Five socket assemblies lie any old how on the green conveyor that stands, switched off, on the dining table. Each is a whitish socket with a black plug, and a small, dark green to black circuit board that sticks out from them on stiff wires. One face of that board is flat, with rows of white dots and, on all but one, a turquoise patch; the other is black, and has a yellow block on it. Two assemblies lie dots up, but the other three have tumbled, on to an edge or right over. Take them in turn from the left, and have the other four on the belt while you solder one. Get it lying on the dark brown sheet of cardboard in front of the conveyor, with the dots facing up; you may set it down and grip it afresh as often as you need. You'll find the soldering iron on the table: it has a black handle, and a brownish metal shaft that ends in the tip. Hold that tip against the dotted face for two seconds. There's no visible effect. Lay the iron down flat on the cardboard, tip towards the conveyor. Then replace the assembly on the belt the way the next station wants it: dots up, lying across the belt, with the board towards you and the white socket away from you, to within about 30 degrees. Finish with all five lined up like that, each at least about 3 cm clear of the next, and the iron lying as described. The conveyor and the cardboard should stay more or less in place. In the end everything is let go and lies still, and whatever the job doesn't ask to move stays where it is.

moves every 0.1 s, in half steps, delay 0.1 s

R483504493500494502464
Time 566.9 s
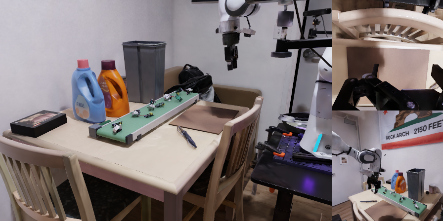C520 R576568561513598486456493410088e655466495

R466506484500488502464
R440512472499480504467
R419514466499474508476
R403516464498472510486
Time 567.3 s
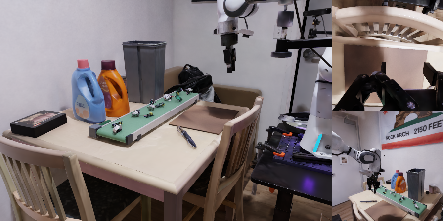C520 R573569558513598487461493408061e653466495

R397516464498470510495
R394516466498468510500
R415510476499476508500
R413510478499476508500
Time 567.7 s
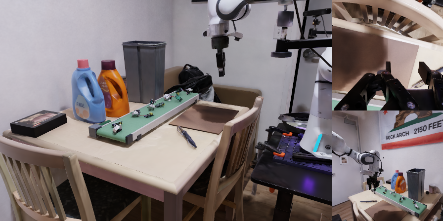C520 R561572552512599489475492404052e648466497

R409510475498474510500
R400510471498470510500
R415508476496476509500
R411510473497474507500
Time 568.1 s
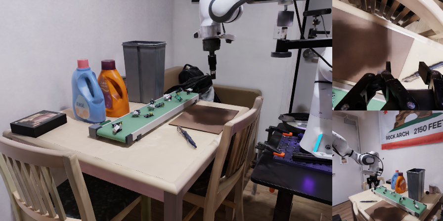C520 R550574547511599490487492401052e642466498

R407510472496472509500
R398512469498468510500
R413510474499476508500
R410510471499474508500
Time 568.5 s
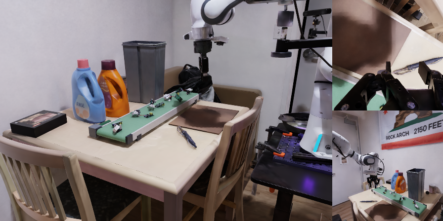C520 R539576542510599491501491400052e636468500

R406512470498472510500
R396512466498468510500
R413510474497474507500
R410510471497474507500
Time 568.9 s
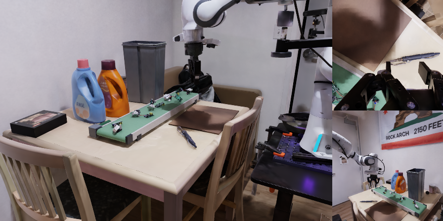C520 R529577537508599493514492401052e629469501

R406512472497472507500
R396512466498468510500
R409510473499474508500
R408512471499472508500
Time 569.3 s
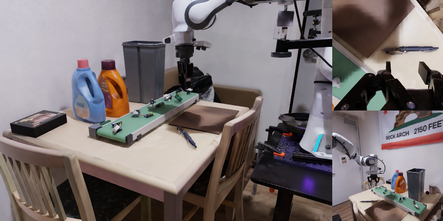C520 R518579532507600494528492404052e622472502

R404512470499470508500
R396512468500466508500
R411510475500472508500
R409514475500472508500
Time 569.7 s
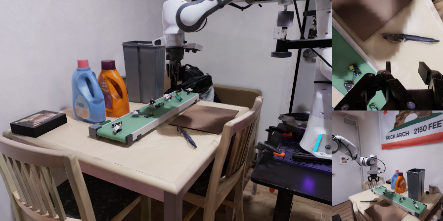C520 R507581527505600494541492409052e615475502

R405514476503468507500
R397514473503464507500
R414512480503472507500
R413514478503470505500
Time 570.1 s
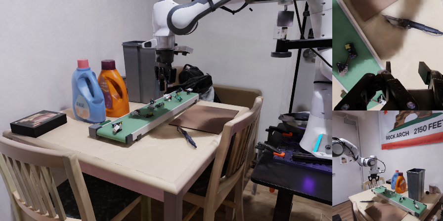C520 R497583521503600494553494415052e607479503

R410514479505466505500
R401514475505462505500
R396516468505460505500
R394520466505458505500
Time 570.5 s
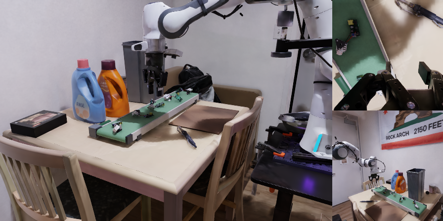C520 R485585517501600496565496425052e600485503

R400518469506460503500
R402520471506458503500
R401520473506456503500
R411516477506460503500
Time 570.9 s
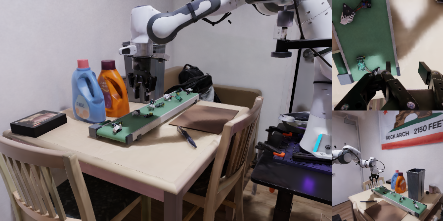C520 R474588511498600498577500437052e592492502

R418516481506462501500
R428516482506464501500
R435514486506468501500
R445512490506472501500
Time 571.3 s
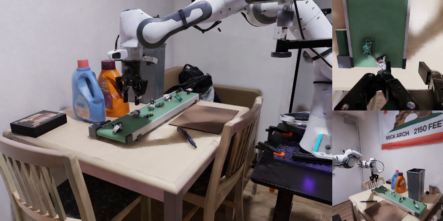C520 R464591507497600499588502452052e584502501

R456508494504478501500
R464506497504480501500
R470506498504480501500
R474506499504478501500
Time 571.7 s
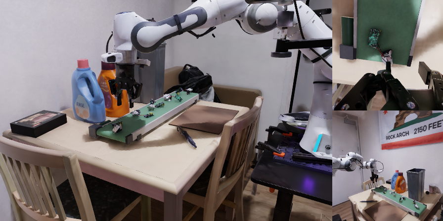C520 R458593504496600501593504463052e580509500

R476508498504478501500
R476508498504478501500
R478508498504478501500
R482504499504484501500
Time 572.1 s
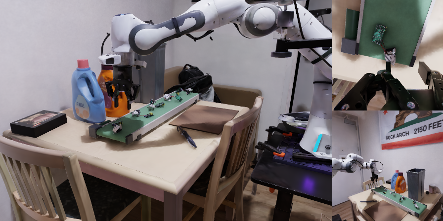C520 R455595504495600501596505472052e578512500

R486502501504488501500
R489498502502492498500
R491496502
R493496503
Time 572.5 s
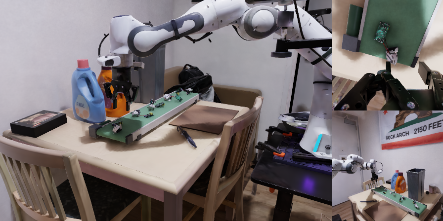C520 R454596503495600502597506476052e577514500

R493496503
R494498501
R496498501
hold
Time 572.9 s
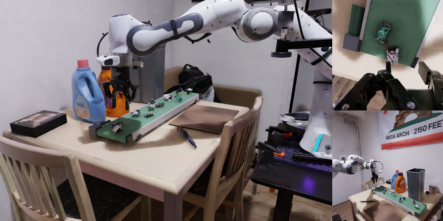C520 R453595504495600502597505478052e577516500

hold
hold
hold
hold
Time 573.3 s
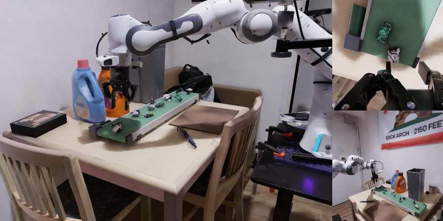C520 R453595504495600502597505478052e576517500

hold
R496522501
R489544502
R483564505
R477578506
R473578505
R471568505
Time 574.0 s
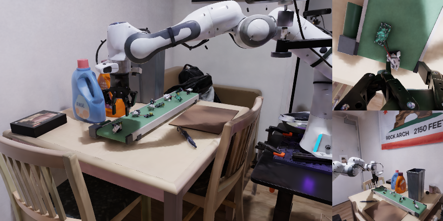C520 R453604504498600502598503478052e574522500

R471554505503500507500
R473532505502500509500
R475524505502500509500
R479520504502500509500
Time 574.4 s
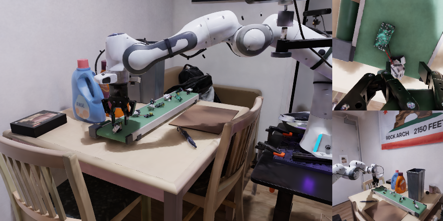C520 R451612504498600502598502478052e572529500

R481520505503500507500
R481522505501500506500
R483524505501502506500
R483524505501500506500
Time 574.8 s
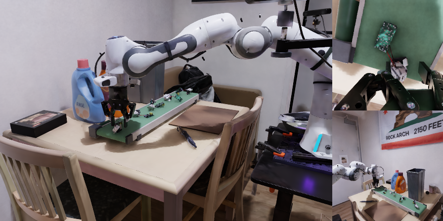C520 R451615504498600502598503478052e572531500

R483524505503500507500
R483516505503500507500
R483510505503500507500
R483506505503500507500
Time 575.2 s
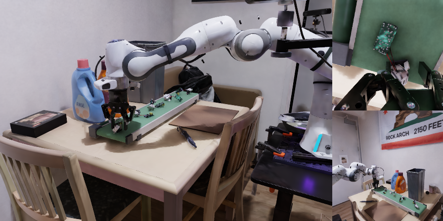C520 R451618504498600502598502478052e571533500

R483502505503500507500
R485502505503500507500
R485502505503500507500
R487504506
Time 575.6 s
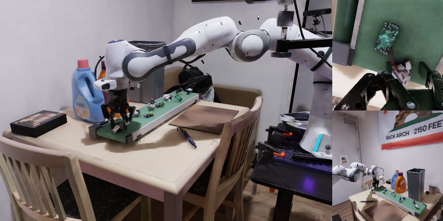C520 R450618504497600502598504478052e571534499

R493504503
R496502501
hold
hold
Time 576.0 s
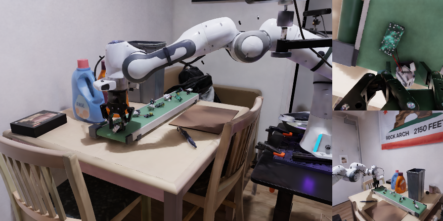C520 R448618505495600503597506478052e571534499

hold
R502498498498502500460
R502498498498502500460
R502498498498502500460
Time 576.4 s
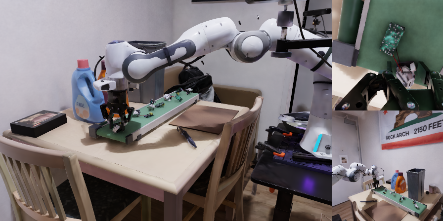C520 R448618505495600503597506478044e571534499

R502500498498502500461
R502500498498502500467
R502500498498502500468
R502500498498502500468
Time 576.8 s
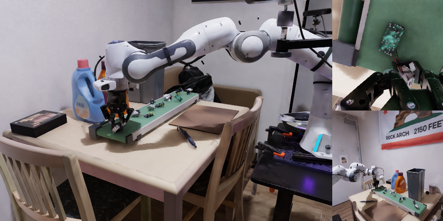C520 R448618505495600503597506478032e571534499

hold
hold
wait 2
R502476498
R502452498
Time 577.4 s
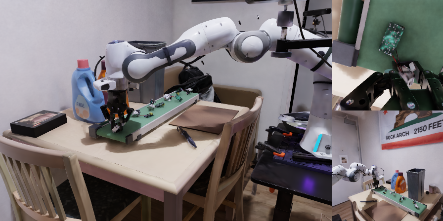C520 R448618505495600503597506478032e571534499

R515444509500516498490
R529444520498530498490
R556456539499542496490
R579468556499548494490
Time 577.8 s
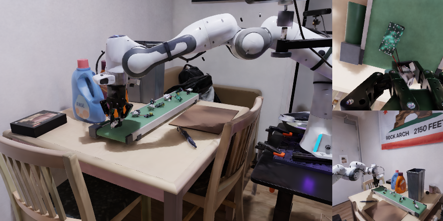C520 R447613505493600502596508472032e572531499

R573480546499536494490
R583486546499534494490
R587488545501534496490
R584490540501532496490
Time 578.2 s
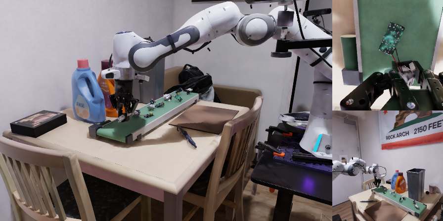C520 R455610514495600502587505451032e576518503

R591490546501532496490
R595488548501534496490
R593488548500534498490
R594490550500534498490
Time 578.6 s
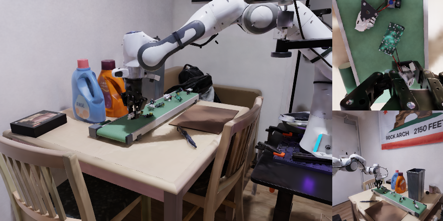C520 R465611523497600503577504436032e581508506

R597490549500532498490
R597492549500532498490
R595492548500532498490
R595492548500532500490
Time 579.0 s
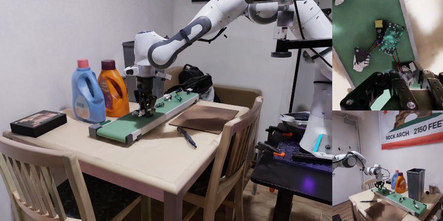C520 R476611533498600503564504424032e587500508

R591492546500532500490
R591492546500532500490
R591494546502532500490
R587494545502532500490
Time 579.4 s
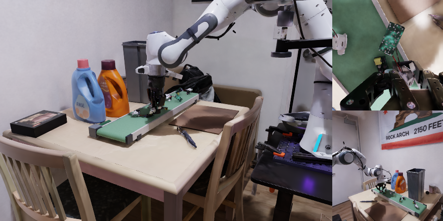C520 R488612542499600503550503413032e592494510

R587494545502532500490
R585496544500532500490
R583496544500530500490
R581496546500530500490
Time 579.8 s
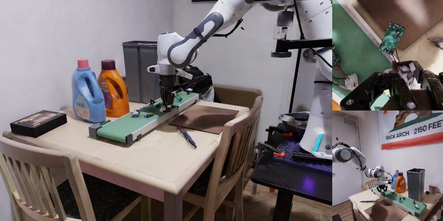C520 R500613552500600504533503406032e597489511

R581498546502532500490
R577498543502532500490
R577500543502532502490
R575500543502532502490
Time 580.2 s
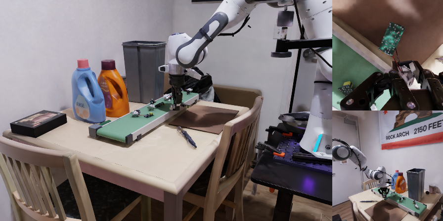C520 R512614562502600504516504401032e601486513

R572500542502530502490
R572500542502532500490
R570502542502534500490
R560502536500530500490
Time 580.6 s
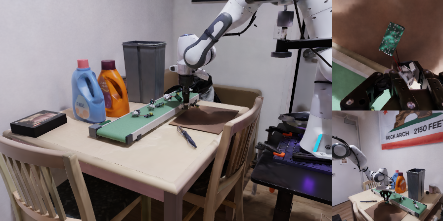C520 R524616571502600505497505400032e605484514

R560506536502534502490
R557508535502534502490
R546506527502528500490
R537510519502532500490
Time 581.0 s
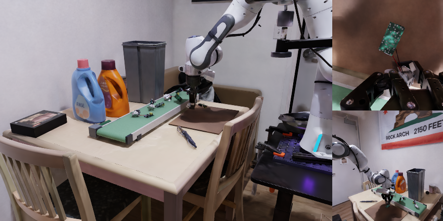C520 R533618578503600505481505402032e607483516

R528512513502534500490
R517510507502528500490
R506518501502516500490
R497522495502506500490
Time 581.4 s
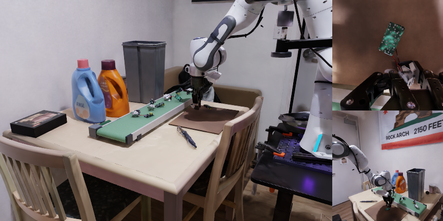C520 R540621582504600505462506408032e607483517

R491526494
R489528494
R487524493
R485522493
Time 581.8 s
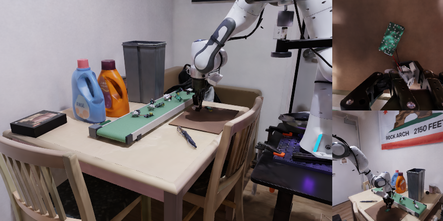C520 R541623583504600505459506409032e606484517

R485522493
R483522493
R483520493
R483514493
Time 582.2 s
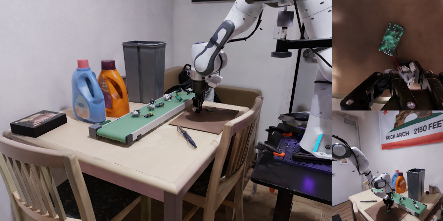C520 R541626583504600505459506409032e605485518

R481510490
R481506490
R481504490
R481504490
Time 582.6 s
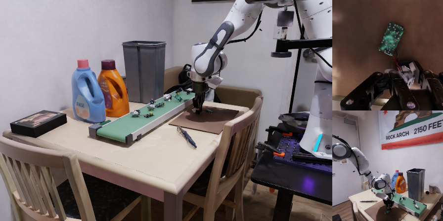C520 R541627583504600505459506409032e605486518

R483504493
R488504498
R493502505
R497502507
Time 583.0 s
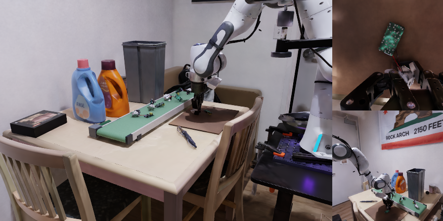C520 R539627581503600505460506408032e604486518

R499500508
R501500506
R503498505
R504498503
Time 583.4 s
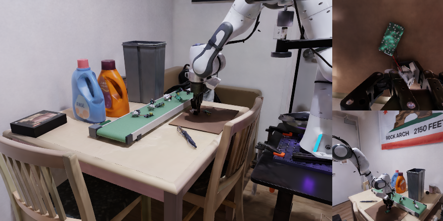C520 R538627582503600505460506408032e604486518

R504498501
R504498501
hold
hold
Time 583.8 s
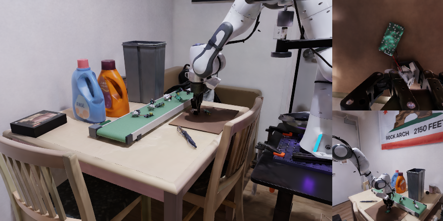C520 R538627582503600506461506408032e604487518

hold
hold
hold
R501498496498500500516
R501498496498500500516
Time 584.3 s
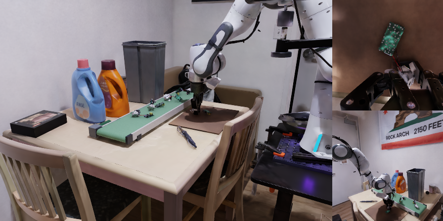C520 R539627582504600506461507408032e604487519

R501498496498500500516
R503498496498500500509
hold
hold
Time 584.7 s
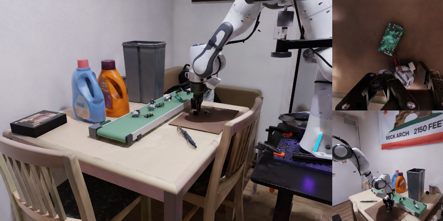C520 R539628582504600505461506408048e604487519

hold
hold
hold
hold
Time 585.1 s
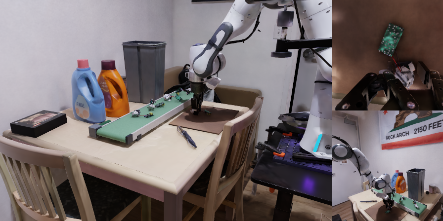C520 R539627582504600505461506408048e604486519

hold
R498462498
R497428495
R492410466500516502500
R487408439501532504500
R488428412502540502500
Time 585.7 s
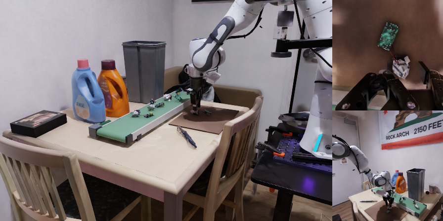C520 R537619581503600504458504409048e607483516

R493452397502538500500
R498470394502536500500
R506484424502528498500
R509488428502526498500
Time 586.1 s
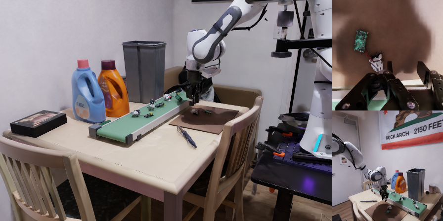C520 R533610567502600502443503418048e613478510

R507486428502528498500
R503484417504530501500
R505486432504524501500
R502486425502524500500
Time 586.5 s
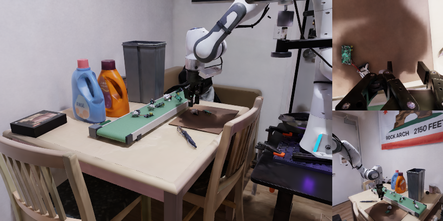C520 R531608556502600502433503425048e615475506

R503486421502526500500
R500486413502530500500
R501490429502524500500
R500492423502524500500
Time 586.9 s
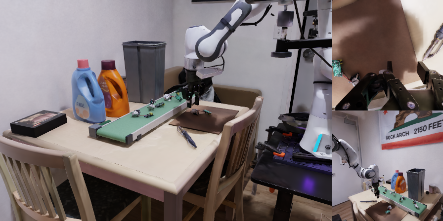C520 R529606545502600501425502434048e618474503

R499494420502528500500
R497494410502530500500
R499496427502524500500
R498496422502526500500
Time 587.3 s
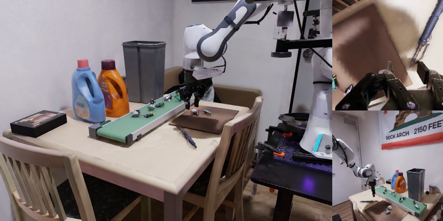C520 R528605535501600501419501442048e619473500

R499498427502528500500
R499500427502528500500
R501502429502526500500
R505502450502520500500
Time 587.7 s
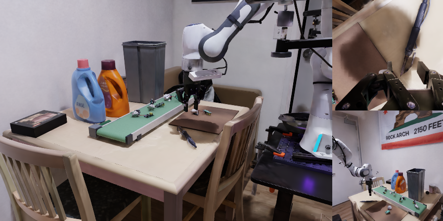C520 R525604524501600500412501452048e620472498

R505508460502520500500
R506512469502520500500
R506514471502520500500
R504514470502518500500
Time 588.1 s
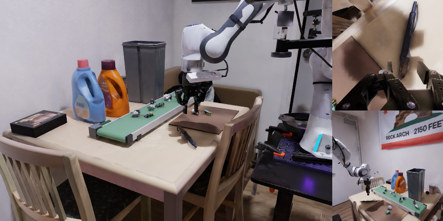C520 R525604517501600500408501461048e621472496

R503516472502516502500
R500516476502514502500
R500518478502514502500
R498518477502516502500
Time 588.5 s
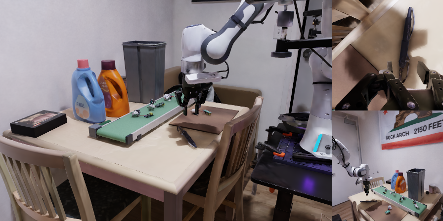C520 R525604513501600500406501466048e621472495

R498518479502514502500
R497516485502510502500
R498516489502506502500
R497516493502506502500
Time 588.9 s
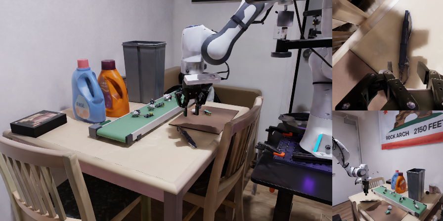C520 R525605511501600500405501470048e620472495

R497516493
R497516493
R497516495
R496512497
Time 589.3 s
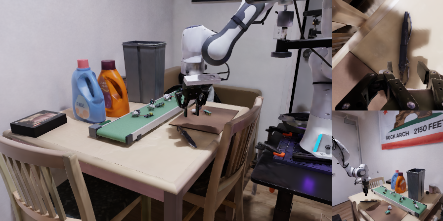C520 R525605510501600500404501472048e620472495

R498508502
R497504506
R499500506
R499498504
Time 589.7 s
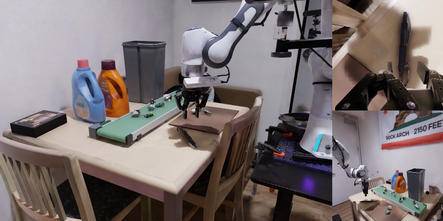C520 R525607510501600500404501473048e619472494

hold
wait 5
R496520499
R492542499
R488564498
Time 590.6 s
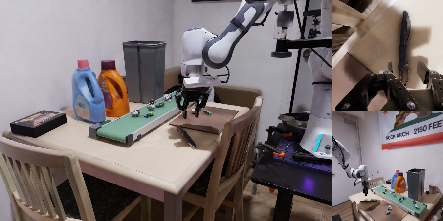C520 R524607511500600500404500473048e618473494

R487582495
R487586493
R485578491
R485564491
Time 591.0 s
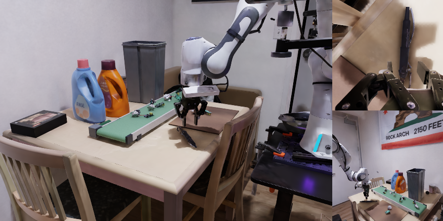C520 R524617511500600502404501473048e612476494

R483542491
R483532493
R483526493
R485526493
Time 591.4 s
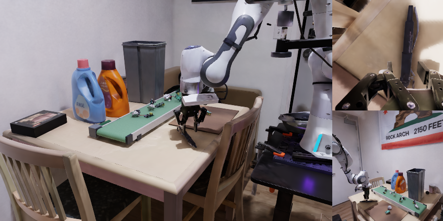C520 R524624511501600502404501473048e607478494

R487528493
R487528493
R489528494
R489528494
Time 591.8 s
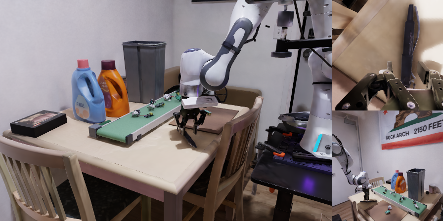C520 R523626511501600502404501474048e605480494

R489522494
R487516495
R487510495494498501500
R487508495494498501500
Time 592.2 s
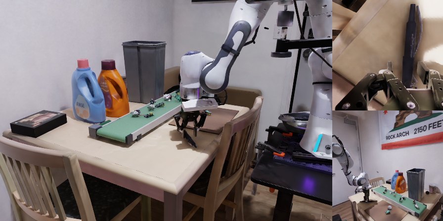C520 R523629511501600502404501474048e604481493

R489506496
R491506496
R492506499
R494506499
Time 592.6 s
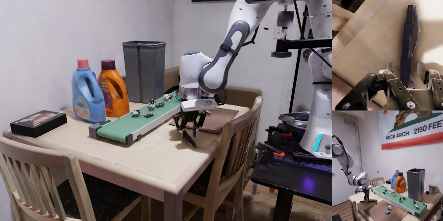C520 R523629510500600501404500473048e603481494

R496504499
hold
hold
hold
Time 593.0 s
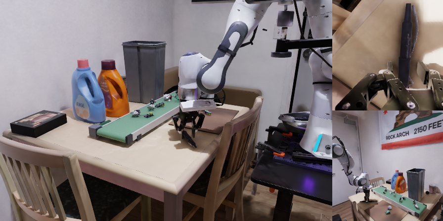C520 R522630510500600500404500473048e602482494

hold
R504498501
R504498501
R504498501
R504498501
R504498501
R504498501500500500460
R504498501500500500460
R504498501500500500460
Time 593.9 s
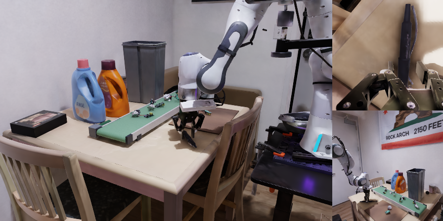C520 R522630510500600500404500473040e602482494

R504498501500500500465
R504498501500500500474
R504498501500500500480
R504498501500500500481
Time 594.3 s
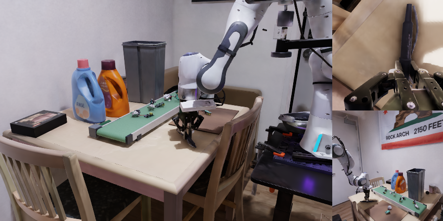C520 R522630510500600500404500473019e602482494

R504498501500500500481
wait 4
R502478500
R502458500
R512434514493488495490
R523416531486476489490
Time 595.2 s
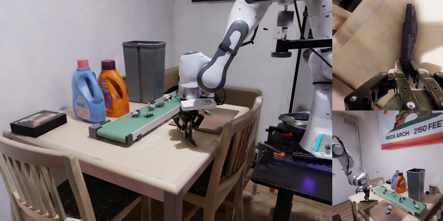C520 R522628510500600499404500472019e604481495

R535418551480468486490
R539424564478468486490
R537438564480470488490
R535450562481472490490
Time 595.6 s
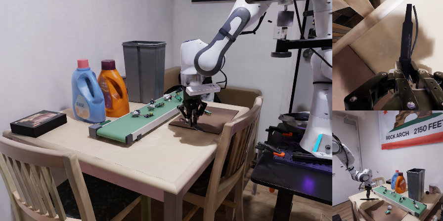C520 R527618517506600493408503461019e611477498

R534458559481472490490
R533462561481472490490
R534462567479474490490
R535462572479474492490
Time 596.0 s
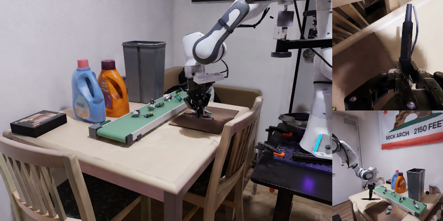C520 R536612528513598484416502446019e616475503

R537464576481476492490
R536466578481476494490
R536466578481476494490
R536468580481476494490
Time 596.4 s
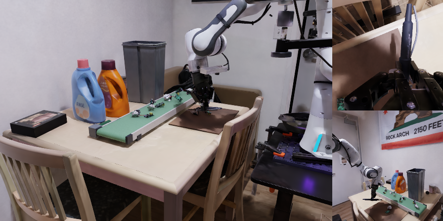C520 R544607539518595476423499436019e618474507

R536470582479476492490
R537474584479476492490
R536480588481476492490
R536488590481476492490
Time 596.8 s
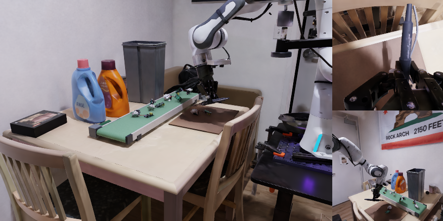C520 R552602549523592468431492428019e619475511

R537492594481476492490
R539494595479476490490
R542494600479474490490
R546496602479474490490
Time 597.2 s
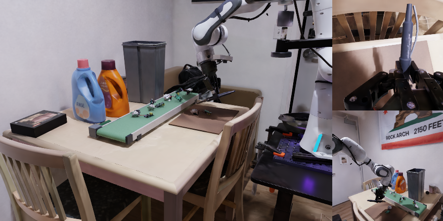C520 R559599559526588461439484423019e618477515

R546498602479472490490
R548504601478472490490
R547508596478472490490
R542512589479474490490
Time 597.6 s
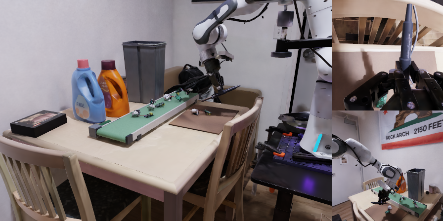C520 R567597570531583453449473419019e615481522

R526512570488480490490
R522518557488480490490
R520520546488480490490
R521522543486480489490
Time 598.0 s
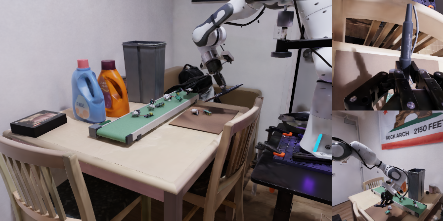C520 R573599577535578448457464417019e612486529

R521524541488482490490
R515520537492486490490
R511520530496490489490
R508518522500492490490
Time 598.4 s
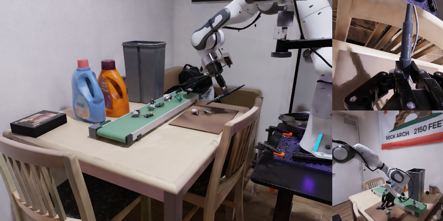C520 R576601580539573444463456418019e609491533

R507516516502494490490
R510516514504494491490
R510516512504496491490
R510514512504496491490
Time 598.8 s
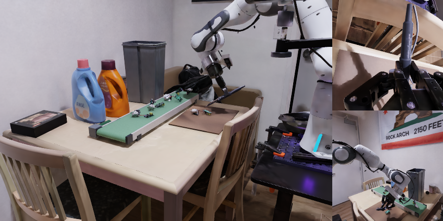C520 R577603580539572443464455418019e608492534

R510514512506496491490
R508512514506496491490
R508512514506496491490
R507512516506496491490
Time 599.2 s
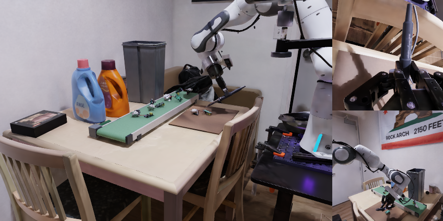C520 R577603579540572443464455418019e608492534

R507512516506496491490
R504510513505496493490
R500508512505498495490
R496506511
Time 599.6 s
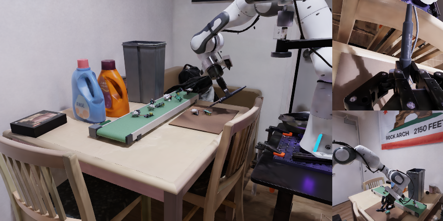C520 R579604580543571445465456417019e608493535

R494504511
R494502509
R495500505
hold
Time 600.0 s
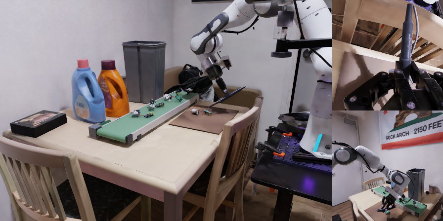C520 R578605581544572446465458416019e607493535

hold
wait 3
R500480498
R500460498
R500462502500490500490
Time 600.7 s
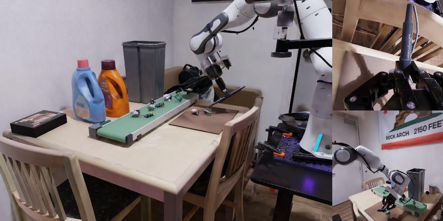C520 R577604582544572446465459416019e607494535

R501468504500478500490
R506482501498466500490
R506494499494460499490
R507496495494468499490
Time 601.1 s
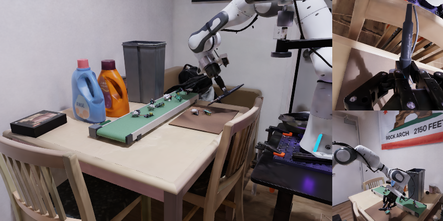C520 R577603584548573452472461413019e607493535

R510500492494478499490
R512504490494486499490
R518508489494490501490
R521510488496492501490
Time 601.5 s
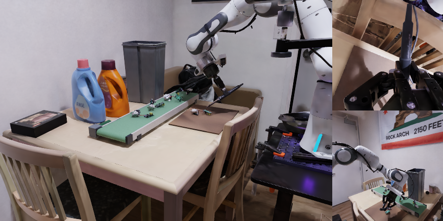C520 R577603583553572456479460411019e606494534

R521512486496494501490
R519510487496494501490
R516506491498494502490
R512502492497494504490
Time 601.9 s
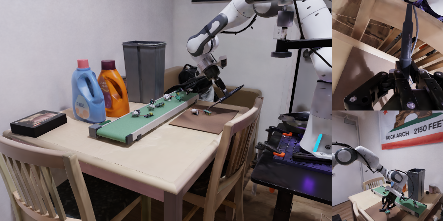C520 R578604583554572455479460411019e606494534

R511500494497494504490
R512498492497494504490
R512498492497494504490
R511498494498494502490
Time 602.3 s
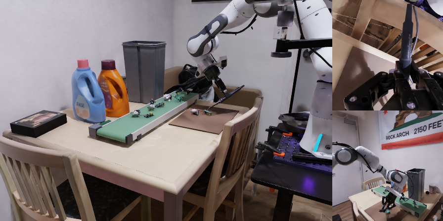C520 R578605582554572455480459411019e606494534

R509494494
R505492495
R503492496
R500494498
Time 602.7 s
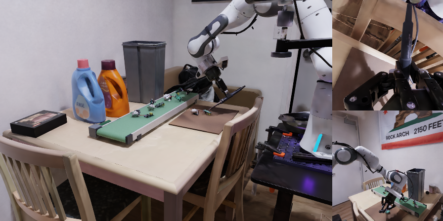C520 R579605582554571456482458411019e606493533

hold
hold
hold
hold
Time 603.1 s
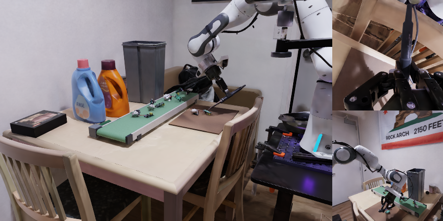C520 R580604581554572456483458411019e606492532

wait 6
R500506500
R502508500
R502512498
R505514497
R505516495
R507516495
R507516495
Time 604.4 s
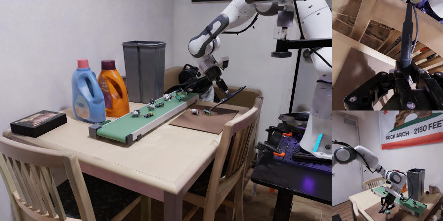C520 R580606581554572456483458411019e606492532

R507514495
R505514495
R505514495
R505512495
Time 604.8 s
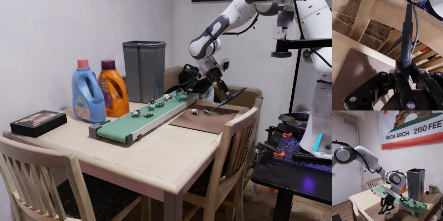C520 R581607580554572456483458411019e606492532

R505510497
R503508496
R502508498
R502508498
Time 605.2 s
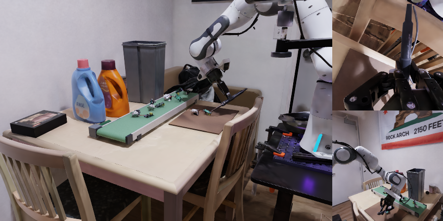C520 R582608580554571456483458411019e606492532

R502508498
R504508499
R504508499
R502506498
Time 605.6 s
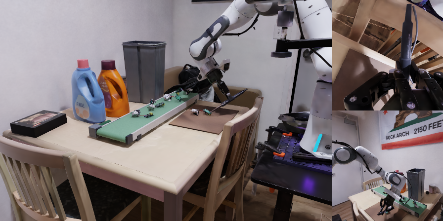C520 R582609580554571456483458411019e606492532

R502504500
R502504500
hold
hold
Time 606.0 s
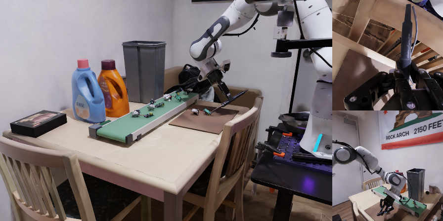C520 R582609580554571456483458411019e606492532

R502502500
R502502500
R502502500
R502502500
R502502500
R502502500
hold
R502502500
R502502498
hold
R502500498
hold
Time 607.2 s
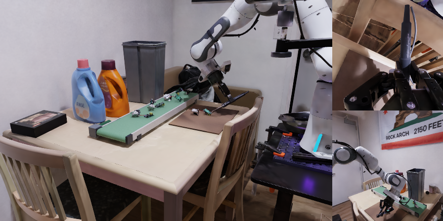C520 R583610579554571456483458411019e607492532

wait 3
R501490504
R503484507
R498478520
R492474531
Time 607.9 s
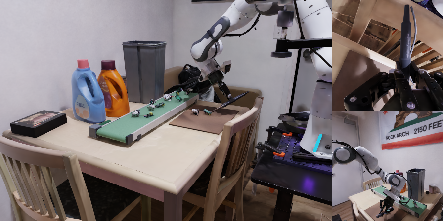C520 R583610580554572456483459411019e607492532

R483480537
R475488536
R479494527
R486502512493498497490
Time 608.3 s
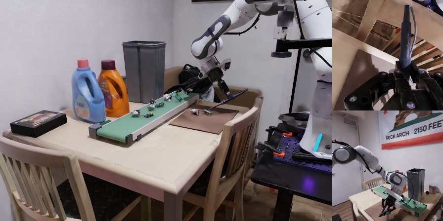C520 R582608585552574458482461410019e607492533

R494506501491498494490
R499506494491498494490
R502508490491498496490
R500504492493498497490
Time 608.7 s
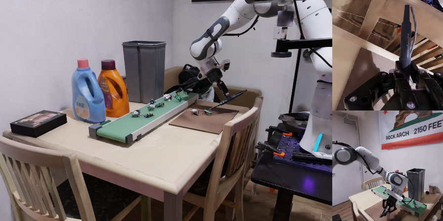C520 R582610586553574458482461410019e607494534

R500502492493498497490
R500502492493498497490
R500502492493498497490
R500502492493498497490
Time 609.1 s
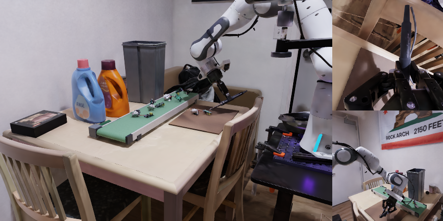C520 R582610585553574458482461410019e606494534

R500502492493498497490
R500502492493498497490
R500500492493498497490
R497498495
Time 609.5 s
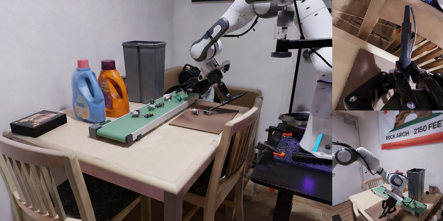C520 R583611585554573457482460410019e606494535

R494498497
R494498499
R496500499
R496500499
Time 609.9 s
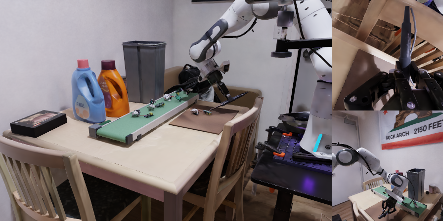C520 R583611584555571456482458411019e605495535

hold
R498500498
R498502498
hold
hold
R498502498
R499504496
R501504496
R501504496
R501504496
R501506496
R503506496
R501506496
R501506496
R501504496
R501504496
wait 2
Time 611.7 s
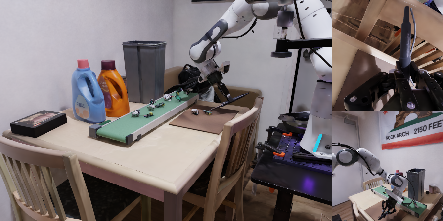C520 R583612584555571456482458411019e605496535

hold
hold
R498496502
R498496502
R498496502
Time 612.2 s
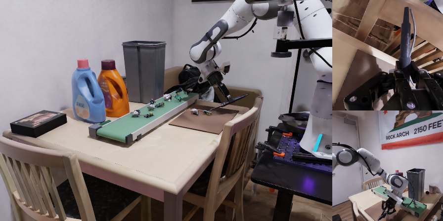C520 R583612584555571455482458411019e605496535

R500494500
R502494500
R502494500
R504494501
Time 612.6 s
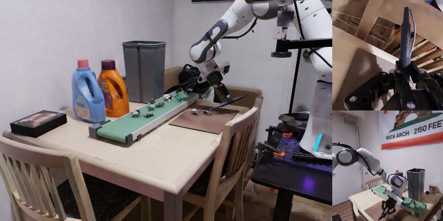C520 R583612584554571456482458411019e605495535

R504496501
R504498501
R504498501
hold
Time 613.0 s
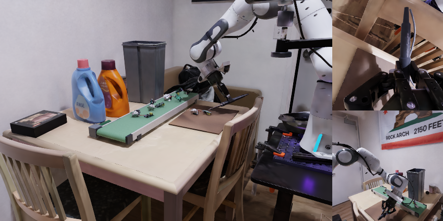C520 R583612584554572456483458411019e606495535

R504480501
R504458501
R483450483513508505490
R462448464525514509490
R443464445533520510490
R430484430534520513490
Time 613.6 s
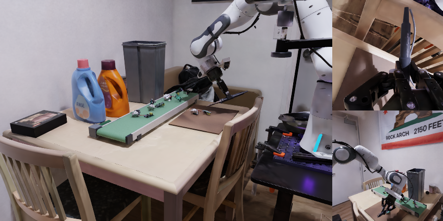C520 R580607583551576459481463409019e608491531

R427500423530520512490
R429512424528520511490
R430520428526520511490
R431522432524522511490
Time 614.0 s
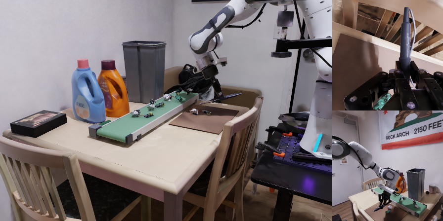C520 R570605574543584466477474406019e611484523

R429524434524522511490
R429524436524522513490
R427526435524522513490
R429528436524522513490
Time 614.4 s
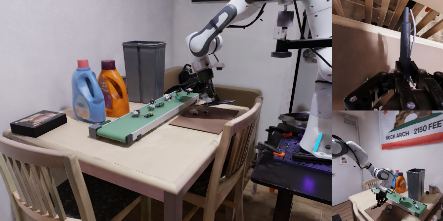C520 R558610563535590474469485406019e611481517

R428530438522522512490
R428532438522522514490
R435538445523524517490
R444542453521524516490
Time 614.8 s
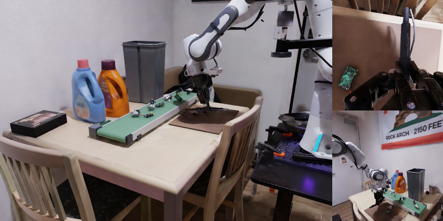C520 R548614555528594481462493408019e611480513

R456540461520522514490
R465534469516520511490
R477530481511514508490
R485528491505508505490
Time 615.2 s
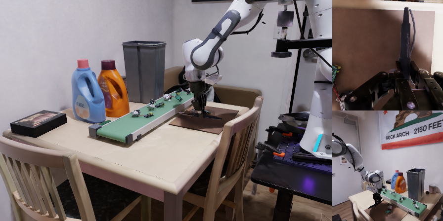C520 R541620548518598489454499411019e610479510

R490528500502506502490
R489528502
R487528504
R487530504
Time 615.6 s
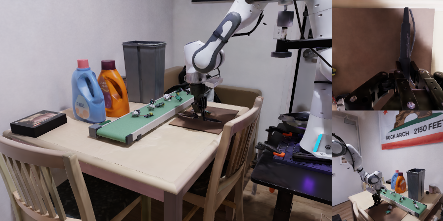C520 R541622547517598491453500412019e609480510

R487532504
R487534504
R485530503
R486524501
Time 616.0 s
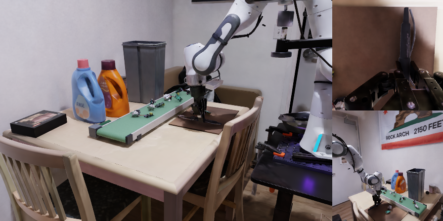C520 R541625547517598491452500412019e608481510

R486518501
R486514501
R486514501
R486514501
R486512501
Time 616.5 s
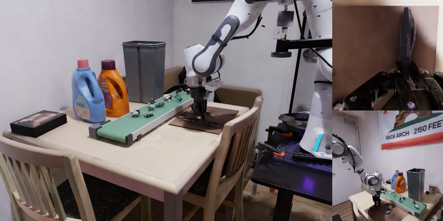C520 R541626547517598491452500412019e607481510

R487510504
R489506506
R493502507
R495500503
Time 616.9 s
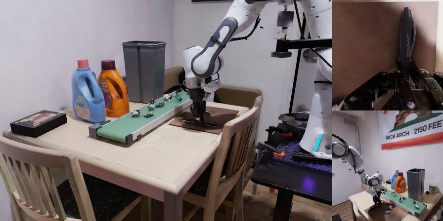C520 R540628547516598490451500413019e606482511

hold
hold
R503498496
R504498499
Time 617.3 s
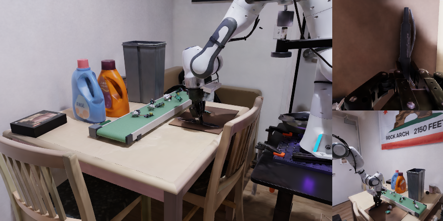C520 R539628548516598490451500413019e605483511

R504498499
R504498499
R504498499
R504498499
R504498499
R504498499500500498523
R504498499500500498523
R504498499500500498523
R504498499500500498514
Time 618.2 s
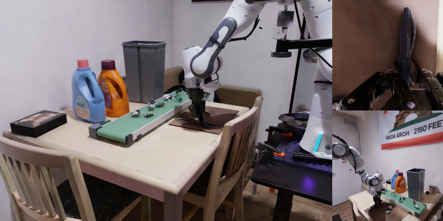C520 R539628548516598490451500413032e605483511

R502498498500500500505
R502496500
hold
hold
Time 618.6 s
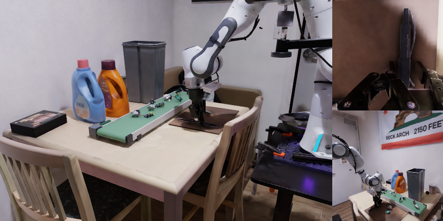C520 R539628547516598490451500413041e605483511

hold
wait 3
R497464504
R493430507
R492408533507496507510
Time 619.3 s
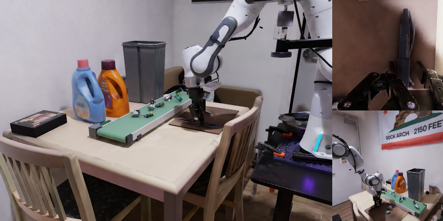C520 R539627547516598490451499413041e606482511

R491398557513492517510
R501416580516488521508
R514438590516486521500
R519466581515484519500
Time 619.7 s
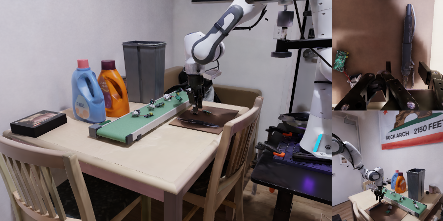C520 R537612555510599494451500413051e614477509

R519484585517484519500
R514494580517484519500
R510496575517484519500
R507498558514486515500
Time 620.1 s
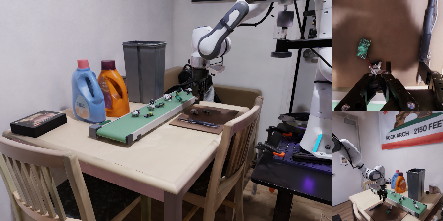C520 R539607567501600500454501411051e619475510

R503504549512486514500
R500510541512486514500
R499514536512488514500
R498516532510490512500
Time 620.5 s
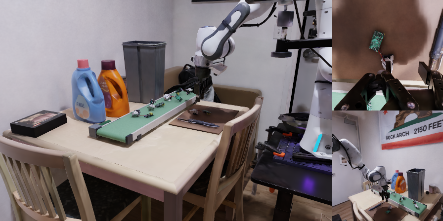C520 R540607574495600505457502410051e620474511

R497516528508490512500
R495516528508490512500
R493518527508490512500
R493520527508492510500
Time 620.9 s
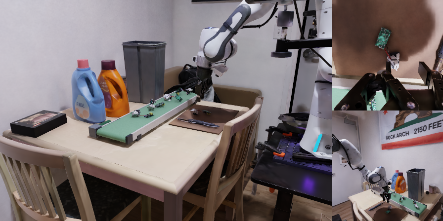C520 R541608577491599508459504409051e620474512

R492520523506492509500
R490518519507492507500
R489518514505494507500
R490516510505494505500
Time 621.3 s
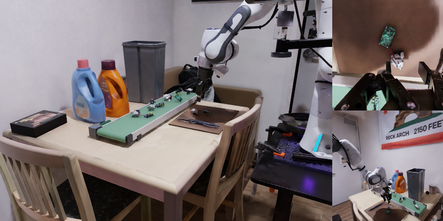C520 R541608579489599509460504409051e620475513

R490516510503494505500
R490514508503494505500
R491514506504494503500
R493510505
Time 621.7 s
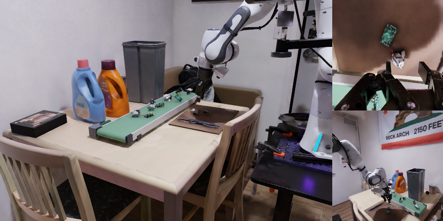C520 R541609580487599510461505408051e620475513

R495506503
hold
hold
R500496502
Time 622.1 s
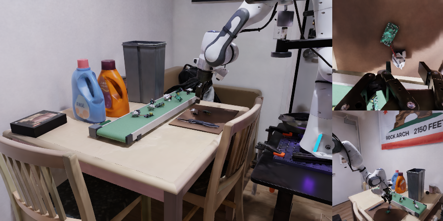C520 R540611580487599511463505407051e619476514

R498496500
R498496500
R498496500
R498496500
R500496500
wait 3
R498518502498502500500
R495540505498504498500
R493558507498506498500
R490568510500506498500
R488566512500506498500
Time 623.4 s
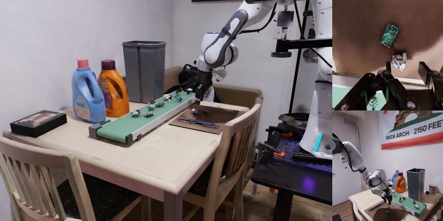C520 R540614580488599511462505408051e617477515

R487560514500506498500
R486550512500506500500
R486540512502506502500
R486534510
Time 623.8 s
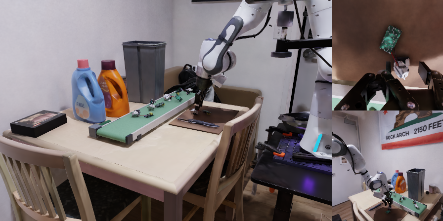C520 R540621581489599511462506408051e612480517

R488532508
R490532508
R490532508
R491528506
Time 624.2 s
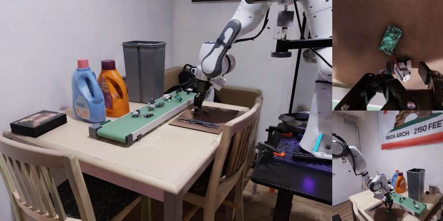C520 R539624582488599512461506408051e610482518

R493522507
R493516505
R493514505
R493512505
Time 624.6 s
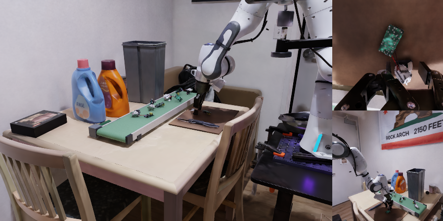C520 R539625582488599512461506408051e609483519

R493512505
R495512505
R497510504
R498506502
hold
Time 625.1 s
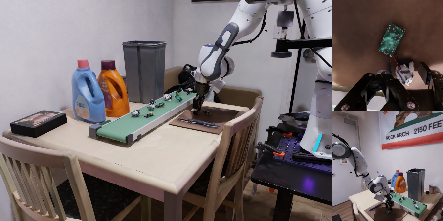C520 R538627583488599512460506408051e608484520

hold
R500496498
R500496498
R502496498
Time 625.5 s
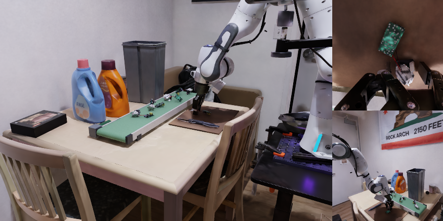C520 R538627583488599512460506409051e608484520

R502496498
R502496498
R502496498
R502496498
R502496498498500498460
R502496498498500498460
R502496498498500498460
R502498498498500498461
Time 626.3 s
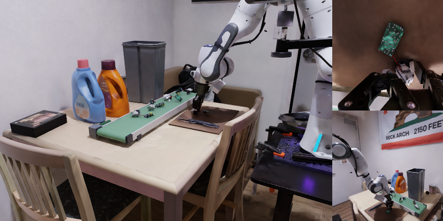C520 R538627583488599512459506409035e608484520

R503498496498500498468
R503498496498500498468
R503498496498500498468
hold
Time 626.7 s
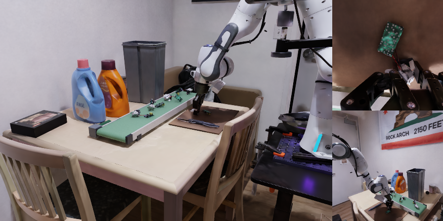C520 R538627583488599512459506409031e608484520

hold
hold
hold
R502476502
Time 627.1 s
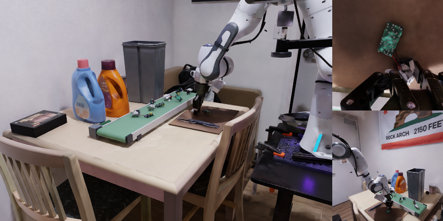C520 R538627582489599511459506409031e608484520

R502452502
R475426483502506500490
R447410466502514500490
R428420448502516500490
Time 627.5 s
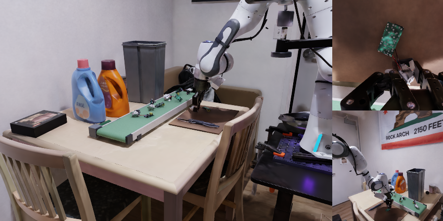C520 R537623583489599511458505409031e610482519

R420440440500516500490
R425462445500514498490
R427478454502512498490
R428484462502512498490
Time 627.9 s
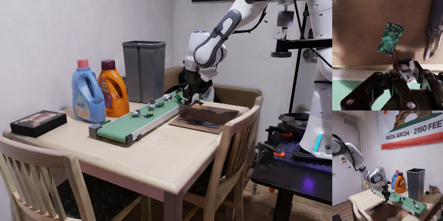C520 R524610572489599511450504413031e611479511

R423488463502512498490
R420492463502512498490
R415498464503512496490
R413502463505510497490
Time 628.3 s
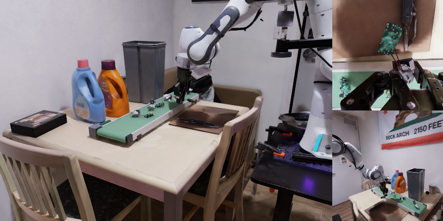C520 R514606564489599511445504417031e609479508

R411506463505510497490
R409508463505510497490
R409510463504510499490
R407510464504510499490
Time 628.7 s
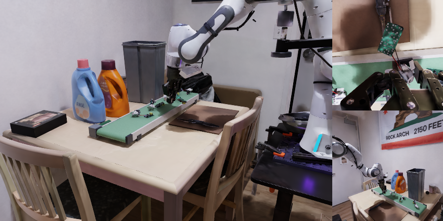C520 R502603556490599512440504420031e604482505

R405512464504510499490
R405514464505510497490
R403516462505510497490
R401518461505510497490
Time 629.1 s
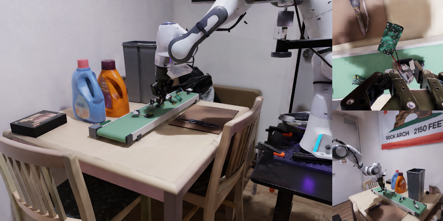C520 R492602549491599513436504423031e599486503

R401520461504510499490
R401522461504512499490
R400524459504512499490
R400526459502512498490
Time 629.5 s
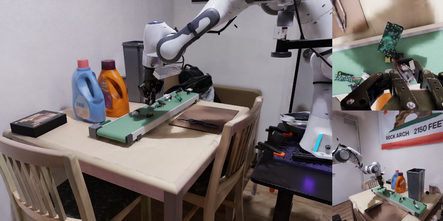C520 R480601541492599513432504427031e592491500

R398530457502512498490
R396534456502512498490
R397538454502512500490
R401552455502512500490
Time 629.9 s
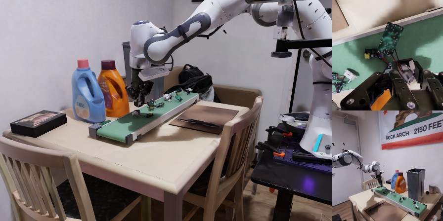C520 R467600533494599515427506432031e584502497

R408562460502514500490
R419566466500514500490
R430564473500512502490
R444554481500508502490
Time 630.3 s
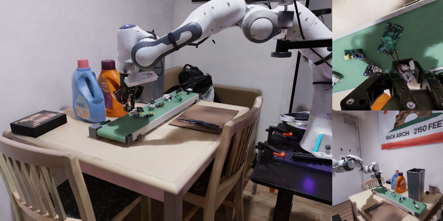C520 R457604527496598517422507438031e577514496

R459554488
R471552493
R480550496
R486550499
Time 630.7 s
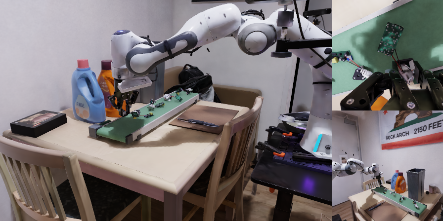C520 R453609525496598518420508440031e574522496

R488544500
R488542500
R488542500
R487546502
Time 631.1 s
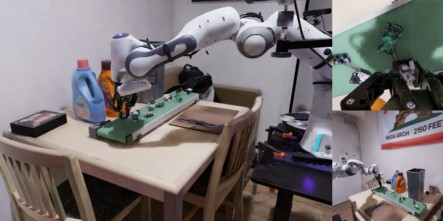C520 R453611525496598518420508440031e573525496

R489542502
R487538502
R487532502495498503490
R486530501495498505490
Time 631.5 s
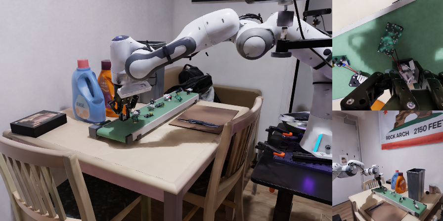C520 R453613525497598518420509440031e573526496

R486528501495498505490
R486528499495498505490
R486526501495498503490
R488520500
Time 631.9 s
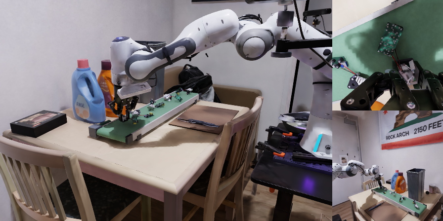C520 R453615525497598517420508441031e572527496

R490512500
R492502499
R496496497
hold
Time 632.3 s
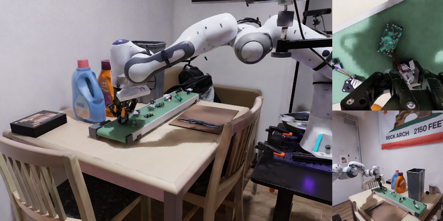C520 R452617525496599516420506440031e572529497

hold
hold
hold
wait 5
R504500499500500500516
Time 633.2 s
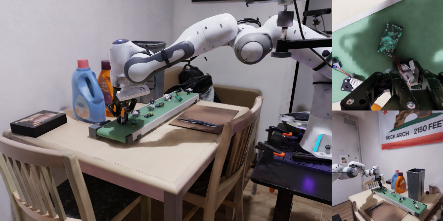C520 R451617525495599516421506439031e572530497

R504500501500500500516
R504500501500500500516
R504500501500500500510
hold
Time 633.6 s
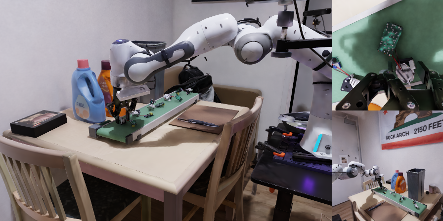C520 R451617525495599516421506439047e572530497

hold
hold
hold
R502496498
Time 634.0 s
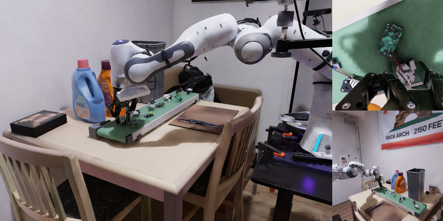C520 R451617525495599516421506439047e572530497

R502494498
R502496498
hold
R503464494
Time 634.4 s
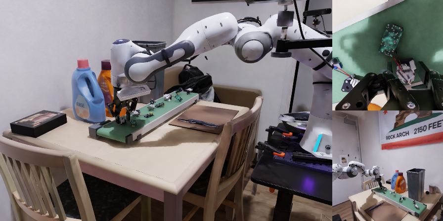C520 R451617525495599516421506439047e572529497

R504430489
R509420494510510500516
R518422499521520498516
R534436514529530497513
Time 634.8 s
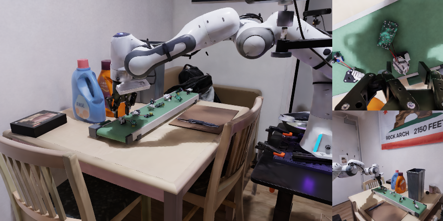C520 R450609524493598516420504440055e573525496

R540450526535536496500
R544460535539540499500
R545462541539540499500
R543466543536538501500
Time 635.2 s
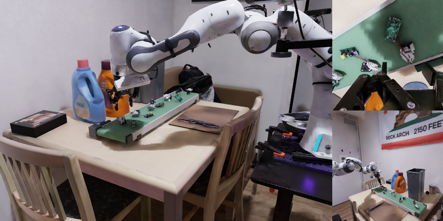C520 R453602525495596528414510450063e575519491

R538468538532532502500
R531472532528528503500
R526476525524524502500
R520482522524522504500
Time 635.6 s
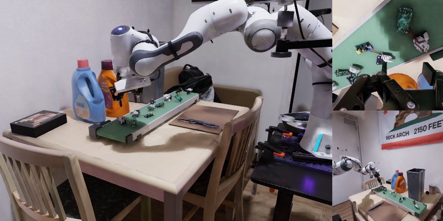C520 R458599531498591542407514466063e576516487

R518486522524522504500
R516488521526522505500
R512488521525520507500
R508488514522516504500
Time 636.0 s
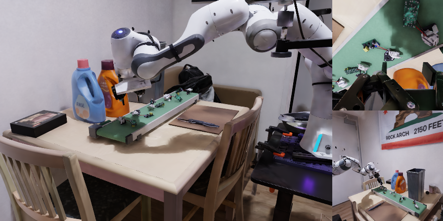C520 R460598534501587549404515474063e577515485

R502488509516510503500
R497488506514508503500
R497488506512506502500
R495488505512506502500
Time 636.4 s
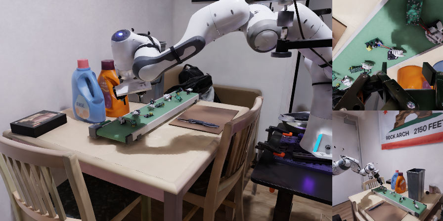C520 R461598535501586551404515478063e577515483

R495490503512506502500
R496492501510504502500
R496496499506504501500
hold
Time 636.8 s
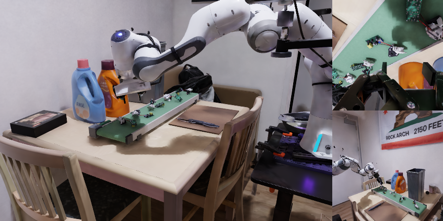C520 R461596535501584554403514480063e577515483

R495502503
R493500505
R493500505
R494500501
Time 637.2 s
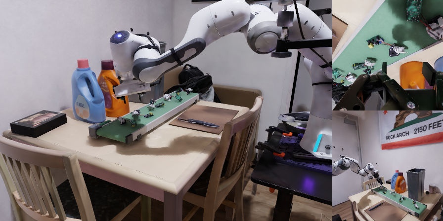C520 R461597535502583556403515482063e577516482

R496500501
hold
hold
hold
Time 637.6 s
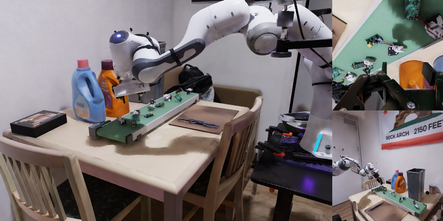C520 R461596535502583556403515482063e576517482

hold
R501502496
R501502494
R501502494
R501502496
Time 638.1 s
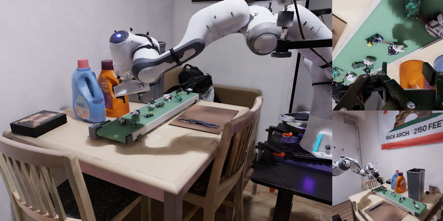C520 R461596536502583556403515482063e576517482

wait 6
R502518511
R502538523
R504556535
R502572545
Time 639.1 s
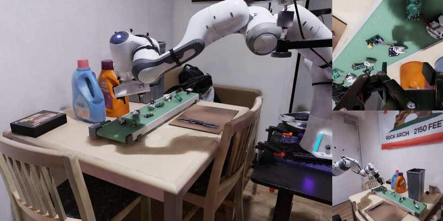C520 R461598537503583555403515482063e576517483

R500574545
R497570540
R496558532
R495538517499496504500
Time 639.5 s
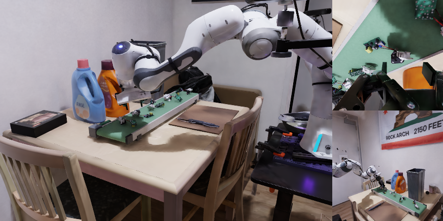C520 R462606543504583555403516483063e574521486

R493530513499496504500
R494526509499496504500
R494526511
R496528511
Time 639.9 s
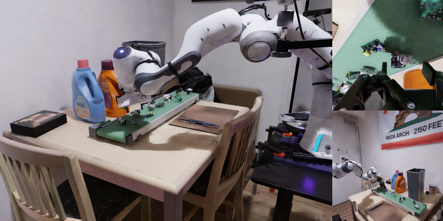C520 R462611546504583555403516483063e574523487

R495528513
R495528513
R493528513
R494524509
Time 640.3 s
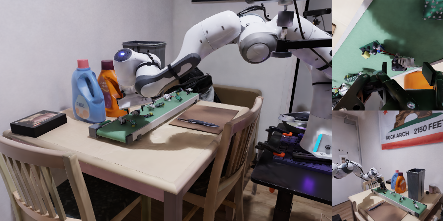C520 R463614547504583556403516483063e573524488

R493518505
R491514502
R492510500
R492510500
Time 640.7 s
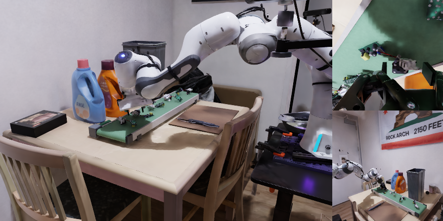C520 R463615548504583555403516483063e573525488

R492510500
R494510501
R498508502
R502504502
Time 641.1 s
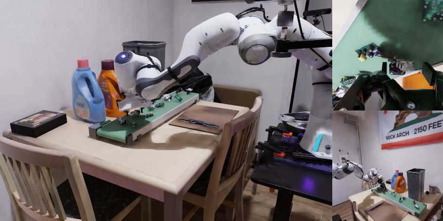C520 R462616548502583555403514482063e573525488

hold
R504498503
R504496501
R502496500
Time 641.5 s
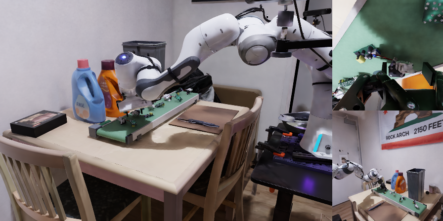C520 R461617548501584555403514481063e573526488

R502496498
R502496498
R502496498
R503496496
R503498496
R503498496
hold
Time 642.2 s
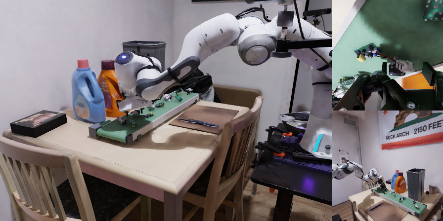C520 R461617548501583555403514481063e573526488

hold
hold
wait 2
R500498500498500500460
R500498498498500500460
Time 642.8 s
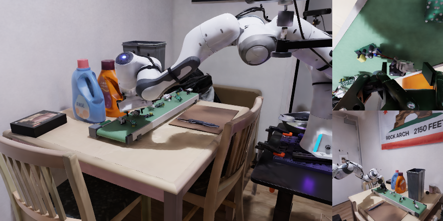C520 R462616548501583555403514481062e573525488

R500500498498500500460
R500500500500500500460
R502502500500500500460
R500502500500500500460
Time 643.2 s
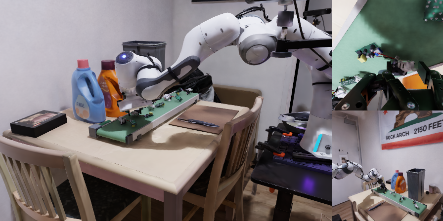C520 R462616548501583555403514481049e573525488

R500502500500500500460
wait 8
R500476500
R500452500
R511446504483502503490
R525446509468504506490
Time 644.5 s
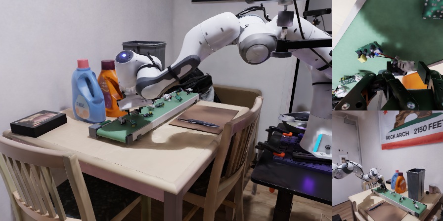C520 R461614548501584555403513481049e573523488

R552458518453506510490
R568468527447506512490
R584478532445508512490
R596486530445508512490
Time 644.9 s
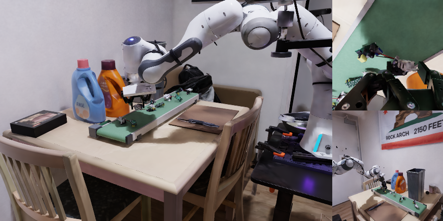C520 R467609552499593537402506482049e577513494

R574490516459504511490
R575492514461504511490
R577494512459506511490
R565496512464506507490
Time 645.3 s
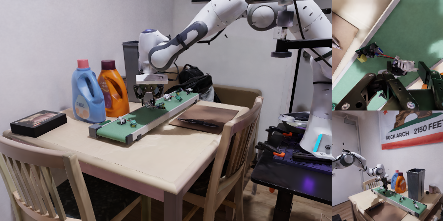C520 R478609556495599516401498485049e585502503

R572496526464506507490
R577496533462506509490
R568496529466506508490
R575496532464508507490
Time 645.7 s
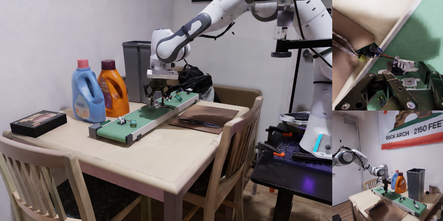C520 R488610559492600498401492488049e590496510

R580496531460508507490
R573496524462506505490
R578496529460506505490
R582496532458506504490
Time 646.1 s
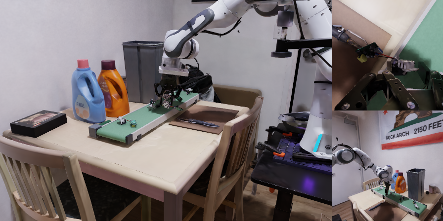C520 R499611564489597481401487493049e596493517

R570494527460506505490
R573496532458508504490
R575498534457508504490
R564498530463506503490
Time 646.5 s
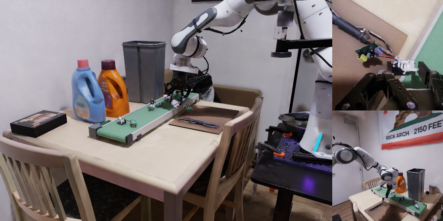C520 R511612568486592463401485498049e600492524

R567504535460506505490
R566510537457508504490
R553512534461506503490
R555518543459508502490
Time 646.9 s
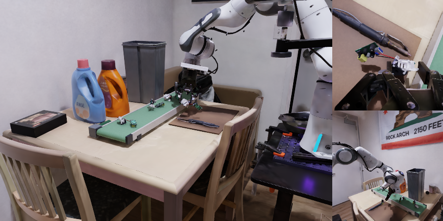C520 R523612571484583447401483504049e604493531

R554518549455506504490
R537516543463506503490
R540520548457506502490
R538522548455506502490
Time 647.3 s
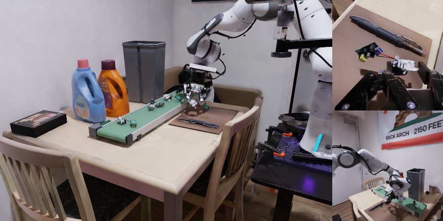C520 R534614574482571432402484509049e607499540

R527518542463504501490
R522526543459504502490
R519530538457504500490
R510526532463504501490
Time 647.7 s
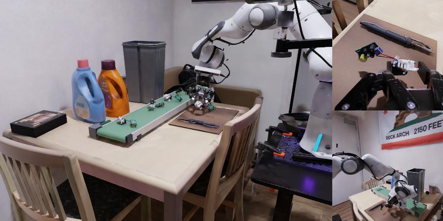C520 R540616577480557420402485514049e608508549

R502532533474504499490
R497532528484502497490
R492528523491500496490
R490522521494500497490
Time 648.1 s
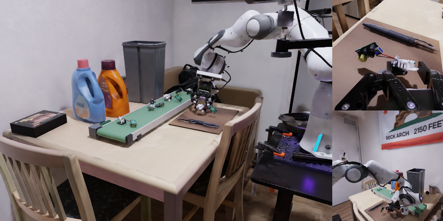C520 R542620578478547415403485516049e609517555

R492516519495502495490
R498518520495502495490
R500520520495502495490
R501522518495502495490
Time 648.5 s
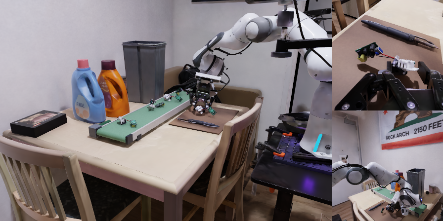C520 R541623578479547414402485516049e608520556

R501520518497502495490
R501516518497502495490
R500510520497502495490
R500508520
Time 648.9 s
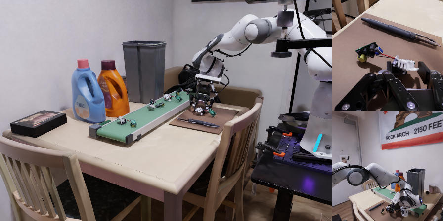C520 R541624578479546414402485516049e608522557

R500508520
R501508518497502495490
R501506518497502495490
R501502518
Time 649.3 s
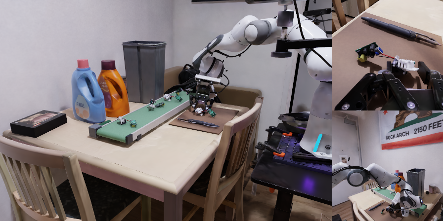C520 R541625579479546414402485516049e608523557

R499498516
R497498514
R497498507
hold
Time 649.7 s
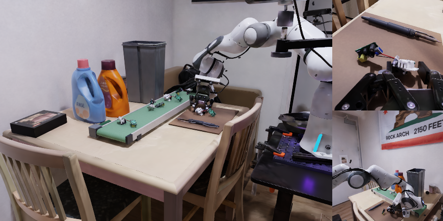C520 R541626581479545413402487517049e608526558

hold
R499498496
R501498494
R501498494
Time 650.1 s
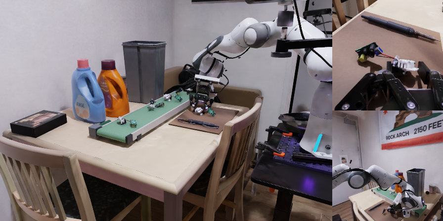C520 R541625582479546414402487517049e608526558

R501498494
R501498494
R501498496
hold
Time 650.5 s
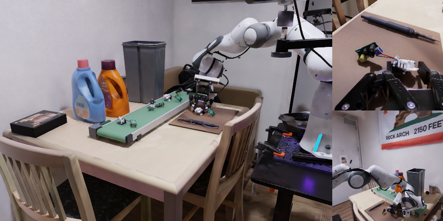C520 R541625581479546414402487517049e608526558

hold
hold
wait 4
R500498498500500500514
R500498498500500500511
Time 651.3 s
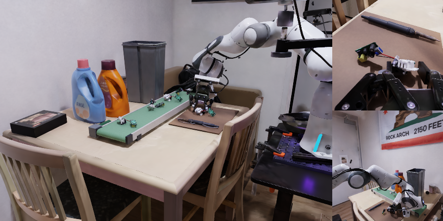C520 R541626581479546414402487517049e608526558

R500498498500500500511
R500498500500500500505
hold
hold
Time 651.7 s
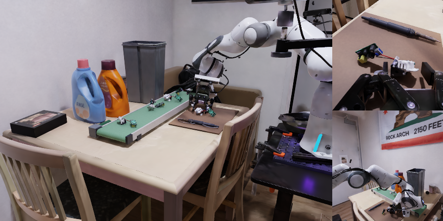C520 R541625581479546413402487517060e608526558

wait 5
R505488525
R513474551
R513468561
R512470557512494510471
R508482542525486517471
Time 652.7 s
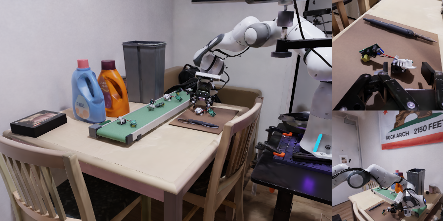C520 R542621585479546414402487517059e609525558

R510490522534476523474
R513492508542470526484
R517488497546466525494
R521486488548464525500
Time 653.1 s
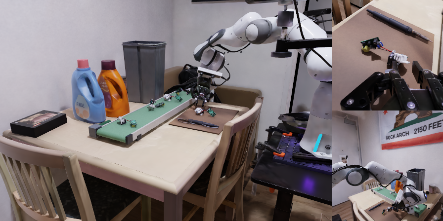C520 R542619589479553418403477510031e610522557

R526482482549462523500
R528482479549462523500
R533480478547460523500
R533480478547458521500
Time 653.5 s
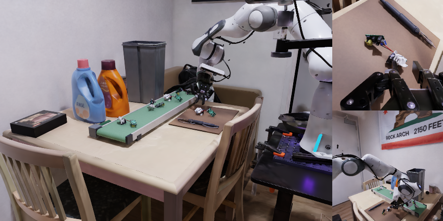C520 R543615588484569429408464486032e609507549

R533482478545456519500
R531482477545454519500
R529482477546452517500
R528482479546452515500
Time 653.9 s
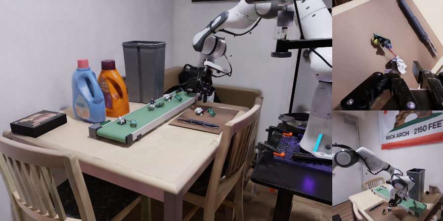C520 R545612585489580441416461463032e612495540

R526480478544450514500
R526480480544450512500
R524480482543448510500
R521480484543446508500
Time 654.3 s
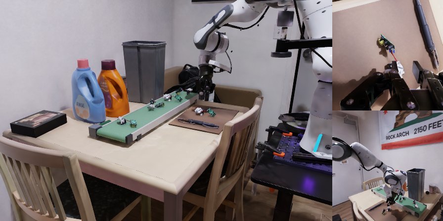C520 R548609581494589455428465440032e615485530

R519482485541444508500
R515482486542444506500
R512486488540444505500
R510488492538444503500
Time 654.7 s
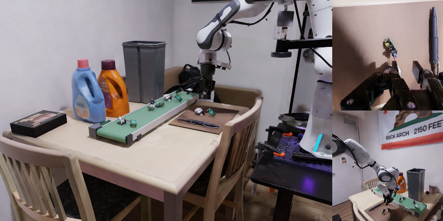C520 R550607578501596471444476420032e619479522

R505490497530456504500
R502494500528456501500
R501498504531452500500
R497500507526460501500
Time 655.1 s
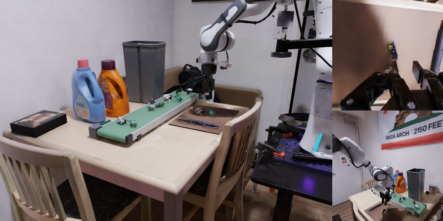C520 R553606576506599484460487409032e622475517

R493498507518470501500
R488494508512478502500
R489492514509484504500
R486492518509486504500
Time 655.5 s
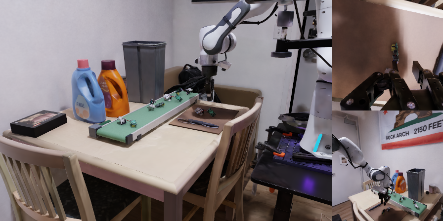C520 R553607574508599490469493405032e622474515

R487494516507486503500
R488494512506488503500
R491496506504492501500
R495498505
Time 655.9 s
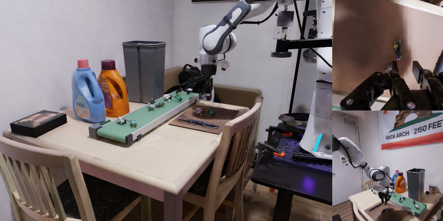C520 R552606576507600494474496403032e623474515

R499500504
R501500504
R501500504
hold
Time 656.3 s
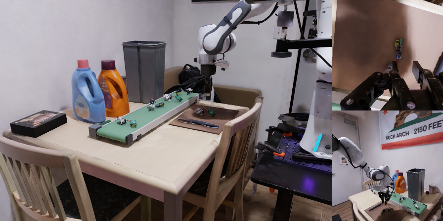C520 R552606576507600495476497403032e623474515

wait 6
R500522500
R504544501498502502500
R506562501
R506572499
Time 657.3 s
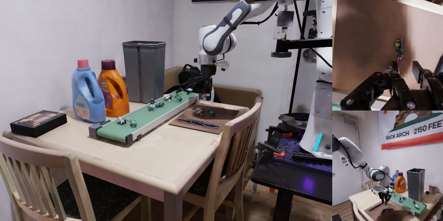C520 R552608577507600495475497403032e622475515

R507570497
R503560494
R499548494
R499540494
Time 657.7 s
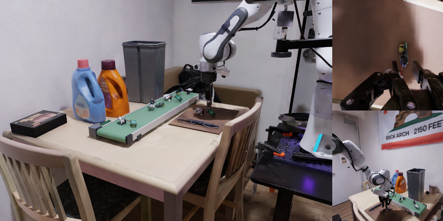C520 R553616577508600495475497403032e619477518

R499534494
R500532492
R500532492
R500532492
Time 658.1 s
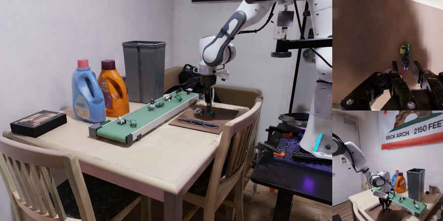C520 R553619577508600495476497403032e617478520

R500528492495502503500
R500522492495502503500
R499516494495502503500
R499514494497502504500
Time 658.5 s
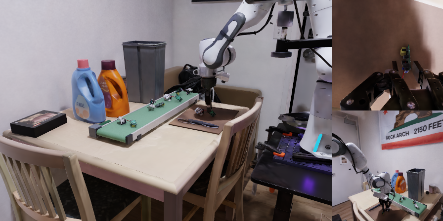C520 R554622577508600495476497403032e616479520

R497512493497502504500
R499512494
R501510496
R500506498
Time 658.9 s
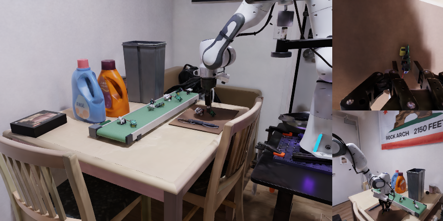C520 R553623576507600494475496403032e616480521

hold
hold
hold
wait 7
R500496500500500500468
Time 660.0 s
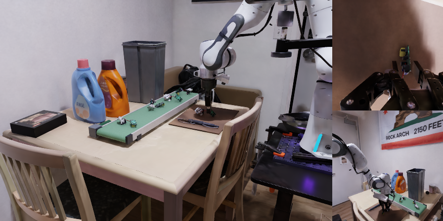C520 R553624576507600493475495403032e615480521

R500496500500500500468
R500496500500500500471
R500496500500500500481
R500496500500500500489
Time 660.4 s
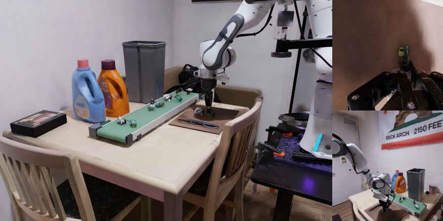C520 R553624576507600493475495403011e615480521

R500496500500500500489
R500496500500500500489
hold
hold
hold
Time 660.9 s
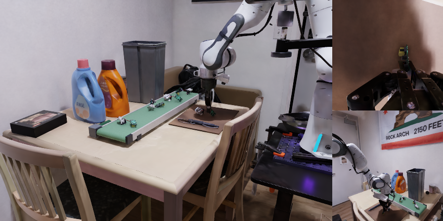C520 R553623576506600493475495403011e615480521

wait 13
R502476498
R502452498
R498450500486502508490
R496456501474502518490
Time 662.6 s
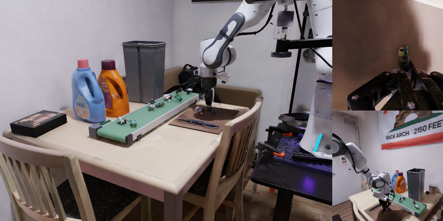C520 R553622576507600493475495403011e616479520

R493470507465504524490
R489484514460504527490
R485494517458504527490
R476502518456504526490
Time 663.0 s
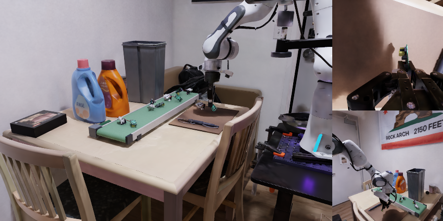C520 R554615575495597476475475407011e621478522

R470508521456504526490
R467516522456504526490
R465518524454504526490
R467520524454504526490
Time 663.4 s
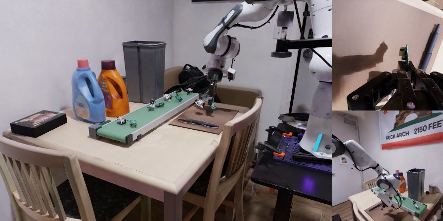C520 R553613575482588455477452415011e622481529

R467522526454504526490
R469522527454504526490
R469524527454504526490
R471526527454504526490
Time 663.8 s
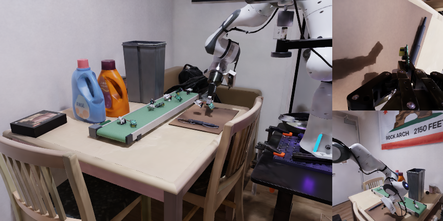C520 R551613576471572437484432429011e622488540

R473528525454504526490
R475532524452504526490
R478540522466502518490
R482548521480502510490
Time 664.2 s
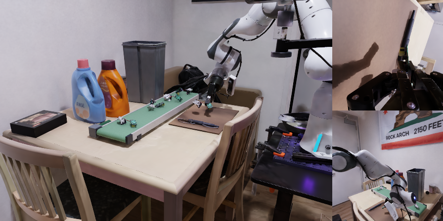C520 R549614577461552424493416446011e623498551

R483548517489500504490
R484540511
R486532510
R490530510
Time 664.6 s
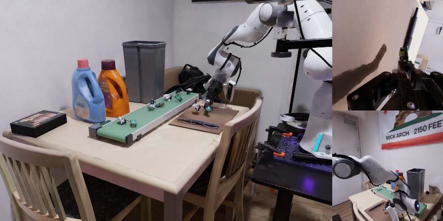C520 R548618578459546421496413451011e623505556

R492534509
R495538507
R495536507
R495532507
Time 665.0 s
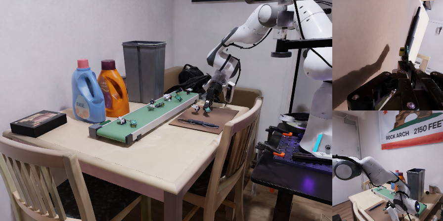C520 R548620578459546421496413451011e622507557

R494528509
R494524509
R494524509
R497522507
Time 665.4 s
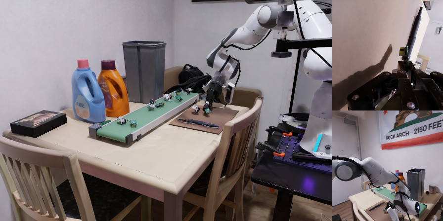C520 R548621578459546421496413452011e622508557

R497518504
R498510502
hold
hold
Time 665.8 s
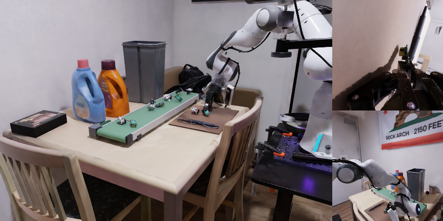C520 R547624579459545421496412452011e621511559

hold
hold
hold
R504498501
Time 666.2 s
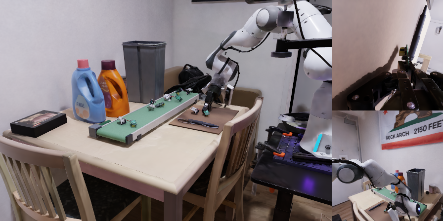C520 R547624579459545421496412452011e621511559

R504498501
R504498501
R504498501
R504498501
R504498501502500498514
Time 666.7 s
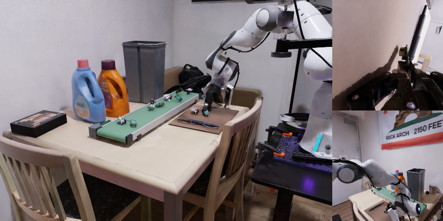C520 R547624579459545421495412452011e621511559

R504498501502500498513
R504498499500500500513
R503498496500500500505
R501500496
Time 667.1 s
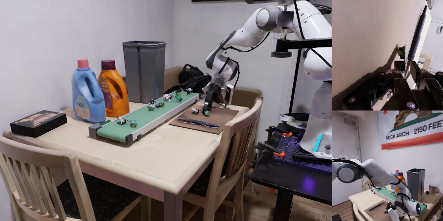C520 R547624579459546421495412452024e621511558

R501500494
R501500494
R501500494
R501500496
R501498496
hold
R512484521
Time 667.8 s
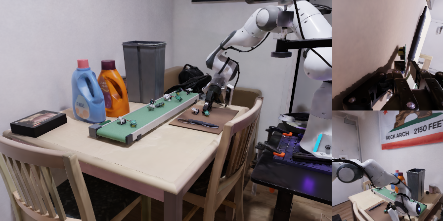C520 R547624579460546421495412452024e621511558

R524470545
R529466554
R526464546512502490520
R519468530526502482520
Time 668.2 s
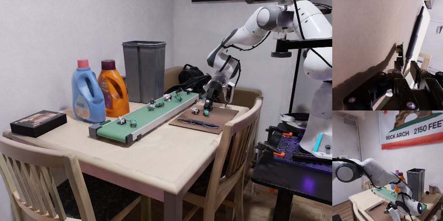C520 R549621582459546421495413452024e622510558

R505470495535502474517
R494470466544502470508
R487472439549504466500
R488472422549504464500
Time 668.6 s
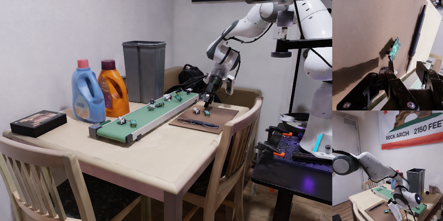C520 R548616584463561430485422440044e622499551

R492474415551506465500
R496474414551506467500
R496476414551508469500
R495478416550508471500
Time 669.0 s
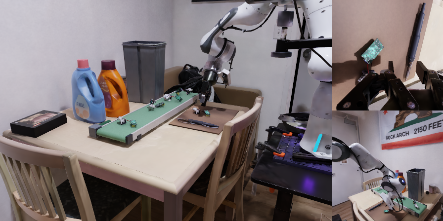C520 R543612571474581447472441424044e620484533

R493482419550508471500
R491484427548508474500
R493488448538508481500
R493492460533506486500
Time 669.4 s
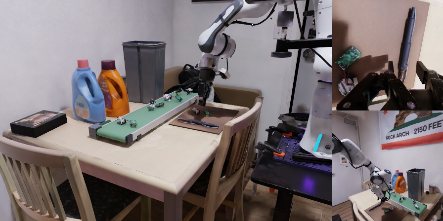C520 R541609558486593467463464414044e622475517

R495498475531506487500
R492502480529506487500
R487502481526506491500
R488500490520504493500
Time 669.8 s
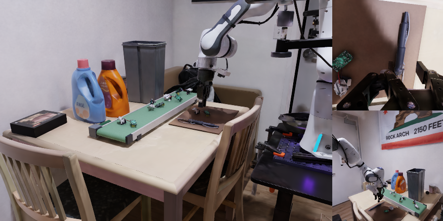C520 R540609551493598481458480411044e624473511

R489502496517502495500
R490506500517502495500
R489508502520504493500
R488510498521504494500
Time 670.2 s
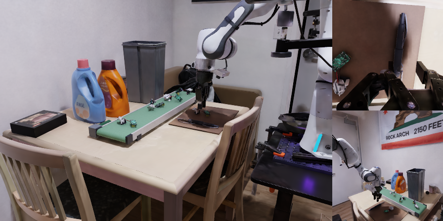C520 R540609548496599488457488411044e624472508

R487512495521502494500
R486510497517502495500
R487508504513502498500
R488504510508502500500
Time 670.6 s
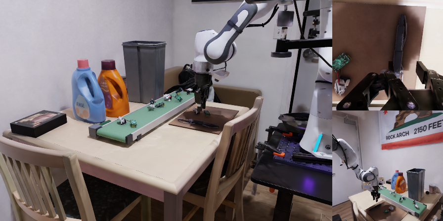C520 R540611546500600496455496411044e623472507

R489504514506500501500
R491504517
R489504514
R490504510
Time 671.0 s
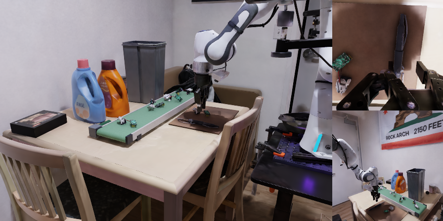C520 R539611547501600498455499411044e623472507

R491504506
R491506502
R493506503
R493504503
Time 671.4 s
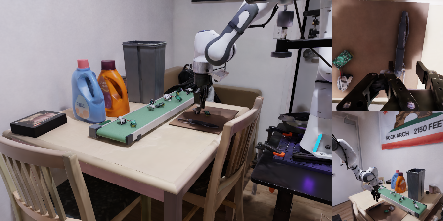C520 R539611547500600500455500411044e622472507

R495502503
R495500503
R495498503
hold
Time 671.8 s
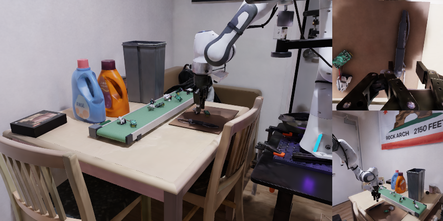C520 R538611548500600500455500411044e622473507

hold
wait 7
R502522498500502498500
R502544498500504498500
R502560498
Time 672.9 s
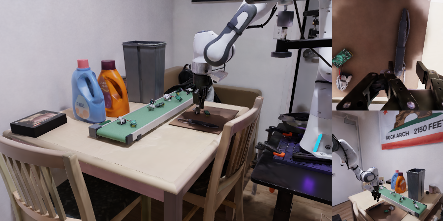C520 R538612548501600500455500411044e621473508

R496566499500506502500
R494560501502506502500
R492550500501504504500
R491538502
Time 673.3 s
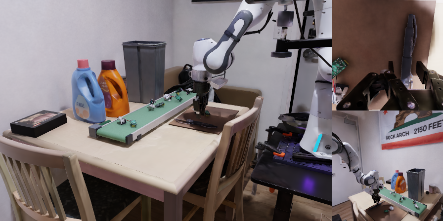C520 R539620547502600499453500412044e616476510

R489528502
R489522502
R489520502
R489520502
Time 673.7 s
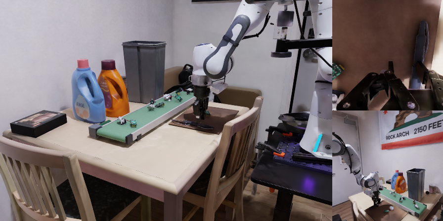C520 R539625547502600499453500412044e614478512

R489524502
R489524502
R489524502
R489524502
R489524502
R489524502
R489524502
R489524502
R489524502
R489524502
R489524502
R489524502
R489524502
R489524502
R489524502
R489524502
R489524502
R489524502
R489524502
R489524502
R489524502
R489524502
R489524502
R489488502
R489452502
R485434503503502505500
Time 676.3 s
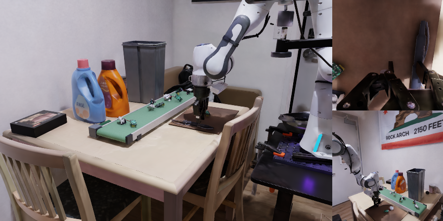C520 R539625547502600499453500412044e614477511

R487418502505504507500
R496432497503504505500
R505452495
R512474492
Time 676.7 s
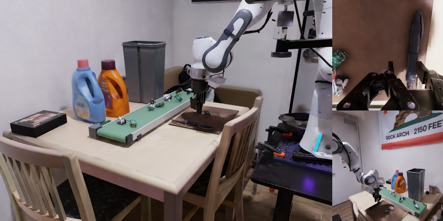C520 R535617549498600501452500412044e617475510

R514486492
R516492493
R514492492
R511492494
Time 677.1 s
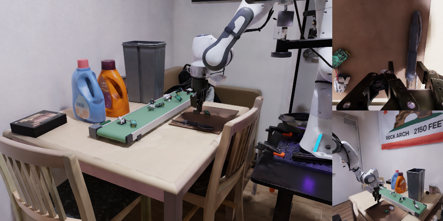C520 R536615549499600501451500413044e618475509

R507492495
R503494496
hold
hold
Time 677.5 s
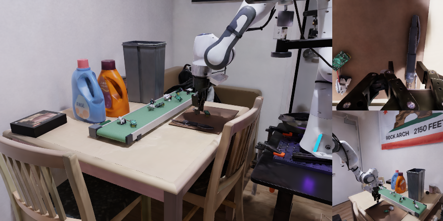C520 R537614548499600501451500413044e620474508

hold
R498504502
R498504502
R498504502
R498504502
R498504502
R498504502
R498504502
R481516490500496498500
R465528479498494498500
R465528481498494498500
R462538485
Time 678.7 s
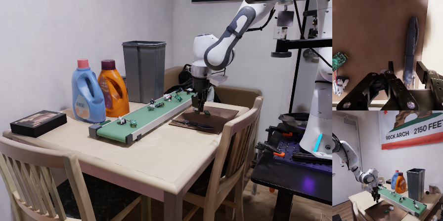C520 R536615546499600500452500412044e619474508

R465544491
R466546496500498500500
R467536500
R469532502
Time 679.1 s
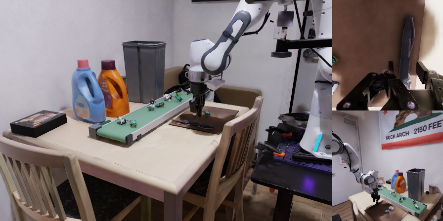C520 R535620543502600499453500412044e614477509

R473528505
R475526505
R477526504
R477526504
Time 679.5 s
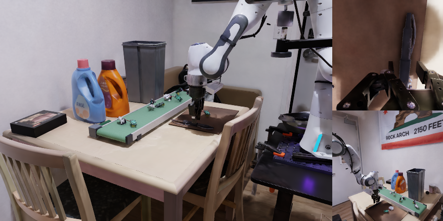C520 R534624543503600499454500411044e611479510

R477526504
R477526504
R477520504
R477514506
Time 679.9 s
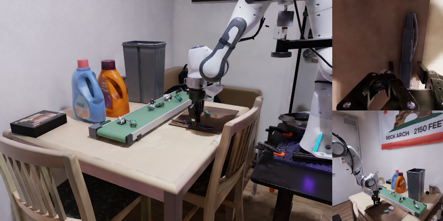C520 R534627543503600499454500411044e609480511

R479508506
R479504506
R479504504
R479504504
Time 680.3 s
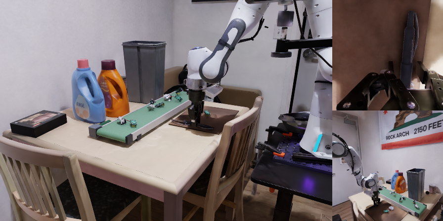C520 R533628543502600499454500411044e609481512

R483504503
R487504502
R494502499
R498500500
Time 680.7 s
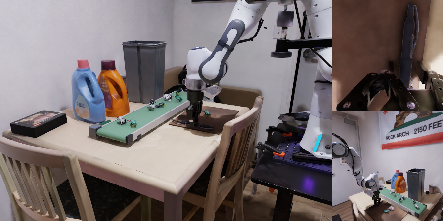C520 R531628544500600500454500411044e608481512

hold
hold
hold
R502498500500500500460
R502498500500500500460
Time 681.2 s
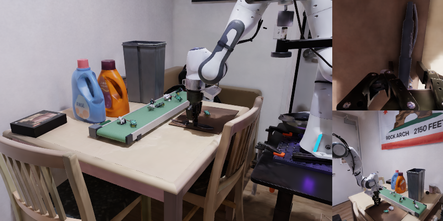C520 R531629544500600500454500411042e608481512

R502498500500500500460
R502498500500500500469
R502498500500500500478
R502498500500500500479
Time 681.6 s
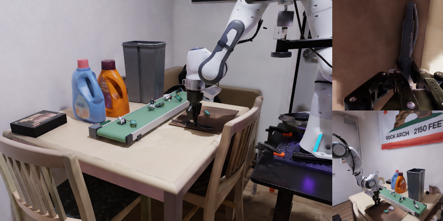C520 R531629544500600500454500411020e608481512

R502498500500500500480
R502498500500500500480
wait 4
R502478500
R502458500
R519436518494490487490
R540416534486480475490
R556416551481474470490
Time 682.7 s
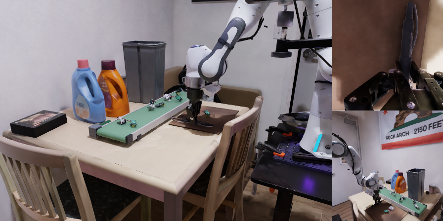C520 R532625545502600500455501411020e610480512

R560424562481472472490
R562436562480472474490
R546460539483478481490
R544466539483478481490
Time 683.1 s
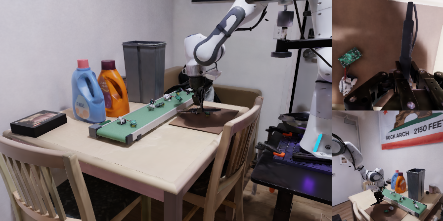C520 R541614555516599493464500407020e615478514

R547466541482478478490
R556464551480476478490
R541470544483480483490
R542474549481480482490
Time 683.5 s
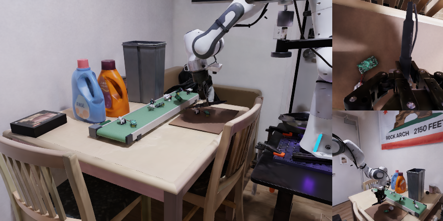C520 R548610561525596489470497405020e616478516

R546478549479478480490
R552476557478476478490
R538484546481480482490
R540484548479480484490
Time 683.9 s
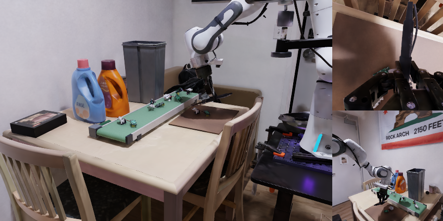C520 R557605570535592485478492403020e616479519

R546484549475480481490
R550482550473478479490
R537486543477482483490
R532496535477482483490
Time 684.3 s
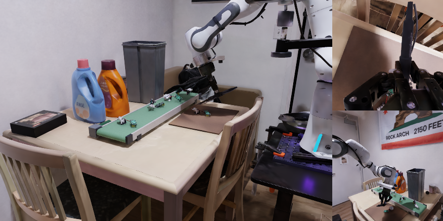C520 R565602577543588481483487402020e615481523

R528502524474482485490
R525504519474482485490
R521506516476482485490
R515504515480484488490
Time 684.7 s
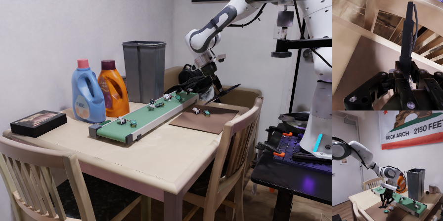C520 R571602582551583477488480403020e613484527

R507502507483488491490
R502504500487492495490
R501506496489494496490
R503508493490494498490
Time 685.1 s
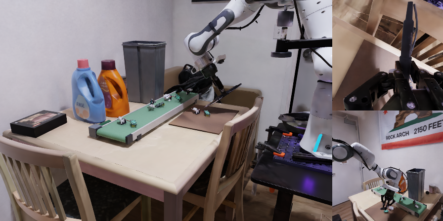C520 R574603584556579475491475403020e611487529

R505508493490494498490
R506510491492494499490
R506508491492494499490
R504506491492494500490
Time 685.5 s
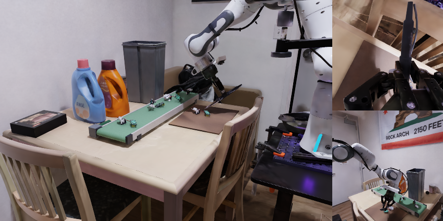C520 R575605584556578474491475404020e610488530

R502504490492494500490
R500502492492494500490
R500502492494494501490
R500502492494494501490
R500502492494496501490
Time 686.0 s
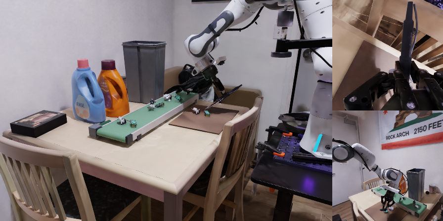C520 R575605584557578474492474404020e610488530

R500502492
R498500491
R498500491
R496498491
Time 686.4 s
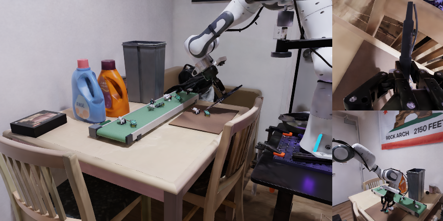C520 R576606584557578474494472404020e610488530

R495498493
R497498495
hold
hold
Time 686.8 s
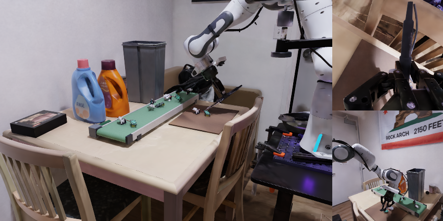C520 R575606582557578473494472404020e609488530

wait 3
R502502500
R506504499
R509508498
R511512496
R513514494
R513518494
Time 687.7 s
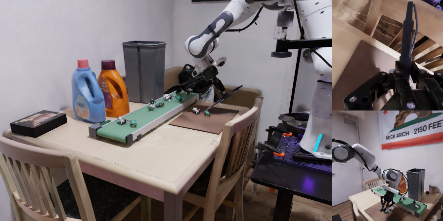C520 R576606582557577473493471404020e609488530

R513518494
R513520496
R510518500
R506516501
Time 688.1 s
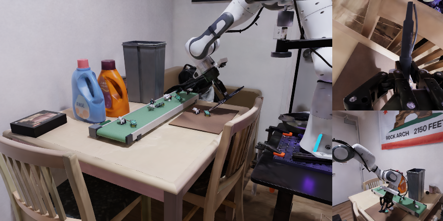C520 R578607581558576472492470405020e609488530

R503514505503498505490
R501514504503498505490
R501514504503498505490
R501514504505498505490
R501514504505500505490
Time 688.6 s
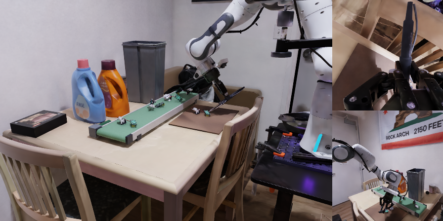C520 R579608581558576471492470405020e609488530

R501512504
R502508502
R502504502
hold
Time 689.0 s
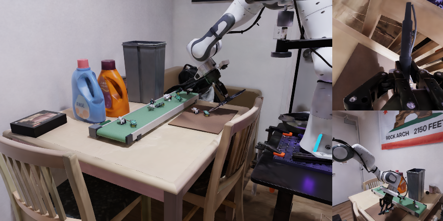C520 R579610581557578472493471405020e610488530

hold
R500498502
R502498502
R502500500
hold
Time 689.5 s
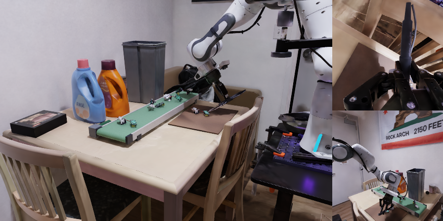C520 R579610581556578473493471404020e610487530

hold
R504500499
R504500499
R504500499
R506500499
R506502499
R506502499
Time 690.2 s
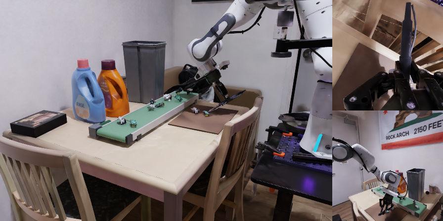C520 R579610581556578473493472404020e610487530

R506502499
R504500499
hold
hold
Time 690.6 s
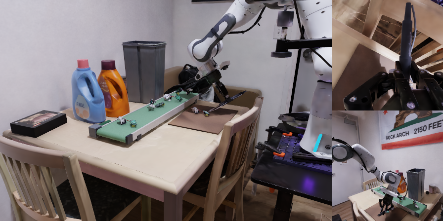C520 R580610581556578473493472404020e611487530

hold
hold
R502478498
R502458498
R483452485509508508490
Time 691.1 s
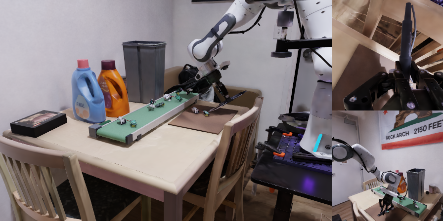C520 R580610581556578473493472404020e611487529

R463448469517516515490
R444464449523520521490
R429482434524522523490
R430496428520522522490
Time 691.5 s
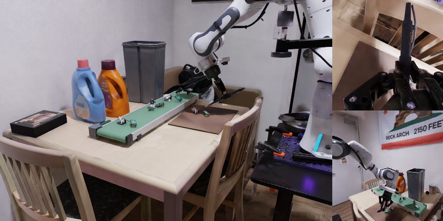C520 R575605579550584478489481402020e614482525

R428510426518522522490
R428518428516524521490
R425522431514524521490
R423524431514524523490
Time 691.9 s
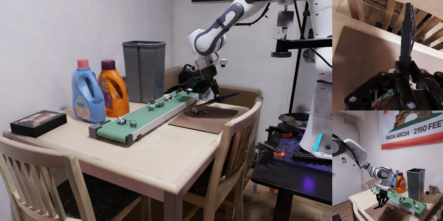C520 R564607570539591484481491402020e617478519

R423526433514524523490
R423526433514524523490
R425528435512524523490
R425532435512526525490
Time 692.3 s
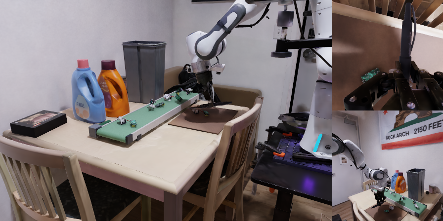C520 R553612561528596489472498404020e617477515

R426534439512526525490
R437538447512526525490
R447540456510524522490
R458540464508524520490
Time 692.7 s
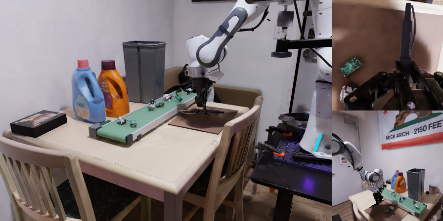C520 R543616553516599494463501407020e615477513

R466534473505520517490
R476534485500514510490
R483534495499508506490
R486534499498506502490
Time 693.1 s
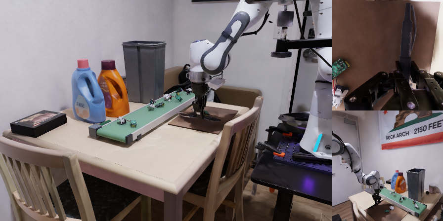C520 R539621548506600499454502411020e614477512

R486534501
R487528502
R487528504
R485528503
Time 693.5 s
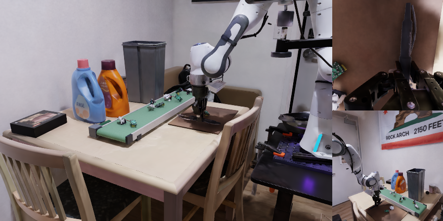C520 R539625548506600498453501412020e613478512

R485528503
R485526503
R485520505
R485516505
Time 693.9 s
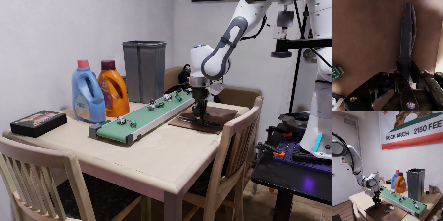C520 R539627548506600498453501412020e611479513

R485512505
R485510505
R485510505
R485510505
R487508506
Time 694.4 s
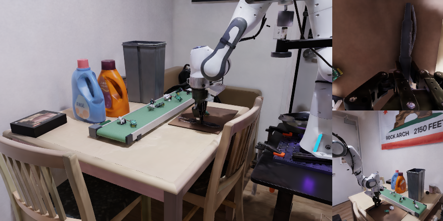C520 R539628548506600498452501412020e611480513

R491506506
R497502504
hold
hold
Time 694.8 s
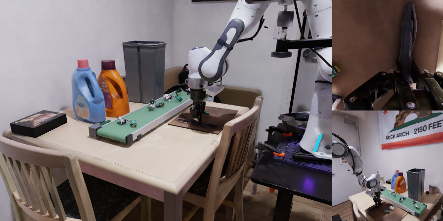C520 R537629548505600498451501413020e609481514

R504500499
R504500499
R504500499
R504500499
R504500499
R504500499
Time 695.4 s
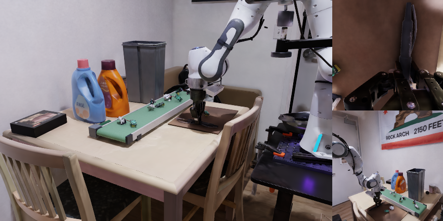C520 R537629549505600498452501412020e609481514

R504500499
R504500499498500500521
R504500499498500500521
R504500499498500500521
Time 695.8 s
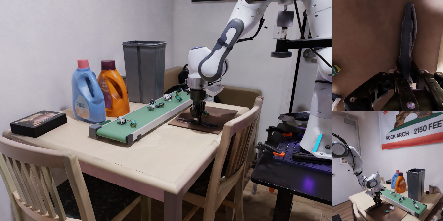C520 R537629548506600497452500412024e609481514

R502498500500500500514
R500498502500500500505
hold
hold
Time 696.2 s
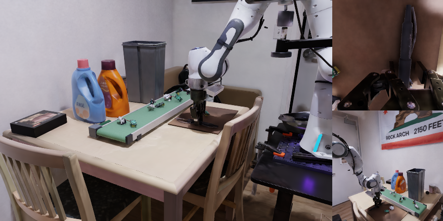C520 R537629548506600497452500412041e609481514

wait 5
R498462500
R496426499
R494402531504514501510
R497388560506528501510
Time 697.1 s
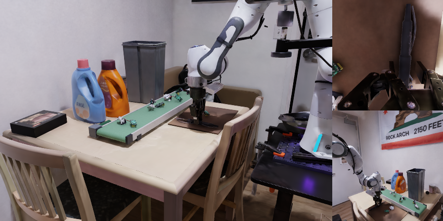C520 R536625549507600497452500412043e610480513

R503404584506534501508
R507430595506536499500
R507454591506534499500
R504474588507536497500
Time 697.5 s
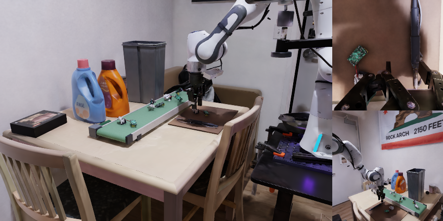C520 R536611561505600498442502419052e616477513

R501484584505534497500
R497492579505532497500
R494500566505526497500
R494510556504524499500
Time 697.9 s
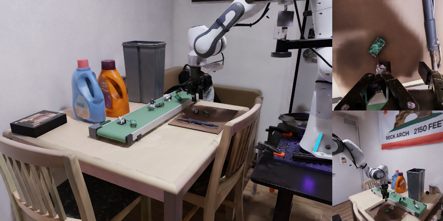C520 R537607573505600499431503428052e616477515

R492518545504522499500
R493520539504522499500
R494520533504520499500
R493518529504518499500
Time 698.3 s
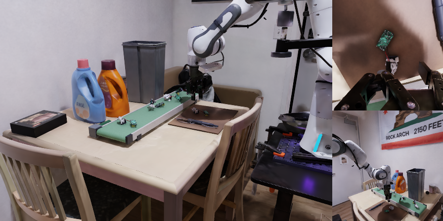C520 R537608579506600500426504433052e614479517

R493516527504518499500
R493514525504516499500
R493514525504516499500
R493514525504516501500
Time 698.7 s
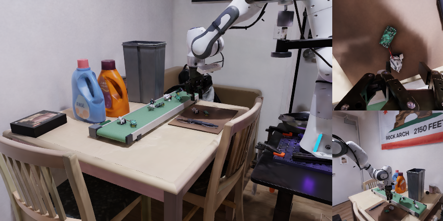C520 R537609583506600500422505437052e613481519

R494512519502514500500
R493510515502510500500
R494508509502508500500
R493506505502508500500
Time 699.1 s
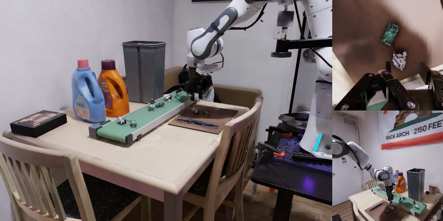C520 R538610585506600501420505440052e612481520

R493506503502508500500
R493506503502508500500
R493506503502506500500
R495506503
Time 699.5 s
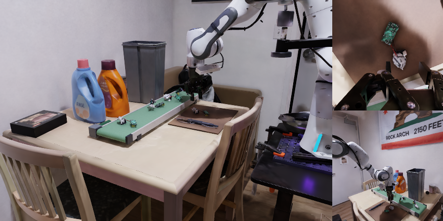C520 R537610586506600501419506441052e611482520

R496504501
R496502501
hold
hold
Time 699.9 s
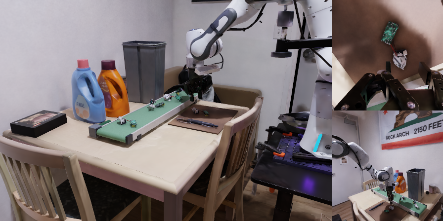C520 R537611586507600501418506443052e611482520

hold
hold
hold
hold
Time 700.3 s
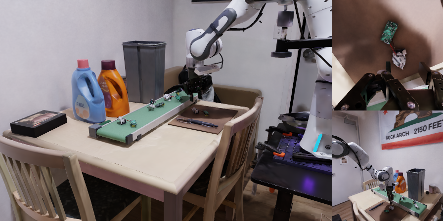C520 R537611586507600501418506443052e611482520

hold
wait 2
R504522499
R508544500
R510560500
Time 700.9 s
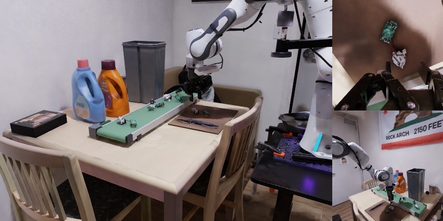C520 R536612586506600502418506443052e610483520

R512564500500500500500
R510556500
R508544500
R508532500
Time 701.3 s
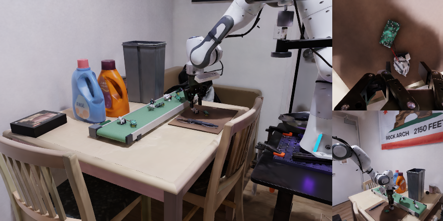C520 R537620586506600502418506443052e607486522

R506524499
R506520499
R506518499
R506518499
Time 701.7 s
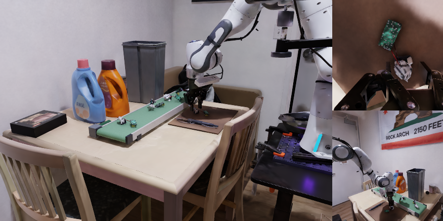C520 R537625586506600502418506443052e605488523

R506520499
R506514499
R506508499
R506504499
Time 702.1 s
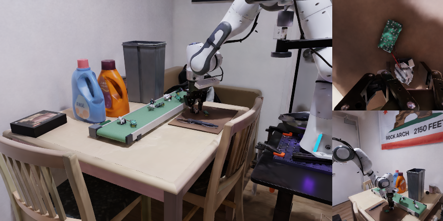C520 R538627586506600502418506443052e604489524

R506500499
R506500499
R504500499
R503500496
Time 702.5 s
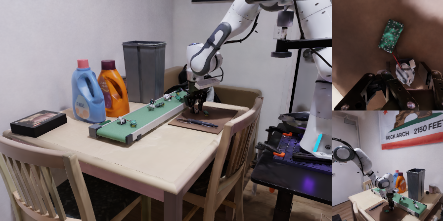C520 R538628587506600502418506444052e604489524

R501498496
R499498496
R499496496
R499496496
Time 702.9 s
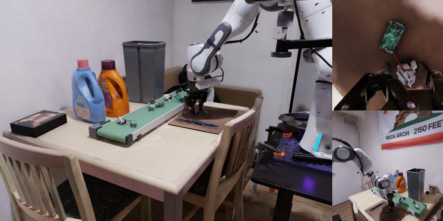C520 R538628587506600502418506443052e604489524

R500496498
R500496498
R502496498
R502496498
R502496498500502500460
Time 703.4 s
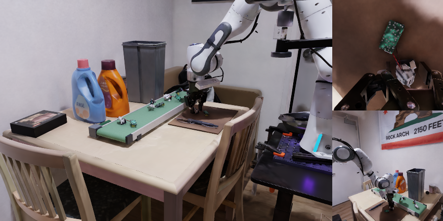C520 R538628587506600502418506443052e604489524

R502498498500500500460
R502498498500500500460
R500500500500500500460
R500500500500500500468
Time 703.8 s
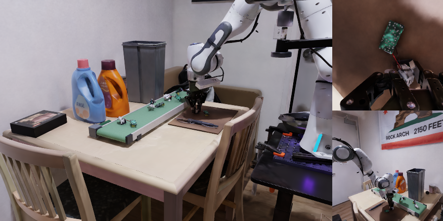C520 R538627586506600502418506443032e605489524

R500500500502500500468
R500500500502500500468
hold
hold
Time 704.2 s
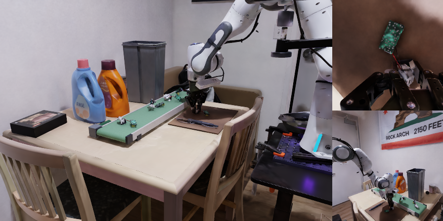C520 R538627586506600502418506443032e605488524

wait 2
R500476500
R500452500
R474424487
R451404470
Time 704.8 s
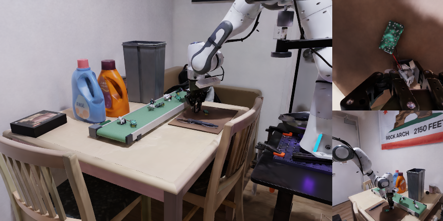C520 R537625587504600503418505443032e606487523

R433412457499498494490
R419428452499500494490
R417448456499502494490
R418466462500502492490
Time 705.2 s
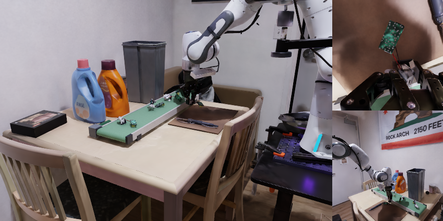C520 R528612580502600502420503441032e608484519

R416476468500502492490
R414482472500504492490
R409488473501504492490
R406494472502504490490
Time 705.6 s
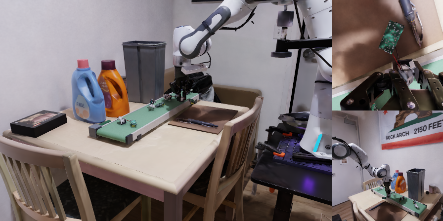C520 R518607574502600502420503440032e606484516

R404496472502504490490
R402500471502504490490
R401502473502502490490
R403504476504502491490
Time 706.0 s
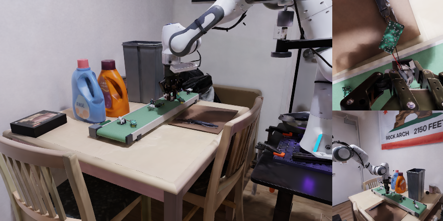C520 R503604566502600501421502439032e600489515

R401506475503504493490
R401508473503504493490
R401510473504504491490
R402514471504504491490
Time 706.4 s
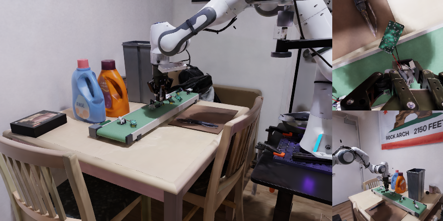C520 R490603560502600501421502439032e593495514

R399518473504504491490
R399522473503502493490
R405538476505502493490
R416548480505502493490
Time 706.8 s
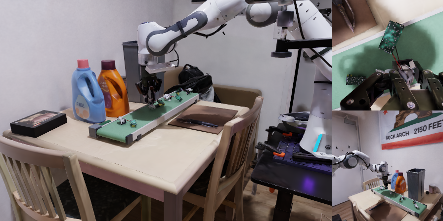C520 R477603553502600501422502438032e586504513

R429554487505504493490
R441552491505504493490
R456540498505504493490
R471536503505504493490
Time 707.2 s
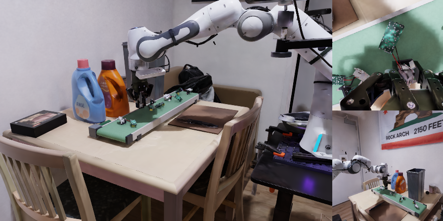C520 R468608549503600501422503437032e579516513

R485534505505506493490
R493534507505506495490
R497534506505506493490
R499528506505504495490
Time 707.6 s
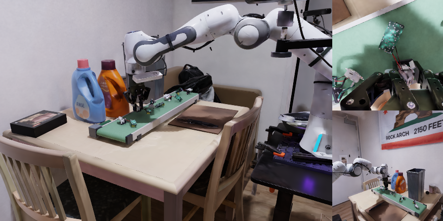C520 R466612549503600501422503437032e577522514

R497528506505504495490
R497528506505504495490
R497530507505504495490
R497528507505504497490
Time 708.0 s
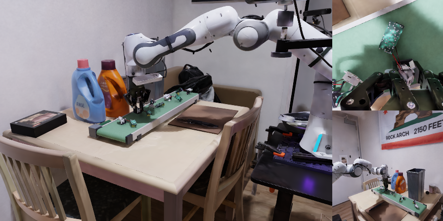C520 R466615549504600501422503437032e576523514

R497522507505504497490
R495518507507504497490
R495514507507504497490
R495514507507504497490
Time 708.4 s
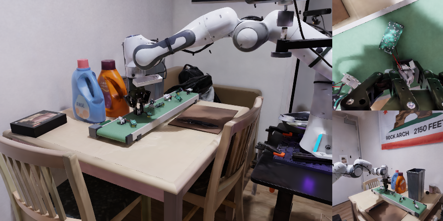C520 R466616549504600500422504437032e576524514

R495514507507504497490
R495512505505504497490
R495508503
hold
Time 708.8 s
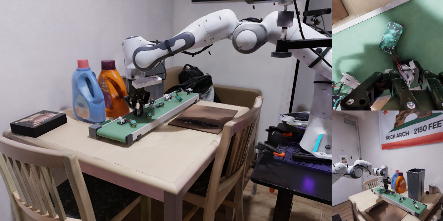C520 R466617550505600502421505438031e576526514

hold
hold
hold
hold
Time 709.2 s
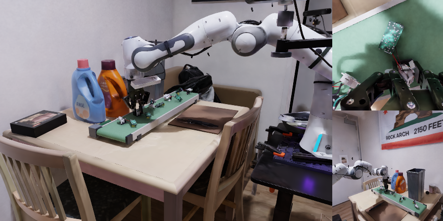C520 R465618550506600503421506439031e575528514

hold
hold
R502500500500500500516
R502500500500500500516
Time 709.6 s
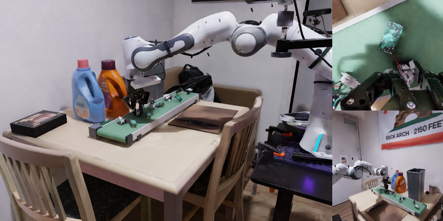C520 R465618550506600503421506439031e575528514

R502500500500500500516
R502500500500500500510
hold
hold
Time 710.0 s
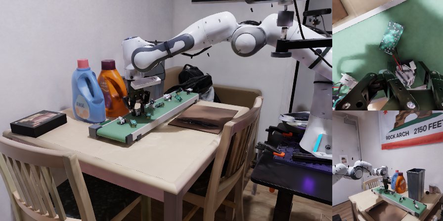C520 R465618550506600503421507439048e575528514

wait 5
R498462498
R496426497
R500414502506512499500
R509416508513524494500
R517434517518536489500
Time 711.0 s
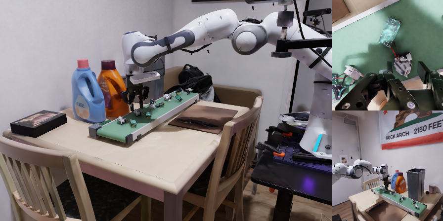C520 R464610551505600504419506441048e575527513

R522454524523540488500
R524470535525542488500e490524490
R522480543526542491500
R522486547528542493500
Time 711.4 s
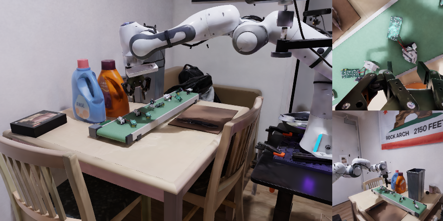C520 R467602554510599513410515459048e575525511

R521490549529542495500
R523492549529542495500
R523494549529542495500e489546502
R525496550531542498500
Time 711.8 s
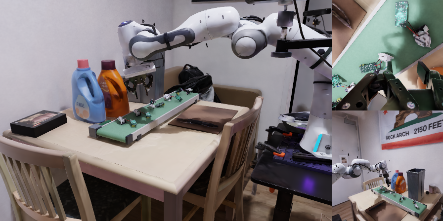C520 R470599562516596524404521481048e574528510

R523500549531540500500e491546504
R518504534523528498500e493538505
R517506530520526500500e493536505
R517506528518526499500
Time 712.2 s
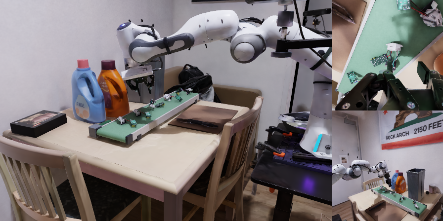C520 R473598568520592533402521502048e574530510

R517506528518526499500e493538505
R512508521514518499500
R510512514513514498500
R509516508510514500500
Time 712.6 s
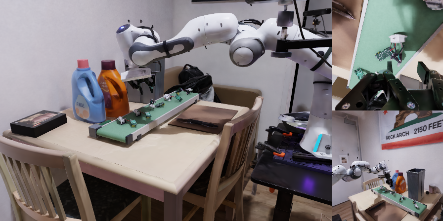C520 R475598573523589538403520514048e573532510

R511518506510516500500
R513518508512516500500
R512518510512516500500
R511516508508512500500e497524504
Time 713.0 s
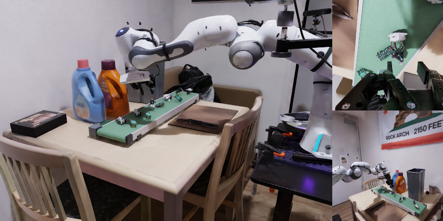C520 R476599575525587542404517522048e573534510

R509514506506508499500
R507510503
R506508503e499516506
R504508501e499516506
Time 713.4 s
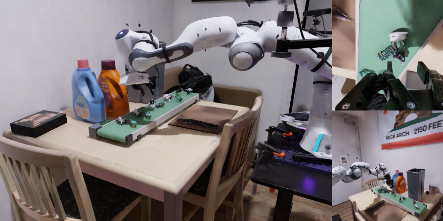C520 R476600575526586544405516527048e573535510

R504508499e499516506
R505510497
R504508499e499516508
R504504501e500514508
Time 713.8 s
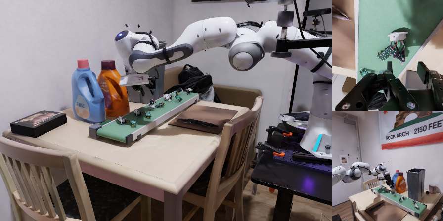C520 R476601575527585545405516527048e573535509

R504502503
hold
hold
R496496497
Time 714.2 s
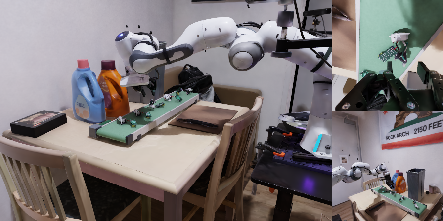C520 R477601576528585544405517527048e573536510

R496498497
hold
hold
hold
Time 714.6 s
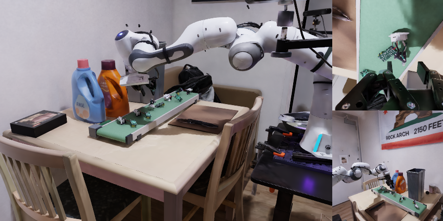C520 R477601575527586544405516527048e573536510

hold
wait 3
R508516512
R514534521
R519550528
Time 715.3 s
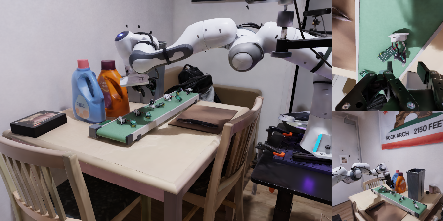C520 R477602576528585544405517527048e573536510

R519554530
R518548526
R515538519
R512528514
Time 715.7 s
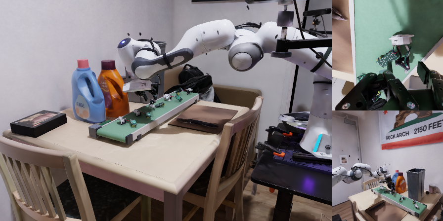C520 R479608580529585544405518527048e573536511

R510520510
R508516510
R508514510
R508514510
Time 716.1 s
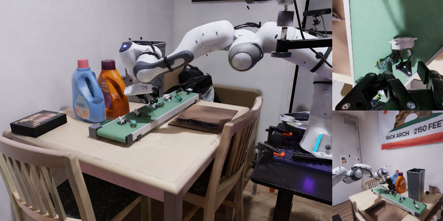C520 R481613581529585544405518527048e573536512

R508514510
R507510507
R505506505
R504502503
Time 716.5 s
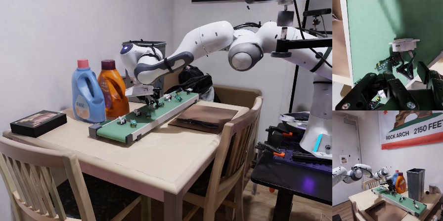C520 R481615583529585544405518527048e573536512

R504500503
R510500502
R516504499
R521510498
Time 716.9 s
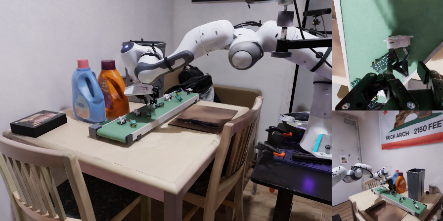C520 R479614584525586545405514526048e573535512

R521516496497502493500
R517518497499500494500
R510514500
R504508501
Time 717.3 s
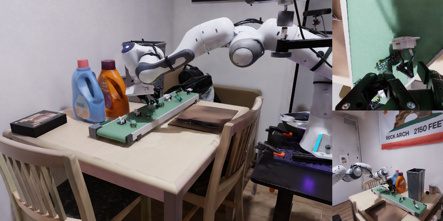C520 R482615583527586544405516527048e573533511

hold
R495498503
R495498503
R495498503
R496498501
R496498501
R496498501
R496498501
hold
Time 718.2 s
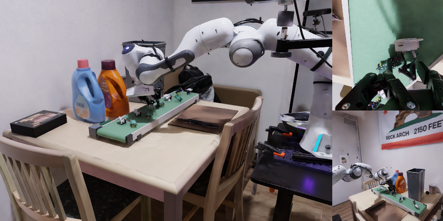C520 R482615583528585544405517527048e573533511

hold
hold
R500504502
R500504502
R500504502498500500460
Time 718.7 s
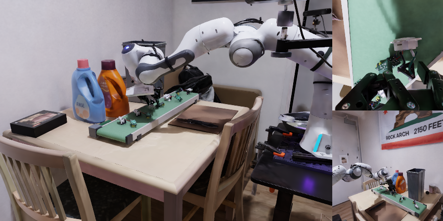C520 R482615583528585544405517527048e573533511

R500504502498500500460
R500504502498500500460
R502504500498500500465
R502504500498500500471
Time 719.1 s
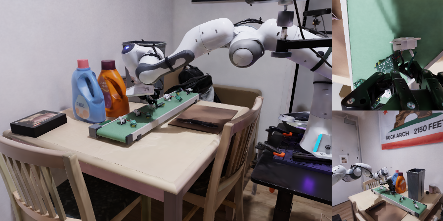C520 R482615583527585544405517527029e573533511

R502504500498500500471
R502504500498502500471
R502504500
R502504498
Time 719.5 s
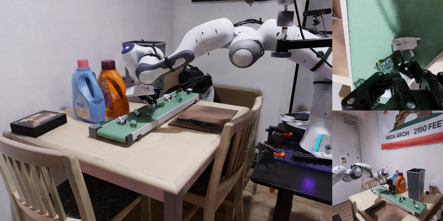C520 R482615583527585544405517526029e573533511

R502504498
R503504496
R503504496
R503504496
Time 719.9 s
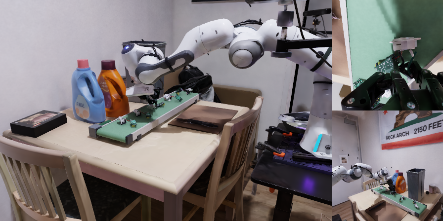C520 R482615583528586544405517527028e573534511

R503504496
R503504496
R503504496
R503504496
R503504496
R503504496
R503504496
R503504496
R503504496
R503504496
R503504496
R503480496
R503456496
R516446499498488500490
R521444498498484500490
R537438497496470501490
R565442492495460503490
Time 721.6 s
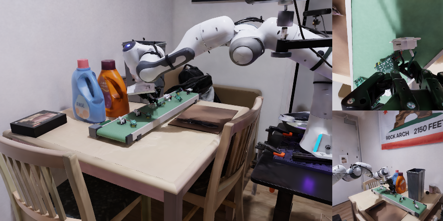C520 R483613584527586543405518524028e574529511

R592448489496454501490
R601458480496460499490
R636486470495460493490
R648506471495458493490
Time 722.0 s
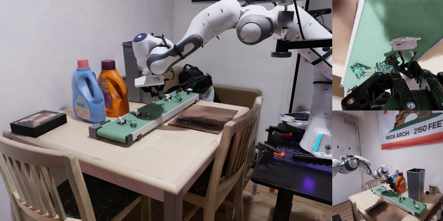C520 R487606587516588545401514507028e580512508

R631502472498458498490
R625488473500456500490
R621478472500456502490
R615476473502456502490
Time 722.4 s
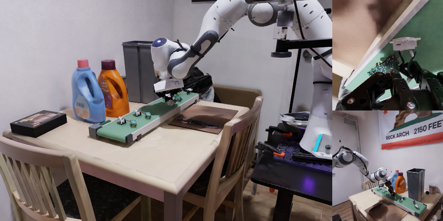C520 R502611587512588545402518492028e587499507

R615480473502456502490
R615486473501454504490
R607490471501456504490
R606494469501454504490
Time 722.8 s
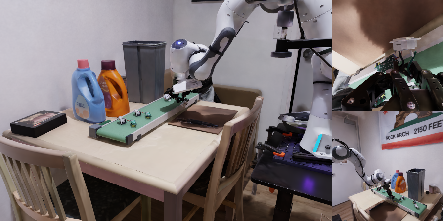C520 R518612587503588548406519473028e597488506

R604498467501452504490
R588498466501456504490
R576506463501456504490
R560508462501460504490
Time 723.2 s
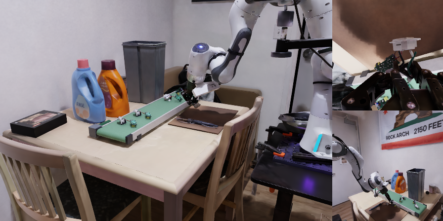C520 R532615588495587550413520455028e603483507

R546512462501464506490
R529506465501474506490
R512512468499484506490
R499516471497490506490
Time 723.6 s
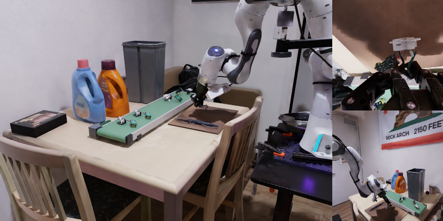C520 R540617587487585550421522443028e604482505

R493520472497492506490
R492520476497494506490
R493514482499494504490
R491510484499494504490
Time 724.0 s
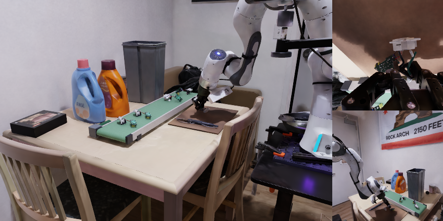C520 R541621585486586550422521442028e601484503

R486508485499494506490
R486508485499494506490
R486504487499494506490
R488500488499494506490
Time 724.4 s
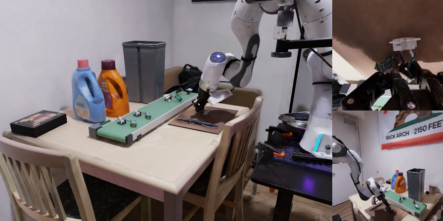C520 R541624585486586550422521442028e597487502

R488496486499494506490
R488492486497494506490
R489490484497494506490
R489490484497494506490
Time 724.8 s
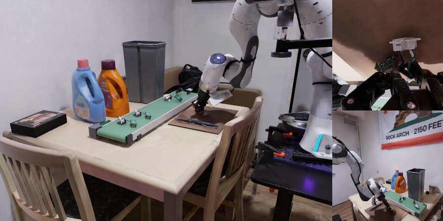C520 R541625585486585550422521442028e596488501

R492490486497496504490
R496492491
R497494493e503496494
R499494494e503496494
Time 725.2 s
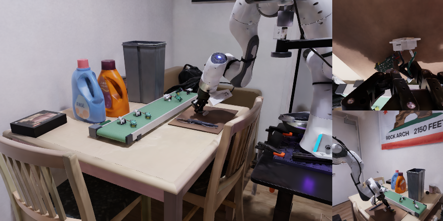C520 R540624584484586549423520440028e596488501

R501494496
R505498497
R507500497
R509500498
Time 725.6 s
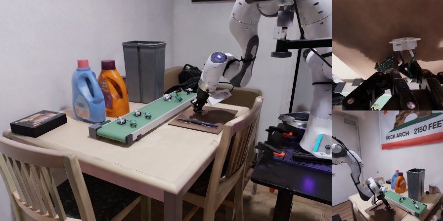C520 R539623583483585549422519440028e596488500

R509500498
R507500497
R503498496
hold
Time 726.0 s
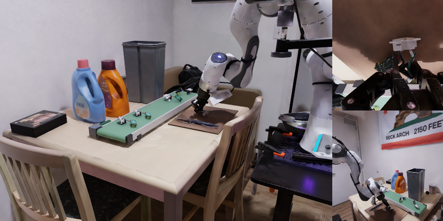C520 R540624583484586549422519440028e596488500

hold
hold
hold
hold
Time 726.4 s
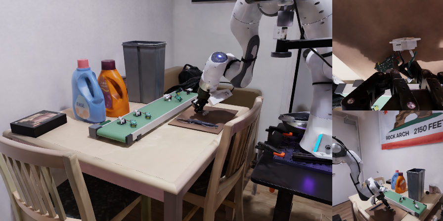C520 R540623583483586548423519440028e596488500

hold
R500500502500500500515
R500500502500500500515
R500500502500500500515
R500500502500500500509
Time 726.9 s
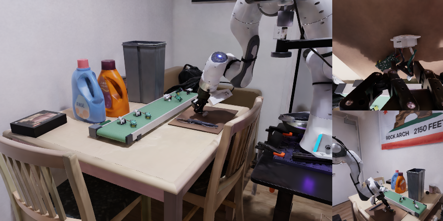C520 R540623583483586548423519440039e596488500

hold
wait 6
R507470485
R512440468
R514428448491494492500
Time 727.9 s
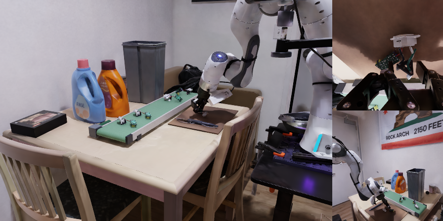C520 R540623583483586548423519439044e596487500

R514438446490492490500
R514442434480486486500
R518456448484488487500
R516462438477484483500
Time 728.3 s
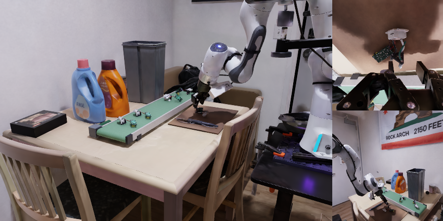C520 R539615577484588545426519436044e610478504

R512468423473480479500
R505474407466474475500
R502478405466472475500
R504486425475478481500
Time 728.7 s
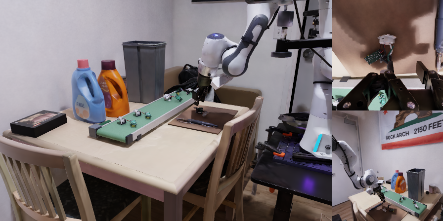C520 R539609567489595530435516426044e621473505

R504494438477480483500
R503502450478484486500
R501506453478484486500
R496506465482488488500
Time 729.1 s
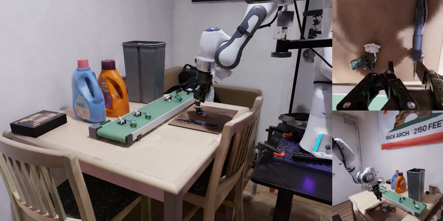C520 R539607557493598517445510417044e625471504

R493510472484490489500
R492514478486492489500
R493518482486492489500
R491522484488492490500
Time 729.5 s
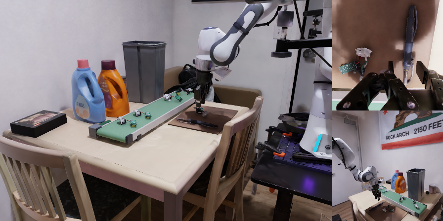C520 R539607552495600508451505413044e625471504

R490526486488492490500
R488530488486494489500
R489528492489496492500
R488524498493500493500
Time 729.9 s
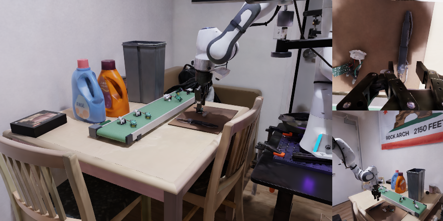C520 R539608550497600503456501410044e624471504

R490522500495502493500
R490518500497502493500
R490518500497502495500
R492516500497504495500
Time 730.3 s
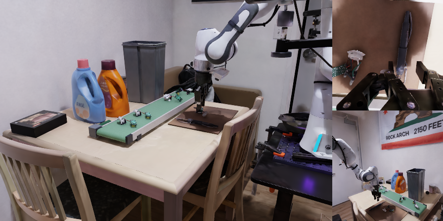C520 R539609550498600501457500410044e623472504

R492516500497504495500
R494512501
R496508501
hold
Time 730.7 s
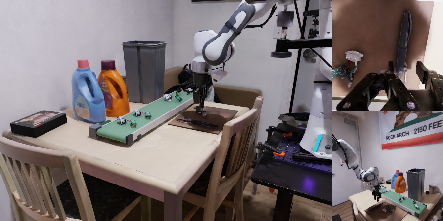C520 R538611550500600500457500410044e620473505

hold
R502494498
R502494498
R502494498
R503496496
R503496496
R503496496
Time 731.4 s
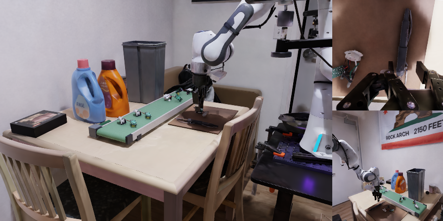C520 R537611550501600500456500410044e619473505

R503496496
R503496496
R505496497
R504498499
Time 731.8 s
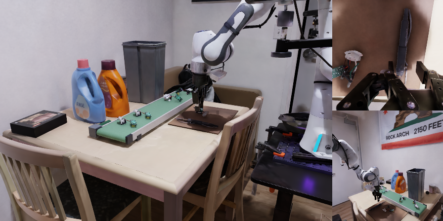C520 R537611550500600500456500410044e619473505

R504500499
R504500499
R504502499
R504502499
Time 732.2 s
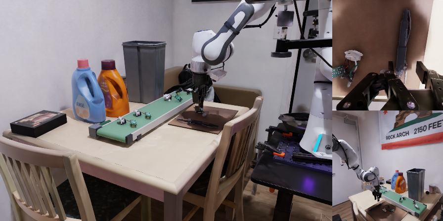C520 R537611550500600500456500410044e620473505

hold
hold
hold
hold
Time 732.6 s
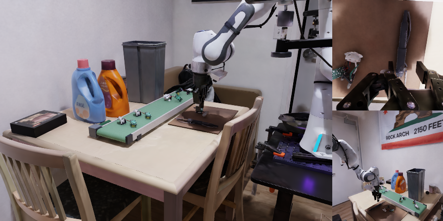C520 R538611549501600499456500410044e620473505

hold
R498522500
R498544498502504500500
R498560498
R492570499502506502500
R488568500502506502500
R486562501
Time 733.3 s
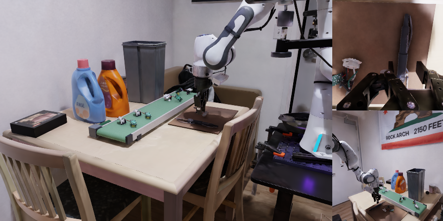C520 R540616548501600499454500411044e618474506

R485552503
R485544505
R485538505
R483536505
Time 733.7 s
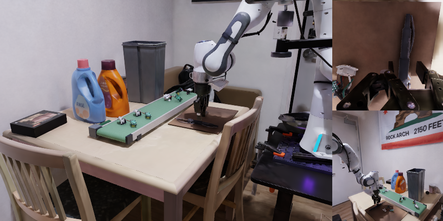C520 R540622548502600500453500412044e614476507

R483536505
R485536505
R484530507
R484524507
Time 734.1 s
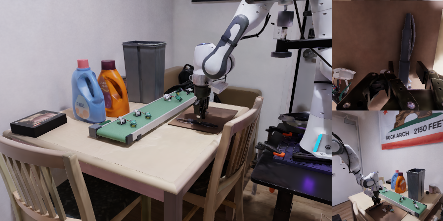C520 R540625548502600500453500412044e612477507

R484520509
R484516509
R482516509
R486516508
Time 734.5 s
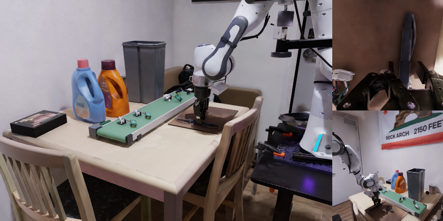C520 R540626548501600500452500412044e611478508

R489512506
R491508506
R495502505
R497498504
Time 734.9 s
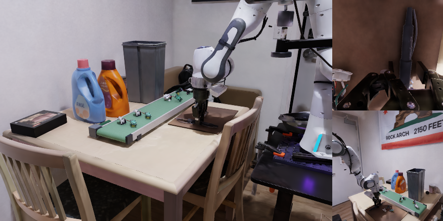C520 R538628549500600500452500412044e609479508

R500496500
R502496498
R503496496
R503496496
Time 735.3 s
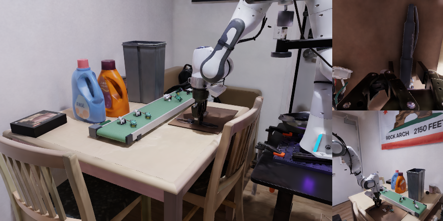C520 R537628549500600500452500412044e609480509

R503496496
R504496499
R504496499
R504496499
R504496499
R504496499500500500460
R504496499500500500460
R504496499500500500460
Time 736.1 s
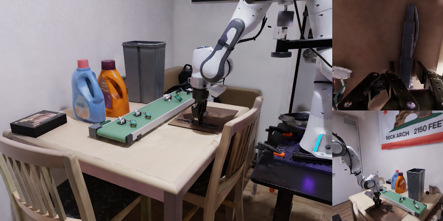C520 R537628549500600500453500412041e609480509

R504498499500500500468
R505498497500500500478
R505500497500500498480
R504498499500500500480
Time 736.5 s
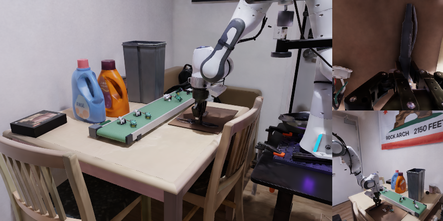C520 R537628549500600500453500412020e609479508

R502498498500500500480
hold
hold
hold
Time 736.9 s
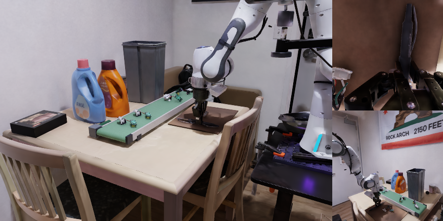C520 R538627549500600500453500412020e609479508

hold
R500480500
R500460500
R515436517487506495490
R535416533473514491490
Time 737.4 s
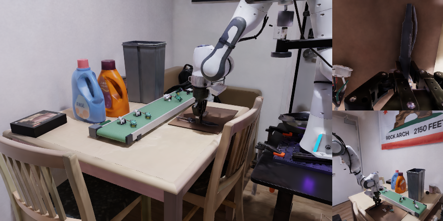C520 R538625549500600500452499412020e611478508

R547416554467518490490
R548422570467518492490
R546438570469516492490
R544454567469516490490
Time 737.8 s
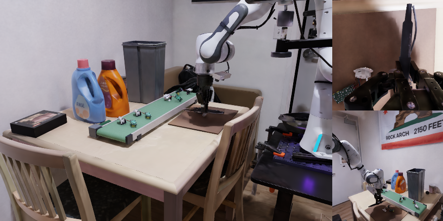C520 R546613555503599485445489417020e619475510

R545462565469514490490
R541468565470514488490
R542474567470514488490
R538482568470514486490
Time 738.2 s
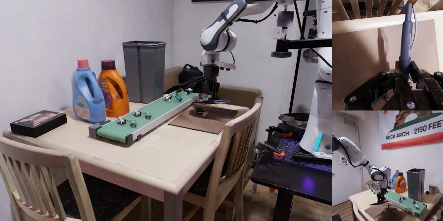C520 R555605563506595469438479424020e622474514

R533492563472514487490
R519502552480510488490
R515514541478510486490
R512520533478510486490
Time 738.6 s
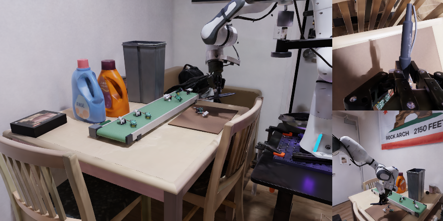C520 R562601570507590457433473431020e621476519

R511524529476510485490
R511524530480510486490
R505526525486508489490
R499528518491504492490
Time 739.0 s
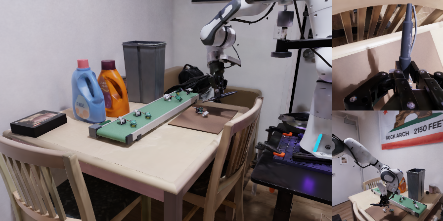C520 R565602571509585449429470437020e618479523

R494528509495502493490
R493528505497502495490
R493526503
R493524505
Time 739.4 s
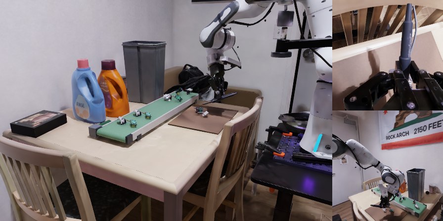C520 R566605572510583446427469439020e617481526

R493520507
R493518507
R492518509
R492518509
R492518509
R492516509
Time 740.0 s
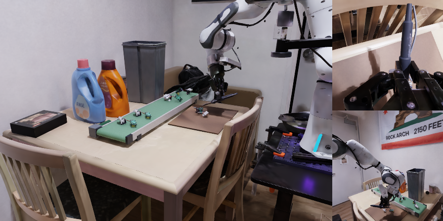C520 R566606571510583445427468439020e616482526

R492512509
R492508509
R495502505
R497498504
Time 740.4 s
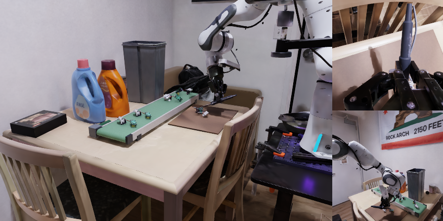C520 R565608572511583445427469439020e615483527

R500496500
R502496498
R505496497
R505496497
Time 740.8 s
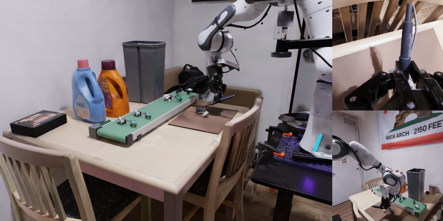C520 R565608573511583445427469439020e614484527

R505496497
R503496496
R503496496
R503496496
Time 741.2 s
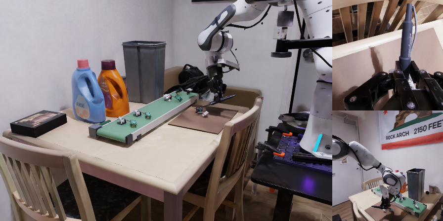C520 R565608573511583445426470440020e614484527

R503500494
R503502493
R504506489
R507508487
R507512487
R507514487
R504514489
R502516490
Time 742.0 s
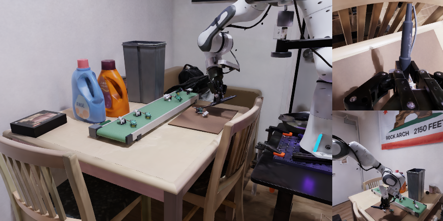C520 R566609571512582444426470440020e614484527

R502516490
R501518492
R501516494
R498516498
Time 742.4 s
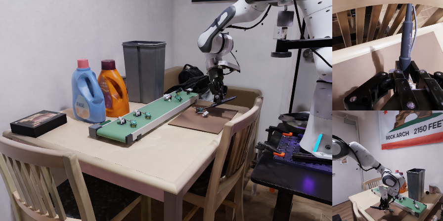C520 R566610570512582444426470440020e614484527

R498514500
R498512502
R498512502
R498512502
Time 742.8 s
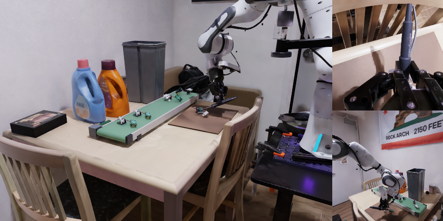C520 R566610569512582444426470440020e614484527

R498510500
R500508498
R501504496
hold
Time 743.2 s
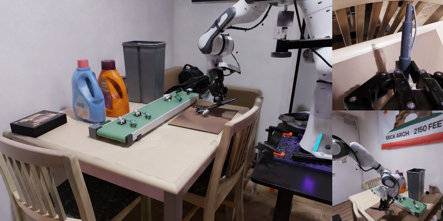C520 R566611570511583445426470440020e614484527

hold
hold
hold
hold
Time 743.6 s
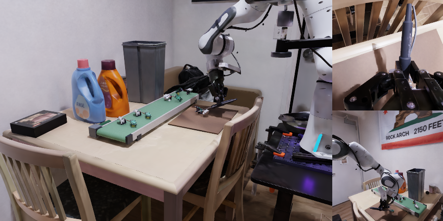C520 R566612570511583445426470440020e614483526

R500502498
hold
hold
hold
R500500502
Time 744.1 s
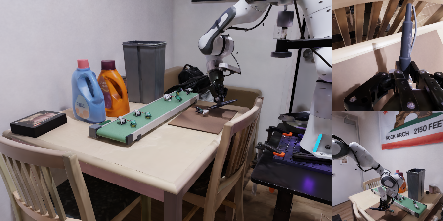C520 R566612569511583445426470440020e614483526

hold
R500502502
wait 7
R500482500
R500462500
R484454489513494505490
R468446476525488509490
R451460456534482513490
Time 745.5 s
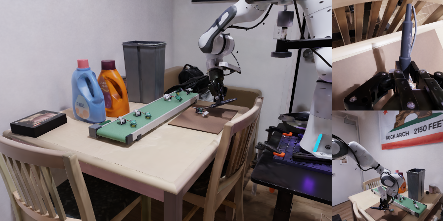C520 R564610569509584447427469439020e615482525

R445476437539478511490
R459488437533484506490
R463504438532486504490
R462516444534486504490
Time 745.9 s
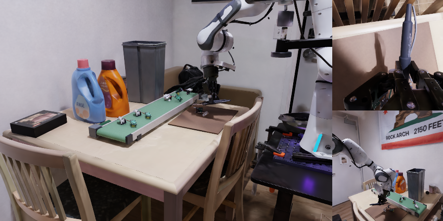C520 R554607563506592461436474428020e618477517

R466518453532488502490
R461524450534486502490
R455528449534486502490
R459524456532486504490
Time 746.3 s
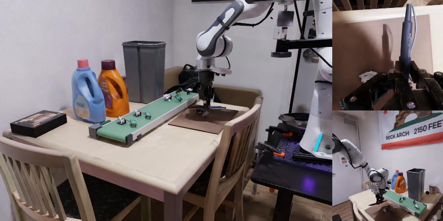C520 R546612555505597475443483420020e618476512

R465532461532486504490
R471536470530488504490
R478538478528488501490
R483534485524492500490
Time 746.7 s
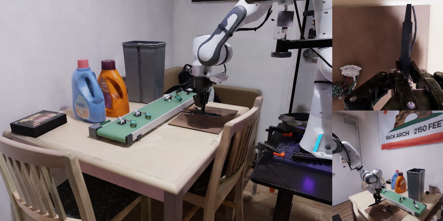C520 R540616550503599488449491415020e616476509

R489534492516496499490
R494530499511498498490
R499528506509500498490
R500526508507500497490
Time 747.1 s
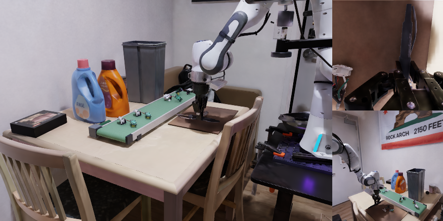C520 R538622547502600496452497412020e613477507

R499520506507500497490
R499518504
R497518504
R497520504
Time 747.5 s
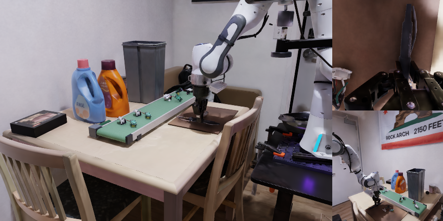C520 R539625547502600497452498412020e611478508

R497516504
R496512501
R496506501
R494502501
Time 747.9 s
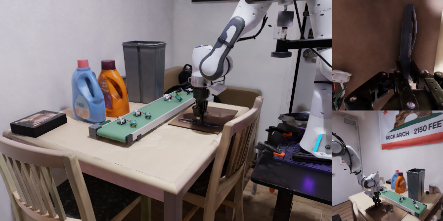C520 R539627548502600497452499412020e610479508

R494500501
R494500501
R496500501
R496502501
R497502504
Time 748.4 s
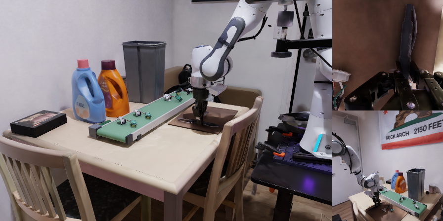C520 R539627547503600498452500412020e610479508

R499502506
R499500506
R499500506
R499500504
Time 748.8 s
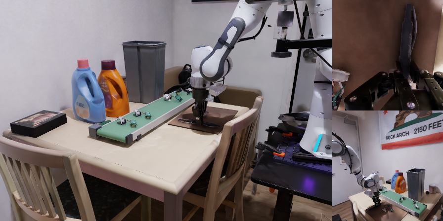C520 R538627547503600499452500412020e609479508

hold
hold
hold
hold
R500500500500500500522
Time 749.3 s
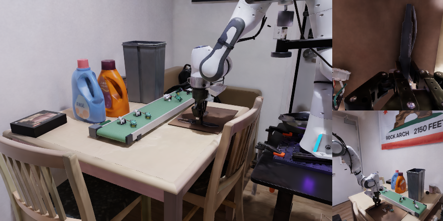C520 R538627548503600499452501412020e609479508

R500500500500500500522
R500500500500500500522
R502500498498500500514
R502500498498500500505
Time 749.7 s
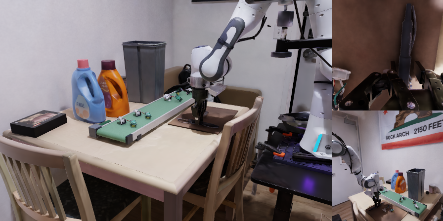C520 R538627548503600499452501412039e609479508

hold
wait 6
R502464498
R500428500
R499402526502512498506
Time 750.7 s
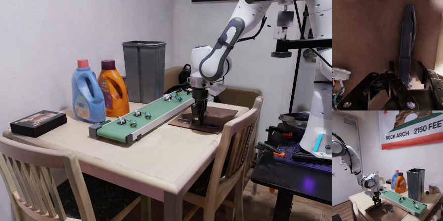C520 R538626548503600499452501412042e610479508

R500384553507524495506
R504396576511530494500
R507418585512532492500
R506444576512528492500
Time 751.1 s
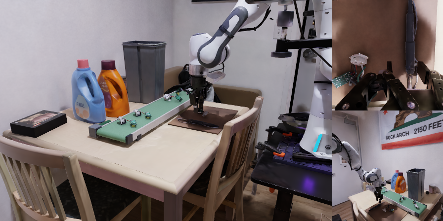C520 R537614554504600500445502417048e615476507

R506464578512528492500
R502474576512526492500
R501482573512524492500
R499490561510518492500
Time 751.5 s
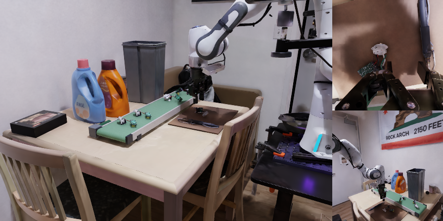C520 R538606567507600503433507426048e616475508

R498500553510518492500
R497508546510516492500
R499512540509516494500
R499512536507514493500
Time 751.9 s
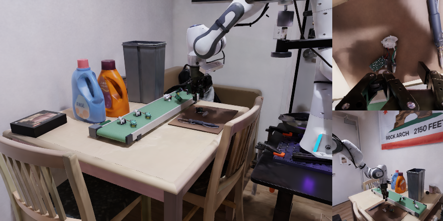C520 R539606574509599506427511432048e614477510

R500510533507512493500
R500508531507510495500
R501506529507510495500
R501506529507510495500
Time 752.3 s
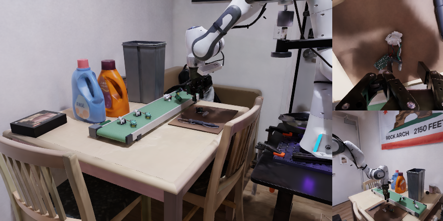C520 R539608578511599507424513437048e611479511

R500504524507508495500
R499502518507506495500
R499500514505504495500
R500498510505502497500
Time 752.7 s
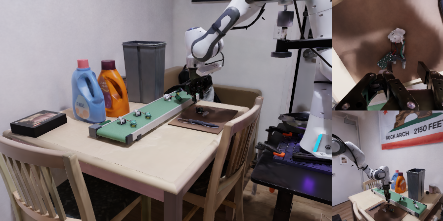C520 R539608580512599507422514439048e610479512

R500498508505502497500
R500498508
R499498506
R499498504
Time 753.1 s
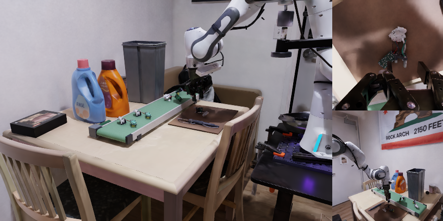C520 R539608581513599509421515440048e610480512

hold
hold
hold
hold
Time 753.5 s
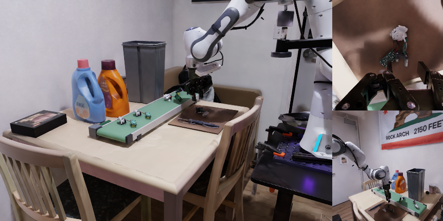C520 R539608581513599510421517440048e609480512

R502522500
R504544503
R505562505
R503566507
R499562508
R497550507501500506500
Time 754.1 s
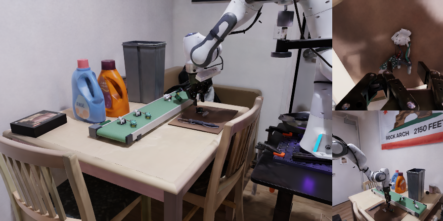C520 R541615581516598509422519440048e606482513

R493540507500502508500
R491530504500502508500
R491526502500502508500
R490524500500502508500
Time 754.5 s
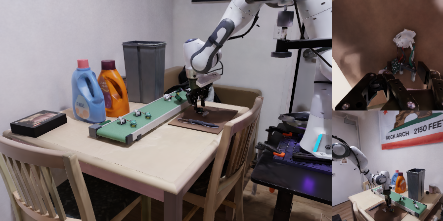C520 R542621582517598510422520440048e603485514

R490524500499502508500
R492524500498500510500
R490520500498500510500
R488514500498502510500
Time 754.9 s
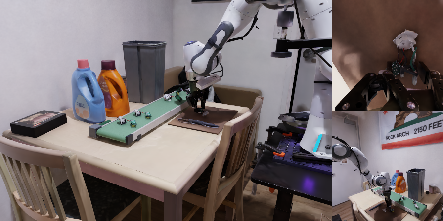C520 R542624583518598511422521440048e602486514

R488510498498502510500
R488506498498500510500
R486506497498500510500
R488506498498500510500
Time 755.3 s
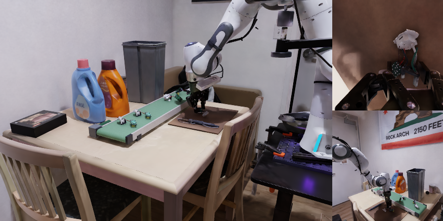C520 R542624583517598511422520441048e602487515

R493506497499500508500
R499504496
R503502496
R503500494
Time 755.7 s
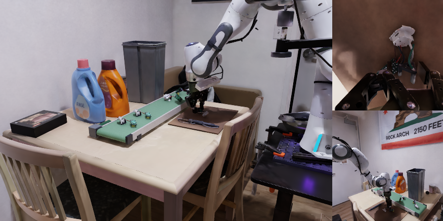C520 R540625583514598511421518442048e601487515

R503498496
R503498496
R503496496
R502496498
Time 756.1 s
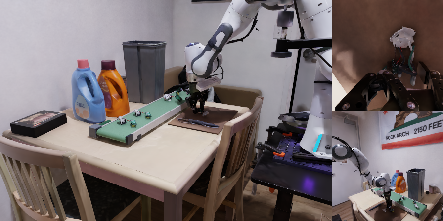C520 R541626583514599510421517441048e602487515

R500496498
R500494498
R500494498
R500496498500500500460
R502496498498500500460
R502498498498500500460
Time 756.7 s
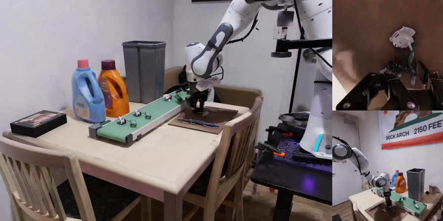C520 R540625583513599510421517440040e602487515

R502498498498500500464
R502500498500502500471
R502500498500502498471
R502500498500502498471
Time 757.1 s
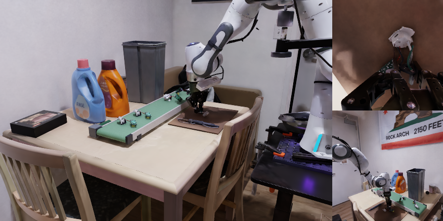C520 R541625583513599510421517440029e602487515

hold
hold
hold
hold
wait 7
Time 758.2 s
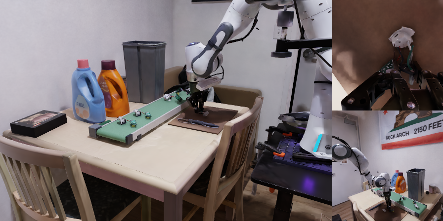C520 R541625582514599510421517441029e602486515

hold
R498476502
R498452502
R493444505502514502490
R488444508503530507490
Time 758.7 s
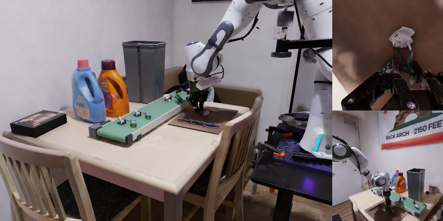C520 R541623581514599509420517442029e603486515

R484452511502542509490
R477464512502548509490
R470472511500552508490
R461478511500554508490
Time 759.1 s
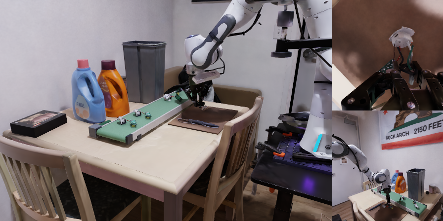C520 R540616582513599508410515459029e606483513

R455480510500554508490
R453482514500554508490
R448486515500554508490
R448490519499554508490
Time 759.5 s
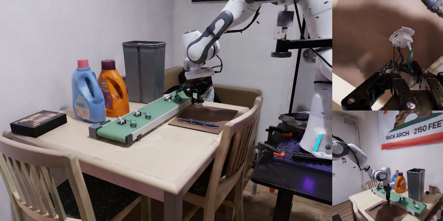C520 R535612581511599504402511485029e605483513

R445494520499554506490
R443498522499554506490
R441498523499554504490
R439500521499554504490
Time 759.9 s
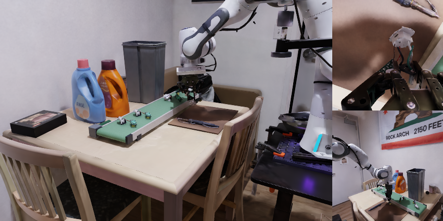C520 R530609581509600501401509508029e604484513

R437500523499554504490
R437500523499556504490
R437500523499556504490
R437502523499554504490
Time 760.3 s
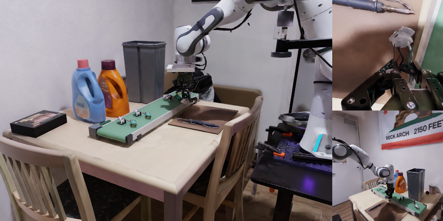C520 R523607582507600498408507538029e600488513

R437502523497554504490
R437504523498554502490
R437504523498554502490
R435506522498554502490
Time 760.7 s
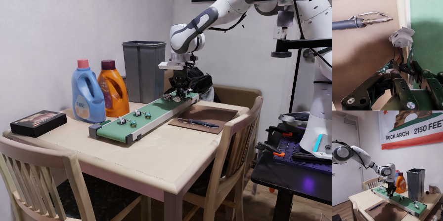C520 R517605583505600494422507562029e597491514

R435508522498554502490
R435508522496554501490
R437510523496554501490
R437510523496554501490
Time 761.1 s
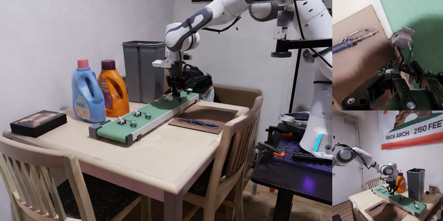C520 R510604583503600491442509581029e593495515

R439512523496554499490
R441514523496554499490
R443516524496554499490
R445518524496554501490
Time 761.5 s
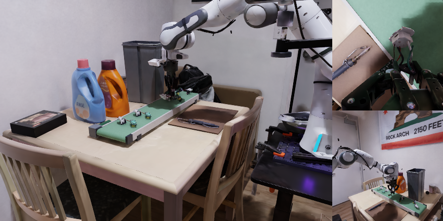C520 R504604583502599489466511593029e589500517

R447522523494554501490
R451524523494554501490
R457528522492554499490
R463532522492554499490
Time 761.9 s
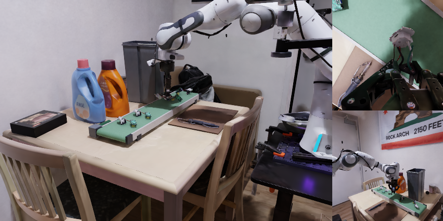C520 R499604584500599486490514599029e587505518

R470538521494538501490
R474542520498522502490
R478540518500510502490
R481538517499506504490
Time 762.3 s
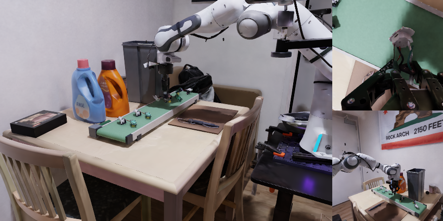C520 R497608584499599484512516598029e585509520

R481530517499504506490
R480528519501502506490
R478528520501502506490
R478532520501502506490
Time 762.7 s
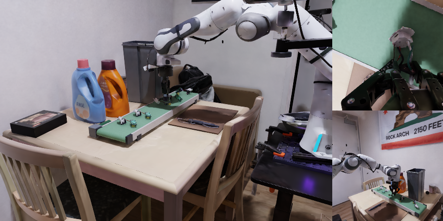C520 R497611584500599483513517598029e584511520

R478530520500502508490
R478526520500502508490
R476520522502502509490
R476516522502502509490
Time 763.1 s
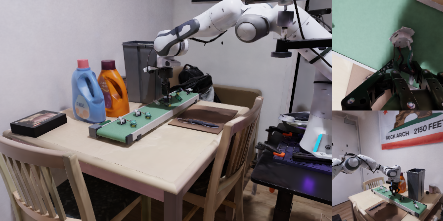C520 R498613584501598483513517598029e584512520

R476516522502500509490
R476516522502502509490
R480516521503500507490
R485514514
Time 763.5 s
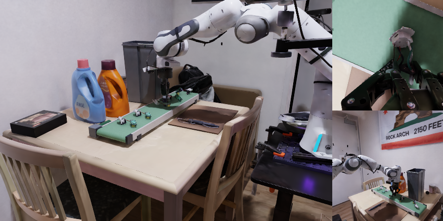C520 R496613585499599483514517598028e583513521

R491508506
R494502501
R498496498
R500496498
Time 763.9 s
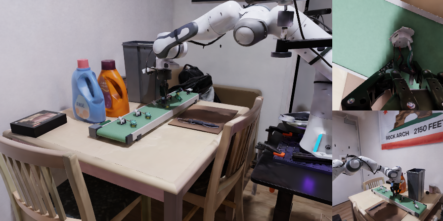C520 R494615587497599484514516598029e583515522

R502498498
R503498496
R503498496
R505498497
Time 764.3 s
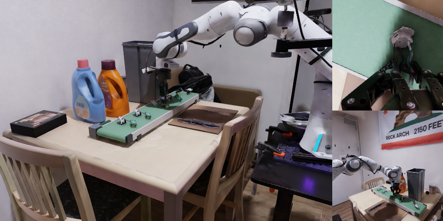C520 R494615587497599484513516598029e583515522

R505498497
R505498497
R503498496
R503498496498500500515
R503498496498500500515
R505498497498500500515
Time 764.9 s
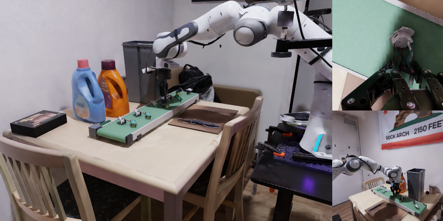C520 R494615587497599484513516598029e583515522

R504498499498500500509
R503498496
R503498496
R503498496
R503498496
R503498496
R503498496
R503498496
R504462503
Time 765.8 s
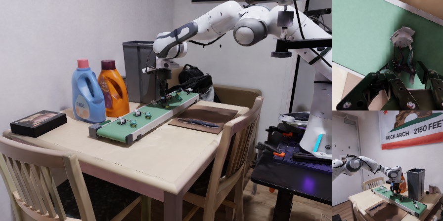C520 R494615587497599484513516598044e583514522

R504428511
R535402509502500500488
R564388506504500501488
R594392518508500501491
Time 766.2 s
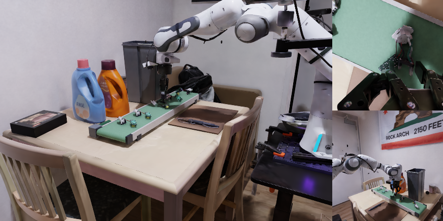C520 R495606587495598482513518598036e585510522

R616400524512500502500
R611420537516498503500
R593442546518498503500
R575462547520498504500
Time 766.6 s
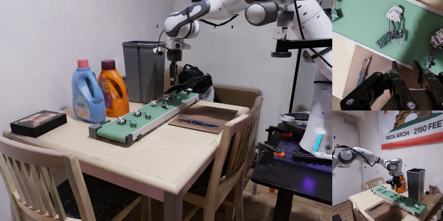C520 R508590592492598484512517598032e593497519

R553480541518498503500
R531498542518498501500
R517510542518500501500
R506516546518500501500
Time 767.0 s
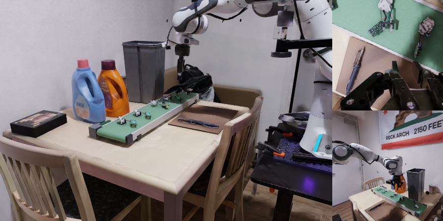C520 R515586597489599488511514598032e599490518

R504518545518500501500
R502516543516500501500
R502516543516500501500
R500514545514500501500
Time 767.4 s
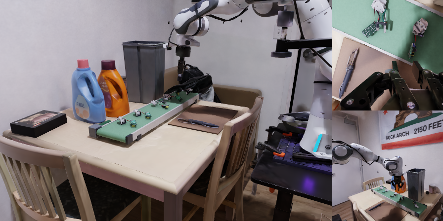C520 R515587599488599491511511599032e599490518

R500516545514500501500
R497516546514500501500
R497516540514500501500
R496514534513500498500
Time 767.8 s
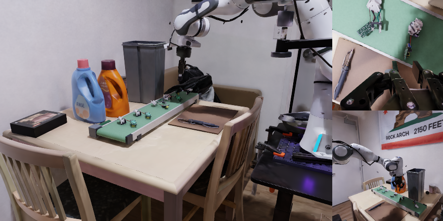C520 R516588602486599493510508599032e599490518

R494512529511500498500
R495510528511500498500
R495510528511502498500
R495510528511502498500
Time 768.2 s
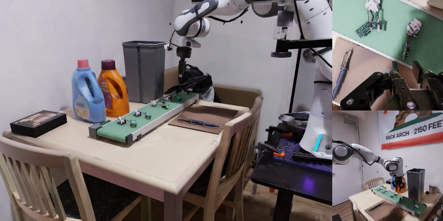C520 R516589603486599494510508599032e599491519

R496510524509502498500
R497506518507500497500
R498502512
R497498507
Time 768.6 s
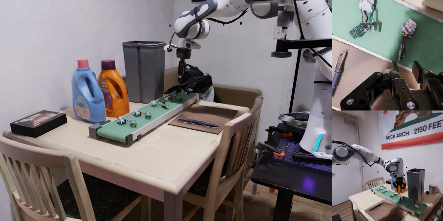C520 R515590605486599497510505599032e598492519

R495496503
R498496500
hold
hold
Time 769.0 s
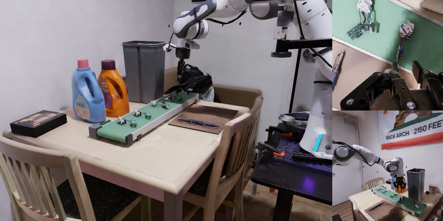C520 R515590606487599498510503600032e597492519

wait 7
R498524500500504500500
R494546501
R489566502500506498500
R483580505500506500500
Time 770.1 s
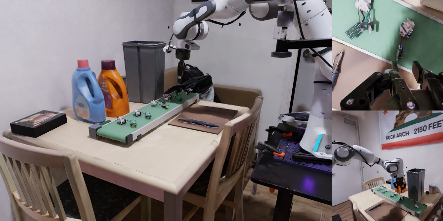C520 R515591606488599498510503599032e597493519

R477580506502506502500
R472570507501506504500
R470556509501506506500
R472532509500504508500
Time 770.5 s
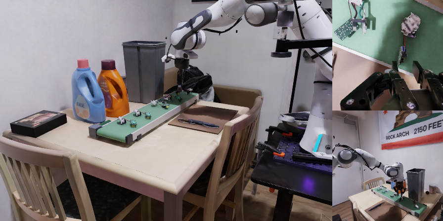C520 R515604606492600499513502599032e593498520

R472524509500504510500
R474520507498502510500
R475520505498502510500
R475520505498502510500
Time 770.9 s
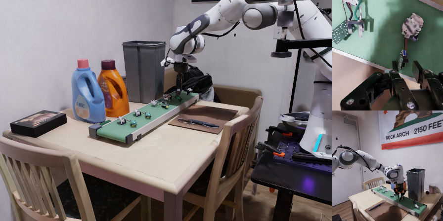C520 R515608606493600500513501599032e591500520

R474522507498502510500
R474522507498502510500
R476522508500502510500
R476516508500502510500
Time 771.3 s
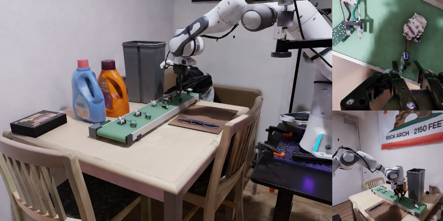C520 R514611606493600499514502599032e590502521

R479510506498502510500
R479506504498502510500
R479502506498502510500
R479500506498502510500
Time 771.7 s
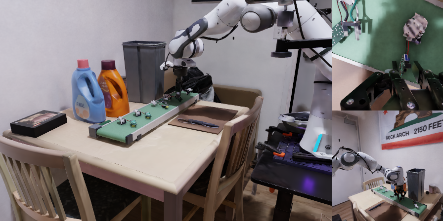C520 R514613606493600500514501599032e589503521

R479500506498502510500
R483502505499500508500
R489502504
R494502501
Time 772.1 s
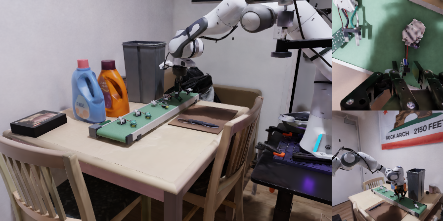C520 R512613607489599499515502599032e590503522

R498502500
hold
hold
hold
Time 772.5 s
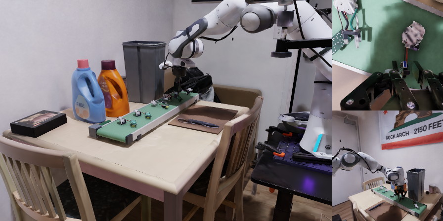C520 R511613607488599499515503599032e590504522

hold
R502500500500500500468
R502500500500500500468
R502500500500500500471
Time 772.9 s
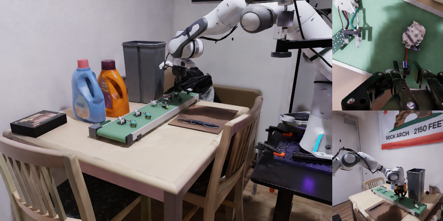C520 R511613607488599499514503599024e590504522

R502500500500500500481
R502500500500500500489
R502500500500500500489
R502500500500500500489
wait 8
R502476498
R502452498
R510442490488504508490
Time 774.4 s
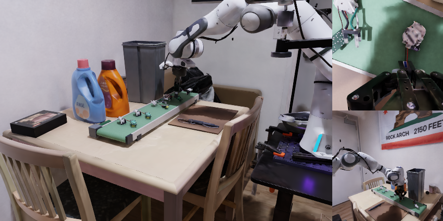C520 R511613607488599499514503599011e590503523

R520436479474508518490
R542446459461510523490
R561460444452510528490
R574474428450510529490
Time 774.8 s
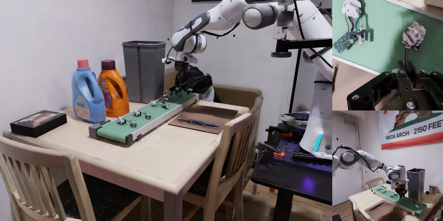C520 R513607608480598491518512598011e594500525

R579480417448508529490
R580486407448508529490
R579488403448508529490
R579492403448506527490
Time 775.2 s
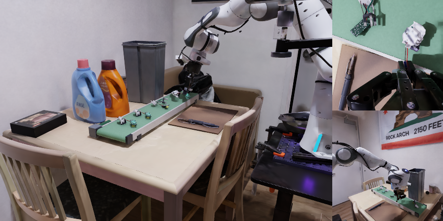C520 R524608601465589471520537591011e602494529

R579494403448506527490
R578498407448506527490
R576500410448506527490
R571504416446506527490
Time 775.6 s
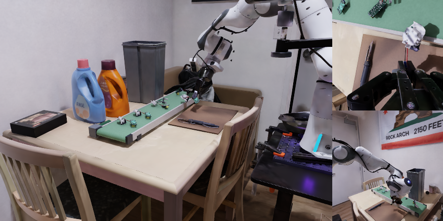C520 R535611591453574453517560578011e608492534

R563506422449506525490
R541502443460504519490
R531512455462502517490
R520516461462500517490
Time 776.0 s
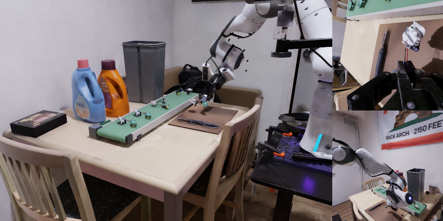C520 R545613583443557441511577563011e613494540

R513516466464500516490
R508520477473498511490
R500520488483498505490
R493514493487496502490
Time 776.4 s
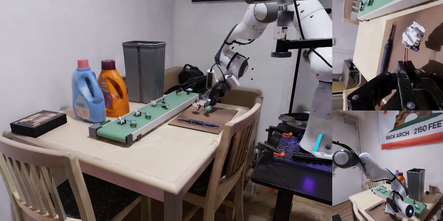C520 R549618579438545435507585552011e613498545

R491508494491496502490
R491500494491496502490
R495502495491496502490
R497504495492496500490
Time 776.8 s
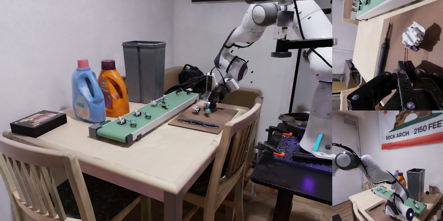C520 R548621579438544435507586551011e612501547

R497506495492496500490
R497504495491496502490
R497500495493498503490
R497494495493498503490
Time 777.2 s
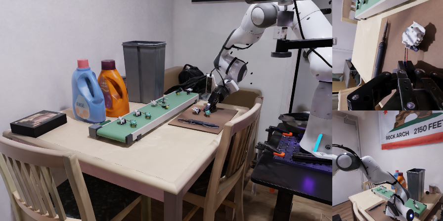C520 R548623579439544434507586551011e612503548

R497490495494498501490
R497490495494498501490
R497490495494496501490
R497490495494498501490
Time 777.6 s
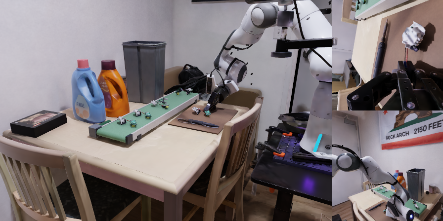C520 R548623579438543434506586551011e612503548

R498494498494498499490
hold
hold
hold
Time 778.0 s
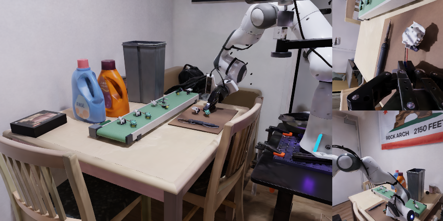C520 R547622578438541433504587549011e612504549

hold
hold
R503500496
R505500497
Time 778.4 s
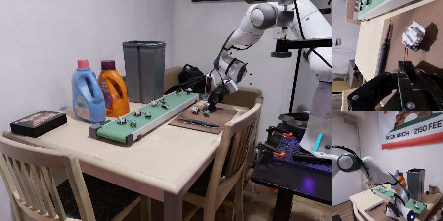C520 R547622578438541433505587548011e612504549

R505500497
hold
hold
hold
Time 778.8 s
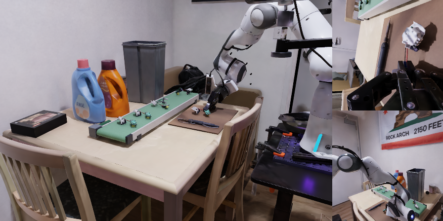C520 R548622578439541432506587548011e612504549

R500498500500500500514
R500498500500500500513
R500498500500500500513
R500498500500500500505
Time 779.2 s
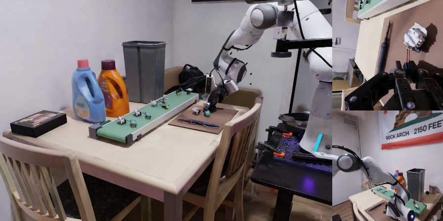C520 R548622578439541432506587548021e612504549

hold
hold
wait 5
R519486520
R537474540
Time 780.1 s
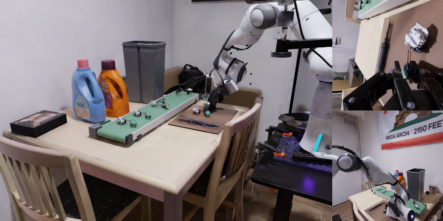C520 R548622578439541432506587548024e612504549

R542470547
R537474542515494507520
R524482525528488513520
R511488506539480520517
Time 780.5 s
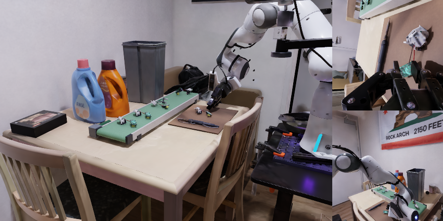C520 R553618584439542432504587550031e615503550

R503492496547476523508
R500498490551474522500
R499500482553474522500
R499500473553472520500
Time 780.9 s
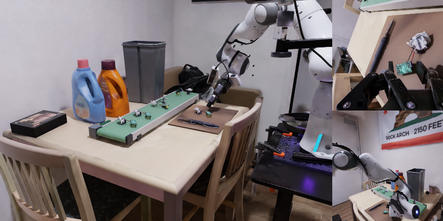C520 R553616586442548434489576564044e616500548

R501500472553470520500
R502500468553470520500
R502498468551470520500
R500498465551468520500
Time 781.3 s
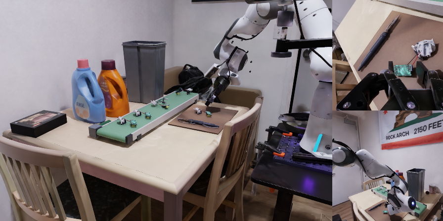C520 R552615583446557438472558577044e615494543

R500498465549466519500
R499498463549466519500
R499498463549464519500
R501498464548464517500
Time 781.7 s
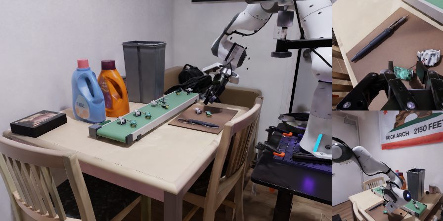C520 R551613580450565442454537581044e616489537

R501498462548462517500
R501498462548462517500
R499498461546460515500
R501498462542462514500
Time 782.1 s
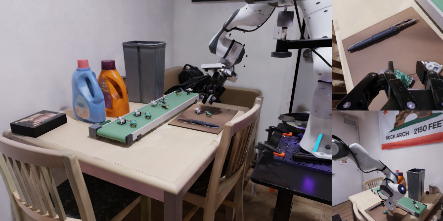C520 R549612576455572447437516576044e617484531

R502498466539464511500
R504500470535470511500
R505502472531472510500
R507502475529472509500
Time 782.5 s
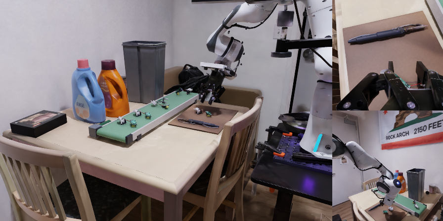C520 R547611573459578452425501566044e619480526

R507504475529472507500
R506504479525476507500
R507504483519484506500
R508506487513490505500
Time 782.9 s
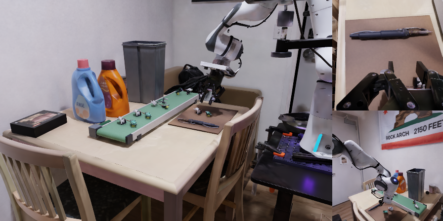C520 R547610570462581455418493556044e620479523

R512508492510494502500
R513508494508496501500
R511510494508498501500
R509508494506498501500
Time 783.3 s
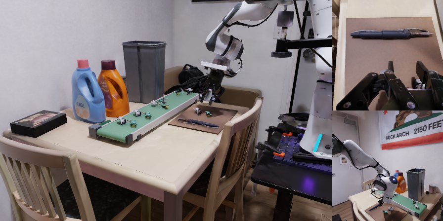C520 R547610570462582456417491554044e620478522

R505504495
hold
hold
R497498504
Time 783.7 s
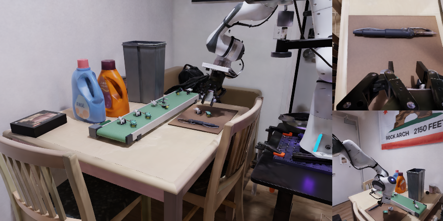C520 R548611569463583458416489553044e621477521

R497498504
hold
hold
hold
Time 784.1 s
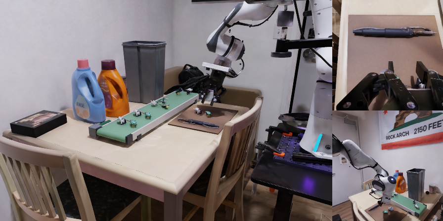C520 R548611569463583458416489553044e621477521

R496500499
hold
hold
R493498493510486502500
R491498484519474506500
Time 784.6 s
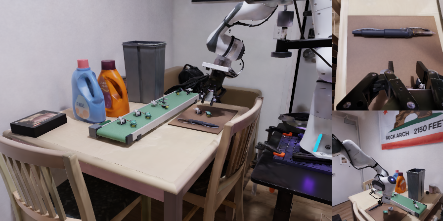C520 R548611569463583458416489553044e621477520

R488496477528464505500
R491494470532458504500
R494492466534454502500
R496490467534452502500
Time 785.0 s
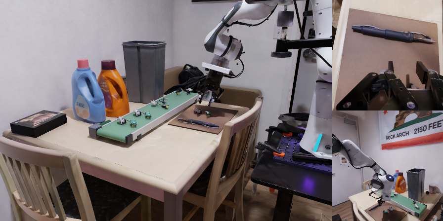C520 R545611566466586462409480537044e621476518

R500490467534450502500
R500490469532450502500
R502492470532448502500
R499494471533448500500
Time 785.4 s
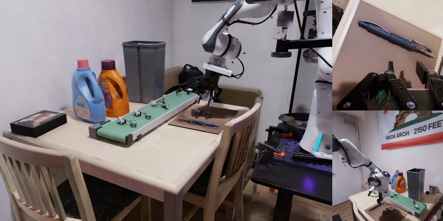C520 R543610561472590468404474511044e622474514

R499494471531448500500
R497494473531448498500
R497494473529448497500
R497496475529446497500
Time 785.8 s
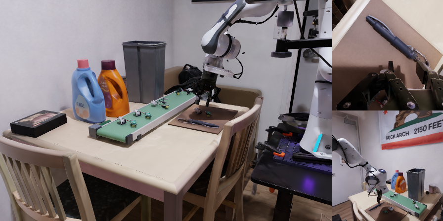C520 R541609557478594475405474483044e623473510

R496496477527446497500
R498498477527446497500
R498498479525446495500
R497498481525446495500
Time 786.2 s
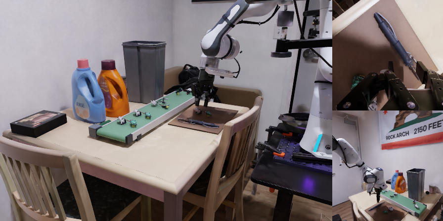C520 R540609553485597482412479457044e623472508

R495500483525444495500
R495500485523446494500
R498500489517460495500
R498502491517460495500
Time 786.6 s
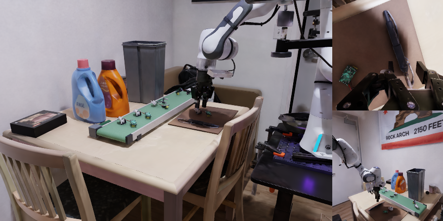C520 R539609550491599488424486436044e623472506

R499504494518456493500
R499510496520448492500
R497514495520446490500
R498512500514460492500
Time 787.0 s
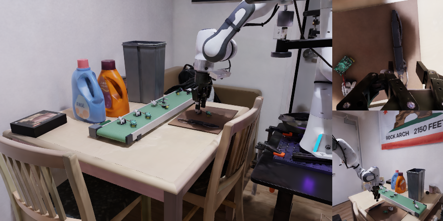C520 R538609548497600495441494419044e622472505

R497512504509474496500
R499510508507486497500
R500510510507490497500
R498510510505494497500
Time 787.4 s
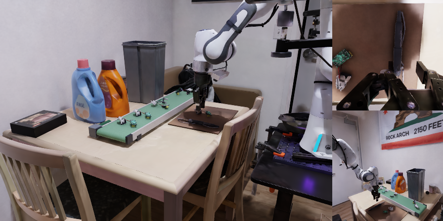C520 R538610547499600498451498413044e622472505

R498508510504494499500
R497508507
R497506507
R497504506
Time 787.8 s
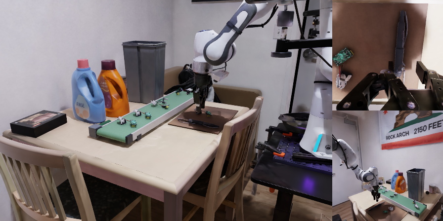C520 R538611547500600499453499412044e621472505

R497500506
R497498506
R497496504
R498496502
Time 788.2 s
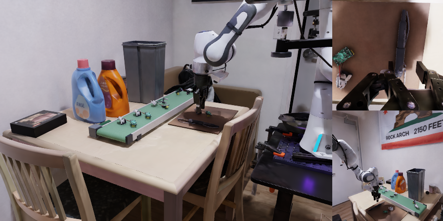C520 R538611548500600500454500411044e621473505

R498498502
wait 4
R500522498
R501544496500502498500
R499560496
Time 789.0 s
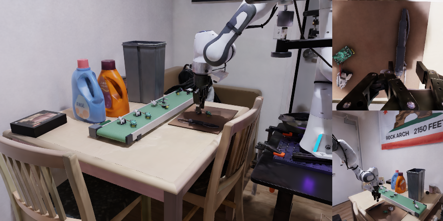C520 R538612548500600500454500411044e620473506

R499566496500504500500
R497560495
R497550495
R496538497498506502500
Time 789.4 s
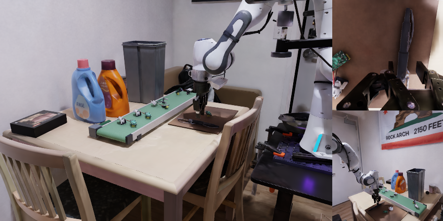C520 R539619548501600500454501411044e615476507

R494528497498506502500
R494522497498506502500
R493520497497506504500
R493522497497506504500
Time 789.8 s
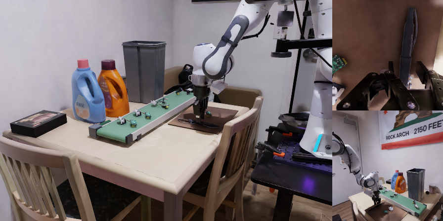C520 R539625548502600501454501411044e612478508

R493522497497506504500
R494518497
R494510497
R494506497
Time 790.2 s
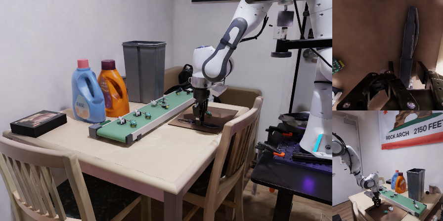C520 R539627548502600500454501411044e610479509

R494502497
R494500497
R495500495
R494502497
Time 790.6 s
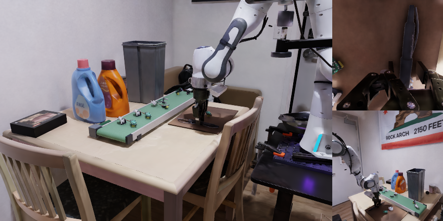C520 R539628548501600500453501412044e610479509

R496502497
hold
hold
hold
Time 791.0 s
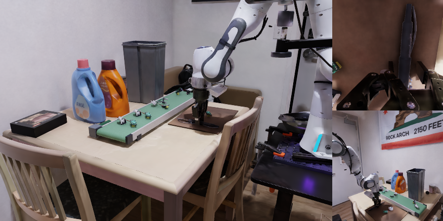C520 R538628548500600499451499413044e610479509

hold
hold
R500500500502500500460
R500500500502500500460
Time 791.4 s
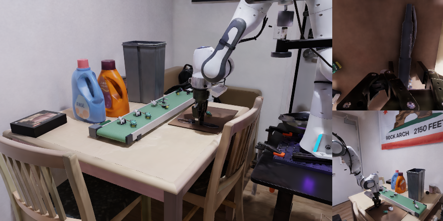C520 R538628548500600499452499412042e610479509

R502500500500500498460
R502500498500500498469
R502500498500500498478
R502500498500500498480
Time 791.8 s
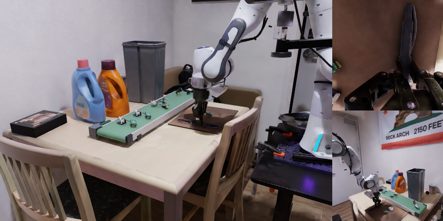C520 R538628548500600499452499412020e610479509

R502500498500500498480
R502500498500500498480
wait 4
R504480501
R504460501
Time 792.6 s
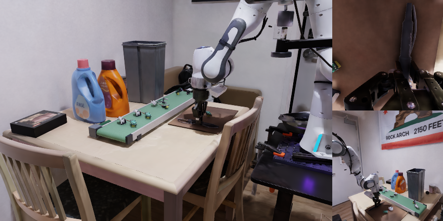C520 R538628547500600500452500412020e610479509

R519436518494490487490
R533412533488482477490
R554400561483474470490
R568396582479470470490
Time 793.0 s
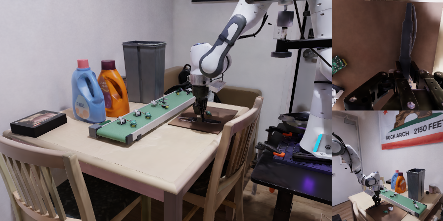C520 R540623549509600496456501410020e612478509

R575412589477470471490
R574428585478472476490
R567442578478474478490
R564452571478474478490
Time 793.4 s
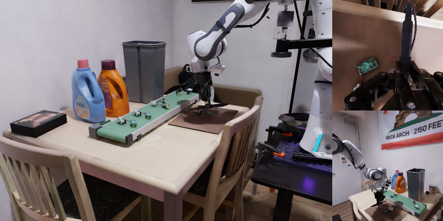C520 R551610560525596488468497405020e615477512

R560458568478474478490
R558464570477476479490
R560468572475476479490
R560472570475476479490
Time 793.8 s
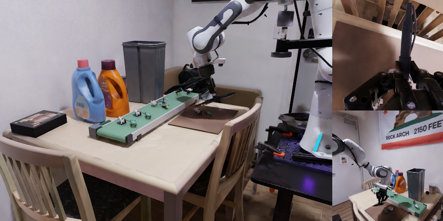C520 R561604569537591482478490403020e615478516

R555476567475478481490
R536484549482484486490
R529494538482484488490
R529498530480484488490
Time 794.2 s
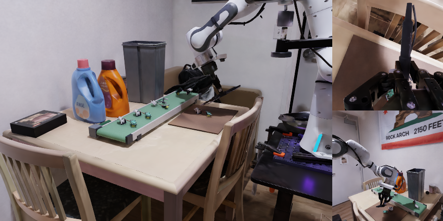C520 R569601577547585477485483403020e612481520

R530500526480484488490
R530500526482486488490
R524500525483490491490
R517502517489492496490
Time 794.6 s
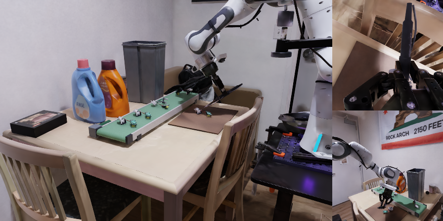C520 R574601579555580474490476404020e609485523

R512506512492494499490
R513506508494496501490
R511506504494498501490
R514508503
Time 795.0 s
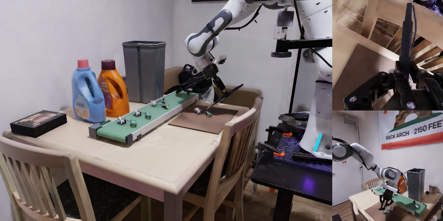C520 R576603580557578473491474404020e607487524

R511504504
R509502504495498503490
R507500503497498504490
R507498503497498506490
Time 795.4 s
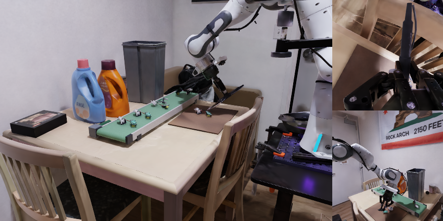C520 R576604580558577473490473404020e607487525

R507498503497498506490
R507498503497498506490
R506498503
R504498501
hold
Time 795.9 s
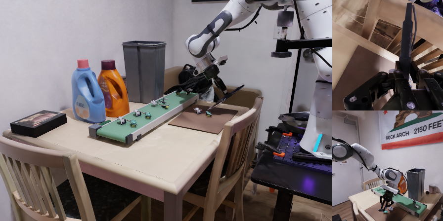C520 R578604581557577472491472404020e607487525

R497498495
R495498493
R497498495
hold
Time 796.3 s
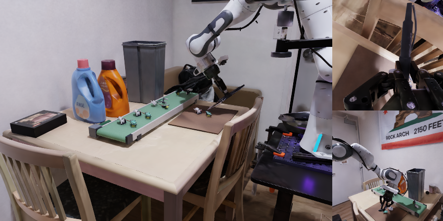C520 R577604581556578472492471405020e608487525

hold
hold
hold
hold
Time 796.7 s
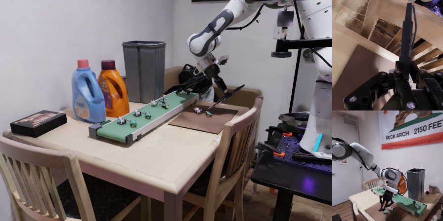C520 R578604581556578472492471405020e609486525

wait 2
R500504500
R502508498
R505512497
R507514497
R509516498
R509516498
R509516498
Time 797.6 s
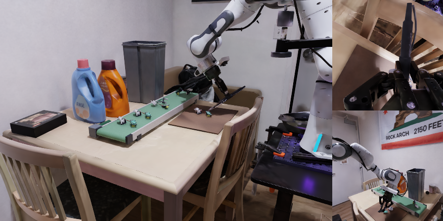C520 R578605580556578472492471405020e609486525

R508514500
R508514500
R508514500
R508512500
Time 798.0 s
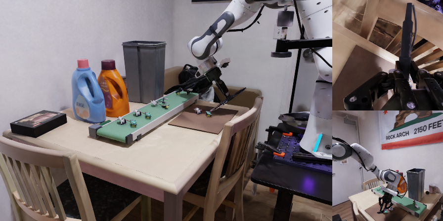C520 R579607580556578472492471405020e609486525

R506508501
R506508501
R504508501
R506508501
R506508501
R506508501
R506508501
R506508501
R506506501
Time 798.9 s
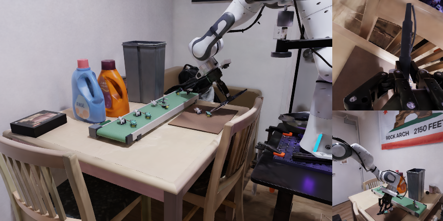C520 R580608579556578472492471405020e609486525

R504506501
R504504503
R504504503
R504502503
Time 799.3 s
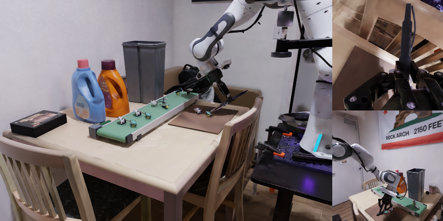C520 R581609579556578472492471405020e609486525

R504502503
R504502503
R504502503
R504502503
hold
R502502500
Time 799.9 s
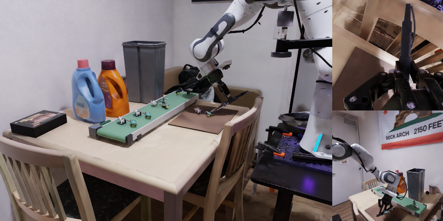C520 R582609579556578472492471405020e609486525

hold
hold
R500502500
R500502498
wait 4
R500482500
R500462500
R480454486511506506490
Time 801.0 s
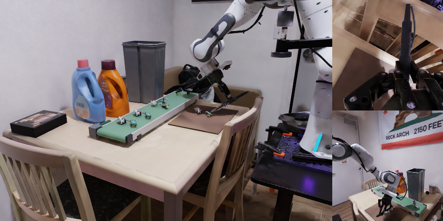C520 R582610579556578472492472405020e609486525

R461446470519516516490
R438456452525520521490
R427470433526522525490
R428482426520522524490
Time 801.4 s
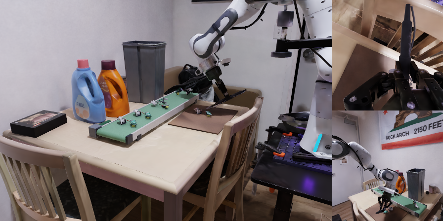C520 R576606578551583477487481403020e612483522

R429496422518522524490
R427504423516522525490
R425510425516524525490
R424512427514524525490
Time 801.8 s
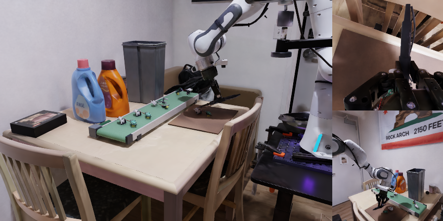C520 R565607569540590484480492402020e614478516

R424512427514524525490
R424514429512524525490
R424516429512524525490
R425520431511524527490
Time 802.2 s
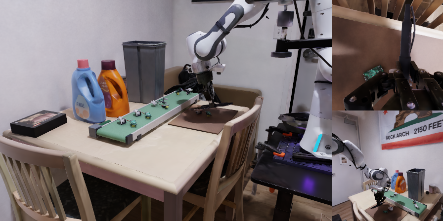C520 R553612561528595489470498405020e614477512

R427520433511524527490
R436526439511526527490
R447528447509524526490
R459526458508522524490
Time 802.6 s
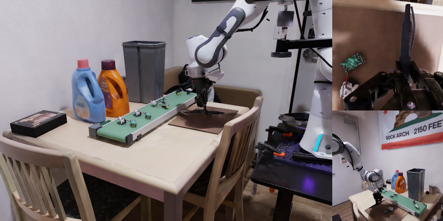C520 R543617552516599495460502408020e613477509

R469522468505518519490
R481520480500514512490
R488520488499508506490
R489520492497506504490
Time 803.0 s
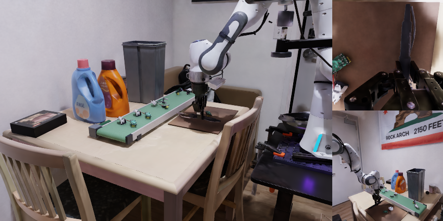C520 R539621548507600499453502412020e612477508

R489522494
R489518494
R489518494
R487516493
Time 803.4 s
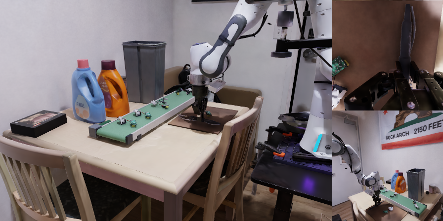C520 R539624548507600499452502412020e611478508

R487518493
R487514493
R487508493
R487502493
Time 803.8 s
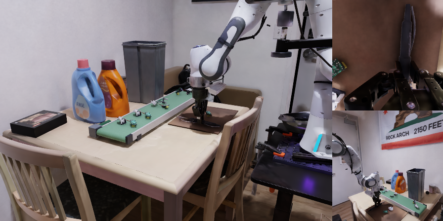C520 R540627548507600499452502412020e609479509

R487500493
R487498493
R487498493
R487498495
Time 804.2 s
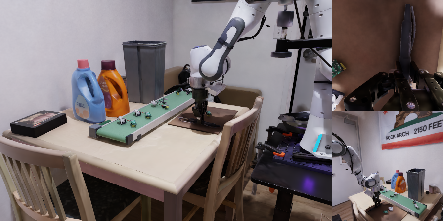C520 R539627548507600498451502413020e609480509

R490498500
R493498503
R495500505
R499500504
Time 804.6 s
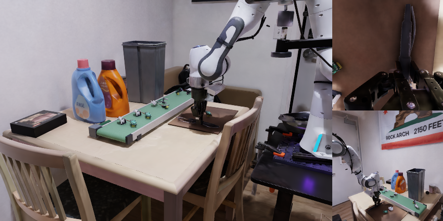C520 R538627547505600498450501413020e609480509

R501502504
hold
hold
hold
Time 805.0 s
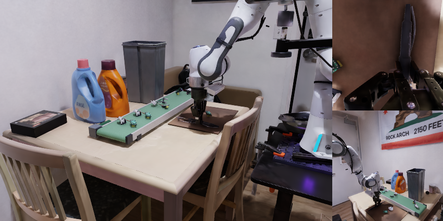C520 R538627548505600497451500413020e609480509

hold
hold
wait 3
R502498498498500500522
R502498498498500500522
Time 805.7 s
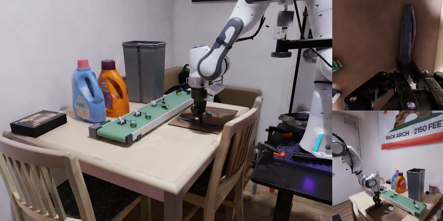C520 R538627548505600497451500413020e608480509

R502498498500500500522
R502498498500500500514
R502498498500500500505
hold
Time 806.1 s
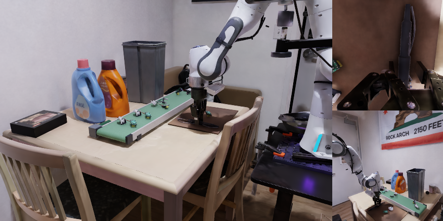C520 R538627548505600497451500413042e609480509

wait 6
R500464500
R498428502
R501404529506514501510
R503394558513530505510
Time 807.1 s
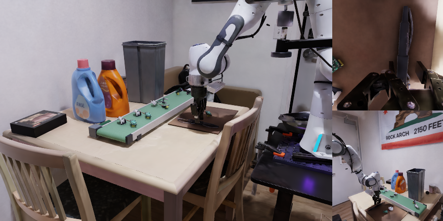C520 R538625547506600496451499413042e610479509

R512412586517538505507
R518436597520540504500
R519460593518538503500
R517478593518538503500
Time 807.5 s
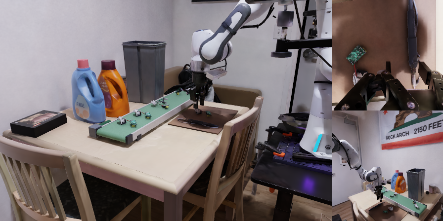C520 R538610558501600501438502422052e618474507

R514488590518536503500
R508492587518532503500
R500494575515526505500
R496504566515524505500
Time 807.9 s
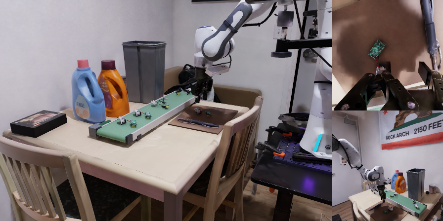C520 R542607569501600506426504433052e620474508

R491514557515522505500
R490522551515520505500
R489524547513516505500
R490524543513514505500
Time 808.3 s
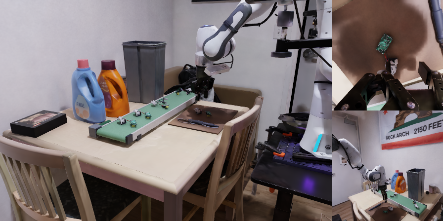C520 R543606575499600508420504440052e620474509

R490522543512514502500
R490520541512514502500
R490520543512514502500
R489518539512510502500
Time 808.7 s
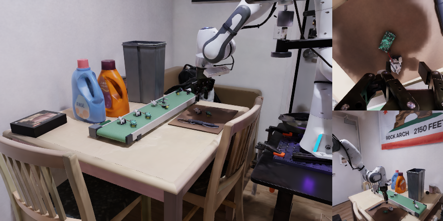C520 R543608578499599510416504445052e618475510

R490516533512508502500
R489512528510506502500
R489510524510504502500
R489510524510504502500
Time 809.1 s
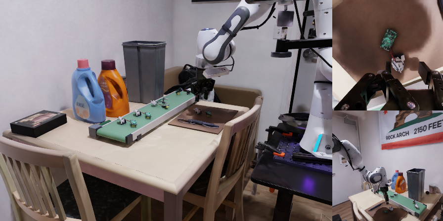C520 R543609579499599511415505447052e617475511

R489510524510502502500
R490510519508502501500
R492508513
R495504505
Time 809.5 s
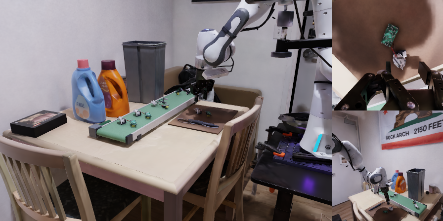C520 R542610581498599514414505448052e616476511

hold
hold
R499496496
R501496496
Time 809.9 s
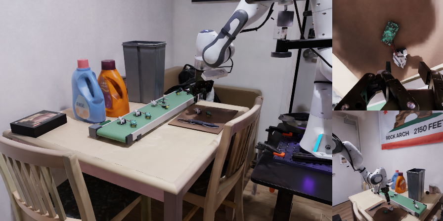C520 R541611583498599515414506449052e615477511

R501498496
R503498496
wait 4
R502520500
R503542505
R503560507
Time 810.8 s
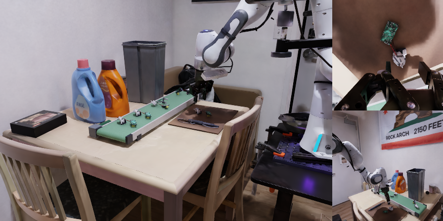C520 R541611582498599516414506449052e615477512

R502570509
R500566510500502500500
R498558510
R494546509
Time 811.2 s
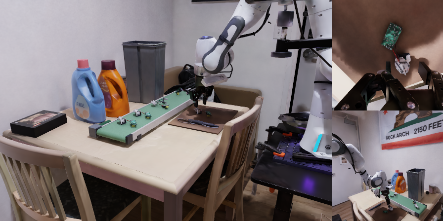C520 R542618583499599517415508448052e611480513

R492538509
R490532508
R490530508
R488530508
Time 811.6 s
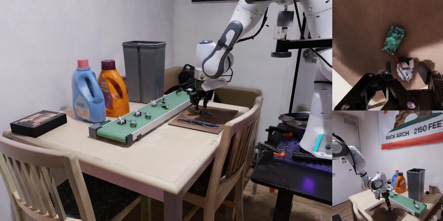C520 R543623584500598517415509449052e608482514

R488530508
R489526506
R489522506
R489516504
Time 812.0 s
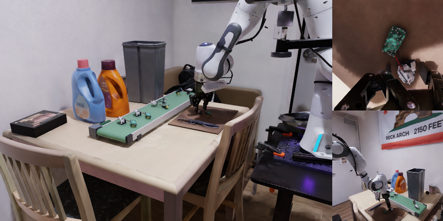C520 R543625584500598517414509449052e606483515

R487514504
R487512504
R489512504
R491512504
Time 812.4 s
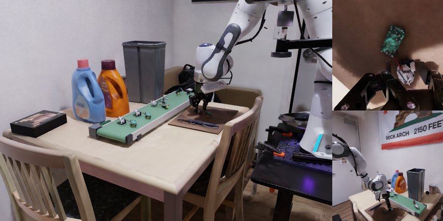C520 R542626584499599517414508450052e606484515

R495508503
R498504502
hold
hold
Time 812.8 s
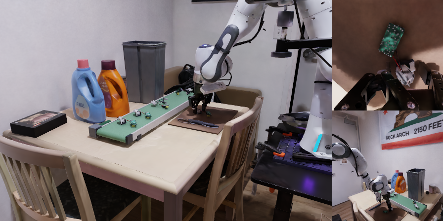C520 R542627585498599516414507450052e605485517

hold
hold
hold
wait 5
R502498498500500500460
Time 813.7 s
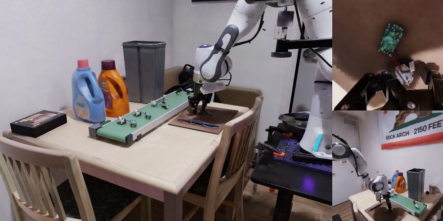C520 R541627585498599516414507449052e605485517

R502498498500500500460
R502498498500500500460
R502498498500500500461
R502498498500500500468
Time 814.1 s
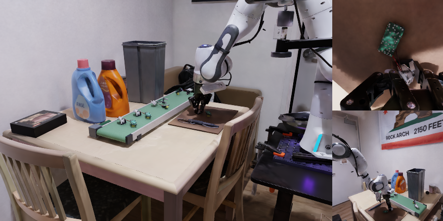C520 R541627585498599516414507449032e605485517

R502498498500500500468
R502498498500500500468
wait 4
R502474498
R502452498
R475428516500496500490
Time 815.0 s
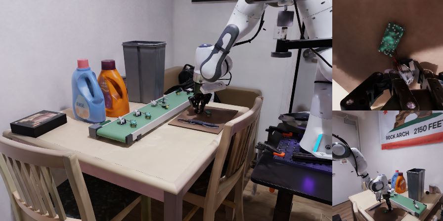C520 R541626585497599516414506449032e606484516

R451414532500494498490
R433424544499492496490
R421440554499492494490
R420462558499494494490
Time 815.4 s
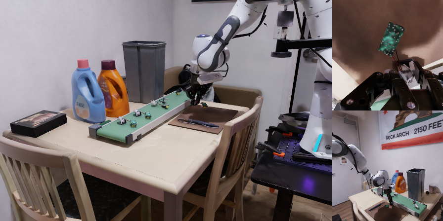C520 R534614588495599516415504447032e609482515

R418482560499494494490
R413496563499494494490
R411504565499496494490
R406510566497496495490
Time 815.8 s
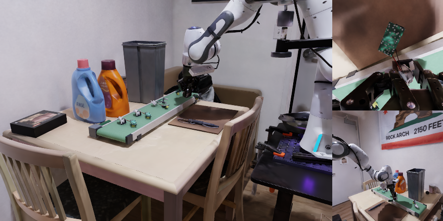C520 R524607595495598517417505444032e606484517

R402512567497496495490
R402514565497494495490
R405524564497494495490
R412534559497494495490
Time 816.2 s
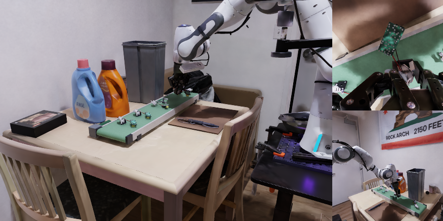C520 R514605601494598517418505443032e600490521

R421542552497496495490
R432544546497496495490
R449538535
R465542524
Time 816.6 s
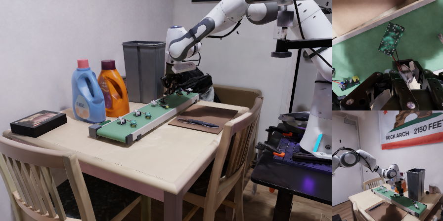C520 R503607608494598517420506440032e594500526

R479542516
R486544510
R488542508
R489536506
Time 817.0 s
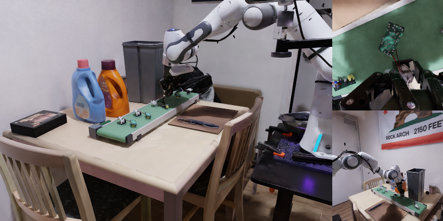C520 R501611610495598517421506440032e592504527

R489536506
R488536508
R488538508
R488534508
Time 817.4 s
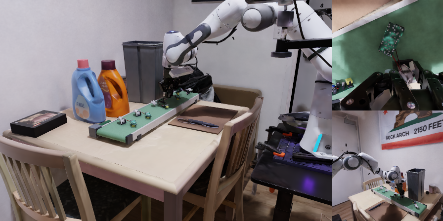C520 R501613610496598517421507440032e591506528

R488530508
R488524508
R486522510
R486520510
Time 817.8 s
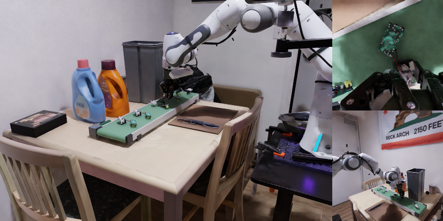C520 R501614610496599517421507440032e590507528

R486520508
R490520508
R493514507
R495508503
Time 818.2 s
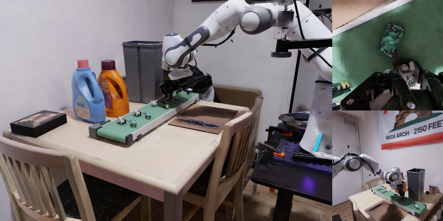C520 R500616610496599516421506440031e590508529

hold
hold
R503498496
R505498497
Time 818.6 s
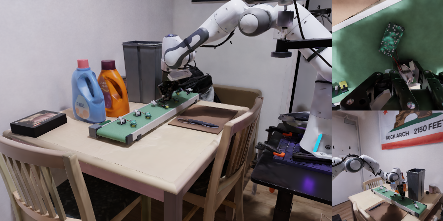C520 R499617611495599516421506440031e589510530

R505498497
R505498497
R505498497
R505498497
R505498497
R505498497
R505498497500500500516
R505498497500500500516
R505498497500500500516
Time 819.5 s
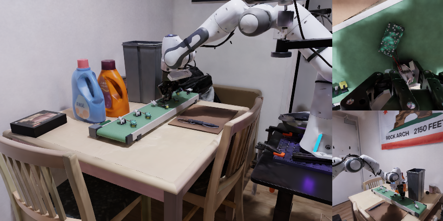C520 R499617611496599516421506440035e589510530

R502498498500500500510
R502496498
R502496498
R502496498
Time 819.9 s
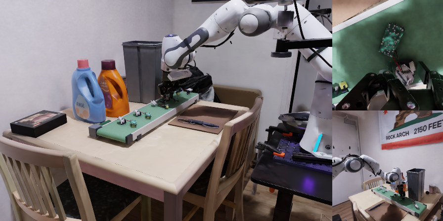C520 R499617611496599516421506440048e589510530

R502498498
R503500496
R505500497
hold
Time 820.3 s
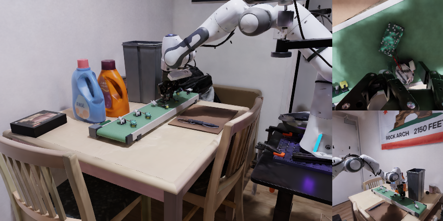C520 R500617611496599516421506440048e589510530

R503464493
R502428488
R506422491497514506484
R511428496494530509484
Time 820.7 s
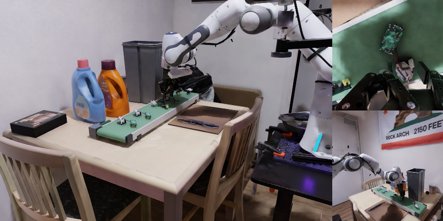C520 R500613611495599516420506440046e591507529

R521448508490544510487
R529466522488552512500
R532476535488554512500
R533480541488556512500
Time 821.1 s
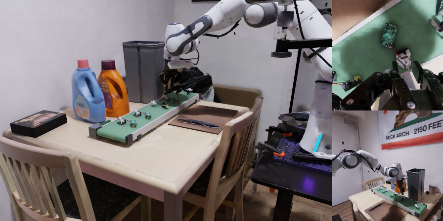C520 R502603611492599512411498455031e594502529

R534480545486558512500
R532480545486558512500
R532480549486558510500
R529478550484556509500
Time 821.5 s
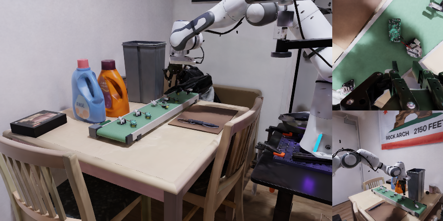C520 R507600617488599507403490480031e597501531

R527480554484556509500
R524480557484556509500
R523482559484558507500
R521484561482558507500
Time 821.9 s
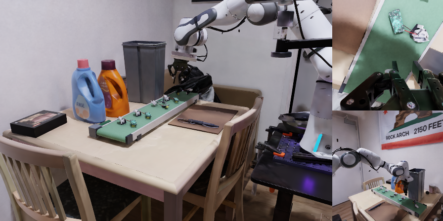C520 R513597623484599502401484507031e600500534

R519488561483558505500
R516494564483556505500
R514500566483556505500
R514506568481556503500
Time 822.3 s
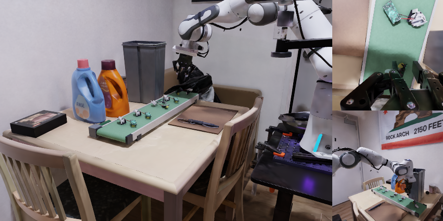C520 R519593629480598497408483534031e602501538

R510510567481556503500
R507514562482552501500
R500514553488542500500
R495518546488538500500
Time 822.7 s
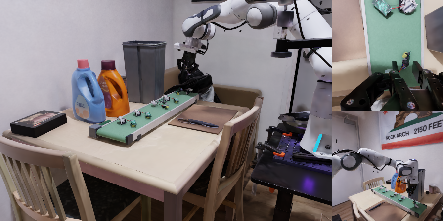C520 R523592636477597492419485557031e604504542

R492518541488536498500
R493518539488534498500
R493518537492528499500
R493522535490530498500
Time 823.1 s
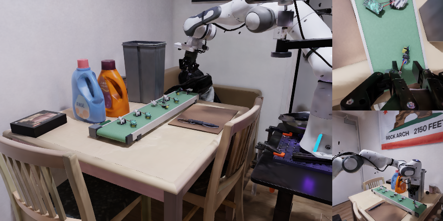C520 R524593639475596490429489569031e604507545

R492526531488534498500
R493528529486538497500
R491526527490528498500
R489522524494520497500
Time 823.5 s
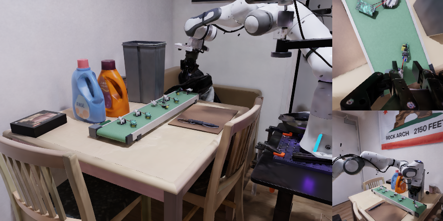C520 R525594641473595487439493579031e604510548

R490518521498512498500
R488514518500510498500
R488514518500508498500
R490514519500508498500
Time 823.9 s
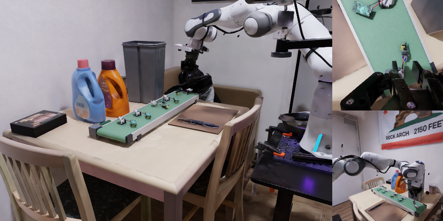C520 R525595641472595487442495581031e604512549

R491512517
R489504516
R490492512
R492486509
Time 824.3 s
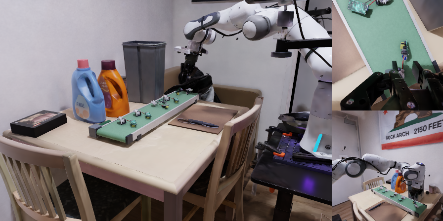C520 R524599643473595487444496583031e603515550

R495486505
R500490502
R502496498
R504502499
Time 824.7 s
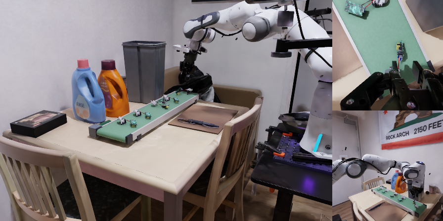C520 R523597644473595488444495583031e603516550

R503504496
R503504496
R503502496
R501502496
R501500496
R501500496
R501500496
R501500496
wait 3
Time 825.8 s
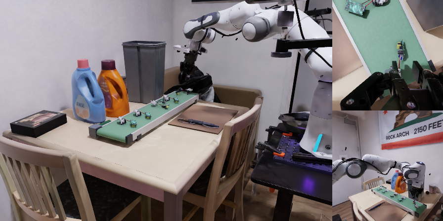C520 R524597644473595488445495583031e603516550

R498496498
R498496498
R493518495
R487540493500500498500
R483556493
R480562498500502498500
R479560504
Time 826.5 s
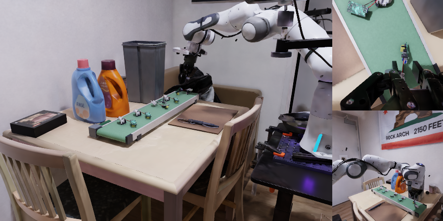C520 R523601641474595485444497583031e603517550

R480554510
R481544515504504499500
R481534515506504501500
R479528516506504501500
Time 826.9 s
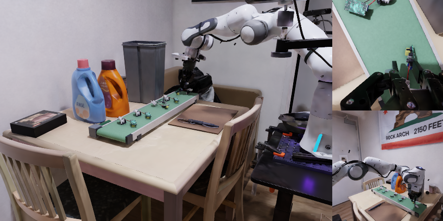C520 R522608640475595484444499583031e601519550

R479530514506504501500
R479536512504504501500
R478540510
R480542508
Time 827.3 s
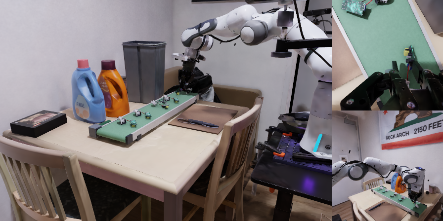C520 R522608640474595485444498583031e601520550

R480540508
R480540508
R480540508
R480540508
R480540508
R480540508
R480540508
R480540508
R480540508
R480540508
R480540508
R480540508
R480540508
R500500500500500500500
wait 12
R509466506
R519432510
R514426521502500498500
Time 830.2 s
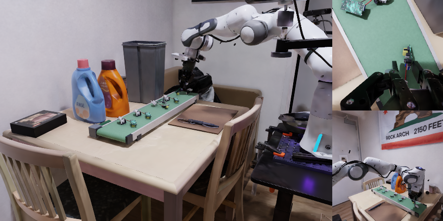C520 R521607641474595486444497583031e602519550

R511428529502502498500
R507454526
R506480521503502494500
R505496515501502494500
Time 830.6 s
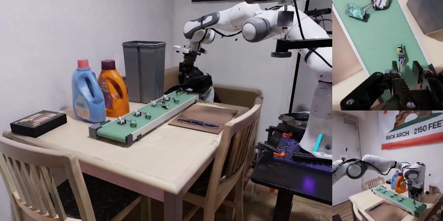C520 R522597643472595486444495583031e603517551

R504502513501502492500
R504502513501502492500
R503502515503502494500
R501502516
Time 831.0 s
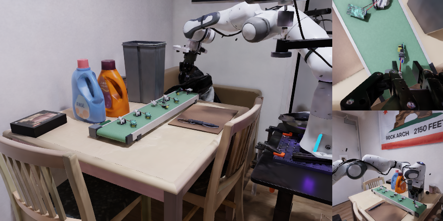C520 R523597643473595486445497583031e603517551

R497498514
R496492511
R495490507
R497490504
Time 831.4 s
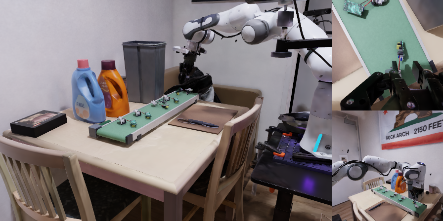C520 R523598644474596487445497584031e603519552

R500494502
hold
hold
hold
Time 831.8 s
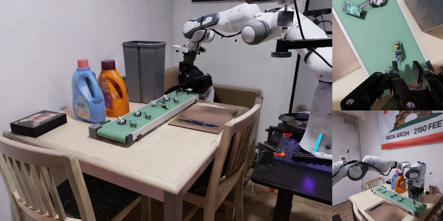C520 R523597645474596487445496584031e603520552

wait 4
R495522493500498500500
R490542488500496500500
R486558485500494500500
R483562485502494500500
R480556488504492503500
R479546494505494505500
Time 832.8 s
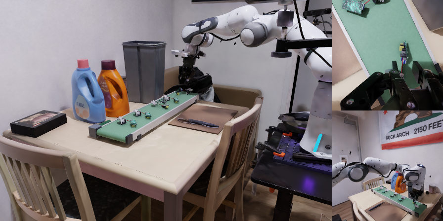C520 R523603643476596485445499583031e602522552

R482534497505494505500
R484526499505496505500
R484522499505496505500
R484520499505496505500
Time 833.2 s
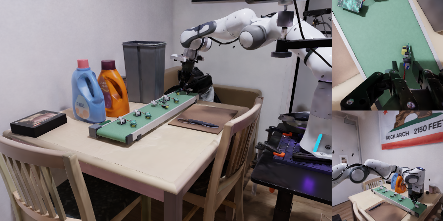C520 R521610642477596485444499583031e601525552

R484522499505496507500
R484522499505496507500
R486518499505496507500
R488512500503496505500
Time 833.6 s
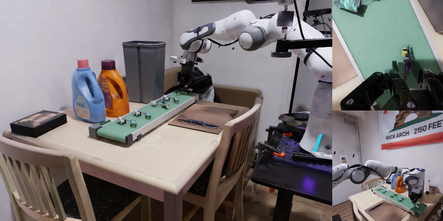C520 R520612642477596486444499583031e600526552

R488508500503496505500
R487504502503496505500
R487502502503496507500
R487502502503496507500
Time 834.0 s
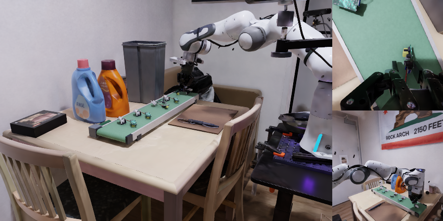C520 R520613641477596485444499583031e600526552

R489502502503496505500
R494502501
hold
hold
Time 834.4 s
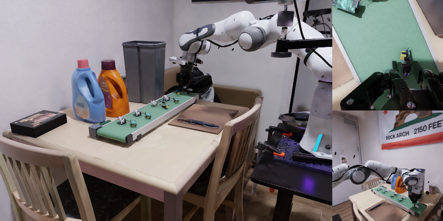C520 R519614642475596486442497581031e600526552

hold
hold
hold
hold
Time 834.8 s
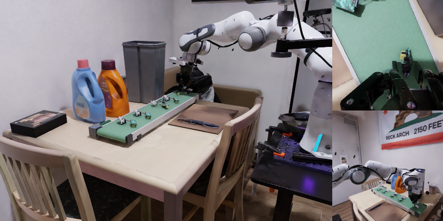C520 R519614642475596487442496581031e600526552

hold
R500496498500502502468
R500496498500502502468
R500496498500500502471
R501494496500500502481
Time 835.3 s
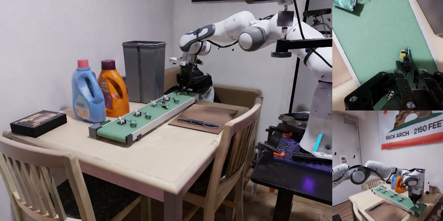C520 R519614642475596487442496582015e600526552

R501494496498500500489
R501494496500500500489
R498496498500500500489
hold
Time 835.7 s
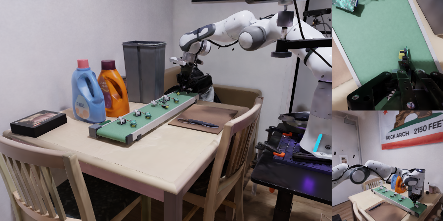C520 R519614642474596487442496582011e600526552

hold
hold
hold
hold
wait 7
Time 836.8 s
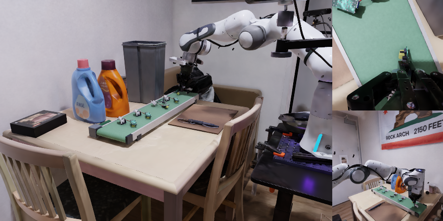C520 R519614641474596487442496581011e600525552

R502476502
R502452502
R505440495497484504490
R509436485495470507490
R518446471492456511490
R523456464491450515490
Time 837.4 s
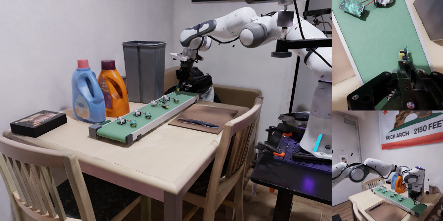C520 R518607641473595485436494576011e601522551

R529468455490448519490
R533474443490448519490
R535480431490448521490
R537480421490448522490
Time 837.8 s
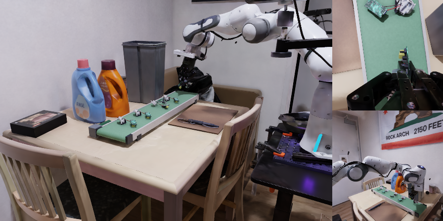C520 R521603636470593477419489558011e604518552

R540482416490448522490
R544484415489448524490
R547486413491448525490
R547488413491450527490
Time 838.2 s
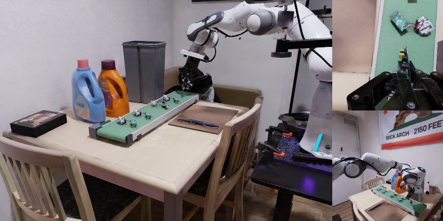C520 R524603627468588466408480535011e608511551

R549490412493452529490
R549490412492452531490
R549492414494452531490
R549492414494454531490
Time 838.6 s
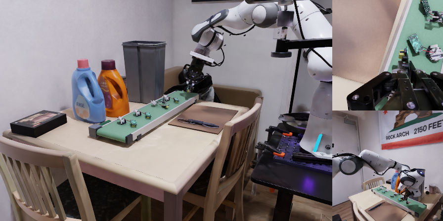C520 R529603617466584457406469515011e612505550

R546494415496456534490
R546494417495456536490
R546496419497458538490
R545498421497458538490
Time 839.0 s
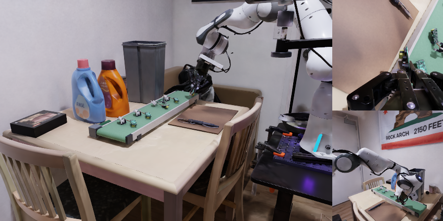C520 R534605604463576447413452491011e617500549

R545500423497460538490
R543500425497460540490
R540502428498462542490
R537504432498462542490
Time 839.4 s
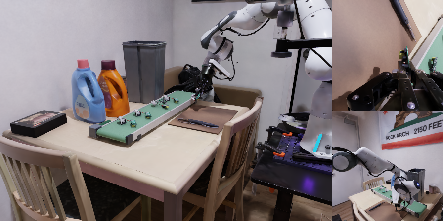C520 R540608593462569438428436474011e621497549

R536506438500464545490
R533508441500466545490
R530510447499468547490
R527514452499468547490
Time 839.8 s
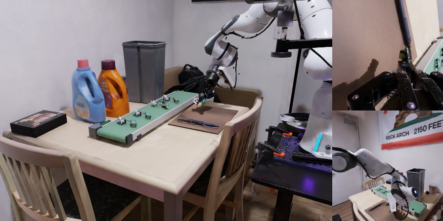C520 R544612583460561431449423462011e624497550

R521522465499468549490
R515528476497472546490
R506524491497480536490
R500524502496488524490
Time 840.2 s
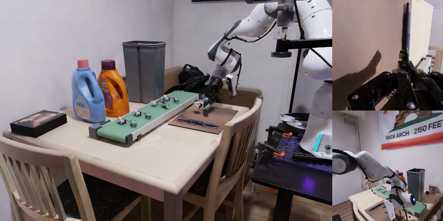C520 R548616576459554426471416454011e626498552

R496518509495494515490
R493514515496498509490
R490512519497498507490
R490508522497500506490
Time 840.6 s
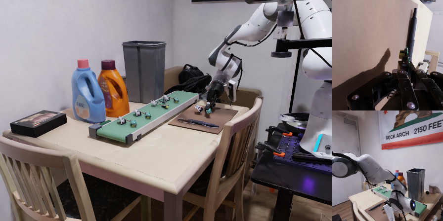C520 R549621574459550424480414454011e626502555

R490508522
R489512524
R490514522
R489512524
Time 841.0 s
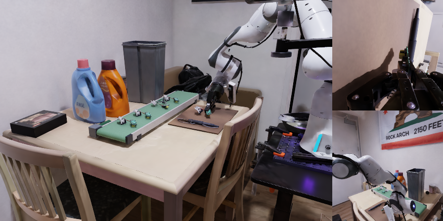C520 R549622573459549423481413454011e626503556

R489510524
R491506525
R491502525
R491500525
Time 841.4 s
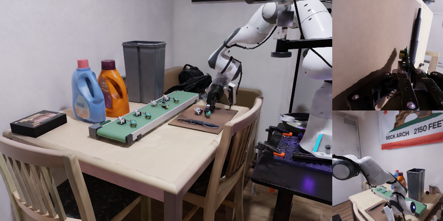C520 R549624573459549423481413455011e626504557

R491500525
R492500521
R495502513
R499500506
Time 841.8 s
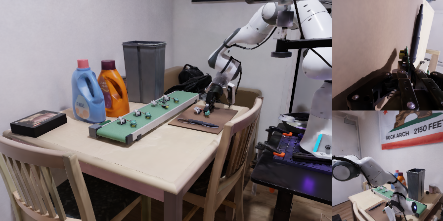C520 R548624576457549424482413454011e626506558

hold
R503498496
R503498494
R503498494
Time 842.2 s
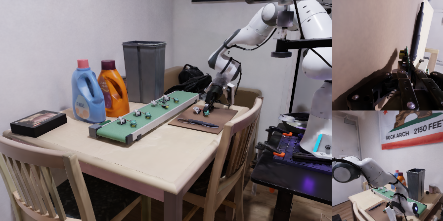C520 R547624577457548424483412455011e626507559

R505498497
R505500497
R505500497
R504500499
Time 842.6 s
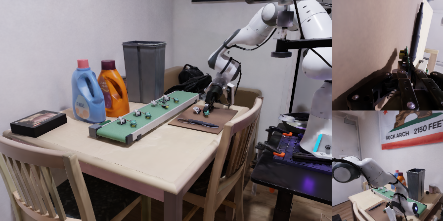C520 R547624577457548423483412455011e626507559

hold
hold
hold
R502498498500500498514
R502498498500500498513
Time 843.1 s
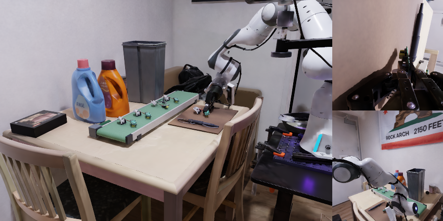C520 R548624577457548423483412455011e626507559

R502498498500500498513
R500498500500500500505
hold
hold
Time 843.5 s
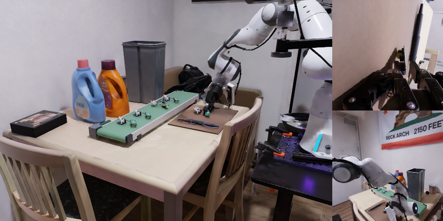C520 R548624577458548423482412455024e626507559

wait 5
R514486523
R526472546
R531468553
R527466542514500492520
R518470524527502485520
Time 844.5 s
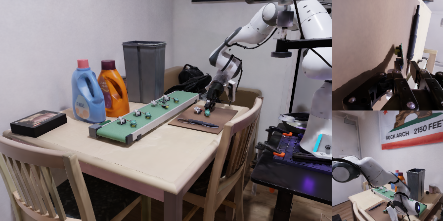C520 R550620581458548423482413454025e627506558

R502470490537500476517
R491472464546502472508
R485474436551502469500
R486476420553502469500
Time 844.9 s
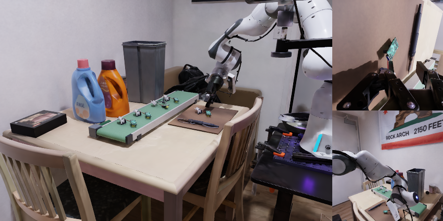C520 R550616584461560430477420445044e627499553

R492480413553502469500
R496482412553504469500
R498484414552504471500
R495484416552506473500
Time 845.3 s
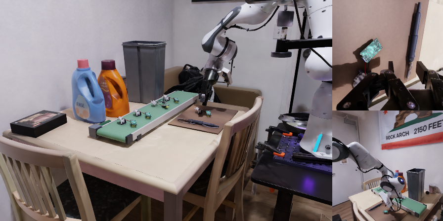C520 R544611571474581448466442426044e624483534

R495488418552506473500
R494490424549504477500
R498494445538504483500
R498498455533504486500
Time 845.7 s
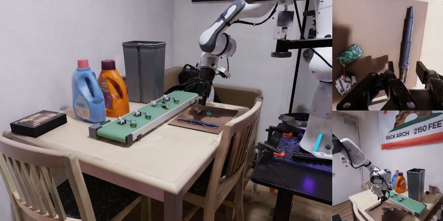C520 R541609558486594468459465416044e624475519

R500504469531504487500
R499508475529504489500
R495508475526504493500
R497506483519502497500
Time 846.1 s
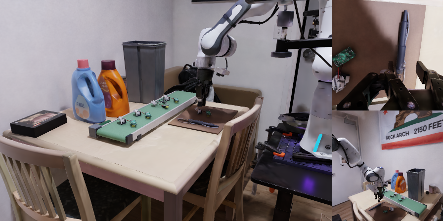C520 R540608552493598481456480412044e625473513

R498508487517502497500
R499510494519502495500
R499514494520502493500
R496516489521502494500
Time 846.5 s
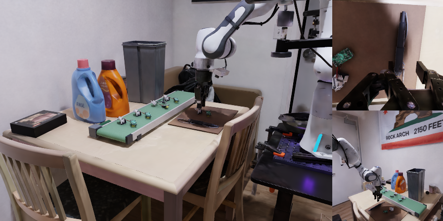C520 R539609550497599489455489411044e624473511

R494518487521502496500
R494516491517500497500
R495514493510500500500
R496512499506500503500
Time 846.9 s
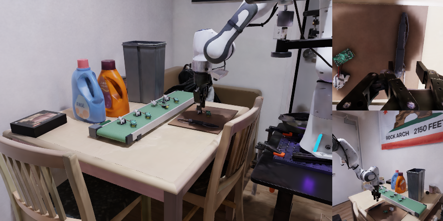C520 R539610548502600497454498411044e623473509

R497510504
R499510506
R497510504
R498510500
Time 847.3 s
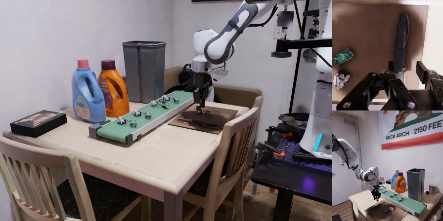C520 R539610548502600499454499411044e623473509

R498508498
R498504498
hold
hold
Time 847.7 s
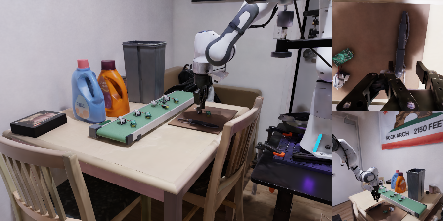C520 R539611548500600499454500411044e623473509

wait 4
R496522499500502500500
R496546499
R496562499500504498500
R496568497
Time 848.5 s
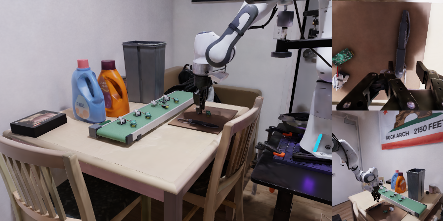C520 R539612548500600500454500411044e622473509

R496562497
R494540499
R494530501
R493522503
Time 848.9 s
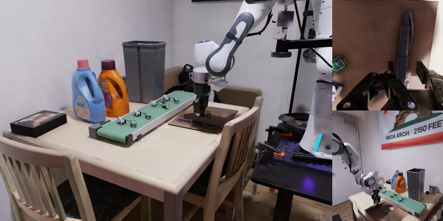C520 R539622547501600500453500412044e617476513

R493520505
R493522505
R493522503
R493524503
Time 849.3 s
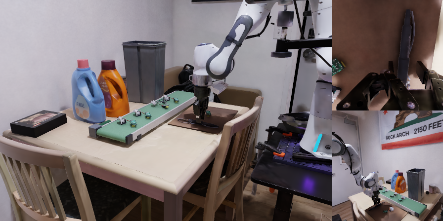C520 R539624547501600500453500412044e615477514

R491524502
R491516504
R491510504
R491504504
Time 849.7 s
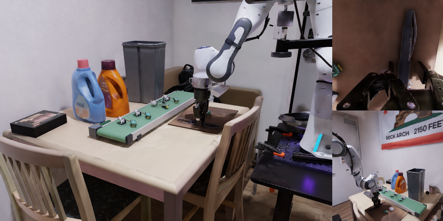C520 R539628547501600500453500412044e614479515

R491502504
R491502504
R493502505
R495502503
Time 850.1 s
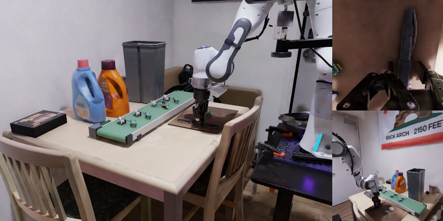C520 R539628547501600500453500412044e613479515

hold
hold
hold
hold
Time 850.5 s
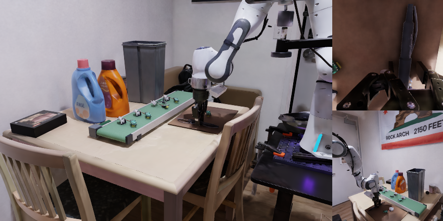C520 R538628548501600500453500412044e612480516

hold
R502498498500502500460
R502498498500502500460
R502498498500500500460
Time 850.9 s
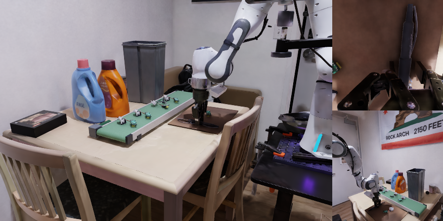C520 R538628548501600500452500412041e612480516

R502498498500500500469
R502498498500500500478
R502498498500500500480
R502498498500500500480
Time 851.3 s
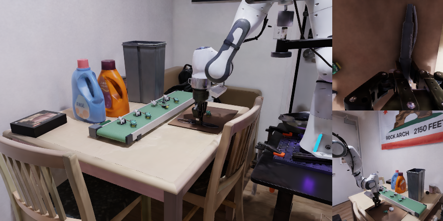C520 R538628548501600500452500412020e613479516

R502498500500500500480
R502498500
R502498500
R502498500
R502498498
R502478498
R502458498
R517436515494490489490
R533416529486480477490
R553408555479472470490
R561408575473468469490
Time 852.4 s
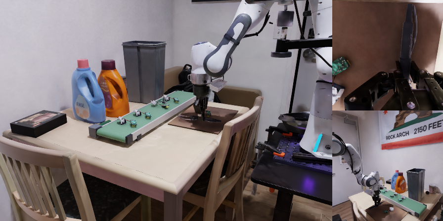C520 R541622550509600499456502410020e616477514

R563424579473470472490
R560440572472472474490
R553454563471474478490
R550462558471474478490
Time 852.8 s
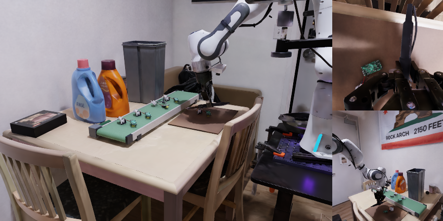C520 R553609562525596491468500405020e619476516

R547468562471474480490
R547474566471474480490
R550480570471474478490
R550484568470474478490
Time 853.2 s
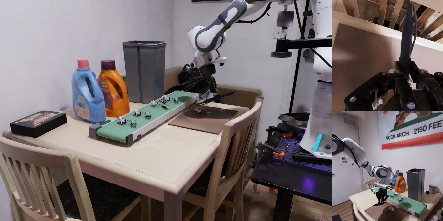C520 R561604569536592484476493403020e620477519

R545488563471476480490
R524496545478482488490
R522504537478482488490
R521508528476482487490
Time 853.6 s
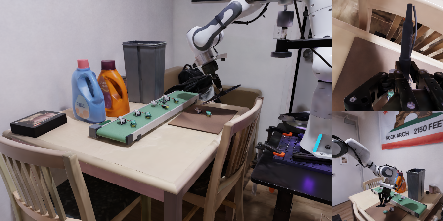C520 R570600578548585478485484402020e617481525

R522510524476482487490
R520512524478484490490
R514510523479488492490
R509512516484490497490
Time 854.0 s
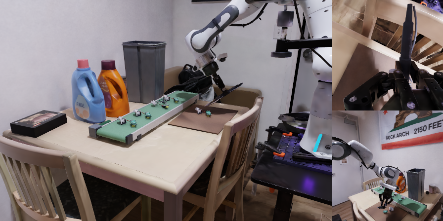C520 R575601580555580475489477403020e614484528

R504516509488492500490
R503518505490494500490
R504518501492496500490
R506518501491496502490
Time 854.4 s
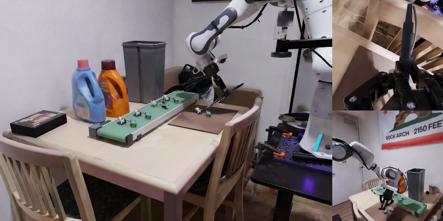C520 R577602581557578474490475404020e613486530

R504516501491496502490
R504512501493496503490
R502510500493494503490
R500510502493494503490
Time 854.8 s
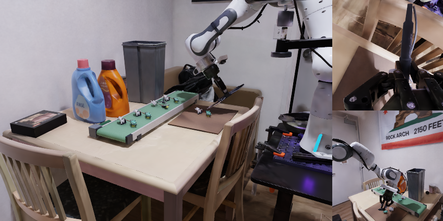C520 R577603581558577474490475404020e613486530

R500510500493494503490
R500510500493496505490
R500508500493496503490
R498506500495498503490
R496504499
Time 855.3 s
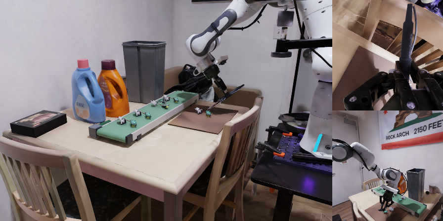C520 R578604581558577473492472404020e613486531

R494502499
R492502499
R494500501
R494500501
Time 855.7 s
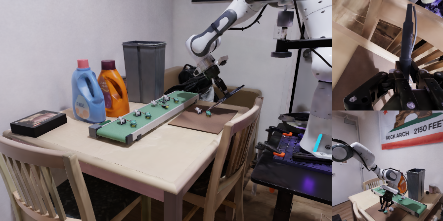C520 R578604581558577473493471404020e613487531

R496500501
R496500501
R496500501
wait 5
R500504498
R503508496
R505512497
R507514495
R509516496
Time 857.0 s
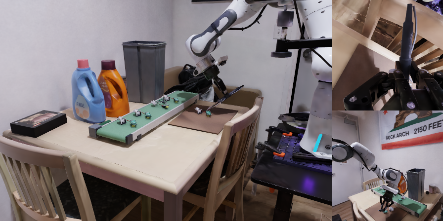C520 R577605581557578473493471404020e613487531

R511516494
R512516492
R514514490
R514514490
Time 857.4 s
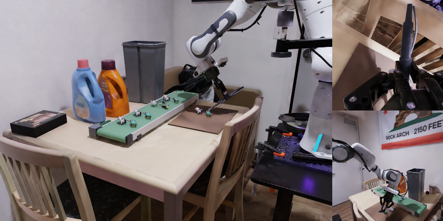C520 R577606581557578472493471405020e613487532

R516514491
R516514491
R516514491
R514512490
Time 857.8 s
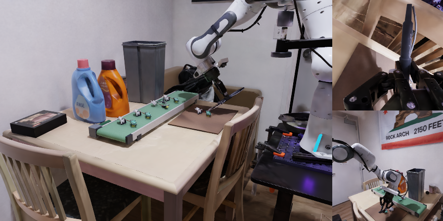C520 R578607581557578472493471405020e613487532

R514512490
R514510490
R512508492
R511504494
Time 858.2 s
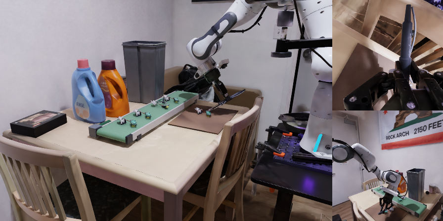C520 R579608581557578472493471405020e613487532

R507500495
R507496497
R504494499
R504492501
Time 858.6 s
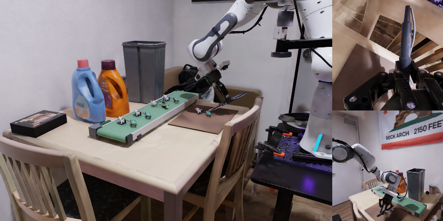C520 R580610580557577472493471405020e613487532

R504492503
R502492502
R502494502
R502496502
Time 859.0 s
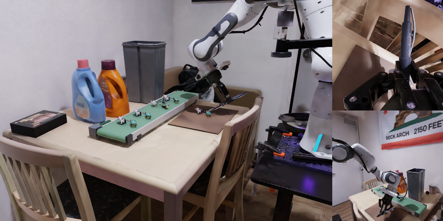C520 R580610580557577472492471405020e613487532

hold
R502500500
R502502500
R502504500
R502504500
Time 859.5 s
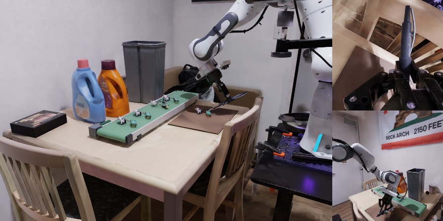C520 R580609580557578472492471405020e614487531

R502502500
R504502503
R504502503
R504502503
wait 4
R500480502
R500460500
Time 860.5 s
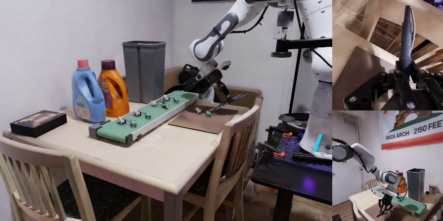C520 R581610580557578472492472404020e614486531

R480452486509508508490
R463450469520516514490
R443466447523522519490
R428486429523524521490
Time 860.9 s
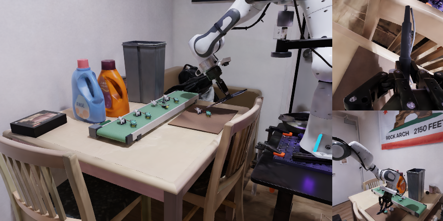C520 R578605580553581476490478403020e615484528

R429500424519524520490
R427514423517524519490
R426522427514524521490
R428522429514524521490
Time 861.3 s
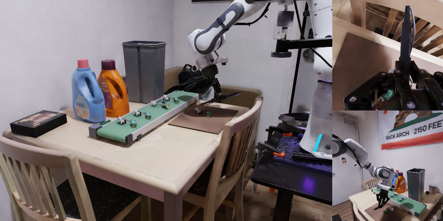C520 R567605571543588482483489402020e618479521

R425524431512524521490
R425524431512526521490
R425526433513524519490
R427530433512526521490
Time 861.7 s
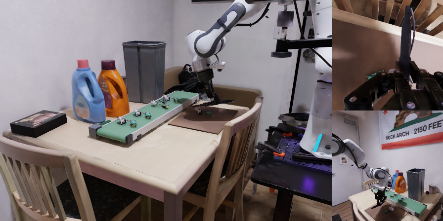C520 R556609563533594487474496404020e617478518

R425534433510526520490
R429534434510526520490
R438540442510526522490
R446542451508526522490
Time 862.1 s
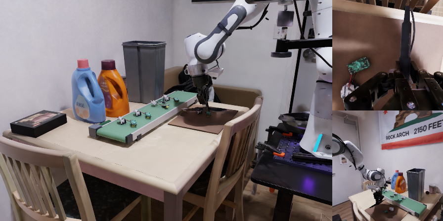C520 R545614554522597492464501407020e616477515

R457542459507524520490
R467536469503522515490
R477536479500516510490
R482536486497510506490
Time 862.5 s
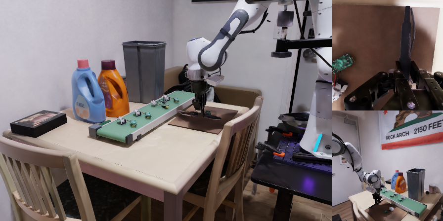C520 R540619549512599496455502411020e615477513

R487536492496508501490
R487536493496506501490
R487530495496506501490
R487530495496504501490
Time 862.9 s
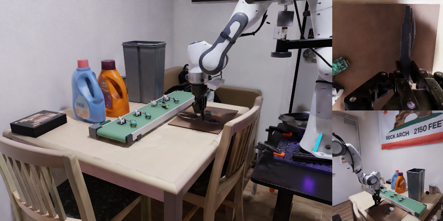C520 R540623548510599497453502412020e613478514

R489528496496504499490
R489530496
R488526498
R488522498
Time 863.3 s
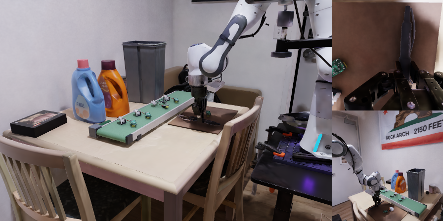C520 R540625548510599496453502412020e612479515

R488516500
R488514500
R488512500
R488512500
R488510500
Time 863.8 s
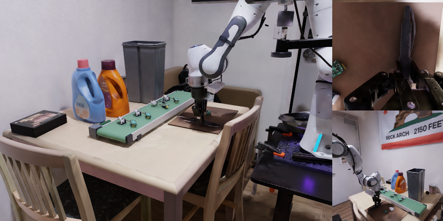C520 R540626548511599496453501412020e611480515

R487508502
R487506502
R492502500
hold
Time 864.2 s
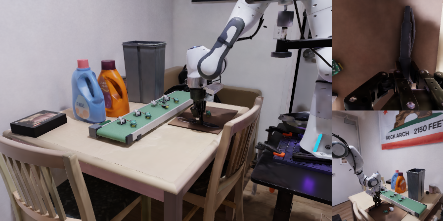C520 R538628548510599495452501412020e610481516

hold
R502498498
R504498499
R504498499
R504498499
R504498499
R504498499
R504498499
R504498499
R504498499498500500522
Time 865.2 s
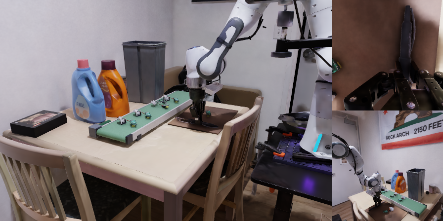C520 R538628548510599495451500413020e609481516

R504498501500500500522
R504498501500498500522
R502498500500498500514
R502496500500498500505
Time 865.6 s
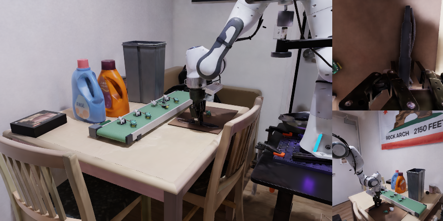C520 R538628548510599495451500413039e610481516

hold
hold
hold
hold
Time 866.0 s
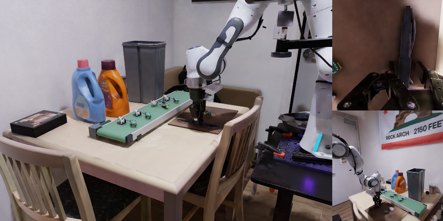C520 R538628548510599495451500413042e610481516

hold
hold
hold
R500466502
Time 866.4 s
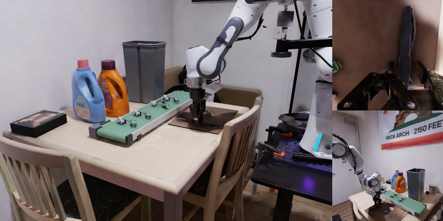C520 R538627548510599495452500412042e610481516

R495430503
R496412524506514503510
R496404544513530505510
R504422566517540507507
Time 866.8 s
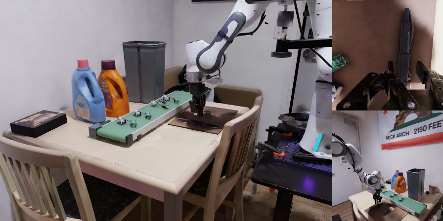C520 R538622549511599495452501412044e613479514

R510442577519546506500
R512468565515538505500
R515482570516538503500
R514486578517538505500
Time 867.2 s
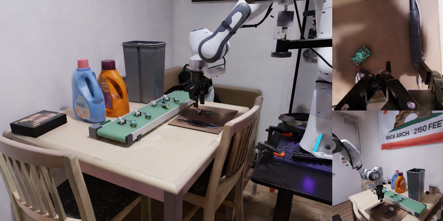C520 R539609560506600501435504424052e619475512

R509490571517534505500
R502494574519534508500
R497498571519532508500
R493502568519530510500
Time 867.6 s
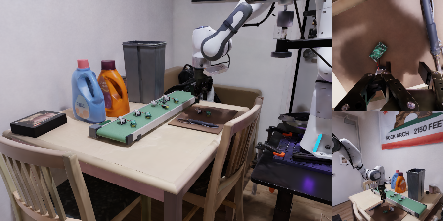C520 R542607570505600505423507436052e621474512

R491504557517526507500
R491512549515522507500
R488518541513520507500
R485524536513518508500
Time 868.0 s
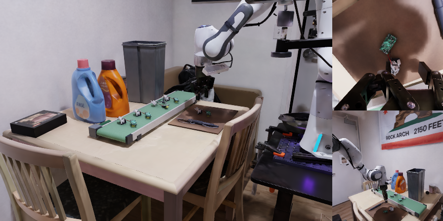C520 R544606577503599510416508446052e621474513

R486528532511518506500
R486530530511516506500
R487530528511514506500
R487528528511514506500
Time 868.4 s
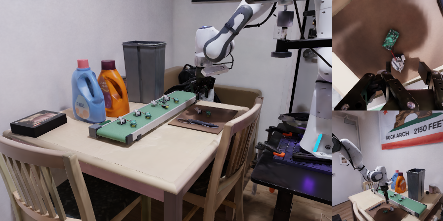C520 R544607580502599512412507453052e620475514

R487526524511512506500
R486524520509508504500
R487520514507506503500
R486520510507504503500
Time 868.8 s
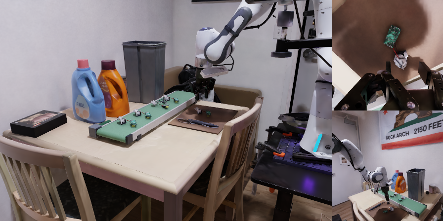C520 R544608582501599514410507456052e619476514

R486518510507504503500
R486518510507504503500
R490518508
R495514505
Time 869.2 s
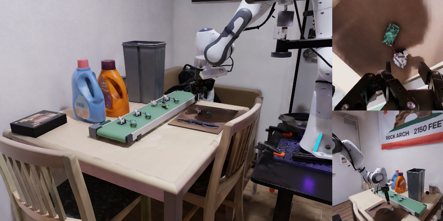C520 R543609583500599516410507458052e618476515

R497506504
hold
R500494502
R500494502
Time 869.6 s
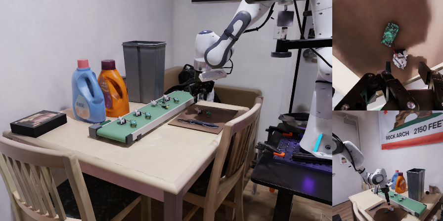C520 R542611583500599517409507459052e617477515

R500494500
R500494500
R500494500
R500496500
R500496498
R502496498
R502498498
R502498498
R502498498
R503498496
R504520501
R503542505498498500500
R505560507
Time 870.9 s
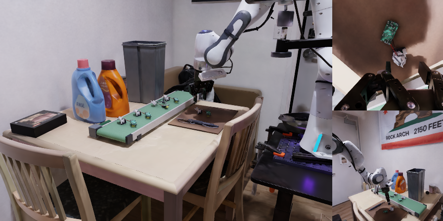C520 R542611584500598517409507459052e617477516

R502572509
R500570512498496502500
R495564513
R493552515
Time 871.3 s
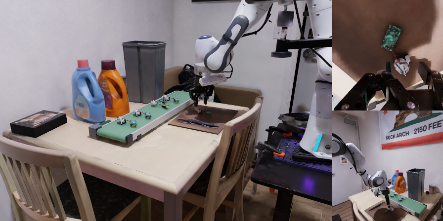C520 R543618584501599517409508458052e614479518

R493544517
R490538519
R490536519
R490534519
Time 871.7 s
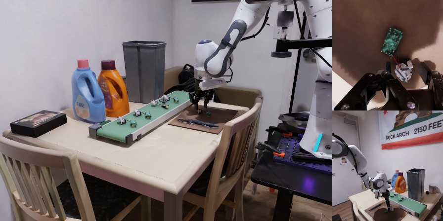C520 R543622584501599516409508458052e611481519

R491536517
R491530517
R491526515
R491520515
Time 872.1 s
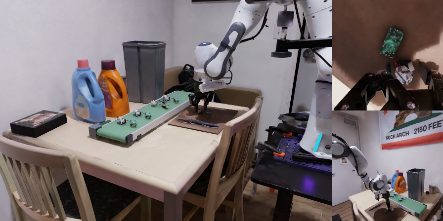C520 R543625584501599516409508458052e610483520

R491518515
R493516513
R493516513
R494516511
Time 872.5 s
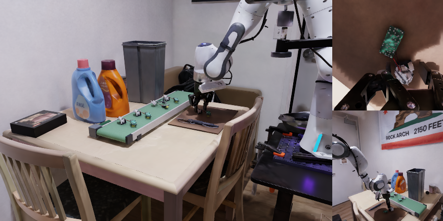C520 R543625585501599516410508458052e610483521

R495512507
R494508501
R493502495
R495498493
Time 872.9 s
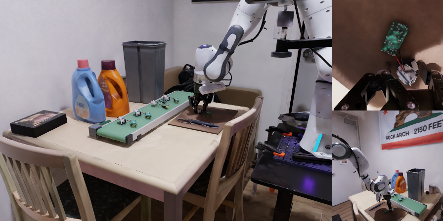C520 R543628587500599517410507457052e608485522

R497496493
R501496496
R502496498
R504496499
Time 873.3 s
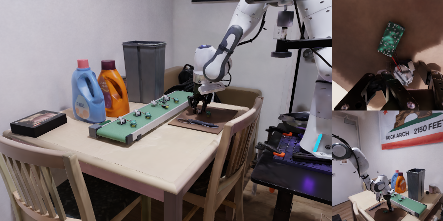C520 R542628586499599516410506457052e608485522

R504496499
R504496499
R502496498
R503496496
R503496496
R503496496
R502496498
R503498496
R505498497
R505500497
R505500497
R505500497498500498460
R505500497498500498460
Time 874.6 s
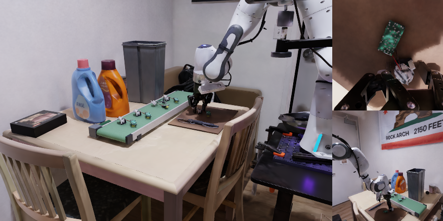C520 R542627587499599516410506457050e608485522

R505500497500500498460
R502500498500502498461
R502500498500502500468
R502500498500502500468
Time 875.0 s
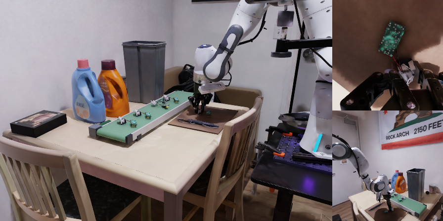C520 R542627586499599516410506457032e609484522

R502500498500500500468
R500500500
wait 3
R500476500
R500452500
R478428532500496500490
R456410563500490500490
R441422585500486500490
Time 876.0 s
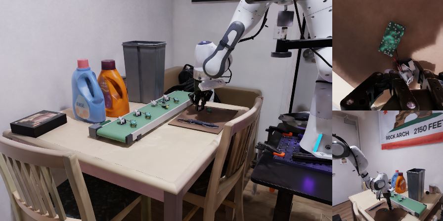C520 R542622587500599516410507457032e611483521

R435442596500486502490
R433468597500488500490
R445492575500490500490
R439506576498490500490
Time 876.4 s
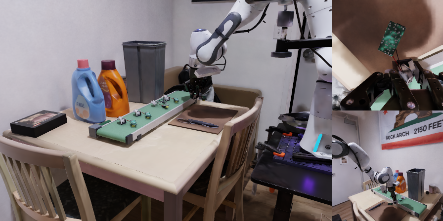C520 R535609599498599517413507452032e612482523

R434512581498490500490
R428508592498490500490
R438508582500492500490
R435510586500492500490
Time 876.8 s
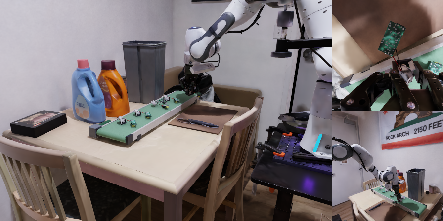C520 R529607608498599516415507448032e609487527

R433512587500490502490
R425512594500490502490
R436516582500492502490
R436528584500490500490
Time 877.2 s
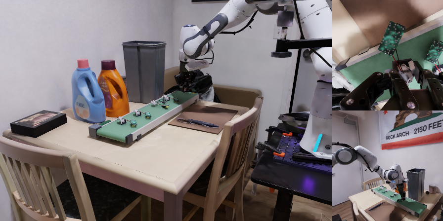C520 R523605617497599516417507445032e605493532

R438536580500488500490
R439540578500488502490
R442542572500490502490
R452538560500492502490
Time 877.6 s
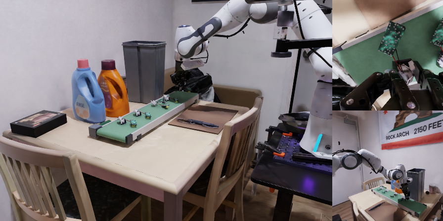C520 R517607626497599516419507442032e601501537

R461542546500494502490
R470544531
R478544522
R483544517
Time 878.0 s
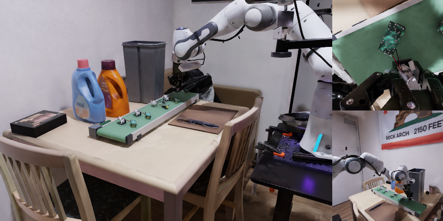C520 R514610630496599516420507440032e599508541

R483536515
R483534515
R483534515
R485536517
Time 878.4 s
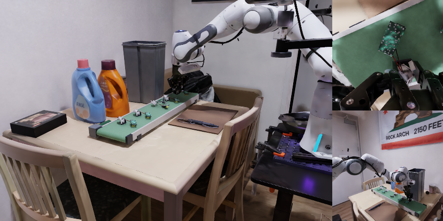C520 R514613630497599516420507440032e598510542

R485534517
R483530517
R482526519
R480522519
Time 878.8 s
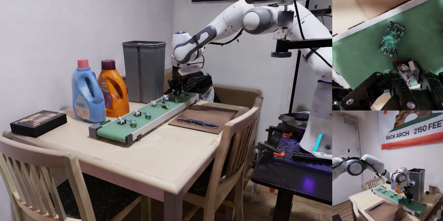C520 R514615630498599515420507440032e598511542

R482520519
R483520517
R487516514
R490510508
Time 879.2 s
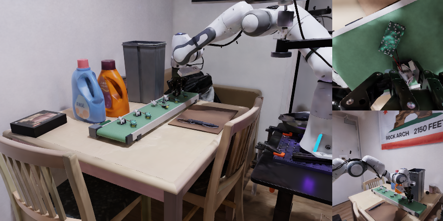C520 R512617632496599515421507439032e597513543

R495502503
hold
hold
hold
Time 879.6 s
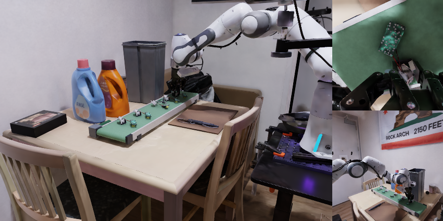C520 R512618633496599516421506439032e597515544

R498502500500500500516
R498502500500500500516
R498502500500500500516
R500500498500500500509
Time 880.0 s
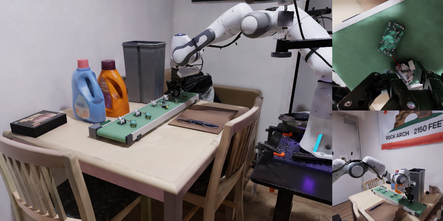C520 R512618633495599516421506439038e597515544

R502496498
R502494498
R502494498
R505494497
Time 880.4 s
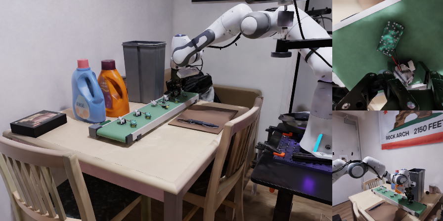C520 R511618633495599516421506439048e597515544

R505496497
R505496497
R505496497
R506460491
R509426485
R510396481
R515384474
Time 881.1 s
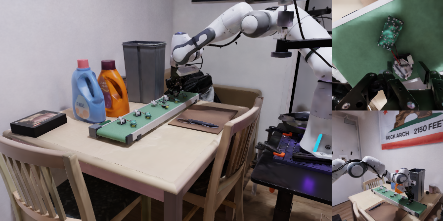C520 R510614634494598517421506439048e597513543

R518382471
R520388469497500495500
R522428471497500495500
R519464473495500495500
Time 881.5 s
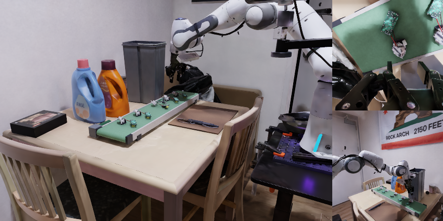C520 R510595633493598518421505439048e600506540

R519494475495500493500
R516510479495500493500
R515512483497500495500
R513508484
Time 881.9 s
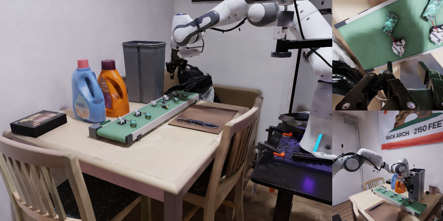C520 R511592632494598517421505439048e601504539

R511502486
R508496489
R505494495
R504494499
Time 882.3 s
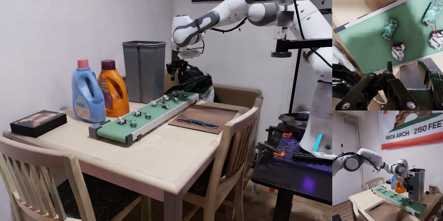C520 R512594630495599516421506439048e601503539

R504496501
hold
R502502502
R501502504
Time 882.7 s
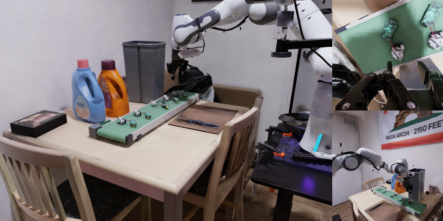C520 R512593629495599516421506439048e602502538

R499502504
hold
hold
hold
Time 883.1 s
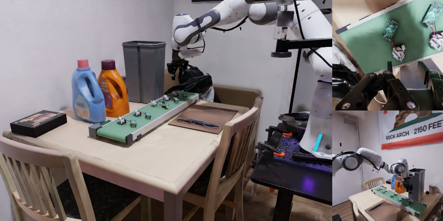C520 R513593630495599516421506439048e602502538

hold
hold
hold
hold
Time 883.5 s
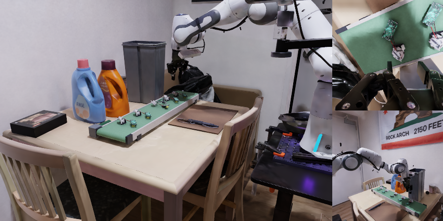C520 R513593629495599516421506439048e602502538

hold
hold
hold
hold
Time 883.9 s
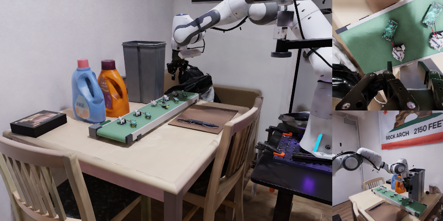C520 R513593629495599516421506439048e602502538

hold
hold
hold
hold
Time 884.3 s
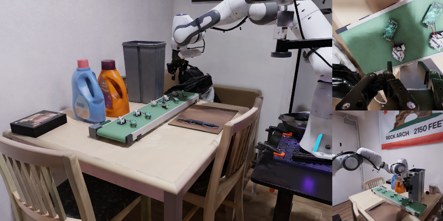C520 R513593629495599516421506439048e602502538

done
